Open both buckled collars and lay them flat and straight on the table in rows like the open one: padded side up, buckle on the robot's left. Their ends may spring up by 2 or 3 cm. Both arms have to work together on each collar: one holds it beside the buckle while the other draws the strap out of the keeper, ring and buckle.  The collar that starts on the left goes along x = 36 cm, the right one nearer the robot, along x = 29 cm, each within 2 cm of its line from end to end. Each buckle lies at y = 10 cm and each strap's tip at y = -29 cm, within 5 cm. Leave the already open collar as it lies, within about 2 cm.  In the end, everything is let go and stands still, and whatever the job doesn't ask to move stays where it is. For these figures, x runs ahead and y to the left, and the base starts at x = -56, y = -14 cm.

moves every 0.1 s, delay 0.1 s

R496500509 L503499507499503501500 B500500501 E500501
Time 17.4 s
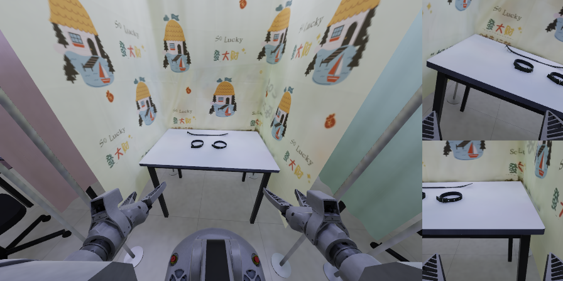C530 R573610335501538592600503498119e551566175 L439609336496537593594471515119e459567174 E500530

R493500519499498500500 L506498515499506502500
R486498540499496499500 L515493532499513504500e452549533
R480496556499495499500 L520492544498518506500e435566557
R474491572499493499500 L526487557498523509500
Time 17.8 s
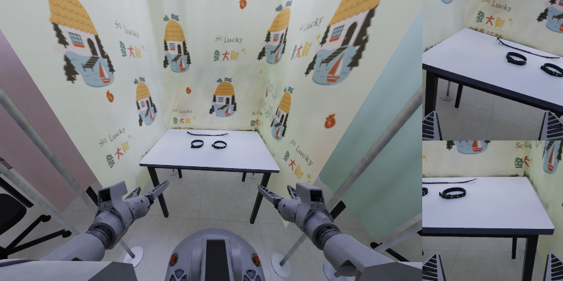C530 R568613345498542591600503501119e554580186 L441610343506541591597475505119e447578184 E500530

R471491582498492499500 L528486564499525510500
R468489590498491498500 L527483567500526512500
R466487593498490498500 L523484566499525512500
R467487587498490498500 L520486559499522512500
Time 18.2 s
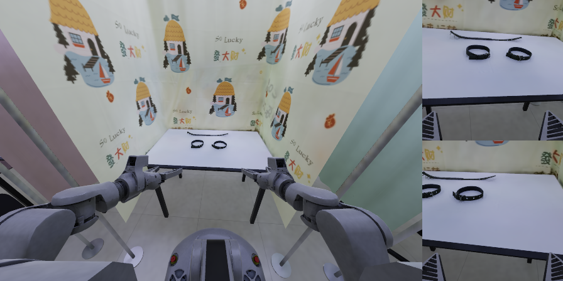C530 R556614375488548587599502512119e560605229 L453608366531547582595488471119e419596222 E500530

R468488580497489498500 L515486554499519512500e440459583
R471491564496489498460 L510490539498514510460e456458564
R477492552494490497460e552474580 L499490530498508509460
R488494532493491495460e557469565 L502494513495504506460
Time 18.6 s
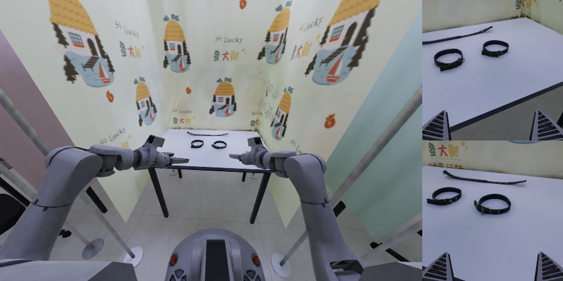C530 R541613402474552581596503529087e568605267 L460606384543556571586498449086e398584254 E500530

R493496521492491494460e555465556 L500496504493500506460
R499497511490491492465e556456554 L494501500490499508466e471440530
R504495506489491491488e550450550 L492503499488498510490e475433535
R507495502487491490500e543440551 L488501500487497512500e483430541
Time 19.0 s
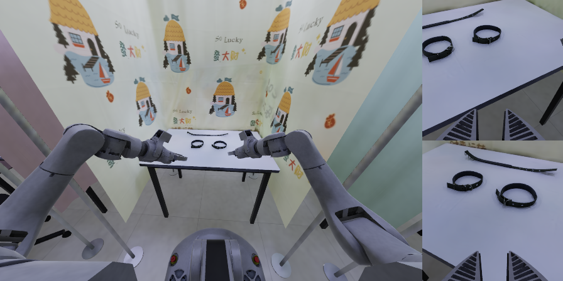C530 R532615405465565567590503543030e587592287 L464607383542567561584497446030e390568267 E500530

R510492502487492489500 L486499500486497512500e493433546
R510490502487492488500 L484495501486496512500e501438547
R506490499486490488500 L485490505488496512500
R505485500488490488500 L490489507490497511500
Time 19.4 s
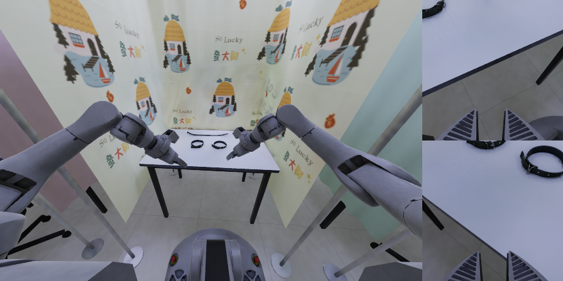C530 R530621399468585542582502557030e597567306 L463615377529586542585497448030e388546285 E500530

R501481500489489488500 L496491504490498509500
R495483497490487488500e478426531 L499493501491498508500e517452531
R493482499492486488500 L501494501492497507500e519449527
R487484498495485491500 L502490504494497505500
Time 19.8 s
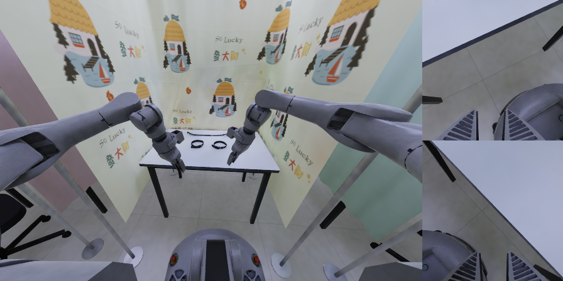C530 R530622393479596518570502571030e593541319 L461619372515596524587499450030e395530300 E500530

R484492489495483492500 L504491504495497504500
R484498486497480493500e483467506 L506499497495496503500
R482498487499477495500e488469503 L509499496496494502500
R480496487501471495500 L512503493496490501500
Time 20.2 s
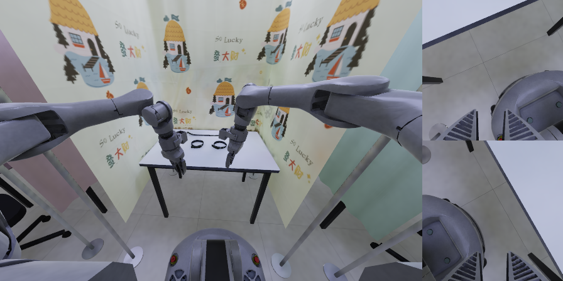C530 R526623386488599506550501587030e583527324 L462621370508599515589500455030e402517307 E500530

R479501481501467495500 L515503493496487500500
R477504477501463495500 L517503492496486500500
R477505475502461495500 L519504491497484499500
R477505474503459496500 L520505491497483499500
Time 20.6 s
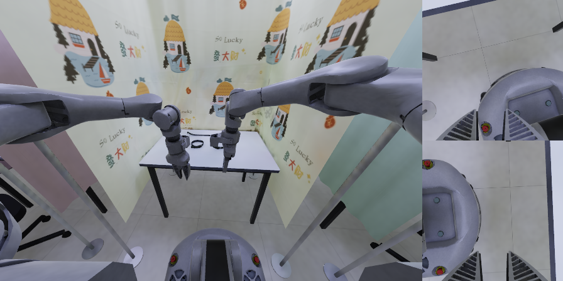C530 R519625378494600503504498600030e581519324 L467625364505600507596497474030e407510310 E500530

R478505473504458497500 L520506489497483499500e514483505
R479506473504459497500 L519505490497483498500
R480506473503460498500e504498499 L520504491498484497500
R481506475503463499500e506501499 L514507490498486498500
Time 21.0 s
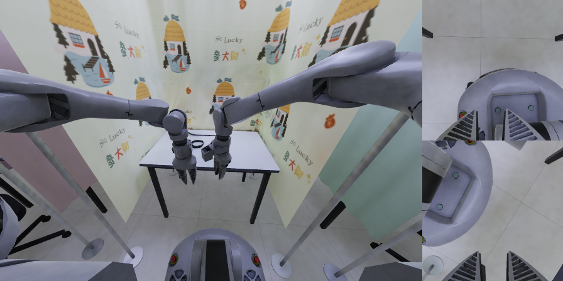C530 R511628369497600506447493584030e581514323 L475628359507600503600493499030e411505311 E500530

R483507475502467500500 L512507490498488499500e505497502
R488507478502472500500 L509504494498491499500e502501501
R489504484503476501500 L508501498499494499500
R492502489502483501500 L503502497499497499500
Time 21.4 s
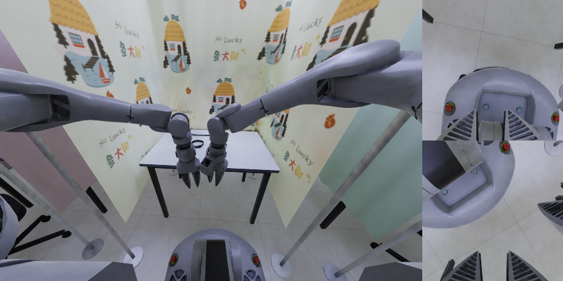C530 R504631360494599508415491552030e582514323 L480631356508600502599491514030e412505312 E500530

R495501493501489500500 L501501497
R498500498501495500500 L500500498
Re502504500
Re502505500
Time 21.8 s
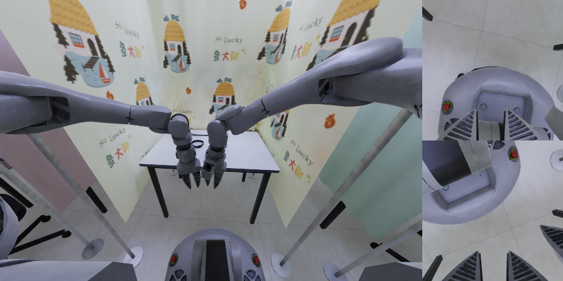C530 R502631357492599509409489540030e583513323 L480631356509600502598491515030e411506312 E500530

hold
hold
B505501500
B510501500
B515502500
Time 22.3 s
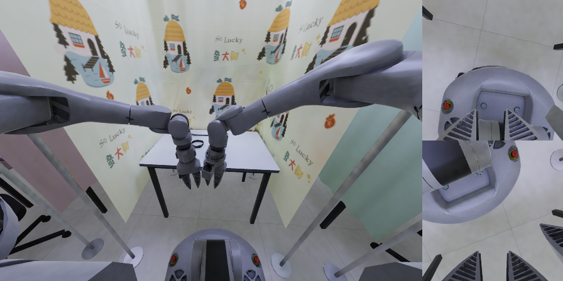C530 R502631357492599509409489540030e583514323 L480631355509600502598491516030e411506312 E500530

B519503500
B521504501
B521504501
B521504500
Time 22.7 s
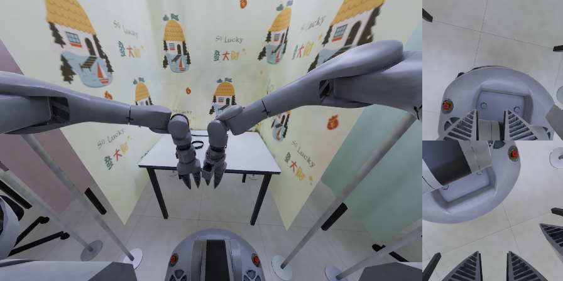C530 R500631357493599509409489541030e580514321 L477631355509600502599491514030e408506312 E500530

B521504500
B521505500
B522505500
B522505500
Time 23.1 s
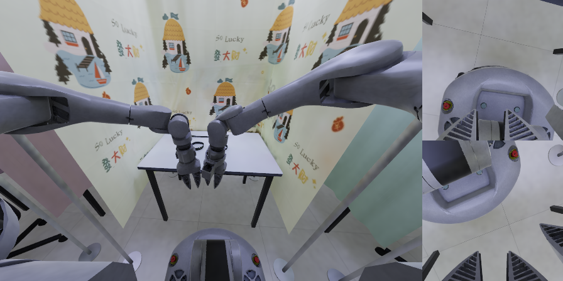C531 R502630356493599509409489541030e583513321 L479630354509600502598491515030e410505311 E500530

B522505501
B522504501
B522504500
B522504500
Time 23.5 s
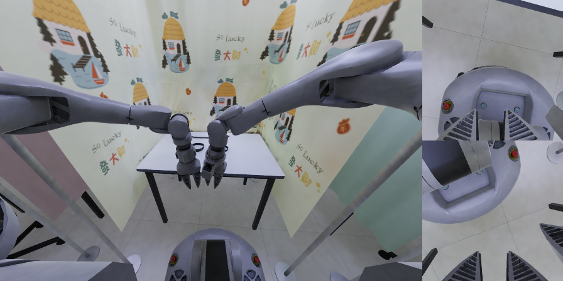C530 R501629358493599509409489541030e582512322 L478629355509600502598491515030e409504312 E500530

B521505500
B521505500
B521505500
B521505500
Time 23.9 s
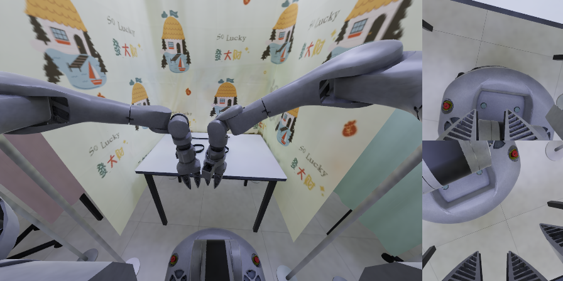C530 R502628356492599509409489540030e583511321 L479628354509600502598491515030e410503311 E500530

B522504500
B522504501
B522504501
B522505501
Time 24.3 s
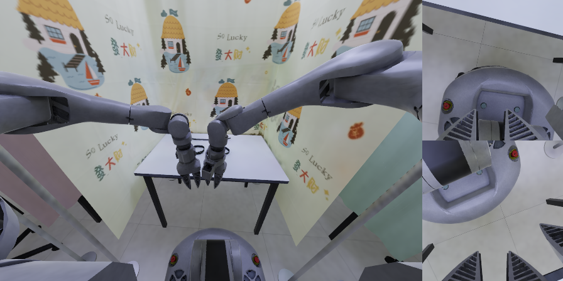C530 R501629357492599509409489540030e582512322 L478629355509600502598491516030e409504311 E500530

B522505500
B522505500
B522505501
B521504501
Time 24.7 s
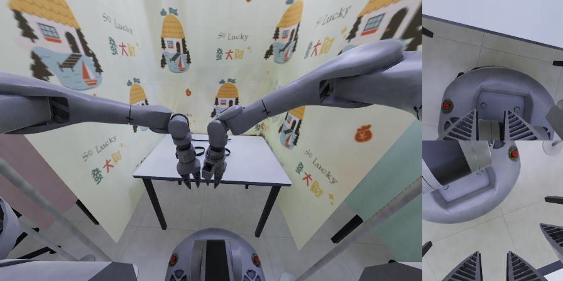C530 R499630356493599509409489540030e580513321 L477630354509600502598491515030e408505311 E500530

B521504500
B521504501
B521505501
B522505500
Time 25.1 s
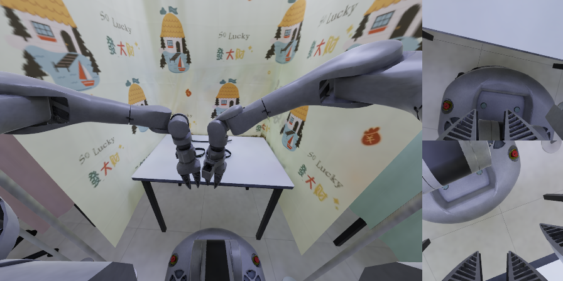C530 R498630354492599509409489540030e579513319 L476630352509600502598491516030e407505308 E500530

B522505500
B522505501
B522504501
B522504501
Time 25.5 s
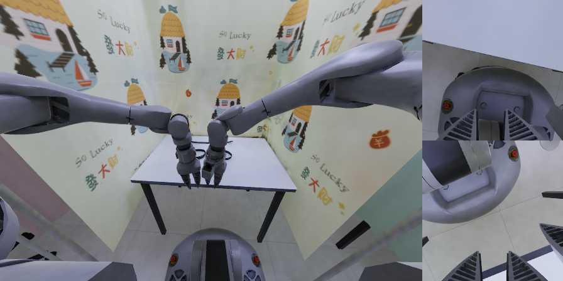C530 R505630361493599509409489540030e586513326 L483630359509600502598491515030e413505316 E500530

B522504500
B522505500
B521505501
B521505501
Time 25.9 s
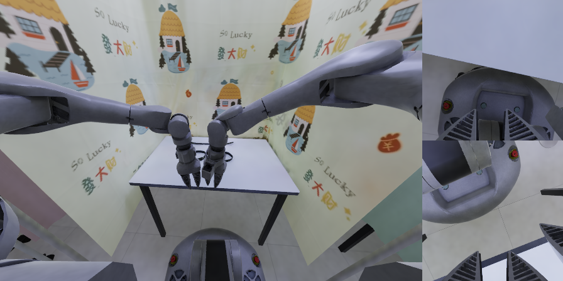C530 R501629358493599509409489541030e582512322 L478629356509600502598491515030e409504313 E500530

B521505500
B521504500
B522504501
B522504501
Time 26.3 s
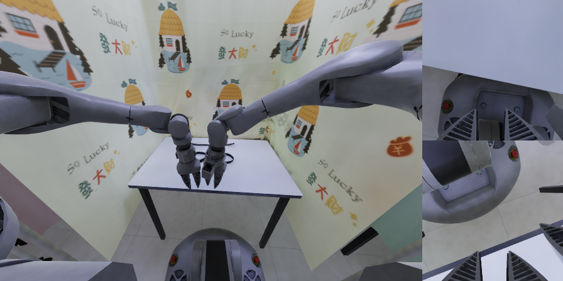C530 R501628358493599509409489540030e582511323 L479628356509600502598491515030e409503313 E500530

B522505501
B522505500
B522505500
B522505500
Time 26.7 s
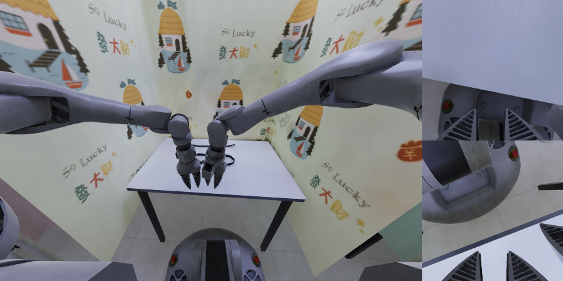C530 R499632358493599509409489540030e580515323 L477632356509600502598491515030e408507313 E500530

B522504500
B521504501
B521504501
B521505500
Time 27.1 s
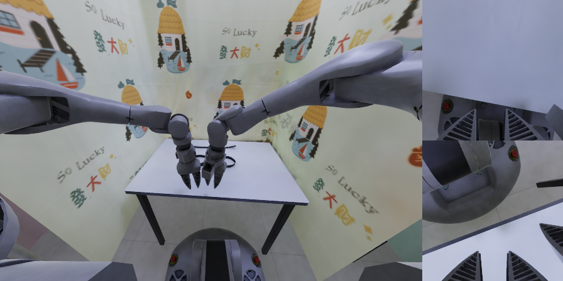C530 R501631357493599509409489541030e581514322 L478631355509600502598491515030e409506312 E500530

B521505501
B522505501
B522505501
B522504500
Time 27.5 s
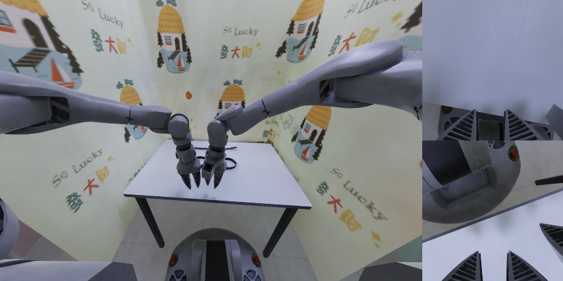C529 R502628360493599509410489542030e582511324 L480628358509600502599491514030e410503316 E500530

B522504500
B522504501
B522505501
B522505500
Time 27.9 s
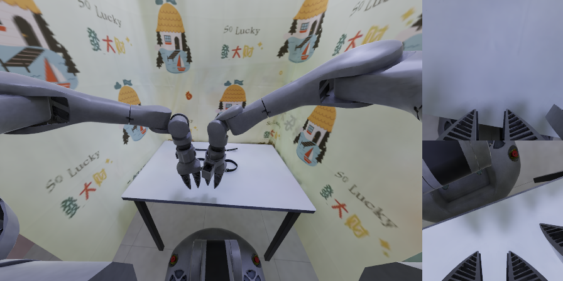C530 R498629358493599509409489541030e578512323 L475629356509600502598491515030e406504313 E500530

B521505500
B521505501
B521504501
B521504501
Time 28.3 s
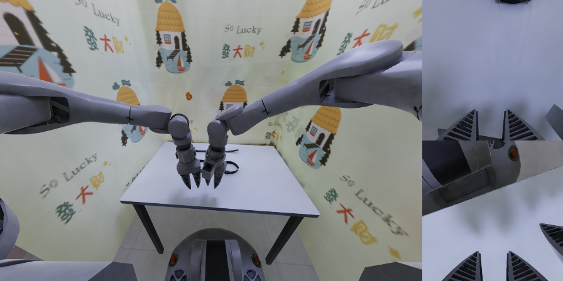C530 R500629356493599509409489541030e581512321 L478629354509600502599491515030e408504312 E500530

B522504500
B522505500
B522505501
B522505501
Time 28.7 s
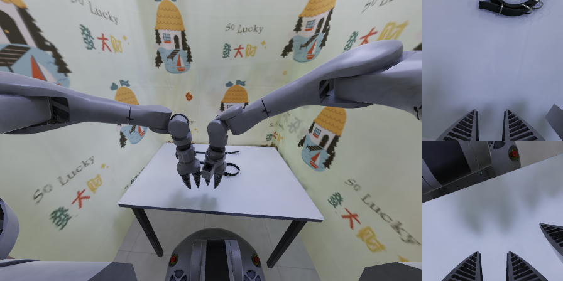C531 R501631357493599509410489541030e581514321 L478631355509600502599491514030e408506313 E500530

B522505501
B522504500
B522504500
B522504500
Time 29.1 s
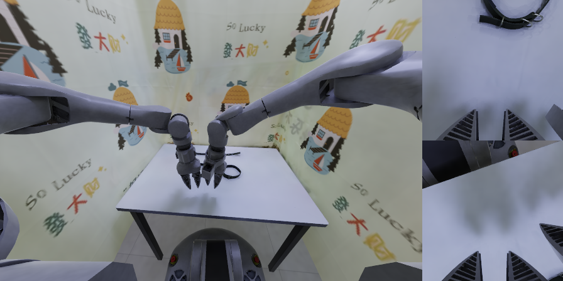C530 R500628359493599509409489541030e580511324 L477628357509600502598491515030e408503314 E500530

B521505501
B521505501
B521505500
B522505500
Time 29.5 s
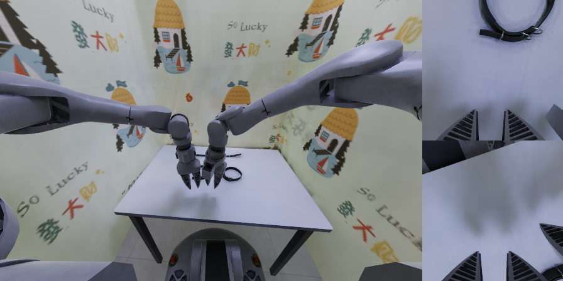C529 R500628359492599509409489540030e581511324 L478628357509600502598491515030e409503314 E500530

B522504501
B522504501
B522504501
B522505500
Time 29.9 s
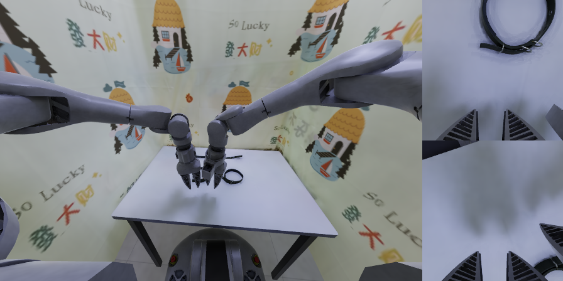C529 R502627360492599509409489540030e583510325 L479628357509600502598491515030e410503314 E500530

B521505500
B521505500
B521505501
B522504501
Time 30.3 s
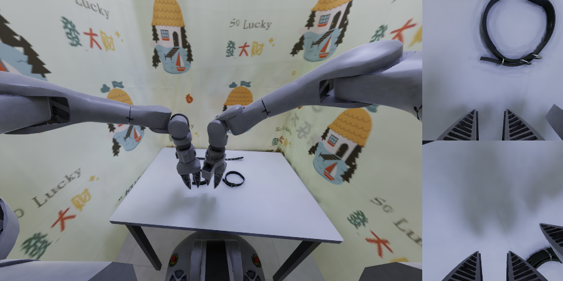C530 R504628360493599509409489540030e585511325 L481628358509600502598491515030e412503314 E500530

B522504501
B522504501
B522505500
B522505500
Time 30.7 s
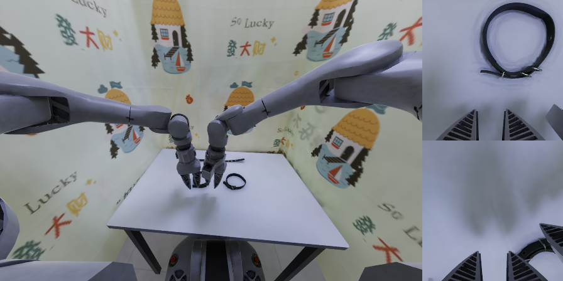C530 R503630356492599509409489539030e584513322 L480630354509600502598491516030e411505310 E500530

B522505501
B522505501
B521504501
B521504500
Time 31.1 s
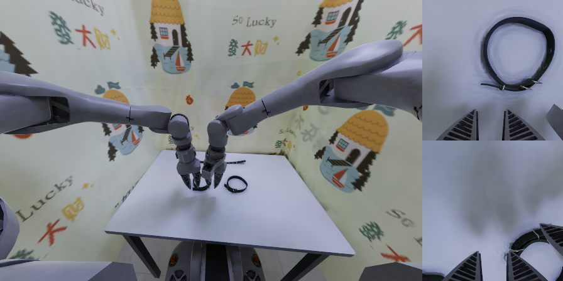C530 R501630357492599509409489539030e582513322 L479630354509600502598491516030e410505310 E500530

B521504500
B521505501
B522505501
B522505500
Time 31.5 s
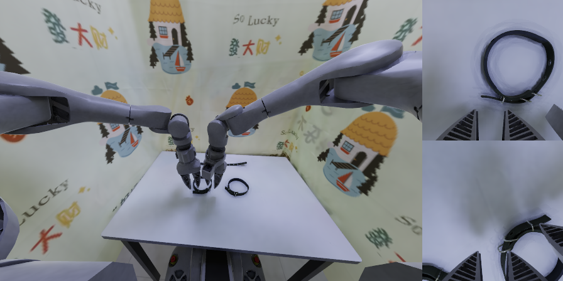C530 R499628356493599509409489541030e580511321 L477628354509600502598491515030e407503312 E500530

B522505500
B522504501
B522504501
B522504500
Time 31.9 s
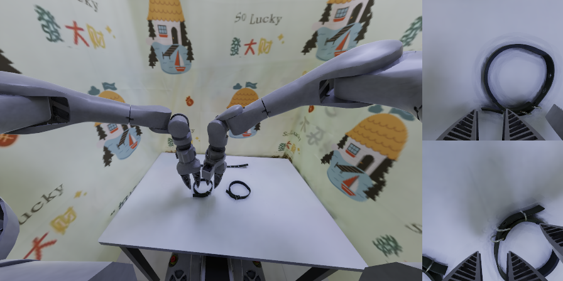C530 R498630356492599509409489540030e579513322 L476630354509600502598491516030e407505311 E500530

B517504500
B512503501
B507502500
hold
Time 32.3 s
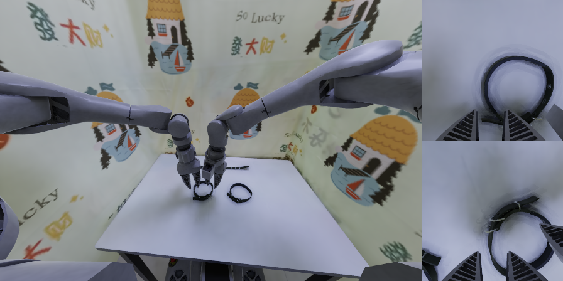C530 R499631358493599509409489540030e580514322 L476631355509600502598491515030e407506312 E500530

hold
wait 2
R500507501 L499507501
R500514502 L498513502
R500520503 L497520503
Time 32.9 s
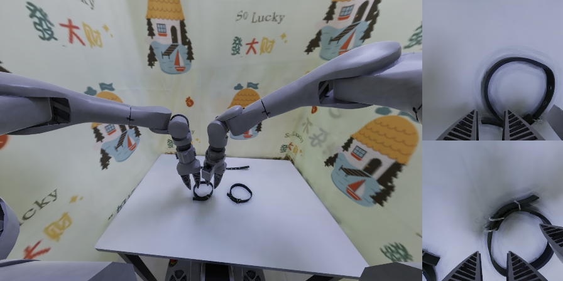C530 R501631359492599509410489541030e581513323 L478631357509600502598491515030e409505315 E500530

R500523502 L497523503e512500508
R500521501 L499520501e513497508
R500518500 L502511506
R501515500 L500511505
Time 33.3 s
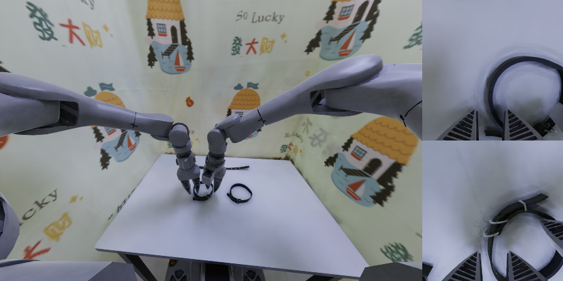C530 R501638360492599509410489541030e580518324 L478639357509600501599491514030e412506317 E500530

R501514500 L499513502
R501510501 L500510501
R501507501e500509501 L500507501e507497503
R500504502e500507500 L499504502e506496502
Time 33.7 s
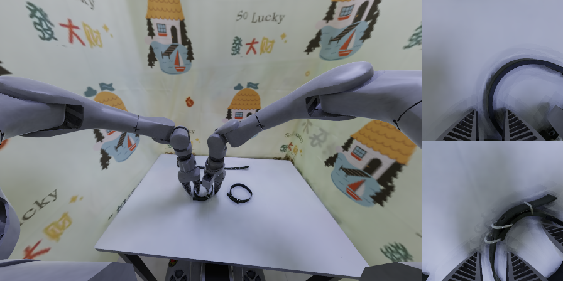C530 R501643359493599509409489541030e579521324 L478643357509600501599491514030e414508318 E500530

R500502501 L501498504
L501498503
L501499502
L501499502
L502499502
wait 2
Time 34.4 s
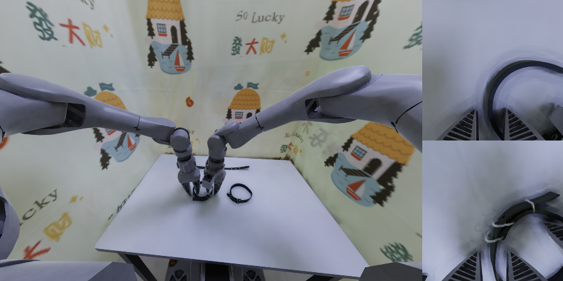C530 R501644360493599509410489541030e579522324 L477644358509600501599491514030e415507319 E500530

hold
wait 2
R500500500499500500470 L500500500500500500470
R500500499499500500470 L500500500500500500470
R499500498500500500491 L500500500500500500491
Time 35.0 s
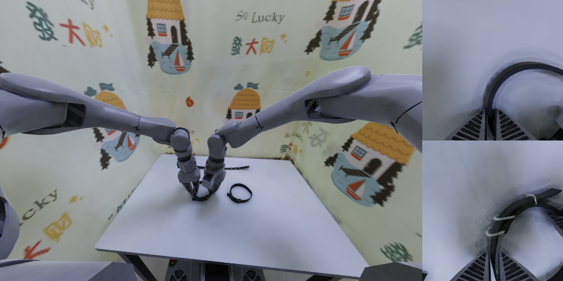C530 R501644360493599509410490542007e579522324 L478644358509600501599491514008e415507319 E500530

L500500500500500500495
L500500499500500500495
L500500500500500500495
R501500500499499500496 L498500500500502500495
R502500500499498500496 L497500500500504500495
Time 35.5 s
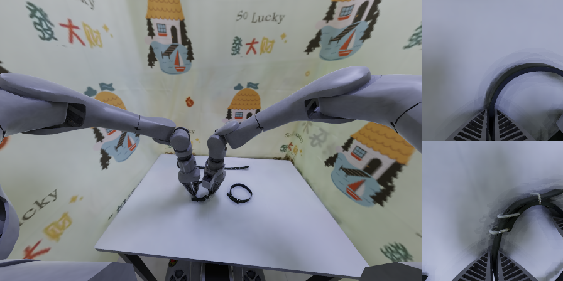C530 R501644360493599509409490541005e579522324 L478644358509600501599491514006e415507319 E500530

R504500499499496499496 L494499501500507501495
R506500499499494498496 L491499501500509501495
R509500500499493498496 L489500501500511501495
R510500499499492498496 L488500502500512502495e507493502
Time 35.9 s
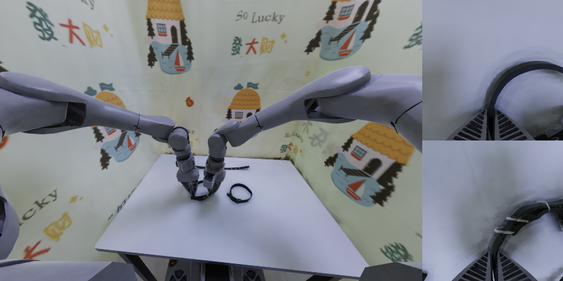C530 R501643359492599507407490535004e579522324 L476643358509600500600491504006e415506319 E500530

R511500500499493498496 L487500502500511502495e508492502
R512500501499494497496 L486499504501511502495
R513500501499494497496 L485500503501510503495
R514501500499494497496 L484502502500509503495
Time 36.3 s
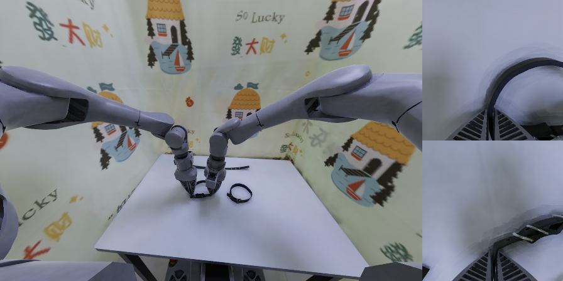C530 R502643358492600504404491525004e580521324 L474643359509600499599491489006e417504319 E500530

R514501501500495496497 L485502503500508503495
R514501501500496496497 L485502503501507503495
R515502501500496496497 L484503502501507503495
R515502501500497496497 L484503502501506503495
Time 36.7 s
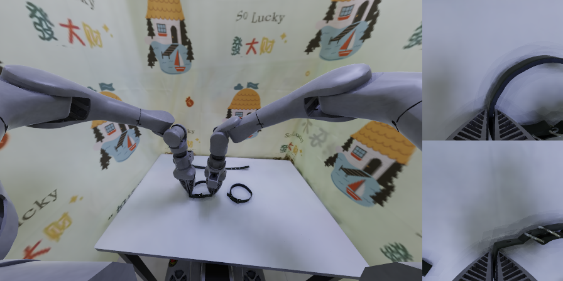C530 R502642357493600502402492518004e579521324 L472642359509600498597491479006e418504320 E500530

R515502501500497497497 L484503503501505504495e504498501
R512501501500497497497 L488502502500505503495e504498501
R512502502500497497497 L486501504501505503495
R512502501500497497497 L484502504501505503495
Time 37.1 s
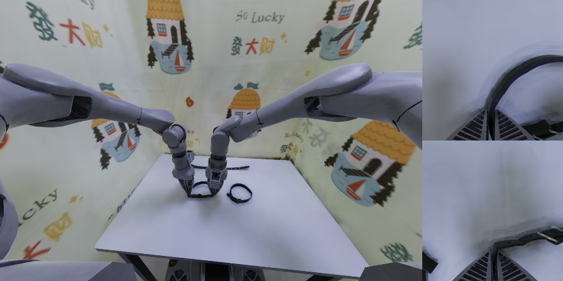C530 R504642357494600502401493514003e579521324 L471642360508600498596492473006e419504320 E500530

R513502500500497497497 L483503503501505504495
R514502501500497496497 L482503504501505504495
R516503501500497496497 L481504504501505504495
R517503501500497496497e503504499 L480504504501505505495
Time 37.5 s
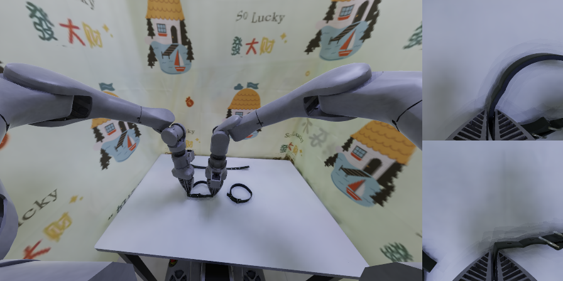C530 R503642356493600501401493510003e579521324 L471642360509600498594491467006e419503320 E500530

R517503501500497496497 L479504504501505505495
R517504500499498496497 L479504504501505505495
R517504500500497495497 L479504504501505505495
R517503499500497495497 L478505505502506505495
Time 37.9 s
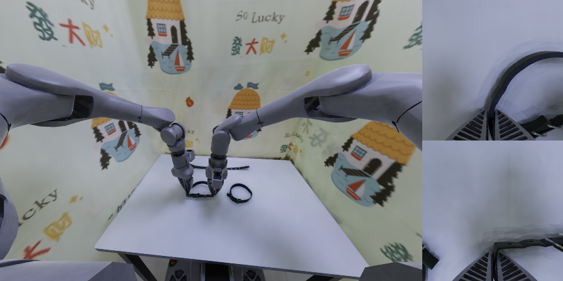C530 R504642356493600500400493507003e580521324 L470641360508600497592491462006e420503320 E500530

R518503499500497495497 L478505505502505505494
R517503500500498495497 L479504503501504505495
R517503501500499495497 L479504503501502505495
R516503501500499496497 L481504504501501504495
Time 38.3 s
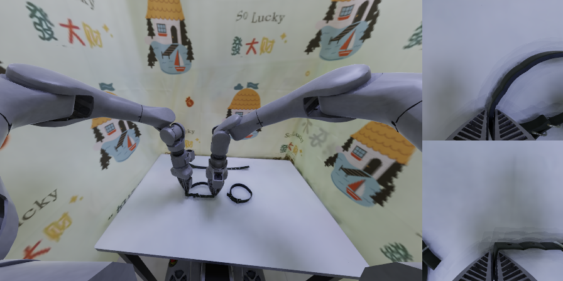C530 R505642355495600500400495504003e579521324 L468642361508600498590492458006e420503320 E500530

R515503501500499496497 L482504504501501504495
R515503502500500496497 L482504504501501504495
R515503502500500496497 L483504503501501504495
R514503501500500497497 L483504503501501504495
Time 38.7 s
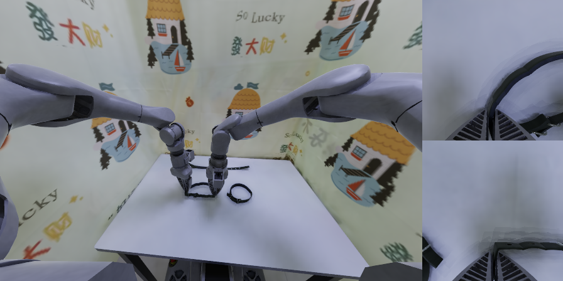C530 R505642356495600500400495504003e579521324 L468642361508600498590492457006e420504320 E500530

R513504500500500497497 L483504503501501504495
R513504500500499497497 L483504503501501504495
R513504500500499497497 L484504503501501504495
R509504500500500497497 L487504502501501504495
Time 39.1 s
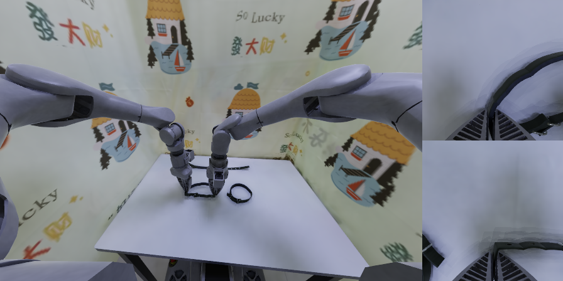C530 R506642356495600500400495503003e579521324 L468642361508600498590492457006e420504320 E500530

R506503501500500497497 L490504502501501504495
R503503501500500497497 L494504501501501504495
R501503501 L498503500500500503495
R501502500 L497503499
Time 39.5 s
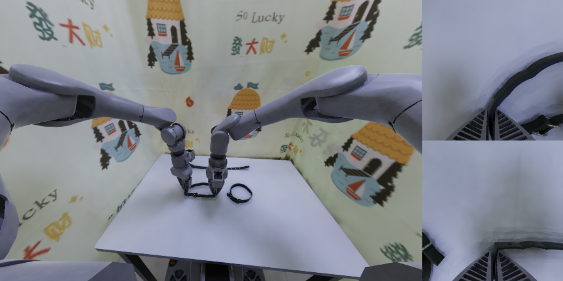C530 R506642356497600500400497503003e578522325 L467642362505600498590495457006e421504320 E500530

L496503499
R501501499 L496502499
L497502499
R501500499 L497502499
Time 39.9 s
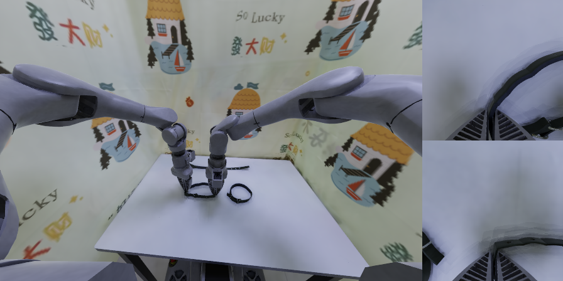C530 R506643356498600500400498503003e577522325 L467642362504600498590495457006e421504321 E500530

R501500499 L496502499
L496502499
L497501500
L497501500
L497501500
R502500499 L497501500
R502500499 L496501500
R504500500 L495501500
R505500501 L493500500
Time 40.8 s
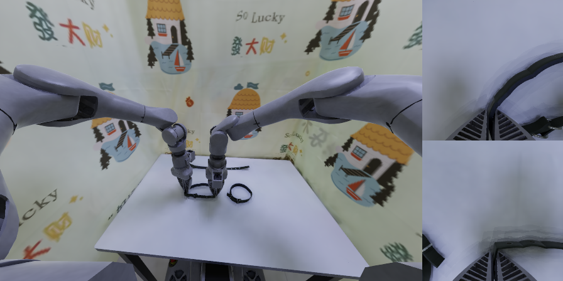C530 R506643356498600499400498503003e577522325 L467642362504600498590495457006e421504321 E500530

R506500501 L492501501
R508500502 L490501502
R509500503 L489501502
R509500503 L490500502
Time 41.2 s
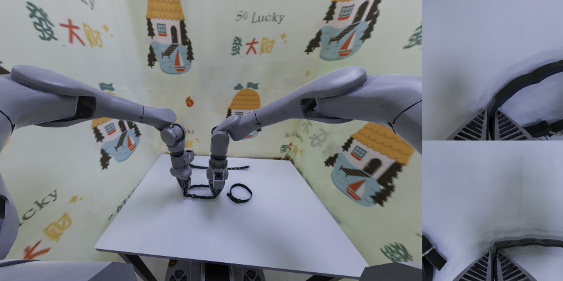C530 R507643355497600499400497503003e578522324 L466643361505600498590495457005e421504321 E500530

R507500503 L492500502
R507500503 L492500502
R506500503 L493500503
R505500503 L493500503
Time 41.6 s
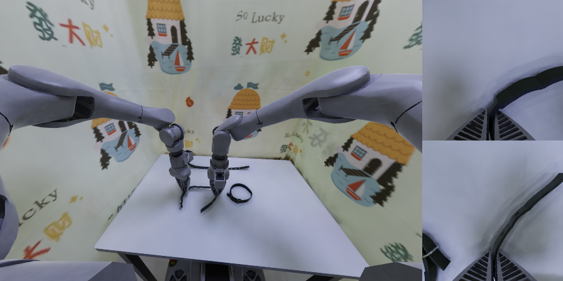C530 R508643355497600499400497503003e579522324 L465643361505600497590494457005e420504320 E500530

R505501503 L493500503
R505501503 L493500503
R505501503 L493500503
R505501503 L494500503
R505501503 L494500503
R505501503 L493500503
R506496503501497499497 L493496501
R506492503501494499497 L493491500501502502496
R507485504501489499497 L492485496501503502496
R507480505501484499497 L492481493501503501496
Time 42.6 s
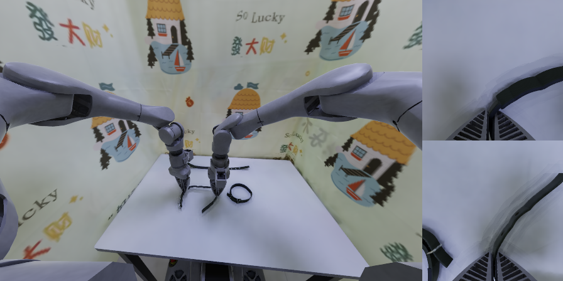C530 R508641354497600498400497497003e579521324 L465640360505600498590495456005e419502319 E500530

R507482506501479500497 L492483490501503501496
R507487506501475500497 L492487487501503501496
R508493505501471500497 L493493483500504501496
R508498505501468499497 L494497482500505501496
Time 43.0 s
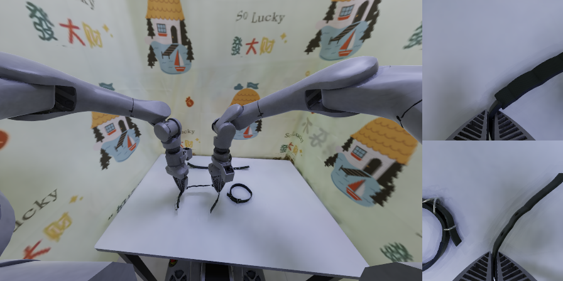C530 R510634356497600499406497465003e578519324 L464635355505600498588495452005e414499316 E500530

R508502502500465499497e490520503 L495499480499506498496
R507503501499463499497e489525503 L495500479497506495496
R509506498498463499497 L498500475494506491496
R508505498498461498497 L499501472492506489496
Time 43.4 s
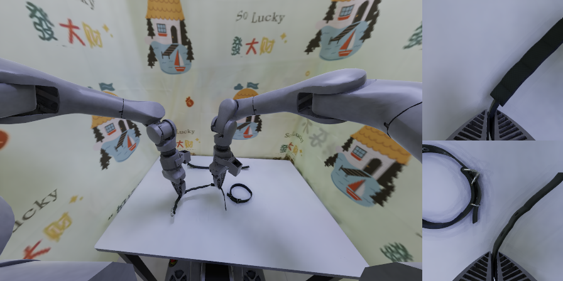C530 R510633358497600499436497423003e574524325 L464634347511599495583488445005e408499312 E500530

R507505497498458498497 L500502470489506487496
R507503500498452498497 L501502469487506485496
R504499502499446498497e499458499 L500504469486505485496
R503495503499440498498e499452498 L501504468485505485496
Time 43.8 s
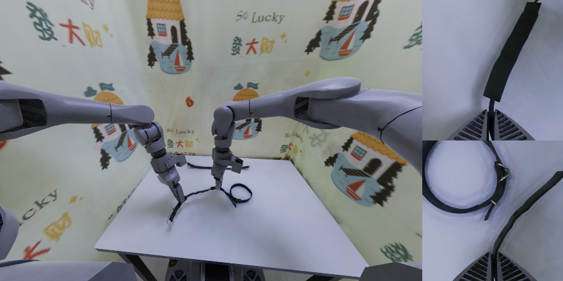C530 R510637358496600497470496405003e573526326 L466633338530593479572464441005e401506309 E500530

R505493501499440496498e497457497 L502505470484505485496e503513507
R506494498499445495498e496466497 L504505472484504485496e511512512
R505501502501459497498 L504508480486505486496
R501508507501470499498 L503514482487505487496
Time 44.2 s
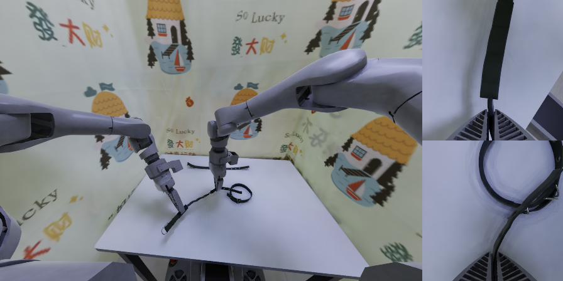C530 R509637358500600495539495408003e571515325 L469634327548577458556436447005e402513311 E500530

R502514505501477499498 L503519483488504490496
R502516505501482498498e489498501 L502521484490503492496
R504514504501488498498e488495500 L501518488493503495496
R502508507502492499498 L499514490494502497496
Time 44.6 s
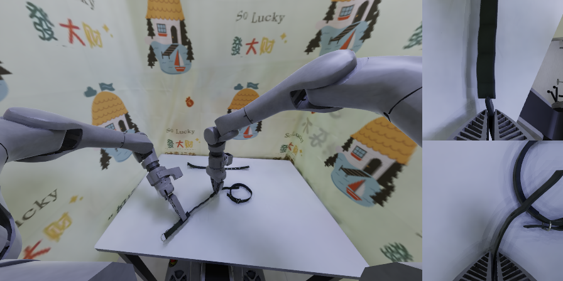C530 R508643358502600495566495425003e569515325 L471639322556562445543422455005e409523317 E500530

R505503506501496499514 L498508493497501499496
R506501506501499499507 L497505495
R506501505 L497502497
R503500501
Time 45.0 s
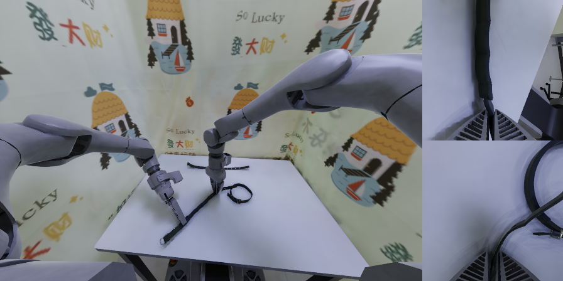C530 R508644359503600497570496428010e568514325 L471642321557559443541419458005e411527319 E500530

R503500501
R503501501
R507501505
R511500509
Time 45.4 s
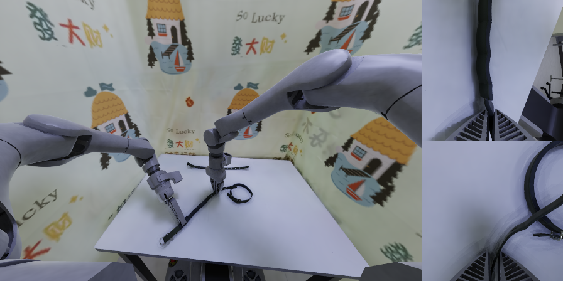C530 R509644360503600497569496428009e568514325 L471642320557559443541419458005e411527319 E500530

R517500515e502495499
R522501521e503495499
R520497526 Le506497503
R520497525 Le506497504
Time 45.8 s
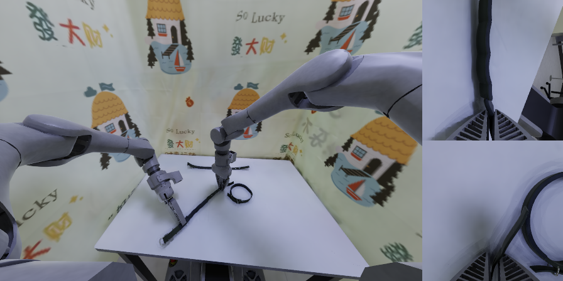C530 R517645367504600497569495428009e570513325 L470643320556559442542419458005e411527319 E500530

R518499518 L503498505
R513501511 L502499502
R507501505499499500491e496497500
R503501501499499500491e495495500
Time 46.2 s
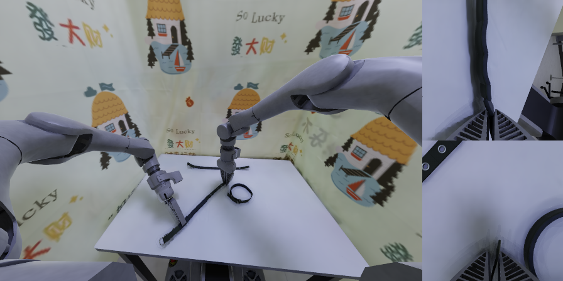C530 R524645374503600497569495428006e573515325 L471642320556559442541419458005e412526319 E500530

R496497501
R497498501
R498498500
R499499501
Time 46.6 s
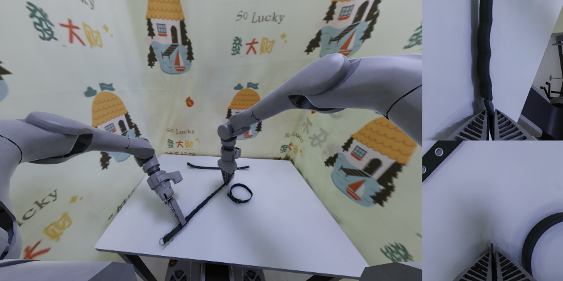C530 R524645374504600496570495428002e572514325 L471642320556559442541419458005e412526320 E500530

R501499502
R503500503
R504500503
R504501502e496495500
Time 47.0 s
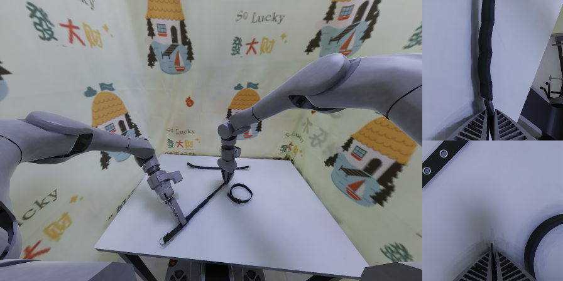C530 R524644375503600496570496429002e571514325 L471642320557559442541419458005e413526320 E500530

R504501501e495494500 Le505499503
R501497504 Le505499503
R502498504
R502499503
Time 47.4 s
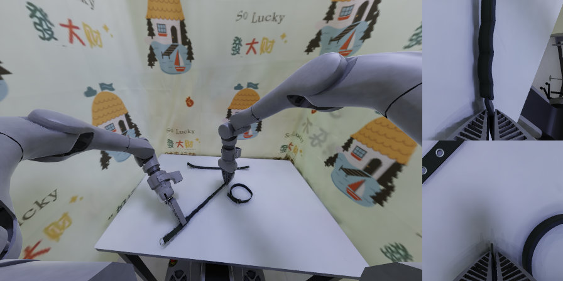C530 R524645375503600496570495429002e570513325 L471642320557559442541419458005e413525320 E500530

R502499502
R502499502
R502500502
R502500502
R502500502501500499533 L499501499
R502500501501500499534 L499501499
R501500500500500500522 L499501499
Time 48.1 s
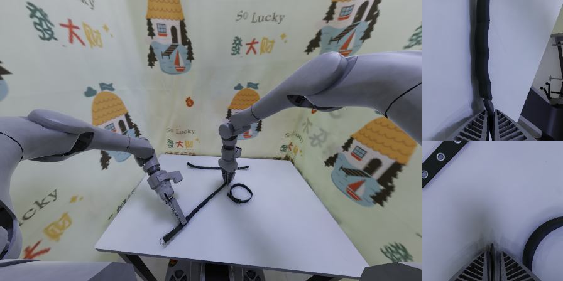C530 R525644375503600496570495428022e570513325 L471642320557559443541419458005e413525320 E500530

hold
hold
hold
hold
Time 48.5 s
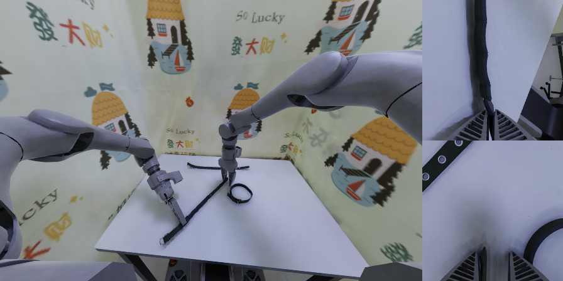C530 R525644376503600497570495428033e570512325 L471642320557559442541419458005e413525320 E500530

L499500500500500500516
L499500500500500500516
L500500500500500500512
hold
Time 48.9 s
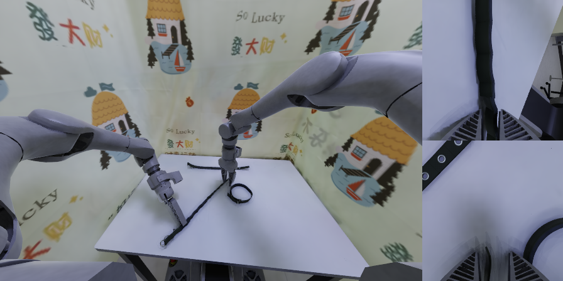C530 R525644376503600497570495428033e570512325 L471642320557559442541419458018e413525320 E500530

hold
hold
hold
R497494498 L498498502
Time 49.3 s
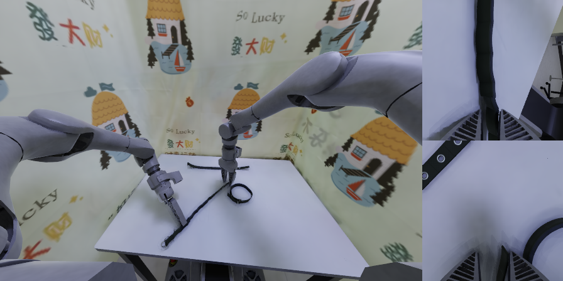C530 R525644376503600496570495428033e570512325 L471642320557559442541419458019e413525320 E500530

R495489496 L496496503502499501500
R490482495 L494492506505499502500
R487479492 L492487510507498503500
R482484488502501501510e488474495 L492485513507498504500
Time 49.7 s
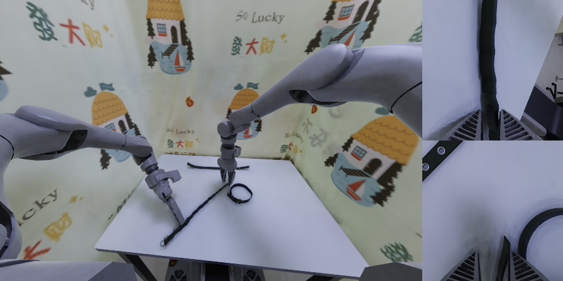C530 R523641372503600496570494429033e570509324 L468641322555563445544423454019e410522318 E500530

R479490485502500501510e484476495 L491484513507499504500
R468493475503499500506 L491484516507501505500
R457496464 L491484520507502507500
R453497459502499501500 L489484527509504510500
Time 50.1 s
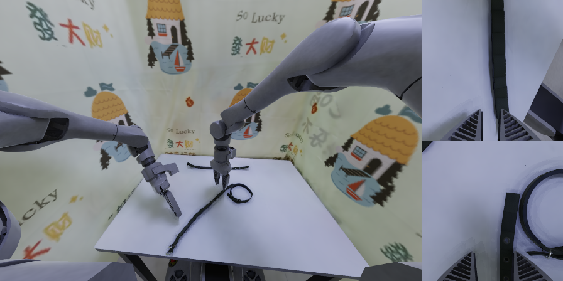C530 R511638362502600497570497429042e563501323 L464636327550572452549431447019e407513315 E500530

R455498460 L488483531510506512500
R466499469502500500500 L488482534510507512500
R476501479 L488482535509507512500
R483504486502500500500e492506501 L490483533509506511500
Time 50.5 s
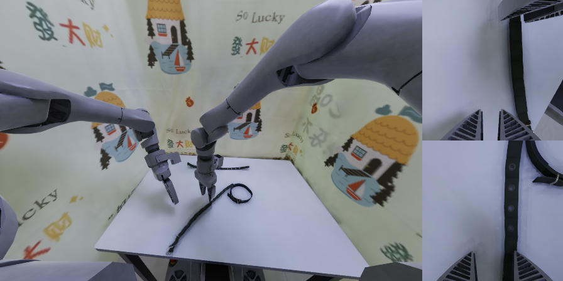C530 R494638347501600499571499429042e554498321 L459630339534585459554447435019e411504316 E500530

R486508489e496511503 L492485529508505511500
R492510492 L493489521506504508500
R494508495 L496492515504503505500
R495504498 L498496509502501502500
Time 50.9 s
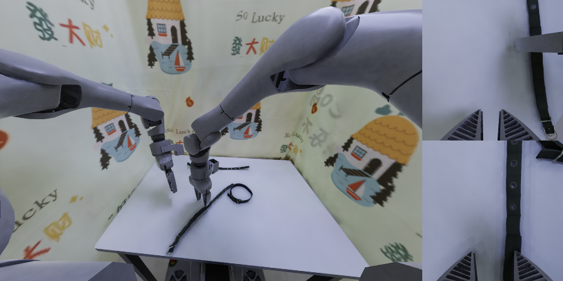C530 R490640343501600500571499430042e551501322 L456625349520592466556460427019e418498317 E500530

R497501500 L500498504
R498500502
R498499502
R498499501
R498499501
hold
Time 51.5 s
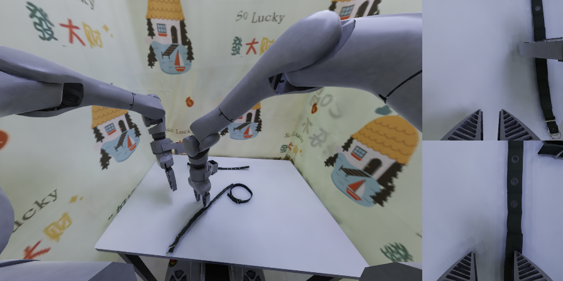C530 R489641343501600500571499430042e550502322 L455625351519592467556462426019e419497318 E500530

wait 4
R501500499
R503500497
R503500497
R504500498e509502502
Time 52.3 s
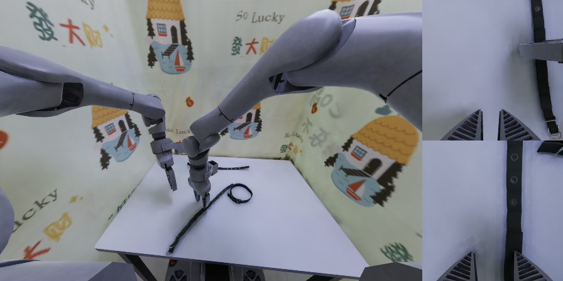C530 R489641342501600500571500430042e550502322 L455625351519592467556462426019e419497318 E500530

R505500498e510503503
R507502495
R506502495
R504501497
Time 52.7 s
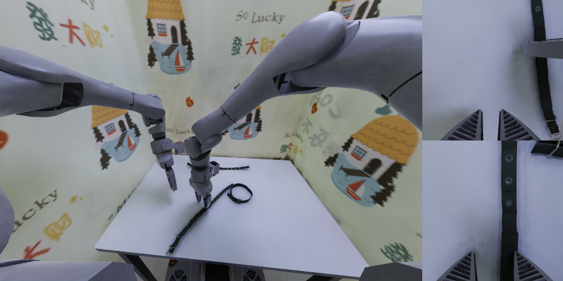C530 R491641341501600500571500429042e553502323 L455625351519592467556462426019e419497318 E500530

R504500497500499501500
R505501497
R506501498
R506501498
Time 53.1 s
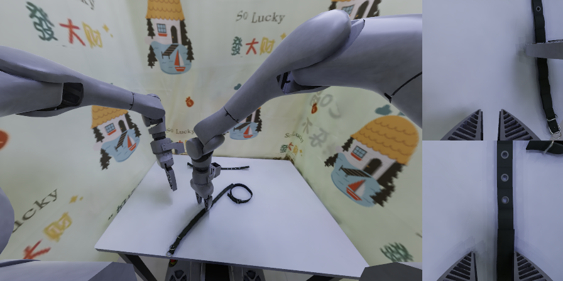C530 R491642339499600500571500430042e554502323 L455625351519592467556462426019e419497318 E500530

R506500498
R507501498
R507502499
R506502500
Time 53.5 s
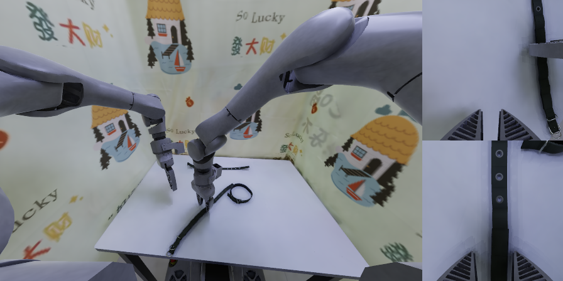C530 R493642338499600500571501430042e555501323 L455625351519592467556462426019e419497318 E500530

R504503500
R504505501
R504506500e503508503
R503506500e503508503
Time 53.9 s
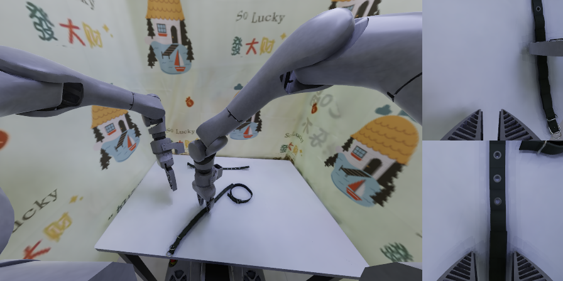C530 R493643338499600501571501430042e555502323 L455625351519592467556462426019e419497318 E500530

R502504498
R502504499
R501504500
R501505500
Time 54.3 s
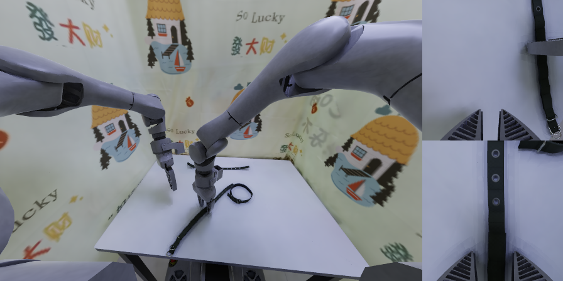C530 R494644337499600500571501430042e556504323 L455625351519592467556462426019e419497318 E500530

R502505500
R502505501
R503506502
R500500500
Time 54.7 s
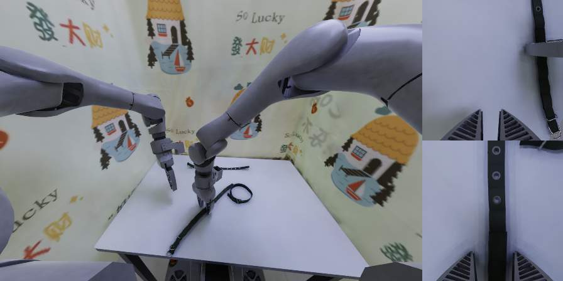C529 R491646336499600500572501430044e554506323 L453626349519592467557462427019e417498315 E500530

hold
hold
R501499500
R501498500
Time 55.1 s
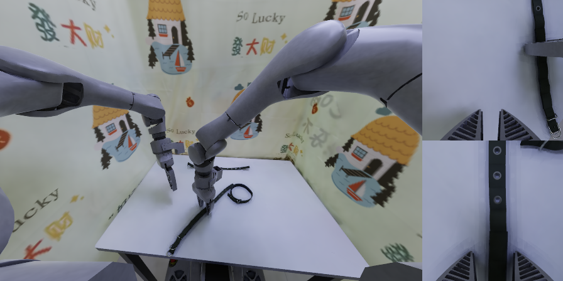C529 R491646336500600500572500430044e553506323 L453626349519592467557462427019e417498315 E500530

hold
hold
R500498500
R500498500500500501495
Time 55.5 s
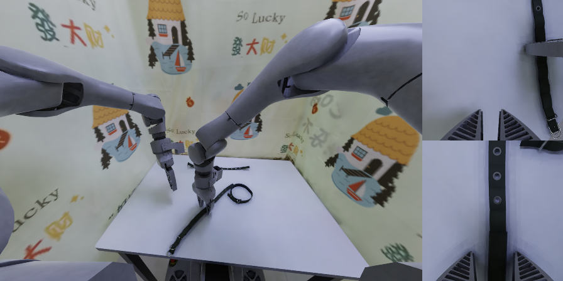C529 R491646336500600500572501430044e554505322 L453626349519592467557462427019e417498315 E500530

R501499499499500500495
R500500500500500500494
R500501501500500500494
R500501500500500500494
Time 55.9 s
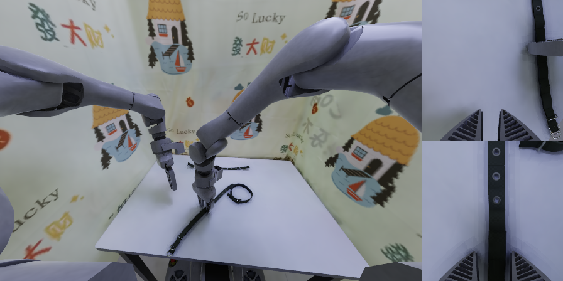C529 R492645336499600500572501430036e554505322 L453626349519592467557462427019e417498315 E500530

R500501500500500500494
R500501500500500500494
R500500500500500500494
R500500500500500500494
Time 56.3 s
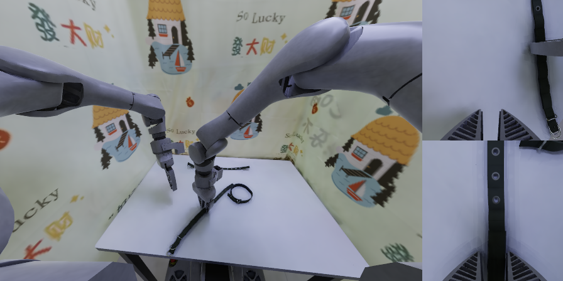C529 R491645336499600500572501430027e554505322 L453626349519592467557462427019e417498315 E500530

R500500500500500500494
R500500500500500500494
R500500500500500500494
R500500501500500500495
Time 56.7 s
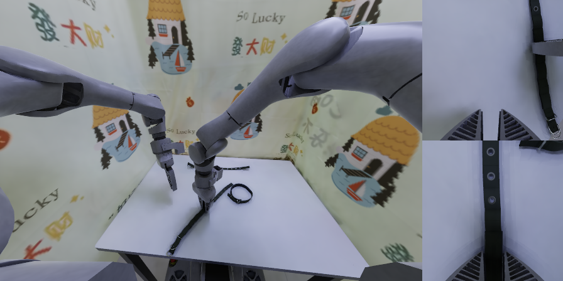C529 R491645336499600500572501430020e554505322 L453626349519592467557462427019e417498315 E500530

R500500501500500500495
R500500500500500500507
hold
hold
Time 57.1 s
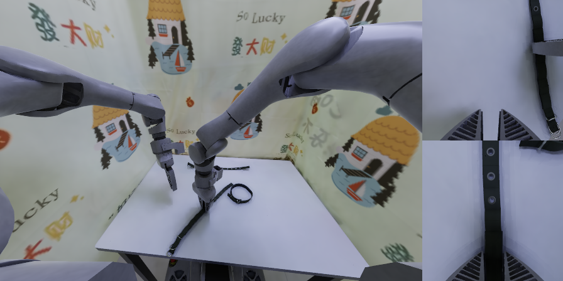C529 R491645336499600500572501430020e554505322 L453626349519592467557462427019e417498315 E500530

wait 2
R501498504500501500500
R502495507500503500500
R503493513499505500500
R504492518500506500500
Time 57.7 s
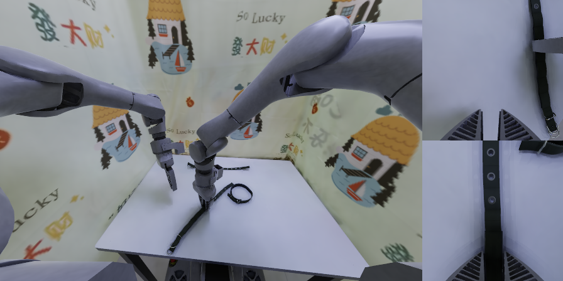C529 R492644338499600500570501429020e555505322 L453626349519592467557462427019e417498315 E500530

R507495531500511500500
R511498543499515500500
R515501557499520500500
R516503563499523500500
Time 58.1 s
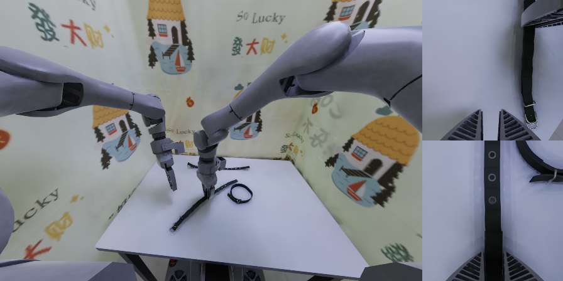C529 R495641353499600501557501418020e557507323 L453626349519592467557462427019e417498315 E500530

R517504557499524500500
R517505547499523500500
R517506539499523499500
R518506534499524499500
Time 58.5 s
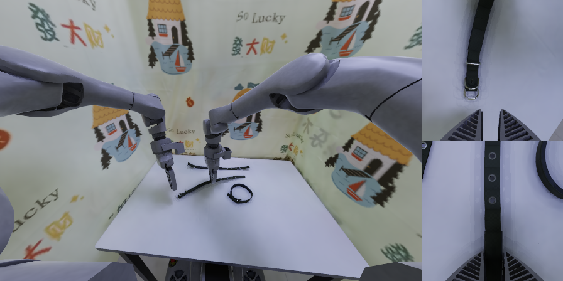C529 R501641376499600501527501404020e556517325 L453626349519592467557462427019e417498315 E500530

R515507526499520500500
R513507521499516500500
R509509513499511499500
R505511508499506499500
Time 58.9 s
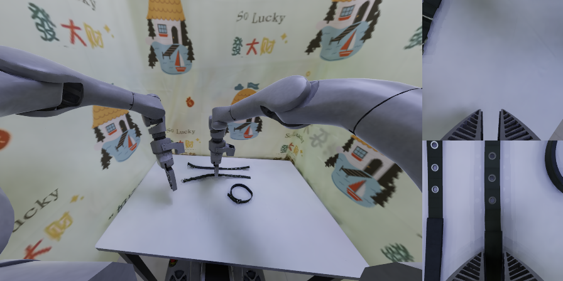C529 R506642387499600501501501400020e553526325 L453626349519592467557462427019e417498315 E500530

R503511503499503500500
R503510503
R503506502
R502504500
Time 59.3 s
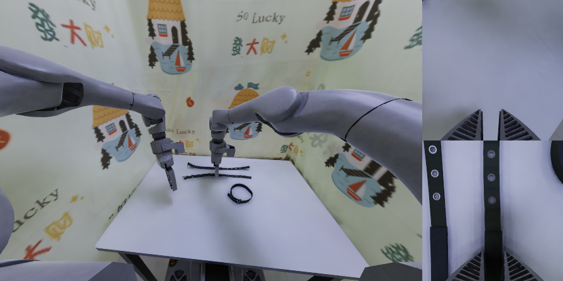C529 R507644389499600501496501400020e550531325 L453626349519592467557462427019e417498315 E500530

R502503499
R502503499
R502503499
R502503499
R501502499
hold
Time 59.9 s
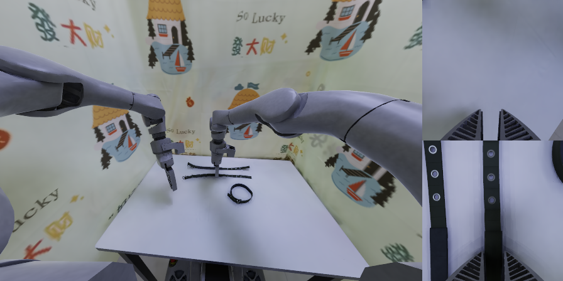C529 R507645389499600500496500400020e550532325 L453626349519592467557462427019e417498315 E500530

hold
hold
R500499499502501500500
R500497499505501500500
R500491499510501500500
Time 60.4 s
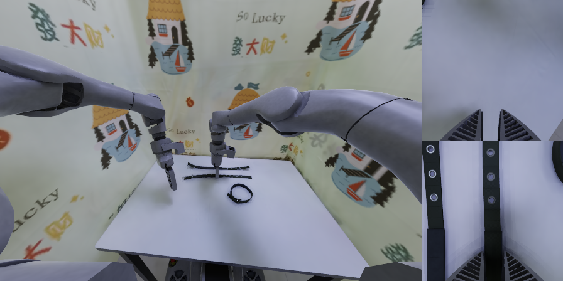C529 R507646389500600502496502400020e552530325 L453626349519592467557462427019e417498315 E500530

R501488499513501499500
R503489497515501499500 L502500502501502501519e509495503
R503492497516500499500 L503501505501503501519e514494504
R504494494520500499500 L509500513502507500510
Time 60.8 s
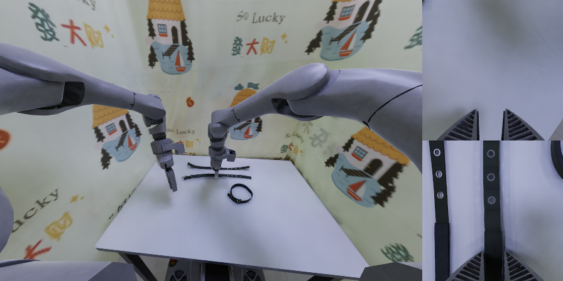C529 R507643388501597522496522403020e560521325 L453626349518593467556463426032e419498316 E500530

R503496494520500500500 L512501515502509500500
R504497493515500499500 L507503509502506501500
R503501491515500499500 L509504512502508501500
R501499494514500500500 L506503510501506501500
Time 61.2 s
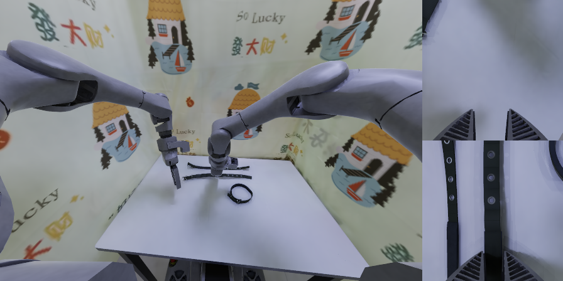C529 R507641387501588547497547412020e566522325 L457626354515594468549465420037e426497318 E500530

R501502490515499499500 L511504513502509501500
R501500493513499499500 L507504509502507501500
R500502489517499500500 L512504514502510500500
R500500490525499500500 L516505523504514501500
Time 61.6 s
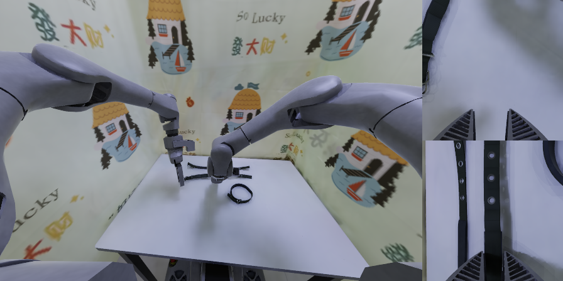C529 R508640386501575566498566425020e566528325 L460627359510595470540468414037e433498320 E500530

R499504485525499500500e468520500 L521507526505518501500
R497505483523499500500e403467493 L523507526504519500500
R488495492518497501500 L523506527504518499500
R484486503514496501500e417468482 L522507526504517499500
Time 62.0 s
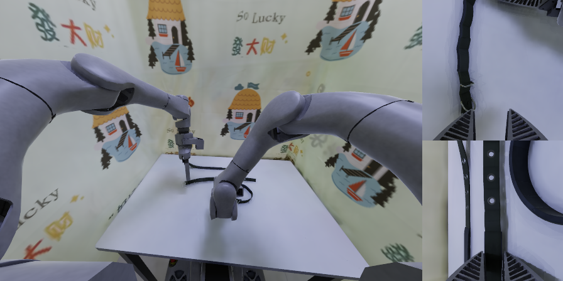C529 R511644380503553585499585447019e553531325 L468628370503597475518474405037e443502323 E500530

R484487504508496501500e456485487 L513505514502510500500
R489492503503498501500 L505503503501504500500e512502500
R499497503 Le506498500
R502498503 L502499502
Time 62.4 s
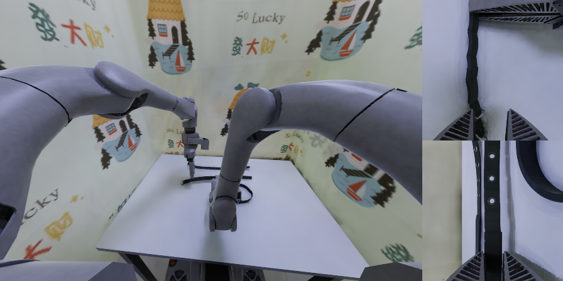C529 R507641380499545589500589455019e535525321 L472630375500597477507477403037e450505324 E500530

R502498502
R502498502
R501498502
hold
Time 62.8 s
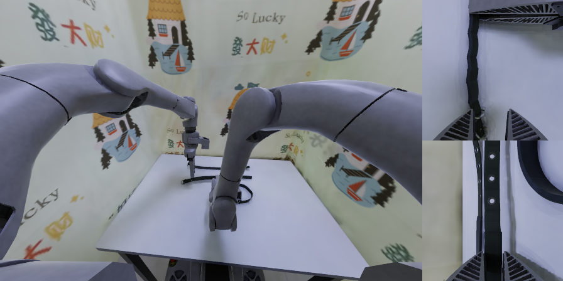C529 R507641381500545589500589455019e535524321 L473629375500597478506478403037e451504323 E500530

hold
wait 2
L503502502
L506504505500500499500
L509509508500500498500
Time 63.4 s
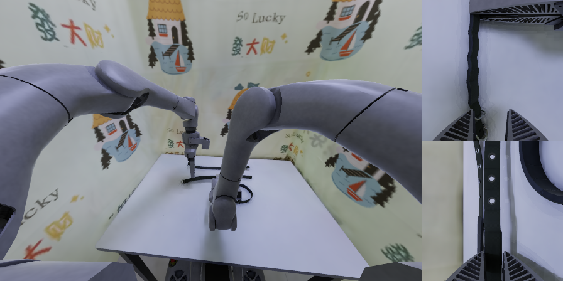C529 R508640381500545590499590455019e535524321 L473630376501598478506478403037e452505324 E500530

L512512511500501497500
L512514511500501497500
L511515510501501497500
L507515506
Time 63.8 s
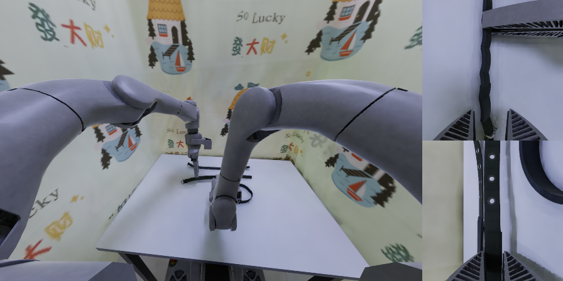C529 R508640381500545590499590455019e535524321 L478634380505598478504478403037e456512325 E500530

L503514503e511513501
L501514500e509510500
L503512500
L502512498
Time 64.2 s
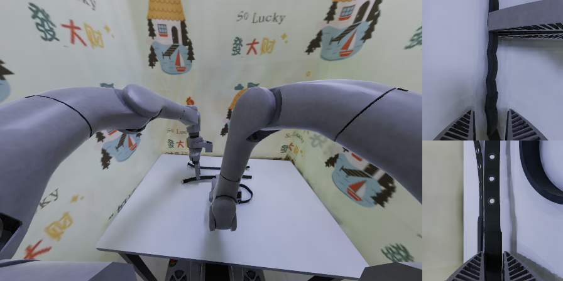C529 R508640381500545590499590455019e535524321 L480639381506598479504479402037e459516325 E500530

L501511498
L500507498500500500463
L500504499500500500463
L499501499499500500484
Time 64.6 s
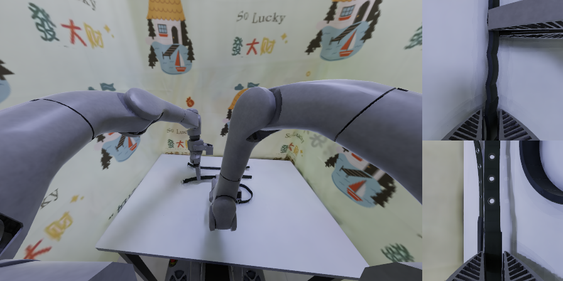C529 R508640381500545590499590455020e535524321 L480643380506598479503479402011e459518325 E500530

L499501499499500500495
hold
hold
hold
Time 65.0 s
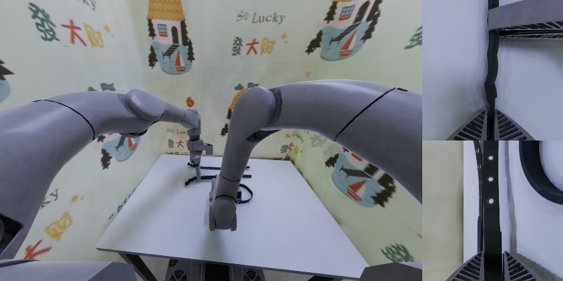C529 R508640381500545590499590455020e535524321 L480643380506598479503478402005e459518325 E500530

hold
L499501500501503500496
L499501500503506500496
R500500500500500500514 L499500501505510499496
R500500500500500500513 L498499501506513499496
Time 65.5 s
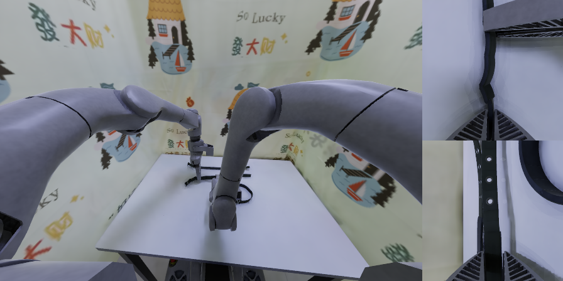C529 R508640381500545590499590455022e535524321 L481644380505598481497481402005e457516325 E500530

R500498495499500500507 L498498502507511499496
R500496490498500500500 L499497503508508498496
R500493486496500500500 L498497503508504499496
R500490483494500500500 L498497503508501500496
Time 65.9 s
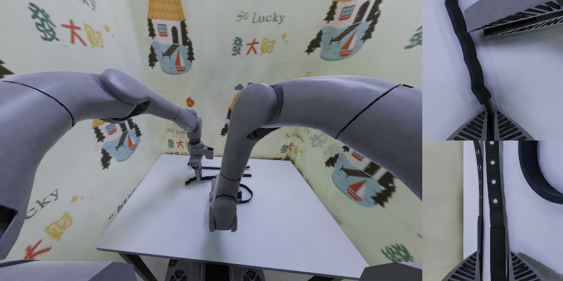C529 R507639378500546589499589454030e536522321 L481644380505599491483492402005e450508324 E500530

R505489489491500499500e523479507 L497497504508500502496
R508489495490500499500e531476507 L498498503509499502496
R520488501486501499513 L498498504512499502496
R526487501482501499513 L498498504515500501496
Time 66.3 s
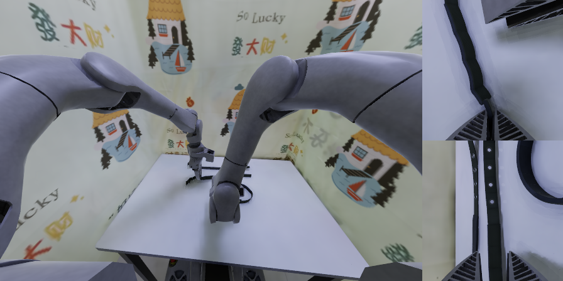C529 R509636373500558581500581442033e544511321 L481644381503600504483505402005e446501322 E500530

R530483504480501500507 L499497504519500501496
R529484505478500500500e554452487 L498497505521499501495
R522487506478501500500e544467487 L497498504521498501495
R514491507478502500500 L496500503522498500495
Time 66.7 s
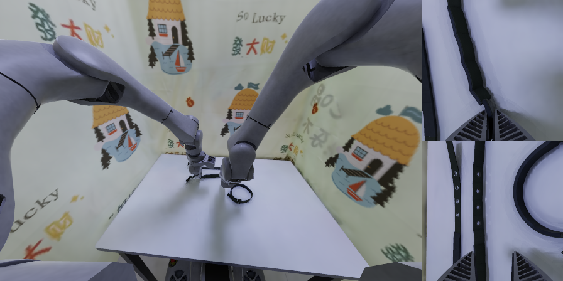C529 R518633372499581558501558419042e560493318 L481643384502594533483533407005e440497321 E500530

R505495509476501500500 L496502501520499500495e479526506
R503498512475501500500 L496504498518498499495e480534508
R505501513476501499500 L494507499518497499495
R504504511477501499500 L495508499519497498495
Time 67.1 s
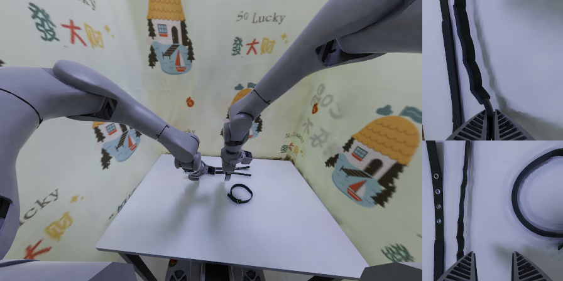C529 R520631375499596527500527404042e566490317 L481641387503579561486561422005e433507323 E500530

R501507508483501499500 L497508499518496498496
R498510506490500500500 L497509498517496498496
R492513503493500500500 L498509500515497499496
R487514502495500500500 L486520492510495500496e457605468
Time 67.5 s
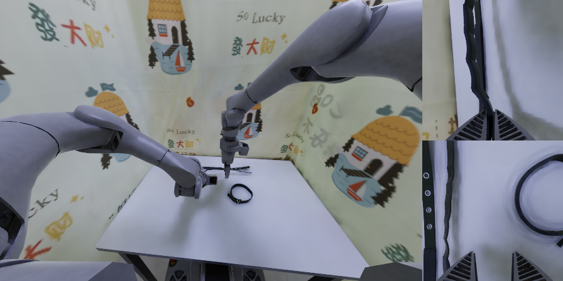C529 R519632379500600506499506400042e562499321 L484637391504556582492582444005e427529323 E500530

R483515501496499500500 L479526487504495502496e476567475
R482514500496499499500 L483529482498497503496
R484512498 L496507497
R488510497 L497502501
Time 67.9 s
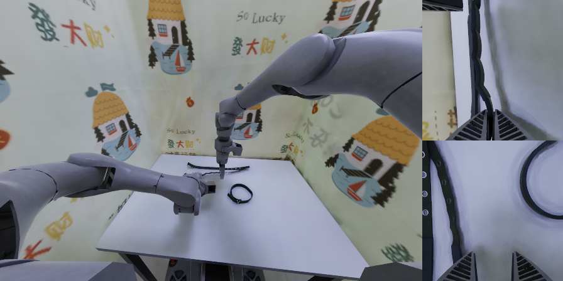C529 R513636381500600502500502400042e556507323 L481643388501551586494586449005e418553316 E500530

R495507497e499512503 L497500501
R499504497e503508502 L498500502
R504504496 L498500501
R502503497
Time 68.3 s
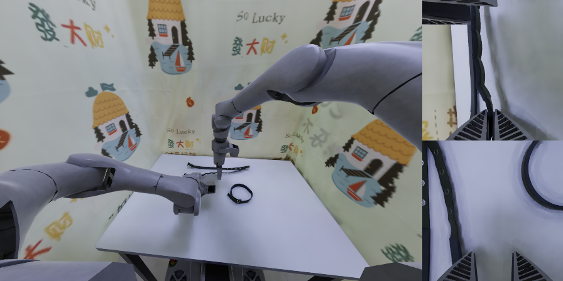C529 R510638380500600501500501400042e555510324 L480643388501551586494586450005e417553316 E500530

R501502497
R501502497
R501502498
R501502498
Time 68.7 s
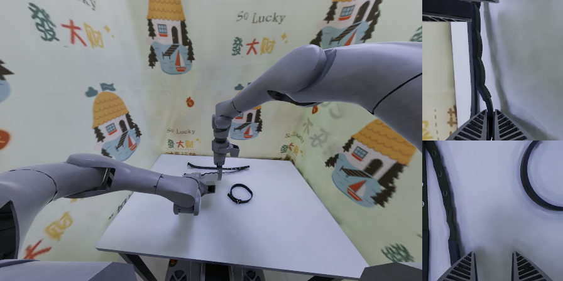C529 R510638380500600501500501400042e555511324 L480643388501551586494586450005e417553316 E500530

hold
hold
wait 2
R499500500 L500500499500501500495
L500500498
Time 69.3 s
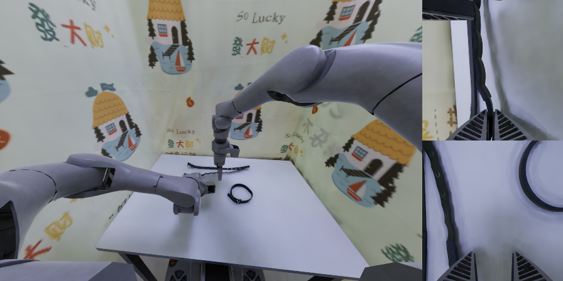C529 R511638380500600501500501400042e555511324 L480643388501551586493586450005e417553316 E500530

R498500500 L500500496500502500495
R497499500500499500500 L501499494500503500495
R496499500 L501499493500504499495
R495499500500498501500 L501499493500504499495e488499494
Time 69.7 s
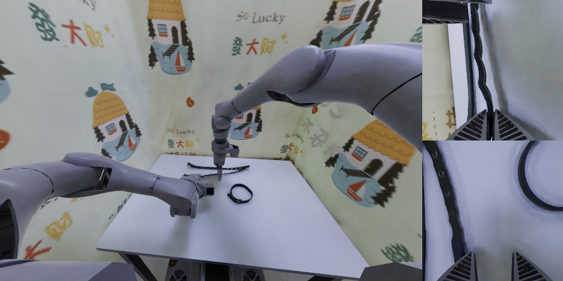C529 R510638379500600500500500400042e554511324 L480643385504551586491586449005e416552315 E500530

R495499500 L500498494500504500495e488501493
R495499499 L498503490499504501495
R496499500500499500500 L498502492
R496499500e501505501 L500498498501502499495
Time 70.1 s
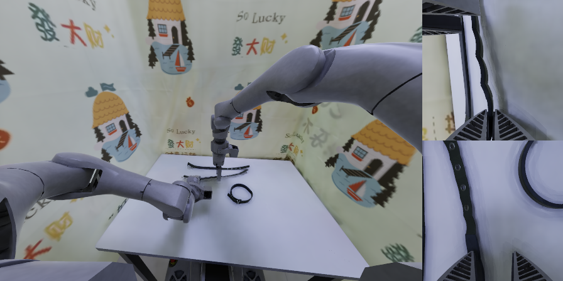C529 R509638379500600500502500400042e554511324 L480643382508551585488586450005e412551314 E500530

R497498501e502504501
hold
hold
hold
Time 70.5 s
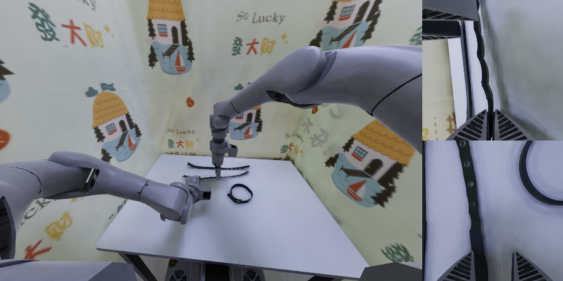C529 R508637379500600501502501400042e554512324 L480643382510550586488586451005e411550313 E500530

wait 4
R500503499500498500500 L500500500500500500507
R499505497500496500500
R498507497500497500500
R499509499
R500510501
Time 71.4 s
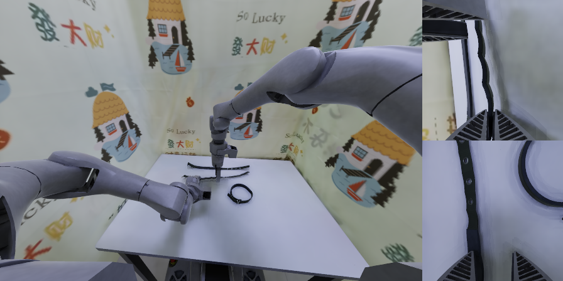C529 R508639378500600500505500400042e555512324 L480643382510550586488586451005e411550313 E500530

R500510501 Le497507496
R499509502 Le497508496
R499508502 L498505496
R499505503 L500501500500500500514
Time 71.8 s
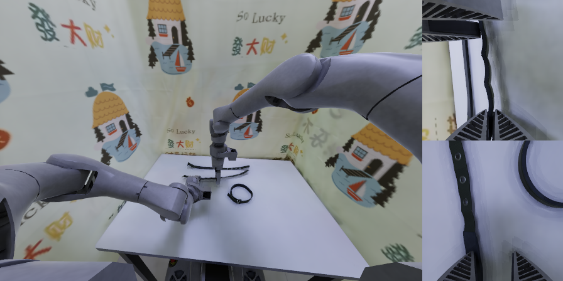C529 R508643377500600500505500400042e554515325 L480643382510550586488586451005e410551313 E500530

R500503503 L500500501500500500512
R500501503e504505501 L500500497499500500507
R499501503e504505501 L500499495
R500501500 L499499489498500501500
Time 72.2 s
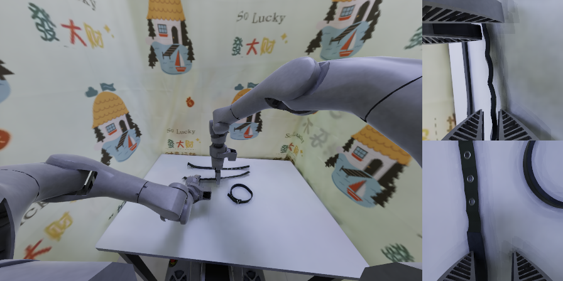C529 R508644378500600501506501400042e555516325 L480643381511551586488586450016e410551313 E500530

L498499485
L501495487498500501500
L501495486497500501500
L500490490495499501500
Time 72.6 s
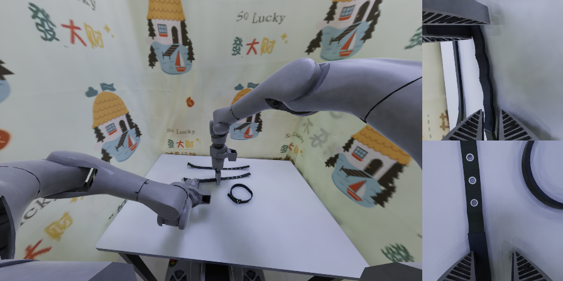C529 R508644378500600500506500400042e555517325 L479643375509555583487584447016e411548314 E500530

L494491489491497502500
L491484492487494503500
R500499501 L489480493484491504500
R500496501 L488474497482489503500
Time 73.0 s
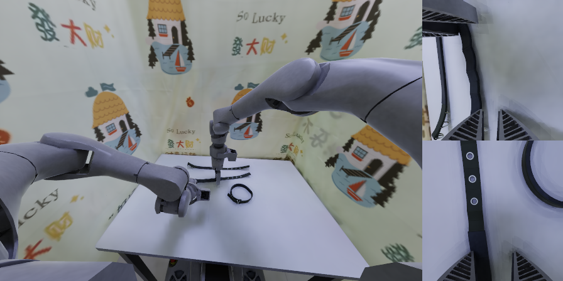C529 R508644378500600500506500400042e555516325 L475641367503571571489571430016e412535317 E500530

R500493502 L486474498480488502500
R500493504 L485476497478488500500e507435497
R500496506 L484477496477487499500e506442493
R500498510 L486479497478486497500
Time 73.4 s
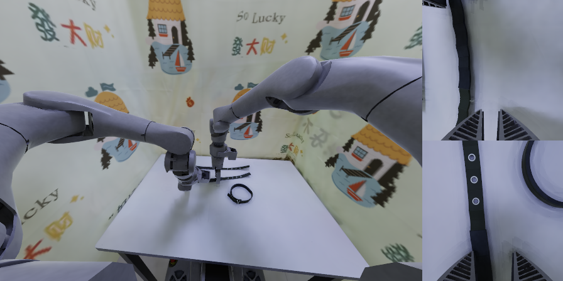C529 R508642379500600500506500400042e555516325 L468635362491590543501543410016e415513318 E500530

R499500511 L486482495479486496500
R500502510 L482486490476482495500e505470493
R500503508 L480488488475479493500e509471494
R500505505500499500495 L485485493477478490500
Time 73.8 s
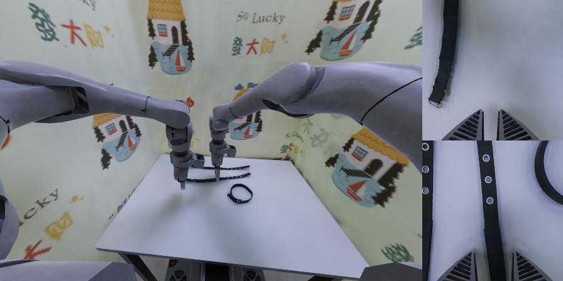C529 R507641383500600501506501400042e553518325 L461631355490599507524509403016e416501316 E500530

R500507501499499500495 L487486495478478488500
R501508500 L487490493480479488500
R501510500 L487492494483481488500e500502501
R501509500 L490495496489486491500e500501501
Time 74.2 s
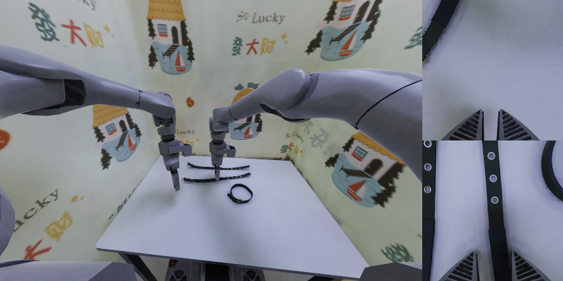C529 R507643384500600500506500400037e553521325 L455627349509596474551473418016e417497315 E500530

R501507500 L497495500494491494500
R501504500500500500495 L500497499497496496500
R501503500500500500495
R501502500500500500494
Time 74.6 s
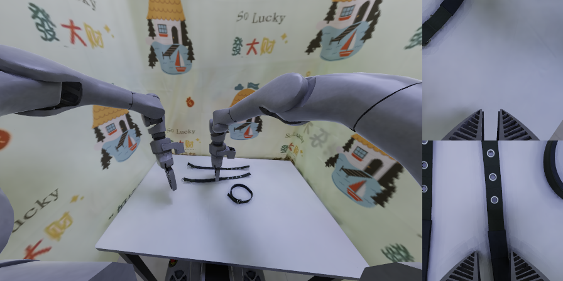C529 R507645384500600500506500400034e552523325 L453626349520593468557462427016e417498315 E500530

R501502500500500500494
R501502500500500500494
R501501500500500500494
R501501500500500500494
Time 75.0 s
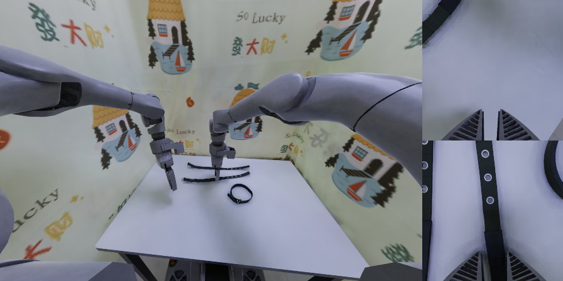C529 R507645384500600500506500400025e552523325 L453626349520592467557462428016e417498315 E500530

R501501500500500500494
R500501500500500500494
R500500500500500500494
R500500500500500500495
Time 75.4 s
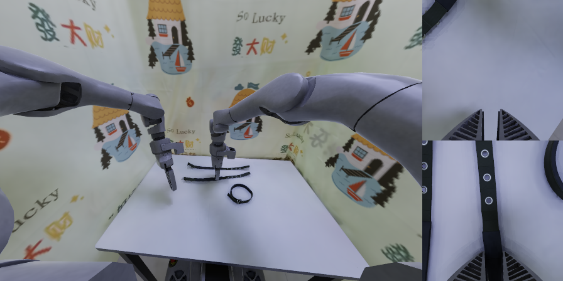C529 R507645384500600500506500400016e553523325 L453626349520592467557462427016e417498315 E500530

hold
hold
hold
hold
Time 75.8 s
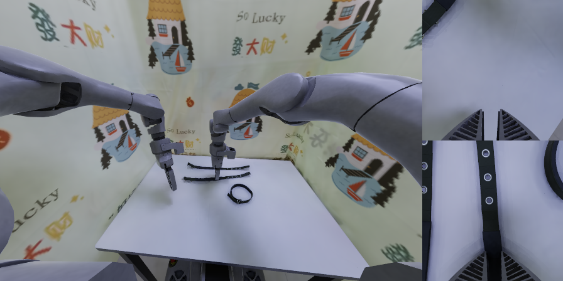C529 R507645384500600500506500400013e553523325 L453626349520592467557462427016e417498315 E500530

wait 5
R500499500500498500521
R500497500500495500521
R500498500500496500513
R501497501500497500500
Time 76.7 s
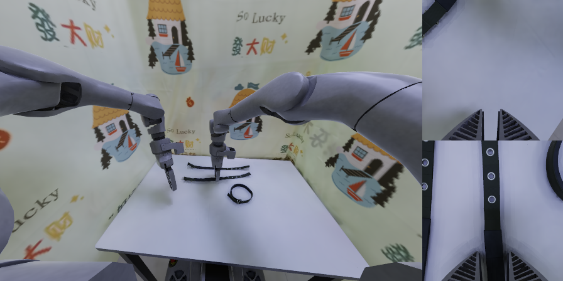C529 R507645383499600500510500400031e553522325 L453626349520592467557462427016e417498315 E500530

R501500501
R501501501
R501502501
R501503501
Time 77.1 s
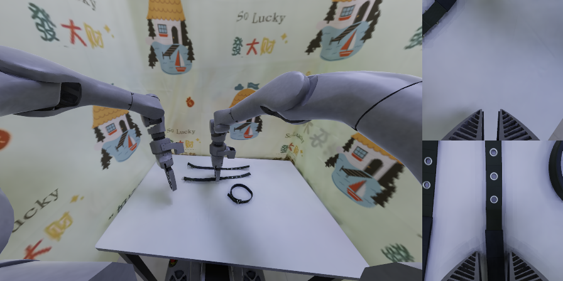C529 R507645384499600500512500401032e553522325 L453626349520592467557462427016e417498315 E500530

R501502501500500499495
R500501500500500499495
R501500500500500499494
R502500500500500500494
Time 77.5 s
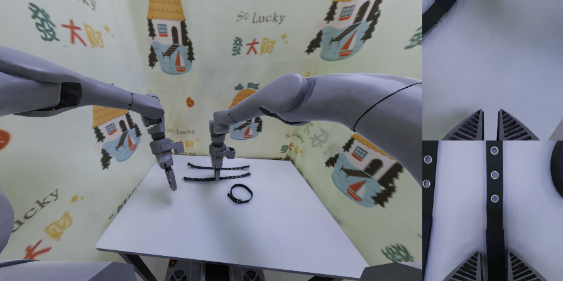C529 R507646384499600500512500401027e553523325 L453626349520592467557462427016e417498315 E500530

R502500500500500500494
R501500501500500500494
R500499502501500500494
R500499501500500500494
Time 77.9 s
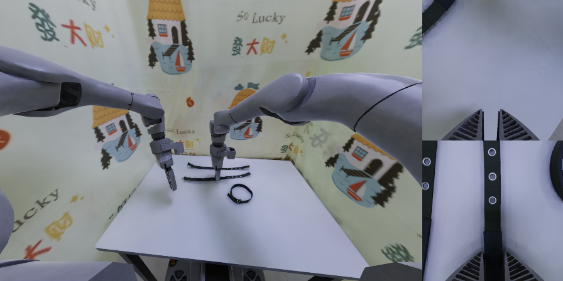C529 R507646384500600500512500401020e553523325 L453626349520592467557462427016e417498315 E500530

R499499500500500500495
R499500500500500500507
hold
hold
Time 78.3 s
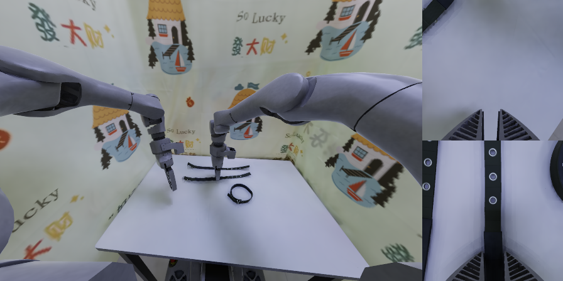C529 R508646384500600500512500401020e553523325 L453626349520592467557462427016e417498315 E500530

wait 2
R500498501
R500495502500501500500
R500495503500503500500
R500495505500504500500
R499498506500505500500
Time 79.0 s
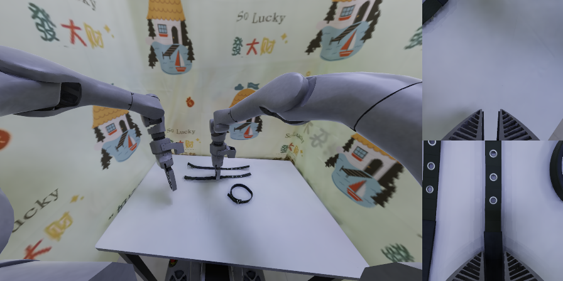C529 R508644385500600501510501400020e553523325 L453626349520592467557462427016e417498315 E500530

R499501507500506501500
R499503504499505501500
R500503502499504500500
R499506501499503500500
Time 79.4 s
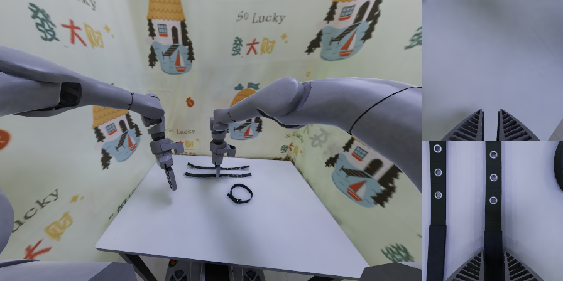C529 R508644388500600501503501400020e551525325 L453626349520592467557462427016e417498315 E500530

R500508500
R501506498
R501503498
R501502499
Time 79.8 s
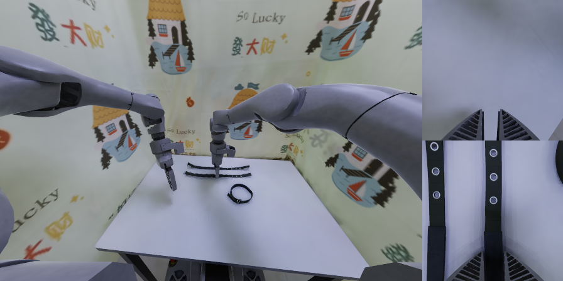C529 R508645389500600501501501400020e550528325 L453626349520592467557462427016e417498315 E500530

R501502499
R501502499
R501501499
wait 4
R500499499
R500497499
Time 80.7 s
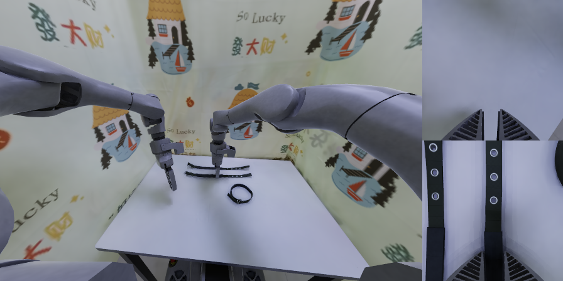C529 R508646388500600500501500400020e550528325 L453626349520592467557462427016e417498315 E500530

R499496500500499500500
R499497501
R500500500
R500502500501498500500
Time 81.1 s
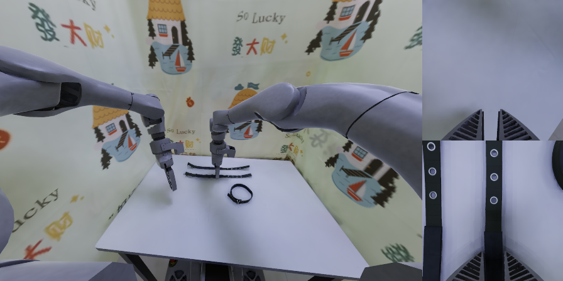C529 R508645387500600500502500400020e550527325 L453626349520592467557462427016e417498315 E500530

R500501502
R500499502
R501499503
R501499503
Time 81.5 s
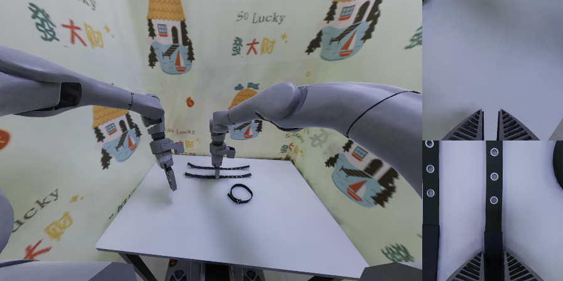C529 R508646387500600500503500400020e551527325 L453626349520592467557462427016e417498315 E500530

R501499502
R501499502
R501499502
R500499502
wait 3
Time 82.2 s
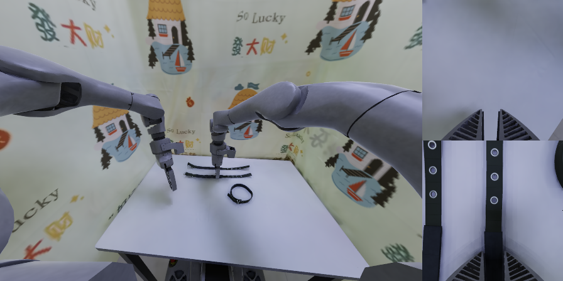C529 R508646388500600501503501400020e551527325 L453626349520592467557462427016e417498315 E500530

hold
R500500500500500500514 L500500500500500500514
R500500500500500500510 L500500500500500500514
R500500500500500500505 L500500501500500501507
hold
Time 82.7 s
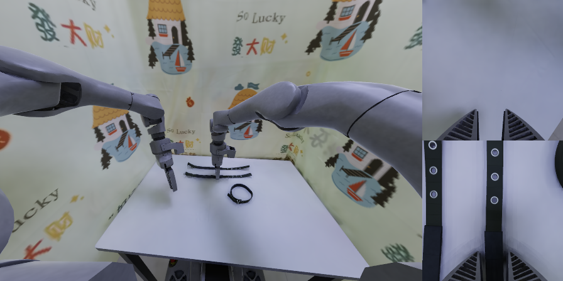C529 R508646388500600501503501400029e551527325 L453626349520592467557462427029e417498315 E500530

hold
hold
R501494500 L501501500
R503488500 L502501500
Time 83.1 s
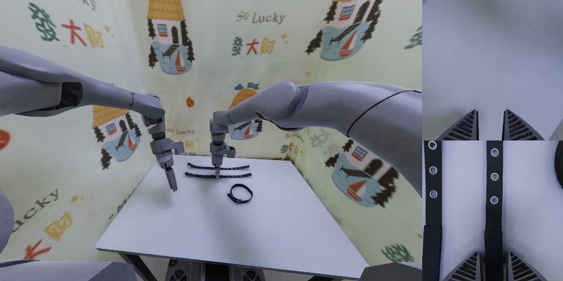C529 R508646388500600501503501400029e551526325 L453626349520593467557462427029e417498315 E500530

R506478501 L509501501500498500500
R507471500 L516501502501497500500
R509471500 L523502503502496501500
R511474500 L528504502502495502500e516497506
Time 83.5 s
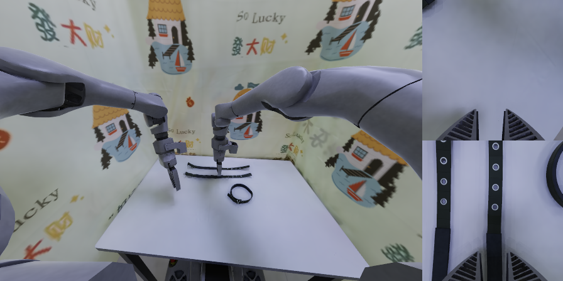C529 R511637388501600501504501400029e554519325 L458626351520593470560464428029e418499316 E500530

R518481500499505501500 L533505502501493502500e521497508
R524486500499509501500 L538502509503493502500
R538490501499518500500 L542504508504493503500
R548491502500524500500 L543506506503492504500
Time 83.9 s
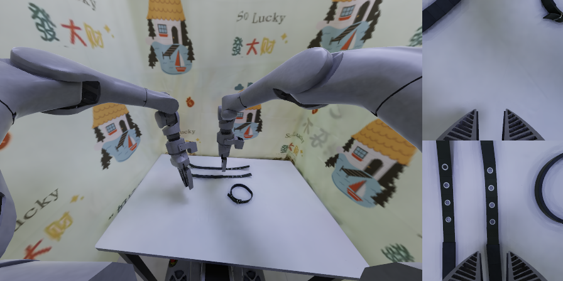C529 R519630388500600500495500400029e560512324 L473627353521595476568468434029e426498318 E500530

R557491502500529500500 L545506507503492504500e538496508
R561491502500532500500 L548506509504492503500e543493506
R563493502500534499500 L550503513505492503500
R562494501499534500500 L550502513505492504500
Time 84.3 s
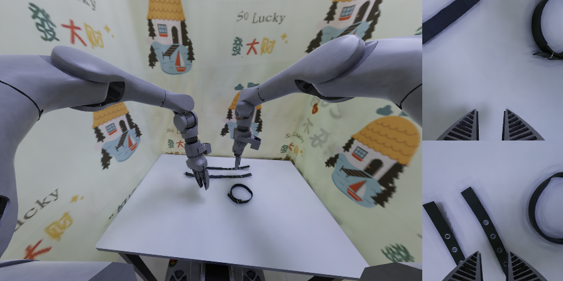C529 R541627389500600501455501411029e571509323 L492630355520596482578473443029e439498321 E500530

R556495502499530500500 L547503511504492504500
R550497502500527500500 L546504510504493503500
R535500499499520500500 L541504510504494503500
R524501498499514500500 L538504508503494503500
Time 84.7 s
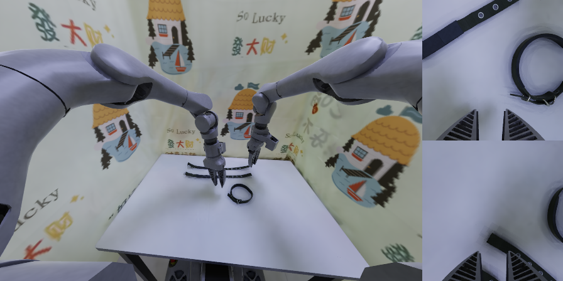C529 R561624390500600501423501436029e580510321 L511631359517598489585480452029e456499321 E500530

R510502498499507500500 L532504506502494503500e522514500
R504502497 L528504505502495503500e514515502
R500503497 L518505502501497501500
R500503497 L513504500500498500500
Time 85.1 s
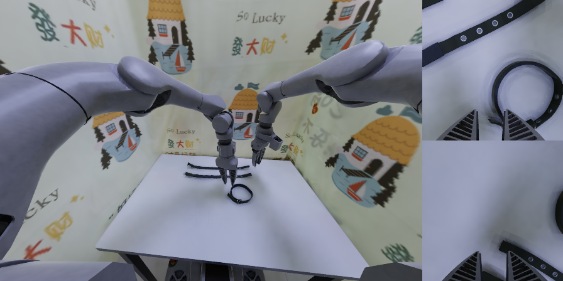C529 R566624390501600501418501443029e582511321 L523632361514599494589485458029e464503321 E500530

R499503497 L507501500
R499502497 L503501500e497504502
R500501498 Le496503502
L499502501
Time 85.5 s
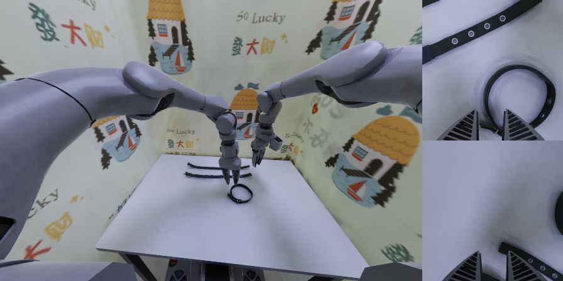C529 R566624390500600501418501443029e582511321 L526632361514599494590485459029e466505321 E500530

L499501501
hold
hold
hold
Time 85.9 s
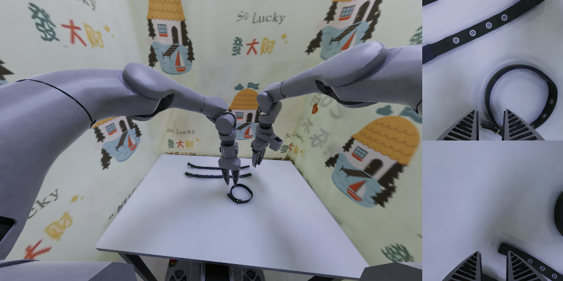C529 R566624390500600500418501443029e582511321 L525632361514599494590485459029e466505321 E500530

hold
L500505501
L500510502
L502516502500501500500
L502519502e495522507
L501518498e491522507
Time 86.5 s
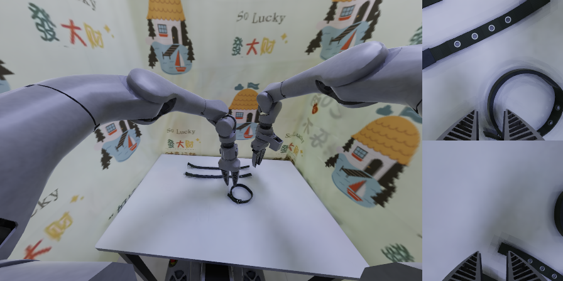C529 R566624390500600500418500443029e582511321 L526636363514599495590486458029e466508322 E500530

L496520496
L498516498
L501513499
L501510498e494513504
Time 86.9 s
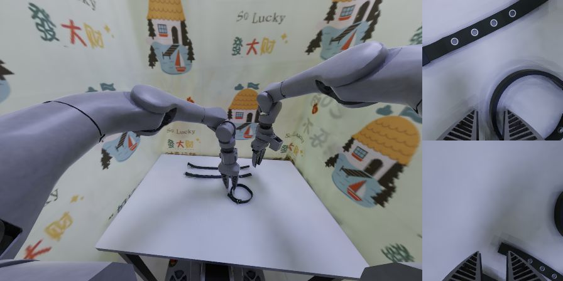C529 R566624390500600500418500443029e582511321 L525642363513599495590486458029e465515323 E500530

L500507499e492513504
L497507498
L498504499
L499501500
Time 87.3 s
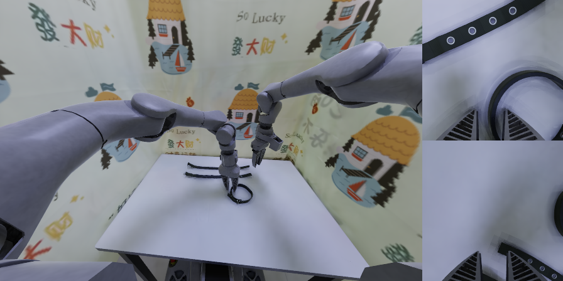C529 R566624390500600500418500443029e582511321 L526645363514599495590485458029e463518324 E500530

L499500499
hold
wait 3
L500500500500500500471
L500500500500500500471
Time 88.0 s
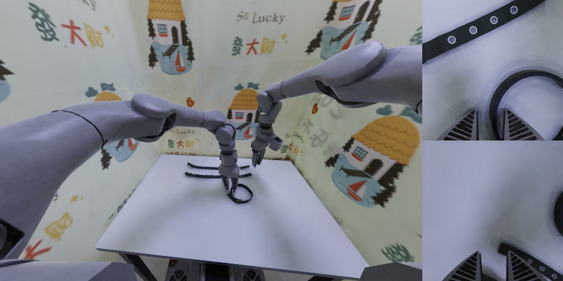C529 R566624390500600500418500443029e582511321 L526645362514599494590485458019e463518324 E500530

L500500500500500500491
hold
hold
hold
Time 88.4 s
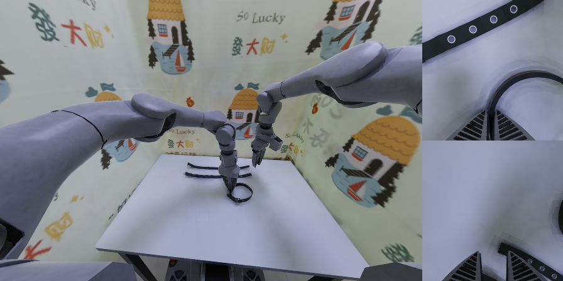C529 R566624390500600500418500443029e582511321 L526645362514599494590485458005e463518324 E500530

L496499500
L492497499500498500496
R498501499 L486496499501496501496
R497501498500502500500 L482496498500495500496
R489502492500508501500 L474497497500494500496
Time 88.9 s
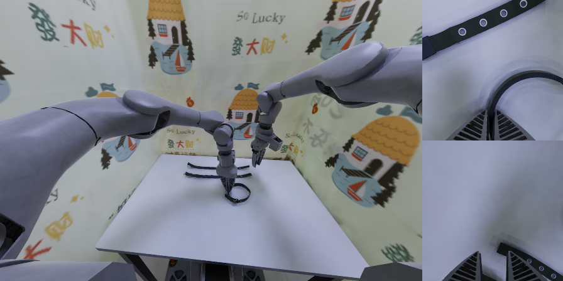C529 R565624389500600500417500444029e582511321 L522644361513599495591486460005e457516325 E500530

R479502487500512501500 L467498496500492501496
R472503479500518501500e503487497 L459498493500490501496e449492499
R465504474500523501500e504478494 L451498492501488501496e443492495
R459501477502526501500 L447499491500487501496
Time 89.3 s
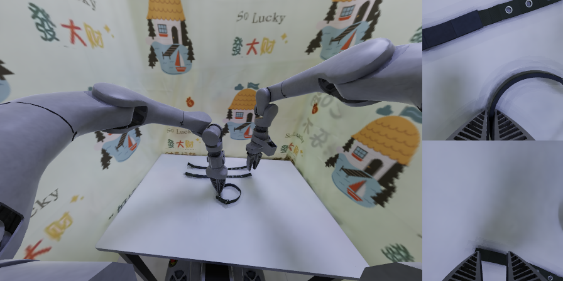C529 R556626382497600499408497461029e583509320 L507644358512599497595488471005e442512325 E500530

R468499481502522500500e504474492 L468498497500492500496
R463500473501528500500e503469490 L469498497500492500496
R453502468502533501500 L463499493500491500496
R448503466503535500500 L460499494501490501496
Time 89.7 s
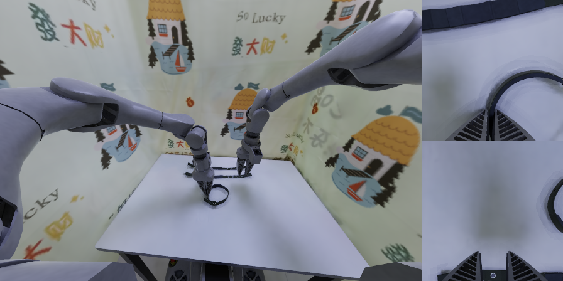C529 R538628371494600500400494497029e583500317 L491644355511599498598489483005e426510322 E500530

R450502466503535499500 L467500497501492501496
R450502466503533500500 L473501498500494500496
R454504468504531499500e479495503 L480502499500495500496e490492493
R458505471504529499500e475505508 L485503499501496500496e496491496
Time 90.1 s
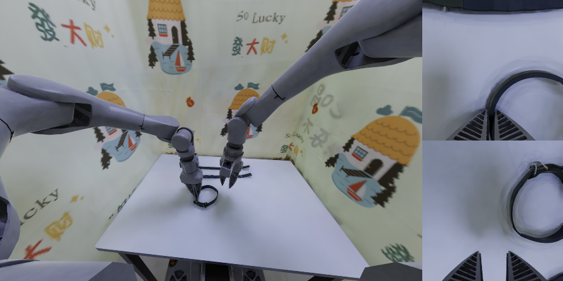C529 R515630356493600506412491546029e576491316 L478645353510600499599490493005e415508317 E500530

R467507472502526499500 L493500501
R472506476502521499500 L497500501
R480504484501514499500
R489504489501508498500
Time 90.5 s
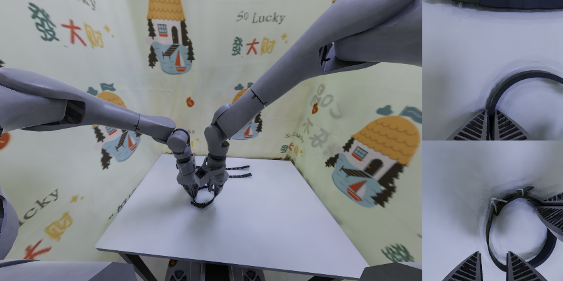C529 R500631345496599510433490574029e566493318 L476645353510600500599490495005e414506316 E500530

R494502496501504499500 Le505496502
Le505496502
hold
hold
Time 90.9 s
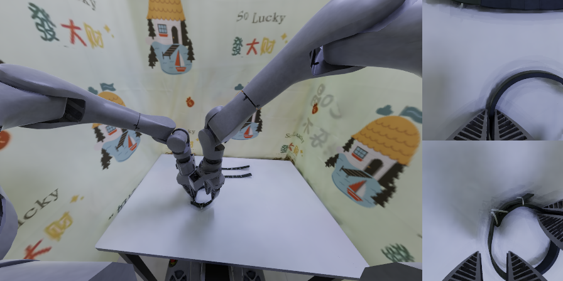C529 R498632343498599511437490577029e562495319 L475645353510600501599490495005e415505316 E500530

hold
hold
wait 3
R500504500
R500508501
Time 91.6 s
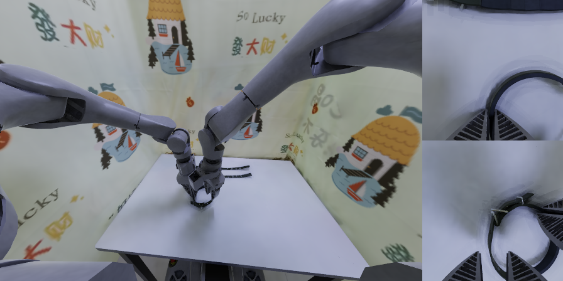C529 R497632344498599511437490577029e562495319 L475645353510600501599490495005e415505316 E500530

R501513501
R503517502
R503517501
R502515501
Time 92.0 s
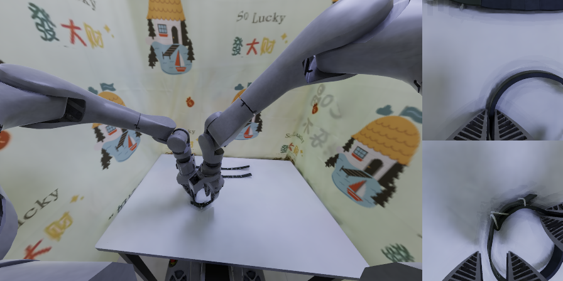C529 R497637344497599511437490577029e561498321 L475645353510600501599490495005e415505316 E500530

R502514501
R502514501
R502511501
R502508501
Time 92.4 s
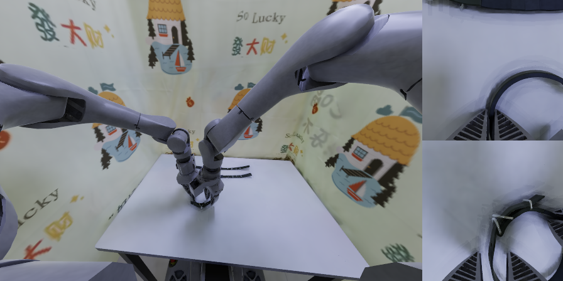C529 R497642344497599511437490577029e560502322 L475645353510600501599490495005e415505316 E500530

R503504502e504506502
R503502502e504505502
hold
hold
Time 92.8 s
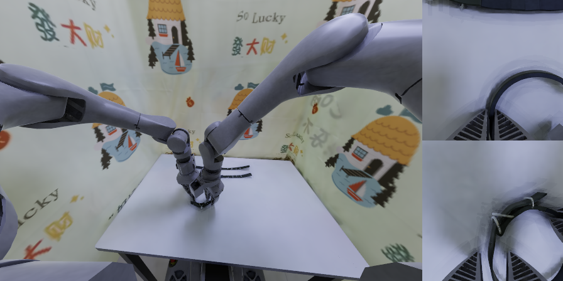C529 R497644344498599512438489577029e561504323 L475645353510600501599490495005e415505316 E500530

hold
hold
hold
hold
R500500500500500500471
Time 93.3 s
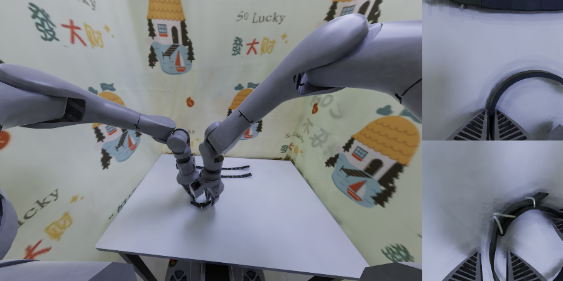C529 R498644344498599511437490577029e561504323 L475645353510600501599490495005e415505316 E500530

R500500500500500500471
R500500500500500500491
hold
hold
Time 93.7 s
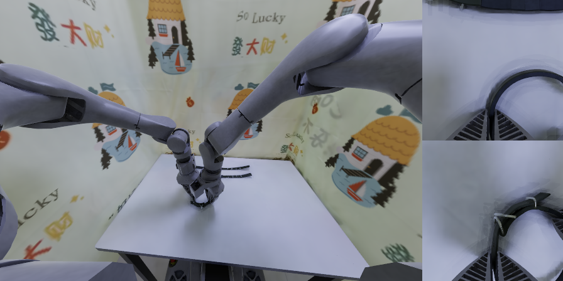C529 R498644344498599511437490577005e561504323 L475645353510600501599490495005e415505317 E500530

hold
R501500500500498500496 L499500500499501500496
R502500500500497500496 L498500501499503501496
R504500498499494500496 L497500500500505501496
R506500499498491500496 L496499500500507501496
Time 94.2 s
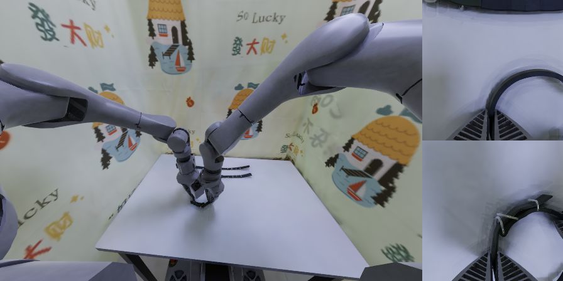C529 R498644344497599511435490575005e562504322 L475645353509600500599491493005e416505317 E500530

R507500498498488500496 L492499502500510501496
R508499499498487499496 L490499504501511501496
R508499498498487499496 L490499504501511502496
R508499499498487499496 L490499503501511502496
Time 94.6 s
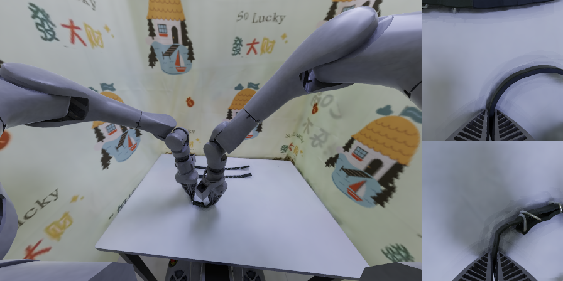C529 R500644343496600508423492563004e564502322 L473645353509600499598491480005e417504317 E500530

R508499499498487499497 L491499503500511501496
R508499500498487499497 L490499503500510501496
R508499500498488499497e509500499 L491500502501509502496
R508499500499489499498e509501500 L491500501501509502496
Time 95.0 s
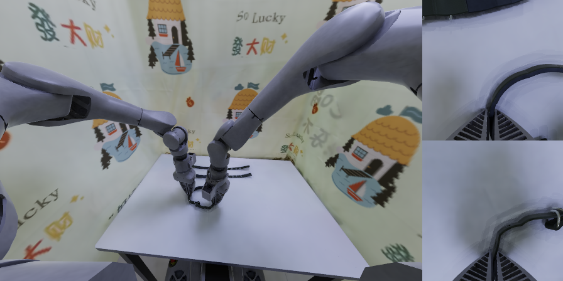C529 R503644342497600505412495547003e566500321 L470644354507600498594492467005e418504317 E500530

R507500499499490500498 L492500501500509502496
R507501498498491499498 L491500502500508502496
R508500499498491499498 L493500501500508501496
R508500500499491499498 L492500500500508501496
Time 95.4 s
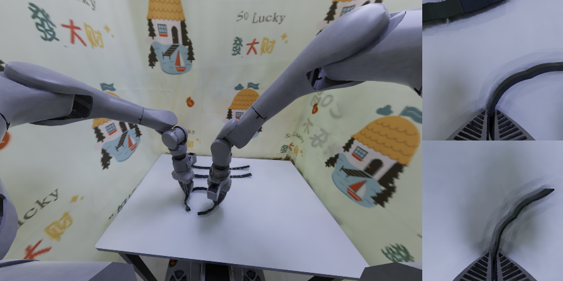C529 R505644342497600503406496534003e569500321 L468644355506600498590494456005e418504318 E500530

R507500500499492499498 L493500500500507501496
R507500501499492498498 L493500500501506501496
R507500500499493498498 L493500500501505501496
R506500499499495499498 L493500500500505501496
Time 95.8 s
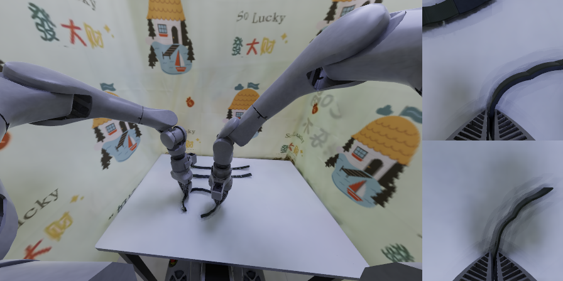C529 R507644342497600501403497523003e569500321 L466644355505600498585495448005e418504317 E500530

R506500500500496499498 L494500501500503501496
R505500501 L495500501500502501496
R504500500 L495500502
R503501499 L496501502
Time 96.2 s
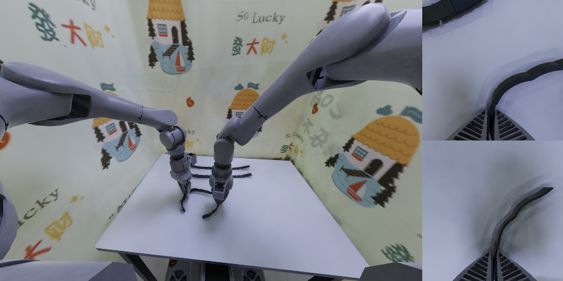C529 R508644342498600501402498519003e569500321 L466644354505600498583495445005e417504317 E500530

R503501500 L496501502
R503500500 L495501501
R502500500 L496500502
L496500502
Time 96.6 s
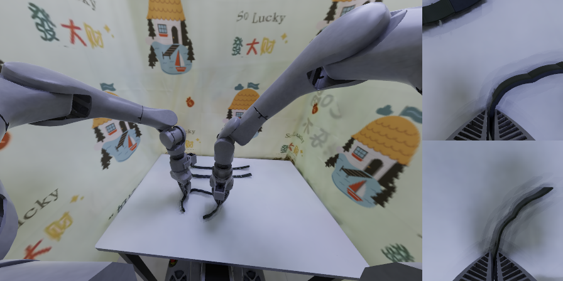C529 R508644342498600501402498519003e569500321 L466644354505600498583495445005e417504317 E500530

L496500502
L496500502
L496501502
L497501502
L497500502
L497500502
R501499500499497500498 L496499500
R502497501499494500498 L496497499
R503495503500488500498 L495495496
R504494504500483500498 L495493493500501501496
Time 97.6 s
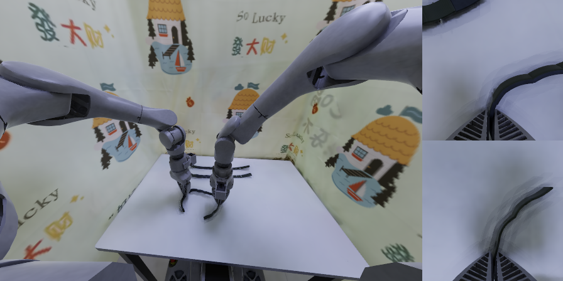C529 R509643342498600500401498511003e569500321 L465643354505600498583495444005e417503317 E500530

R504494505500478500498 L494494491500502500496
R505495506500474500498 L494495488500502500496
R504498506499470501498 L494497485500503500496
R504500506499467500498e502514504 L495499484
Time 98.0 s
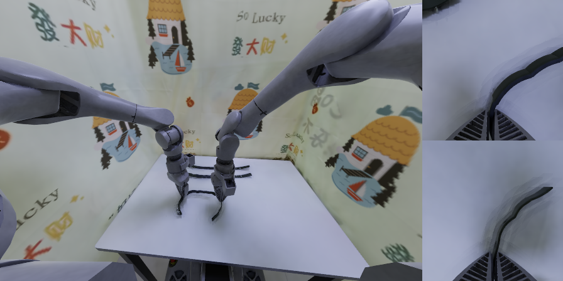C529 R511641345498600501403498476003e569499321 L463641349504600498581495442005e413502314 E500530

R502502505499464500498e500518506 L496500483498503497496
R501503504498462501498 L497499481496503494496
R500502504497460500498 L498499477493503491496
R499502504498462500498 L500500475490503489496
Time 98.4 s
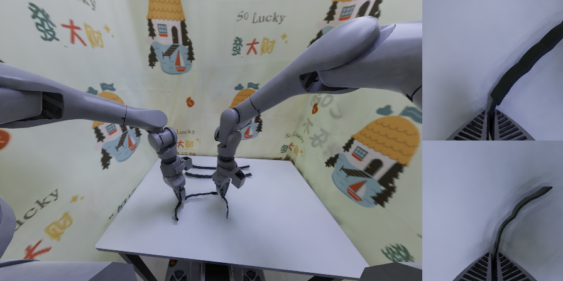C529 R512641350498600500431498428003e569505322 L462641342510599494578488438005e407503311 E500530

R499502500498477500498e500513503 L500501484493501493496
R497502500498476500498e500511503 L500501484492501492496
R497503505498468501498 L503500479489502487496
R496502500497476501498 L500501483491501492496
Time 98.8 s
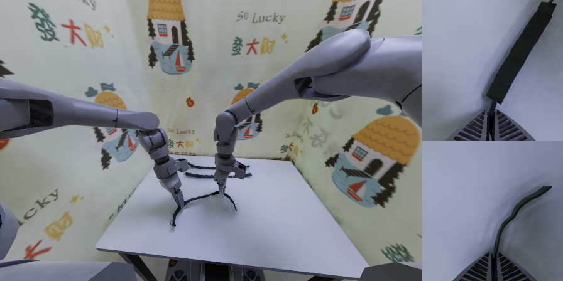C529 R513641353499600498469498405003e567509323 L463641335524595482572470437005e402506308 E500530

R493502501498475500498 L500502482490501492496e500506501
R494502506499465500498 L504500479487503486496e502509504
R492501506499462500498 L506500480486502484496
R492500506500464500498 L507501480485502485496
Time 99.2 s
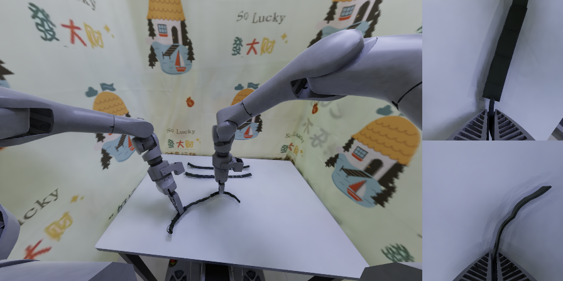C529 R511642355501600496514496401003e565508323 L465640328539586466563449442005e401511309 E500530

R491502506500468501498 L506505482485502486496
R492504505499471500498 L507507484486502487496
R493505504499476500498 L506508486489502489496
R494507502499480500498 L505508487490502491496
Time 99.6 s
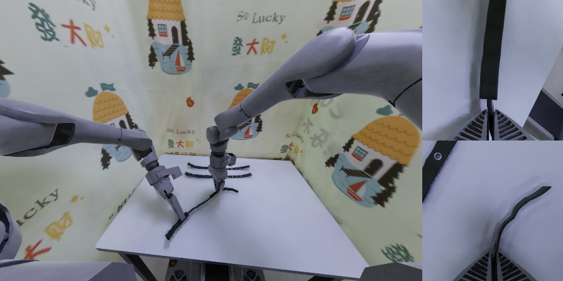C529 R508643358503600497556496417003e562507323 L468641322554568450549427453005e406520314 E500530

R497506501499487500498 L504507491493501494496
R498505500500492500498 L502507493495501497496
R499503500500496500514 L500503496497501498496
R500502500500499500507 L500502497
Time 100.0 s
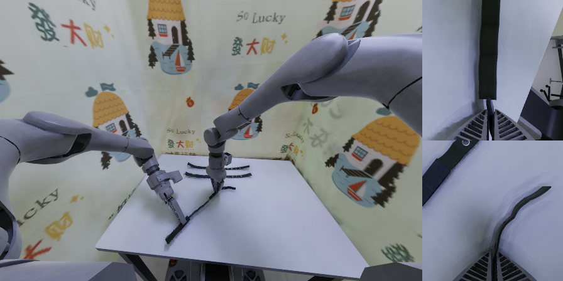C529 R506644358503600497570496428004e561508324 L469643319558559444542419459005e410527317 E500530

L500501498
R499501499
R499501499
R499502498
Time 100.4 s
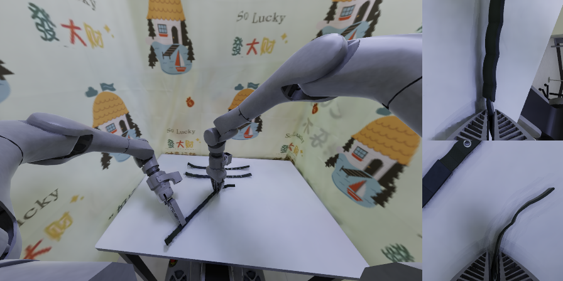C529 R507644359503600497570496429009e561508324 L469644318558558443542419459005e411528317 E500530

R504501503
R509501508
R517501516
R522501521
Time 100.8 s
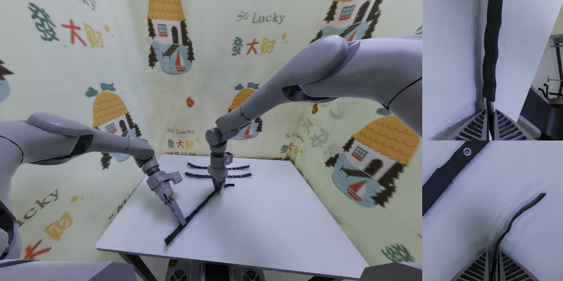C529 R509645361503600497570496429009e563509324 L469643318558558443541419459005e411528317 E500530

R523500523
R523501523e506505501
R518501518e502503501 Le505496503
R509499512 Le505495503
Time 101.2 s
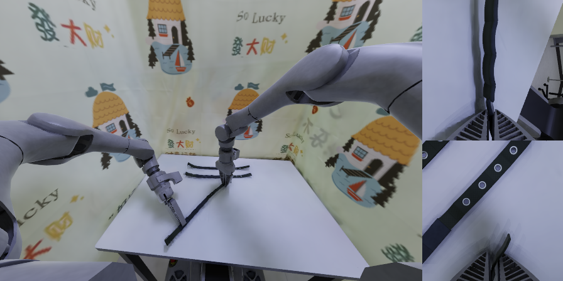C529 R520645371504600498570496429009e566511324 L469644318558558442541418460005e411528317 E500530

R504500504499499500491 L502497504
R501501499499500500491 L501499502
R500501498
hold
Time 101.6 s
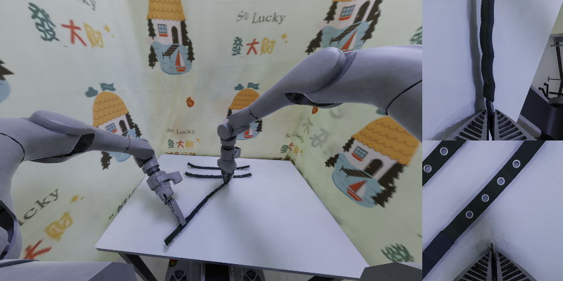C529 R521645373503600497570496429002e567512324 L469643318558558443541419459005e412527318 E500530

hold
R502500500
R503500502
R504500503
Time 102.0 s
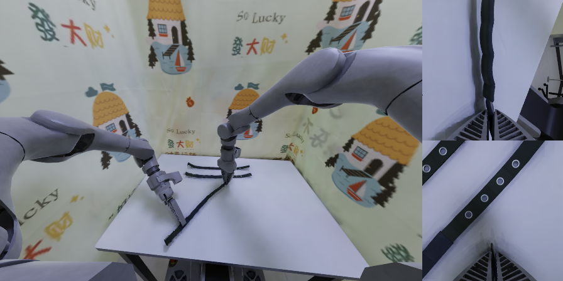C529 R521645373503600497570495429002e567512324 L469643318558558443541418459005e412527318 E500530

R504500504
R504500503e495497500
R504500502e495496500
R500497505 L499501498
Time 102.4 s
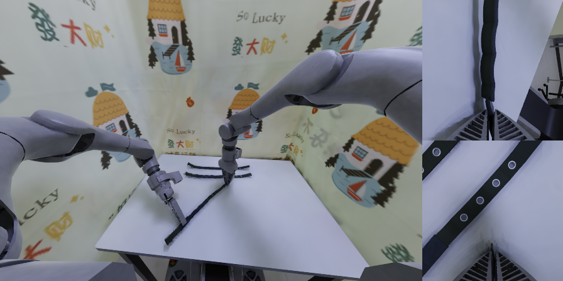C529 R522646373503600495570494429002e567512324 L470643319558558443541418459005e412527318 E500530

R500497505 L499501498
R500498504 L498501498
R500498504 L498501498
R501498504 L498501499
R501498504 L498501499
R500498504 L499500498
R500498503 L499500498
R501499503 L499501498
R501499503501500500533 L499501498
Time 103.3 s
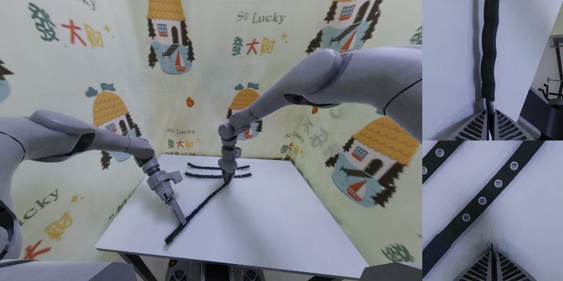C529 R522646373503600496570495429002e566511324 L470643319558558443541419459005e412527318 E500530

R501499503500500500533 L498501499
R501499502500500500522
hold
R499501498
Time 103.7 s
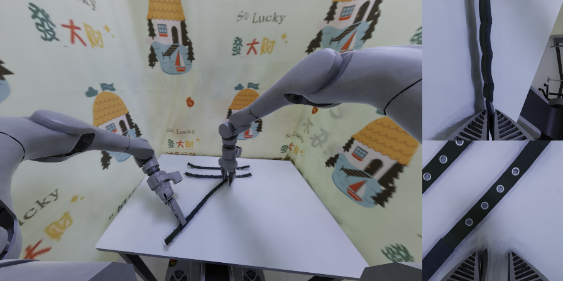C529 R523645375503600497570495429033e566511324 L469643319558558443541419459005e412527318 E500530

hold
hold
R496495497
R493489495
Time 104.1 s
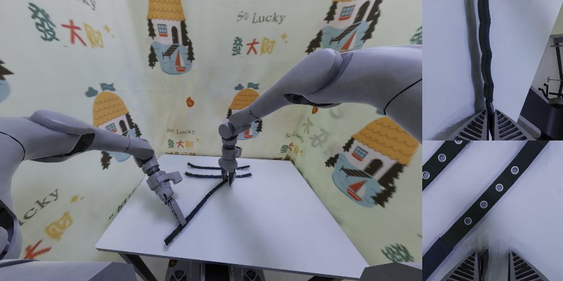C529 R523645374503600496570495429033e566511324 L469643318558558443541419459005e412527318 E500530

R486482492
R482478489
R476483484501500500510e485476494
R471490481502500501510e481479495
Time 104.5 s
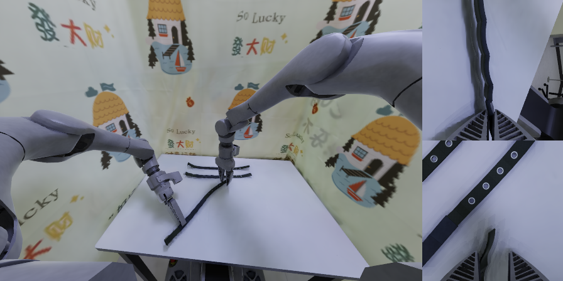C529 R516639370503600496570495429036e564506323 L469643318558558443541419459005e412527318 E500530

R458496471502500501506
R445498461
R448499461502500500500
R455500466
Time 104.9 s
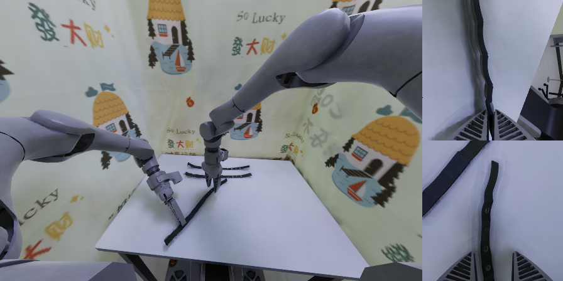C529 R498638357500600498570498429042e554500321 L469643318558558443541419459005e412527318 E500530

R468502476502500500500e484506499
R478503483e493510502
R488506488
R491505492
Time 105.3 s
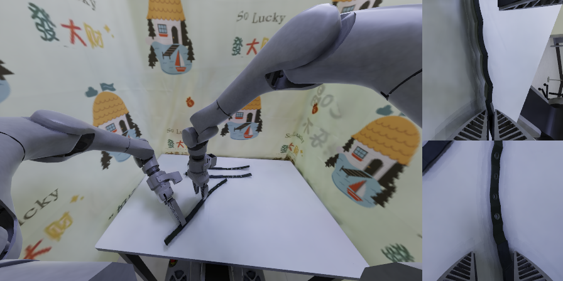C529 R485638348500600500570500429042e547501320 L469643318558558443541419459005e412527318 E500530

R494503495
R497501498e502505502
R498500499e503504502
hold
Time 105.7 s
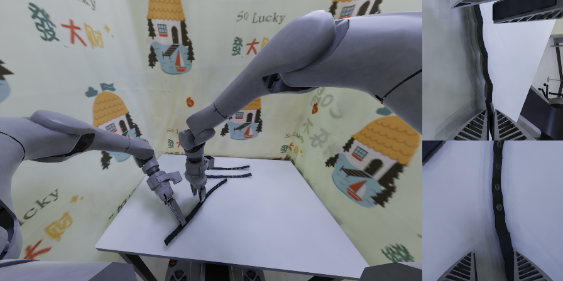C529 R483639346500600501570501429042e546503321 L469643318558558443541419459005e412527318 E500530

hold
hold
R495501498500492500500 L500500500500500500507
R489501498500484500500
R492504497499489500500
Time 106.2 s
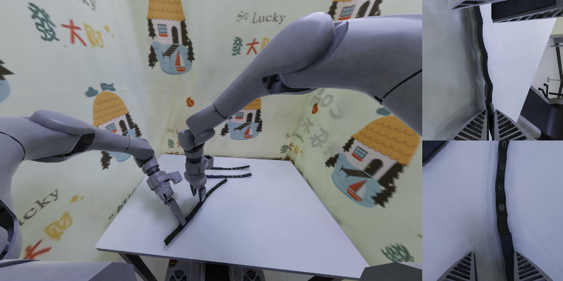C529 R481639346500600501575501434042e546504321 L469643318558558443541419459005e412527318 E500530

R498508498499497500500e504512504
R501510500e506515505
R501512499
R500510499
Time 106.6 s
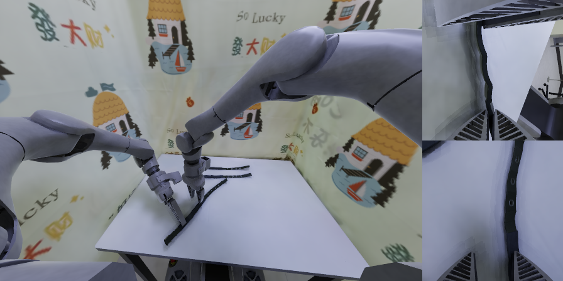C529 R480642346500600500580500439042e546508322 L469643318558558443541419459005e412527318 E500530

R500508501
R501505502 L500500500500500500516
R501502502 L500500500500500500516
R500501502 L501500500500500500509e503497502
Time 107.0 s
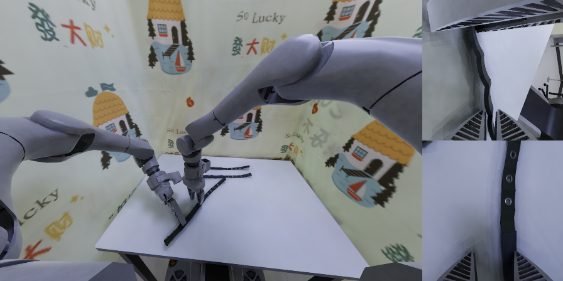C529 R480644345500600499579500439043e546510322 L469643318558558443541419459014e412527318 E500530

R501501502e503504502 Le503497502
R501501502e504504502 L502499503
L502499501
L499498502502499501500
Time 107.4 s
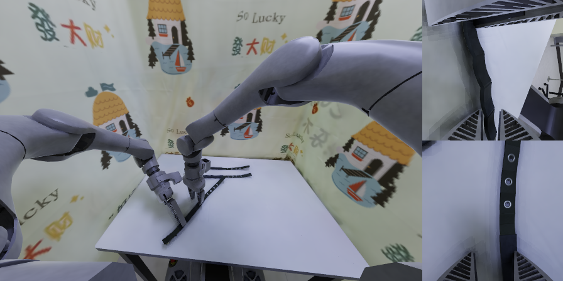C529 R480644346500600500579500439043e546511323 L469644318558558443541419459019e413526318 E500530

L497495504503499501500
L492491506504498502500
L490490508506498504500
L489487511506498505500
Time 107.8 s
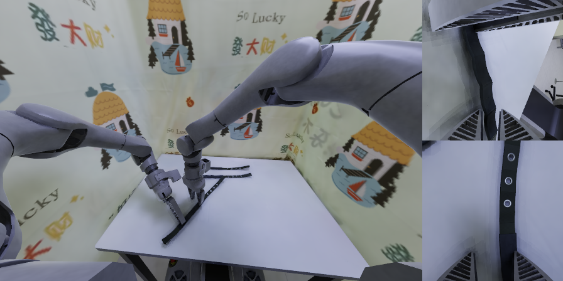C529 R480644346500600500579500439043e546511323 L467642320557563447544422455019e409522316 E500530

L490486512506499504500
R501497500e506502502 L490487514506501505500
R501493499e507500502 L489488515506502507500
R504495498 L487488520507503509500
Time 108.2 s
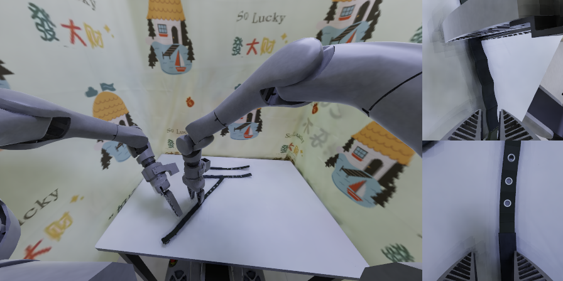C529 R480643345500600500580500440043e547511323 L464637325553571453549430449019e406514313 E500530

R505496498 L487487523508504510500
R508497497 L488486526508505511500
R510498495 L487486527508506511500
R509500496501500500495 L488488528508506511500
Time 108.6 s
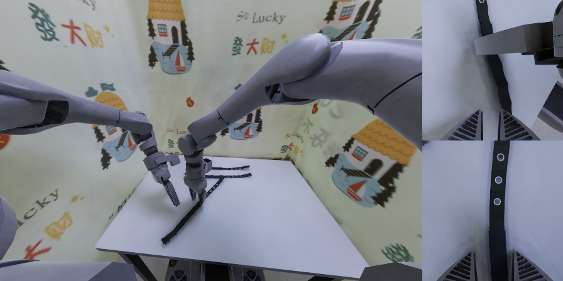C529 R483643343500600500580500440043e549510323 L459632335539582458555443439019e409505313 E500530

R506501499500501500495 L488488528507505511500
R504504500 L489490524506505510500
R503508501 L491491521506504508500
R501509500 L493494515504503506500
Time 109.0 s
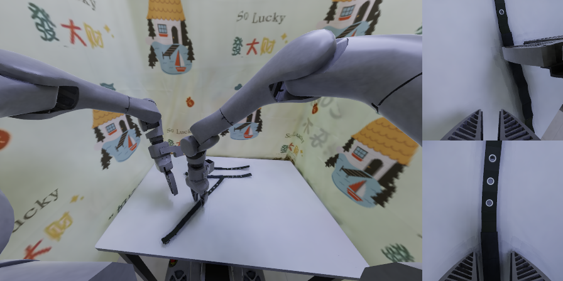C529 R484643342500600500580500440038e551509323 L455627345525590465557457430019e416499315 E500530

R501508500 L494496510503502504500
R501505501501500500495 L496498505
R501502502501500500495 L497499502
R501501501500500500494 L497500500
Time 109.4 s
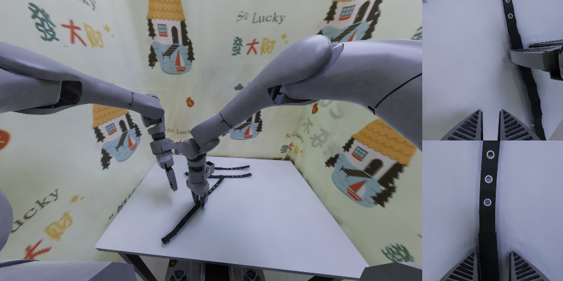C529 R485646342500600500579500439034e551510323 L454626349521592467557461427019e418497315 E500530

R501501502500500500494 L497501500
R501501502500500500494 L498501500
R501501501500500500494 L498501499
R500500500500500500494
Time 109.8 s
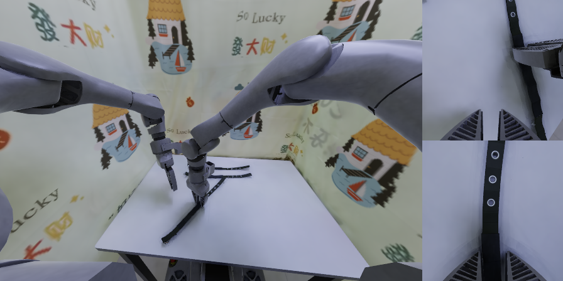C529 R485646342500600500579500439025e551510323 L454626349520592467557462427019e418497315 E500530

R500500500500500500494
R500500500500500500494
R500500500500500500494
R500500500500500500495
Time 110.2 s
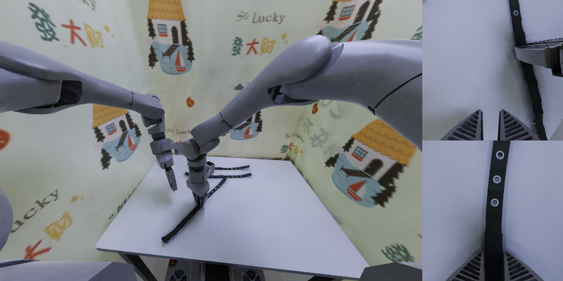C529 R485646342500600500579500439020e551510323 L453626349520592467557462427019e418497315 E500530

R500500500500500500495
R500500500500500500507
hold
hold
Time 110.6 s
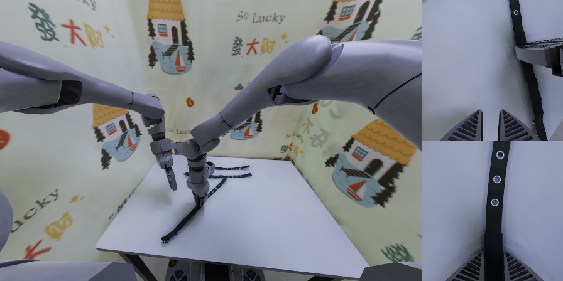C529 R485646342500600500579500439019e551510323 L453626349520592467557462427019e418497315 E500530

hold
R501497502500501500500
R502494504500502500500
R505492506500505500500
R507491508500507500500
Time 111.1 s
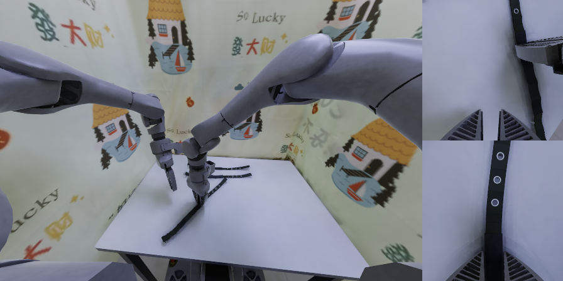C529 R485645343500600500578500438019e551510323 L453626349520592467557462427019e418497315 E500530

R511493515500511500500
R515496519500515500500
R521498527500521500500
R525500531500524500500
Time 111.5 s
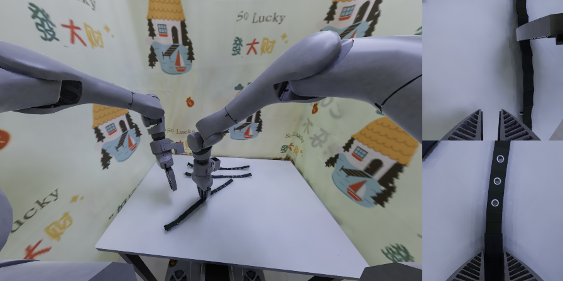C529 R490642349500600500566500425019e555509324 L453626349520592467557462427019e418497315 E500530

R525500532501524500500
R525501530500524500500
R526502530500524500500
R527502531500525499500
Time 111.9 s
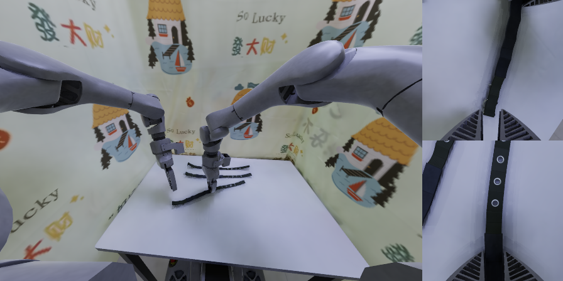C529 R500642361499600500538501407019e560513324 L453626349520592467557462427019e418497315 E500530

R523503526500521499500
R519504521500517500500
R512505512499512500500
R508506507499507500500
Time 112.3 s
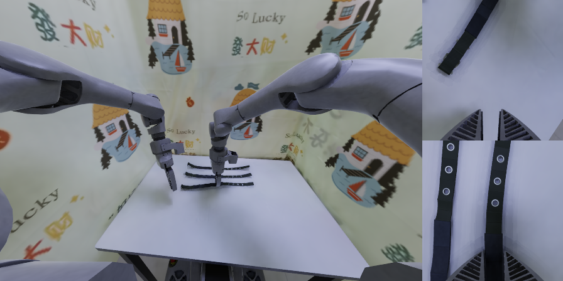C529 R508643371500600501512501401019e562517325 L453626349520592467557462427019e418497315 E500530

R504507502499504500500
R503507500499503500500
R503505499
R502503499
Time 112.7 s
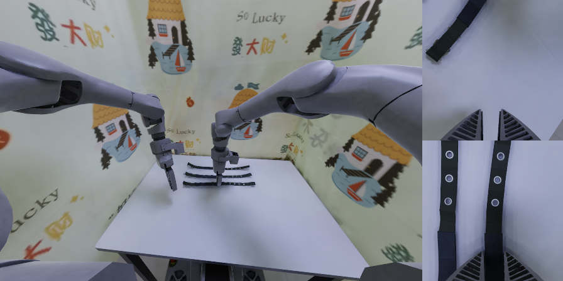C529 R509645373500600501507501400019e562520325 L453626349520592467557462427019e418497315 E500530

R502501499
R502501499
R501501498
R501501498
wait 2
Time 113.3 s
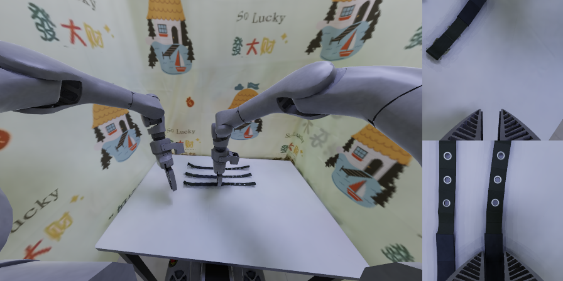C529 R510646373500600500506500400019e562520325 L453626349520592467557462427019e418497315 E500530

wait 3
R500500500500500500514
R500500500500500500511
R500500500500500500506
hold
hold
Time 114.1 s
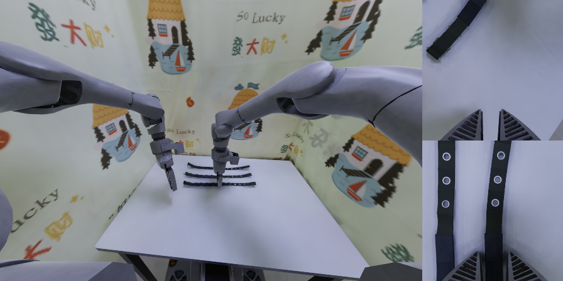C529 R510646373500600500506500400029e562520325 L453626349520592467557462427019e418497315 E500530

hold
R500495500
R500489500
R499479500
R499472499
R499469500
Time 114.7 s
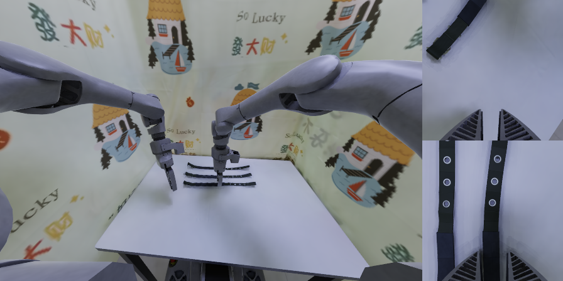C529 R510641372500600500506500400029e563516325 L453626349520592467557462427019e418497315 E500530

R500469500
R502470494
R505471488
R508471484
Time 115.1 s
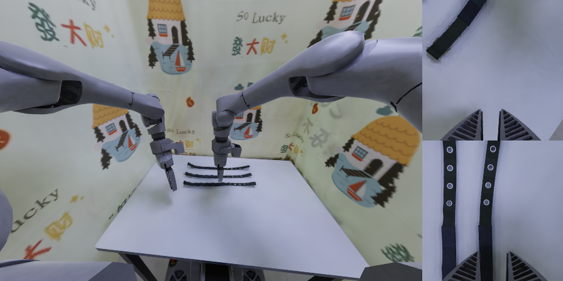C529 R511630369500600499506499400029e566508323 L453626349520592467557462427019e418497315 E500530

R511471481
R510477484
R508483488
R503490495
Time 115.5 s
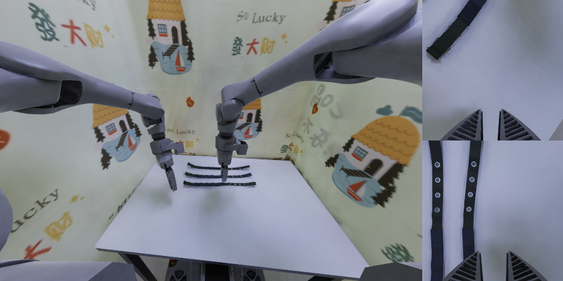C529 R514621361500600499506499400029e571499320 L453626349520592467557462427019e418497315 E500530

R500494500
R499497502
R499498502
R499498502
R499498501
R499498501
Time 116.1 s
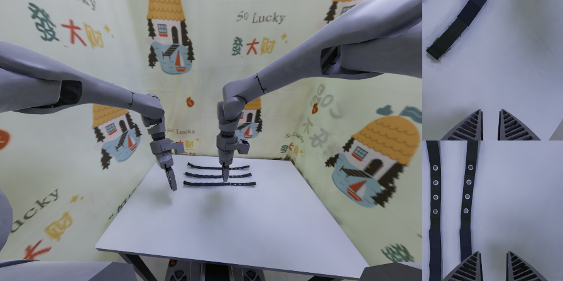C529 R515620360500600500506500400029e573498319 L453626349520592467557462427019e418497315 E500530

hold
hold
hold
hold
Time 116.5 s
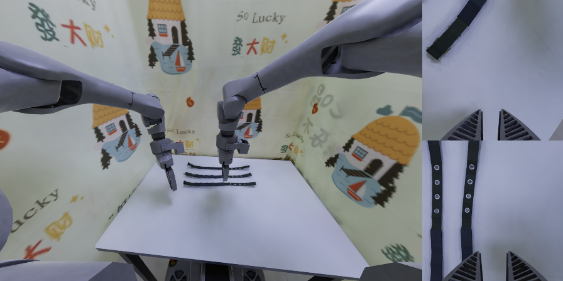C529 R515619360500600500506500400029e573497319 L453626349520592467557462427019e418497315 E500530

hold
hold
hold
hold
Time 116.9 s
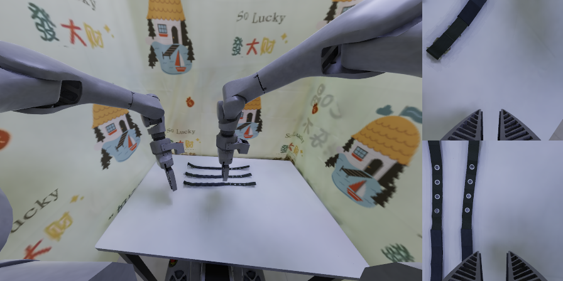C529 R515619360500600500506500400029e573497319 L453626349520592467557462427019e418497315 E500530

hold
hold
hold
hold
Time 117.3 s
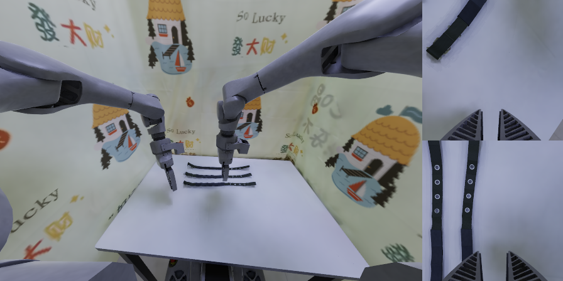C529 R515619360500600500506500400029e573497319 L453626349520592467557462427019e418497315 E500530

done
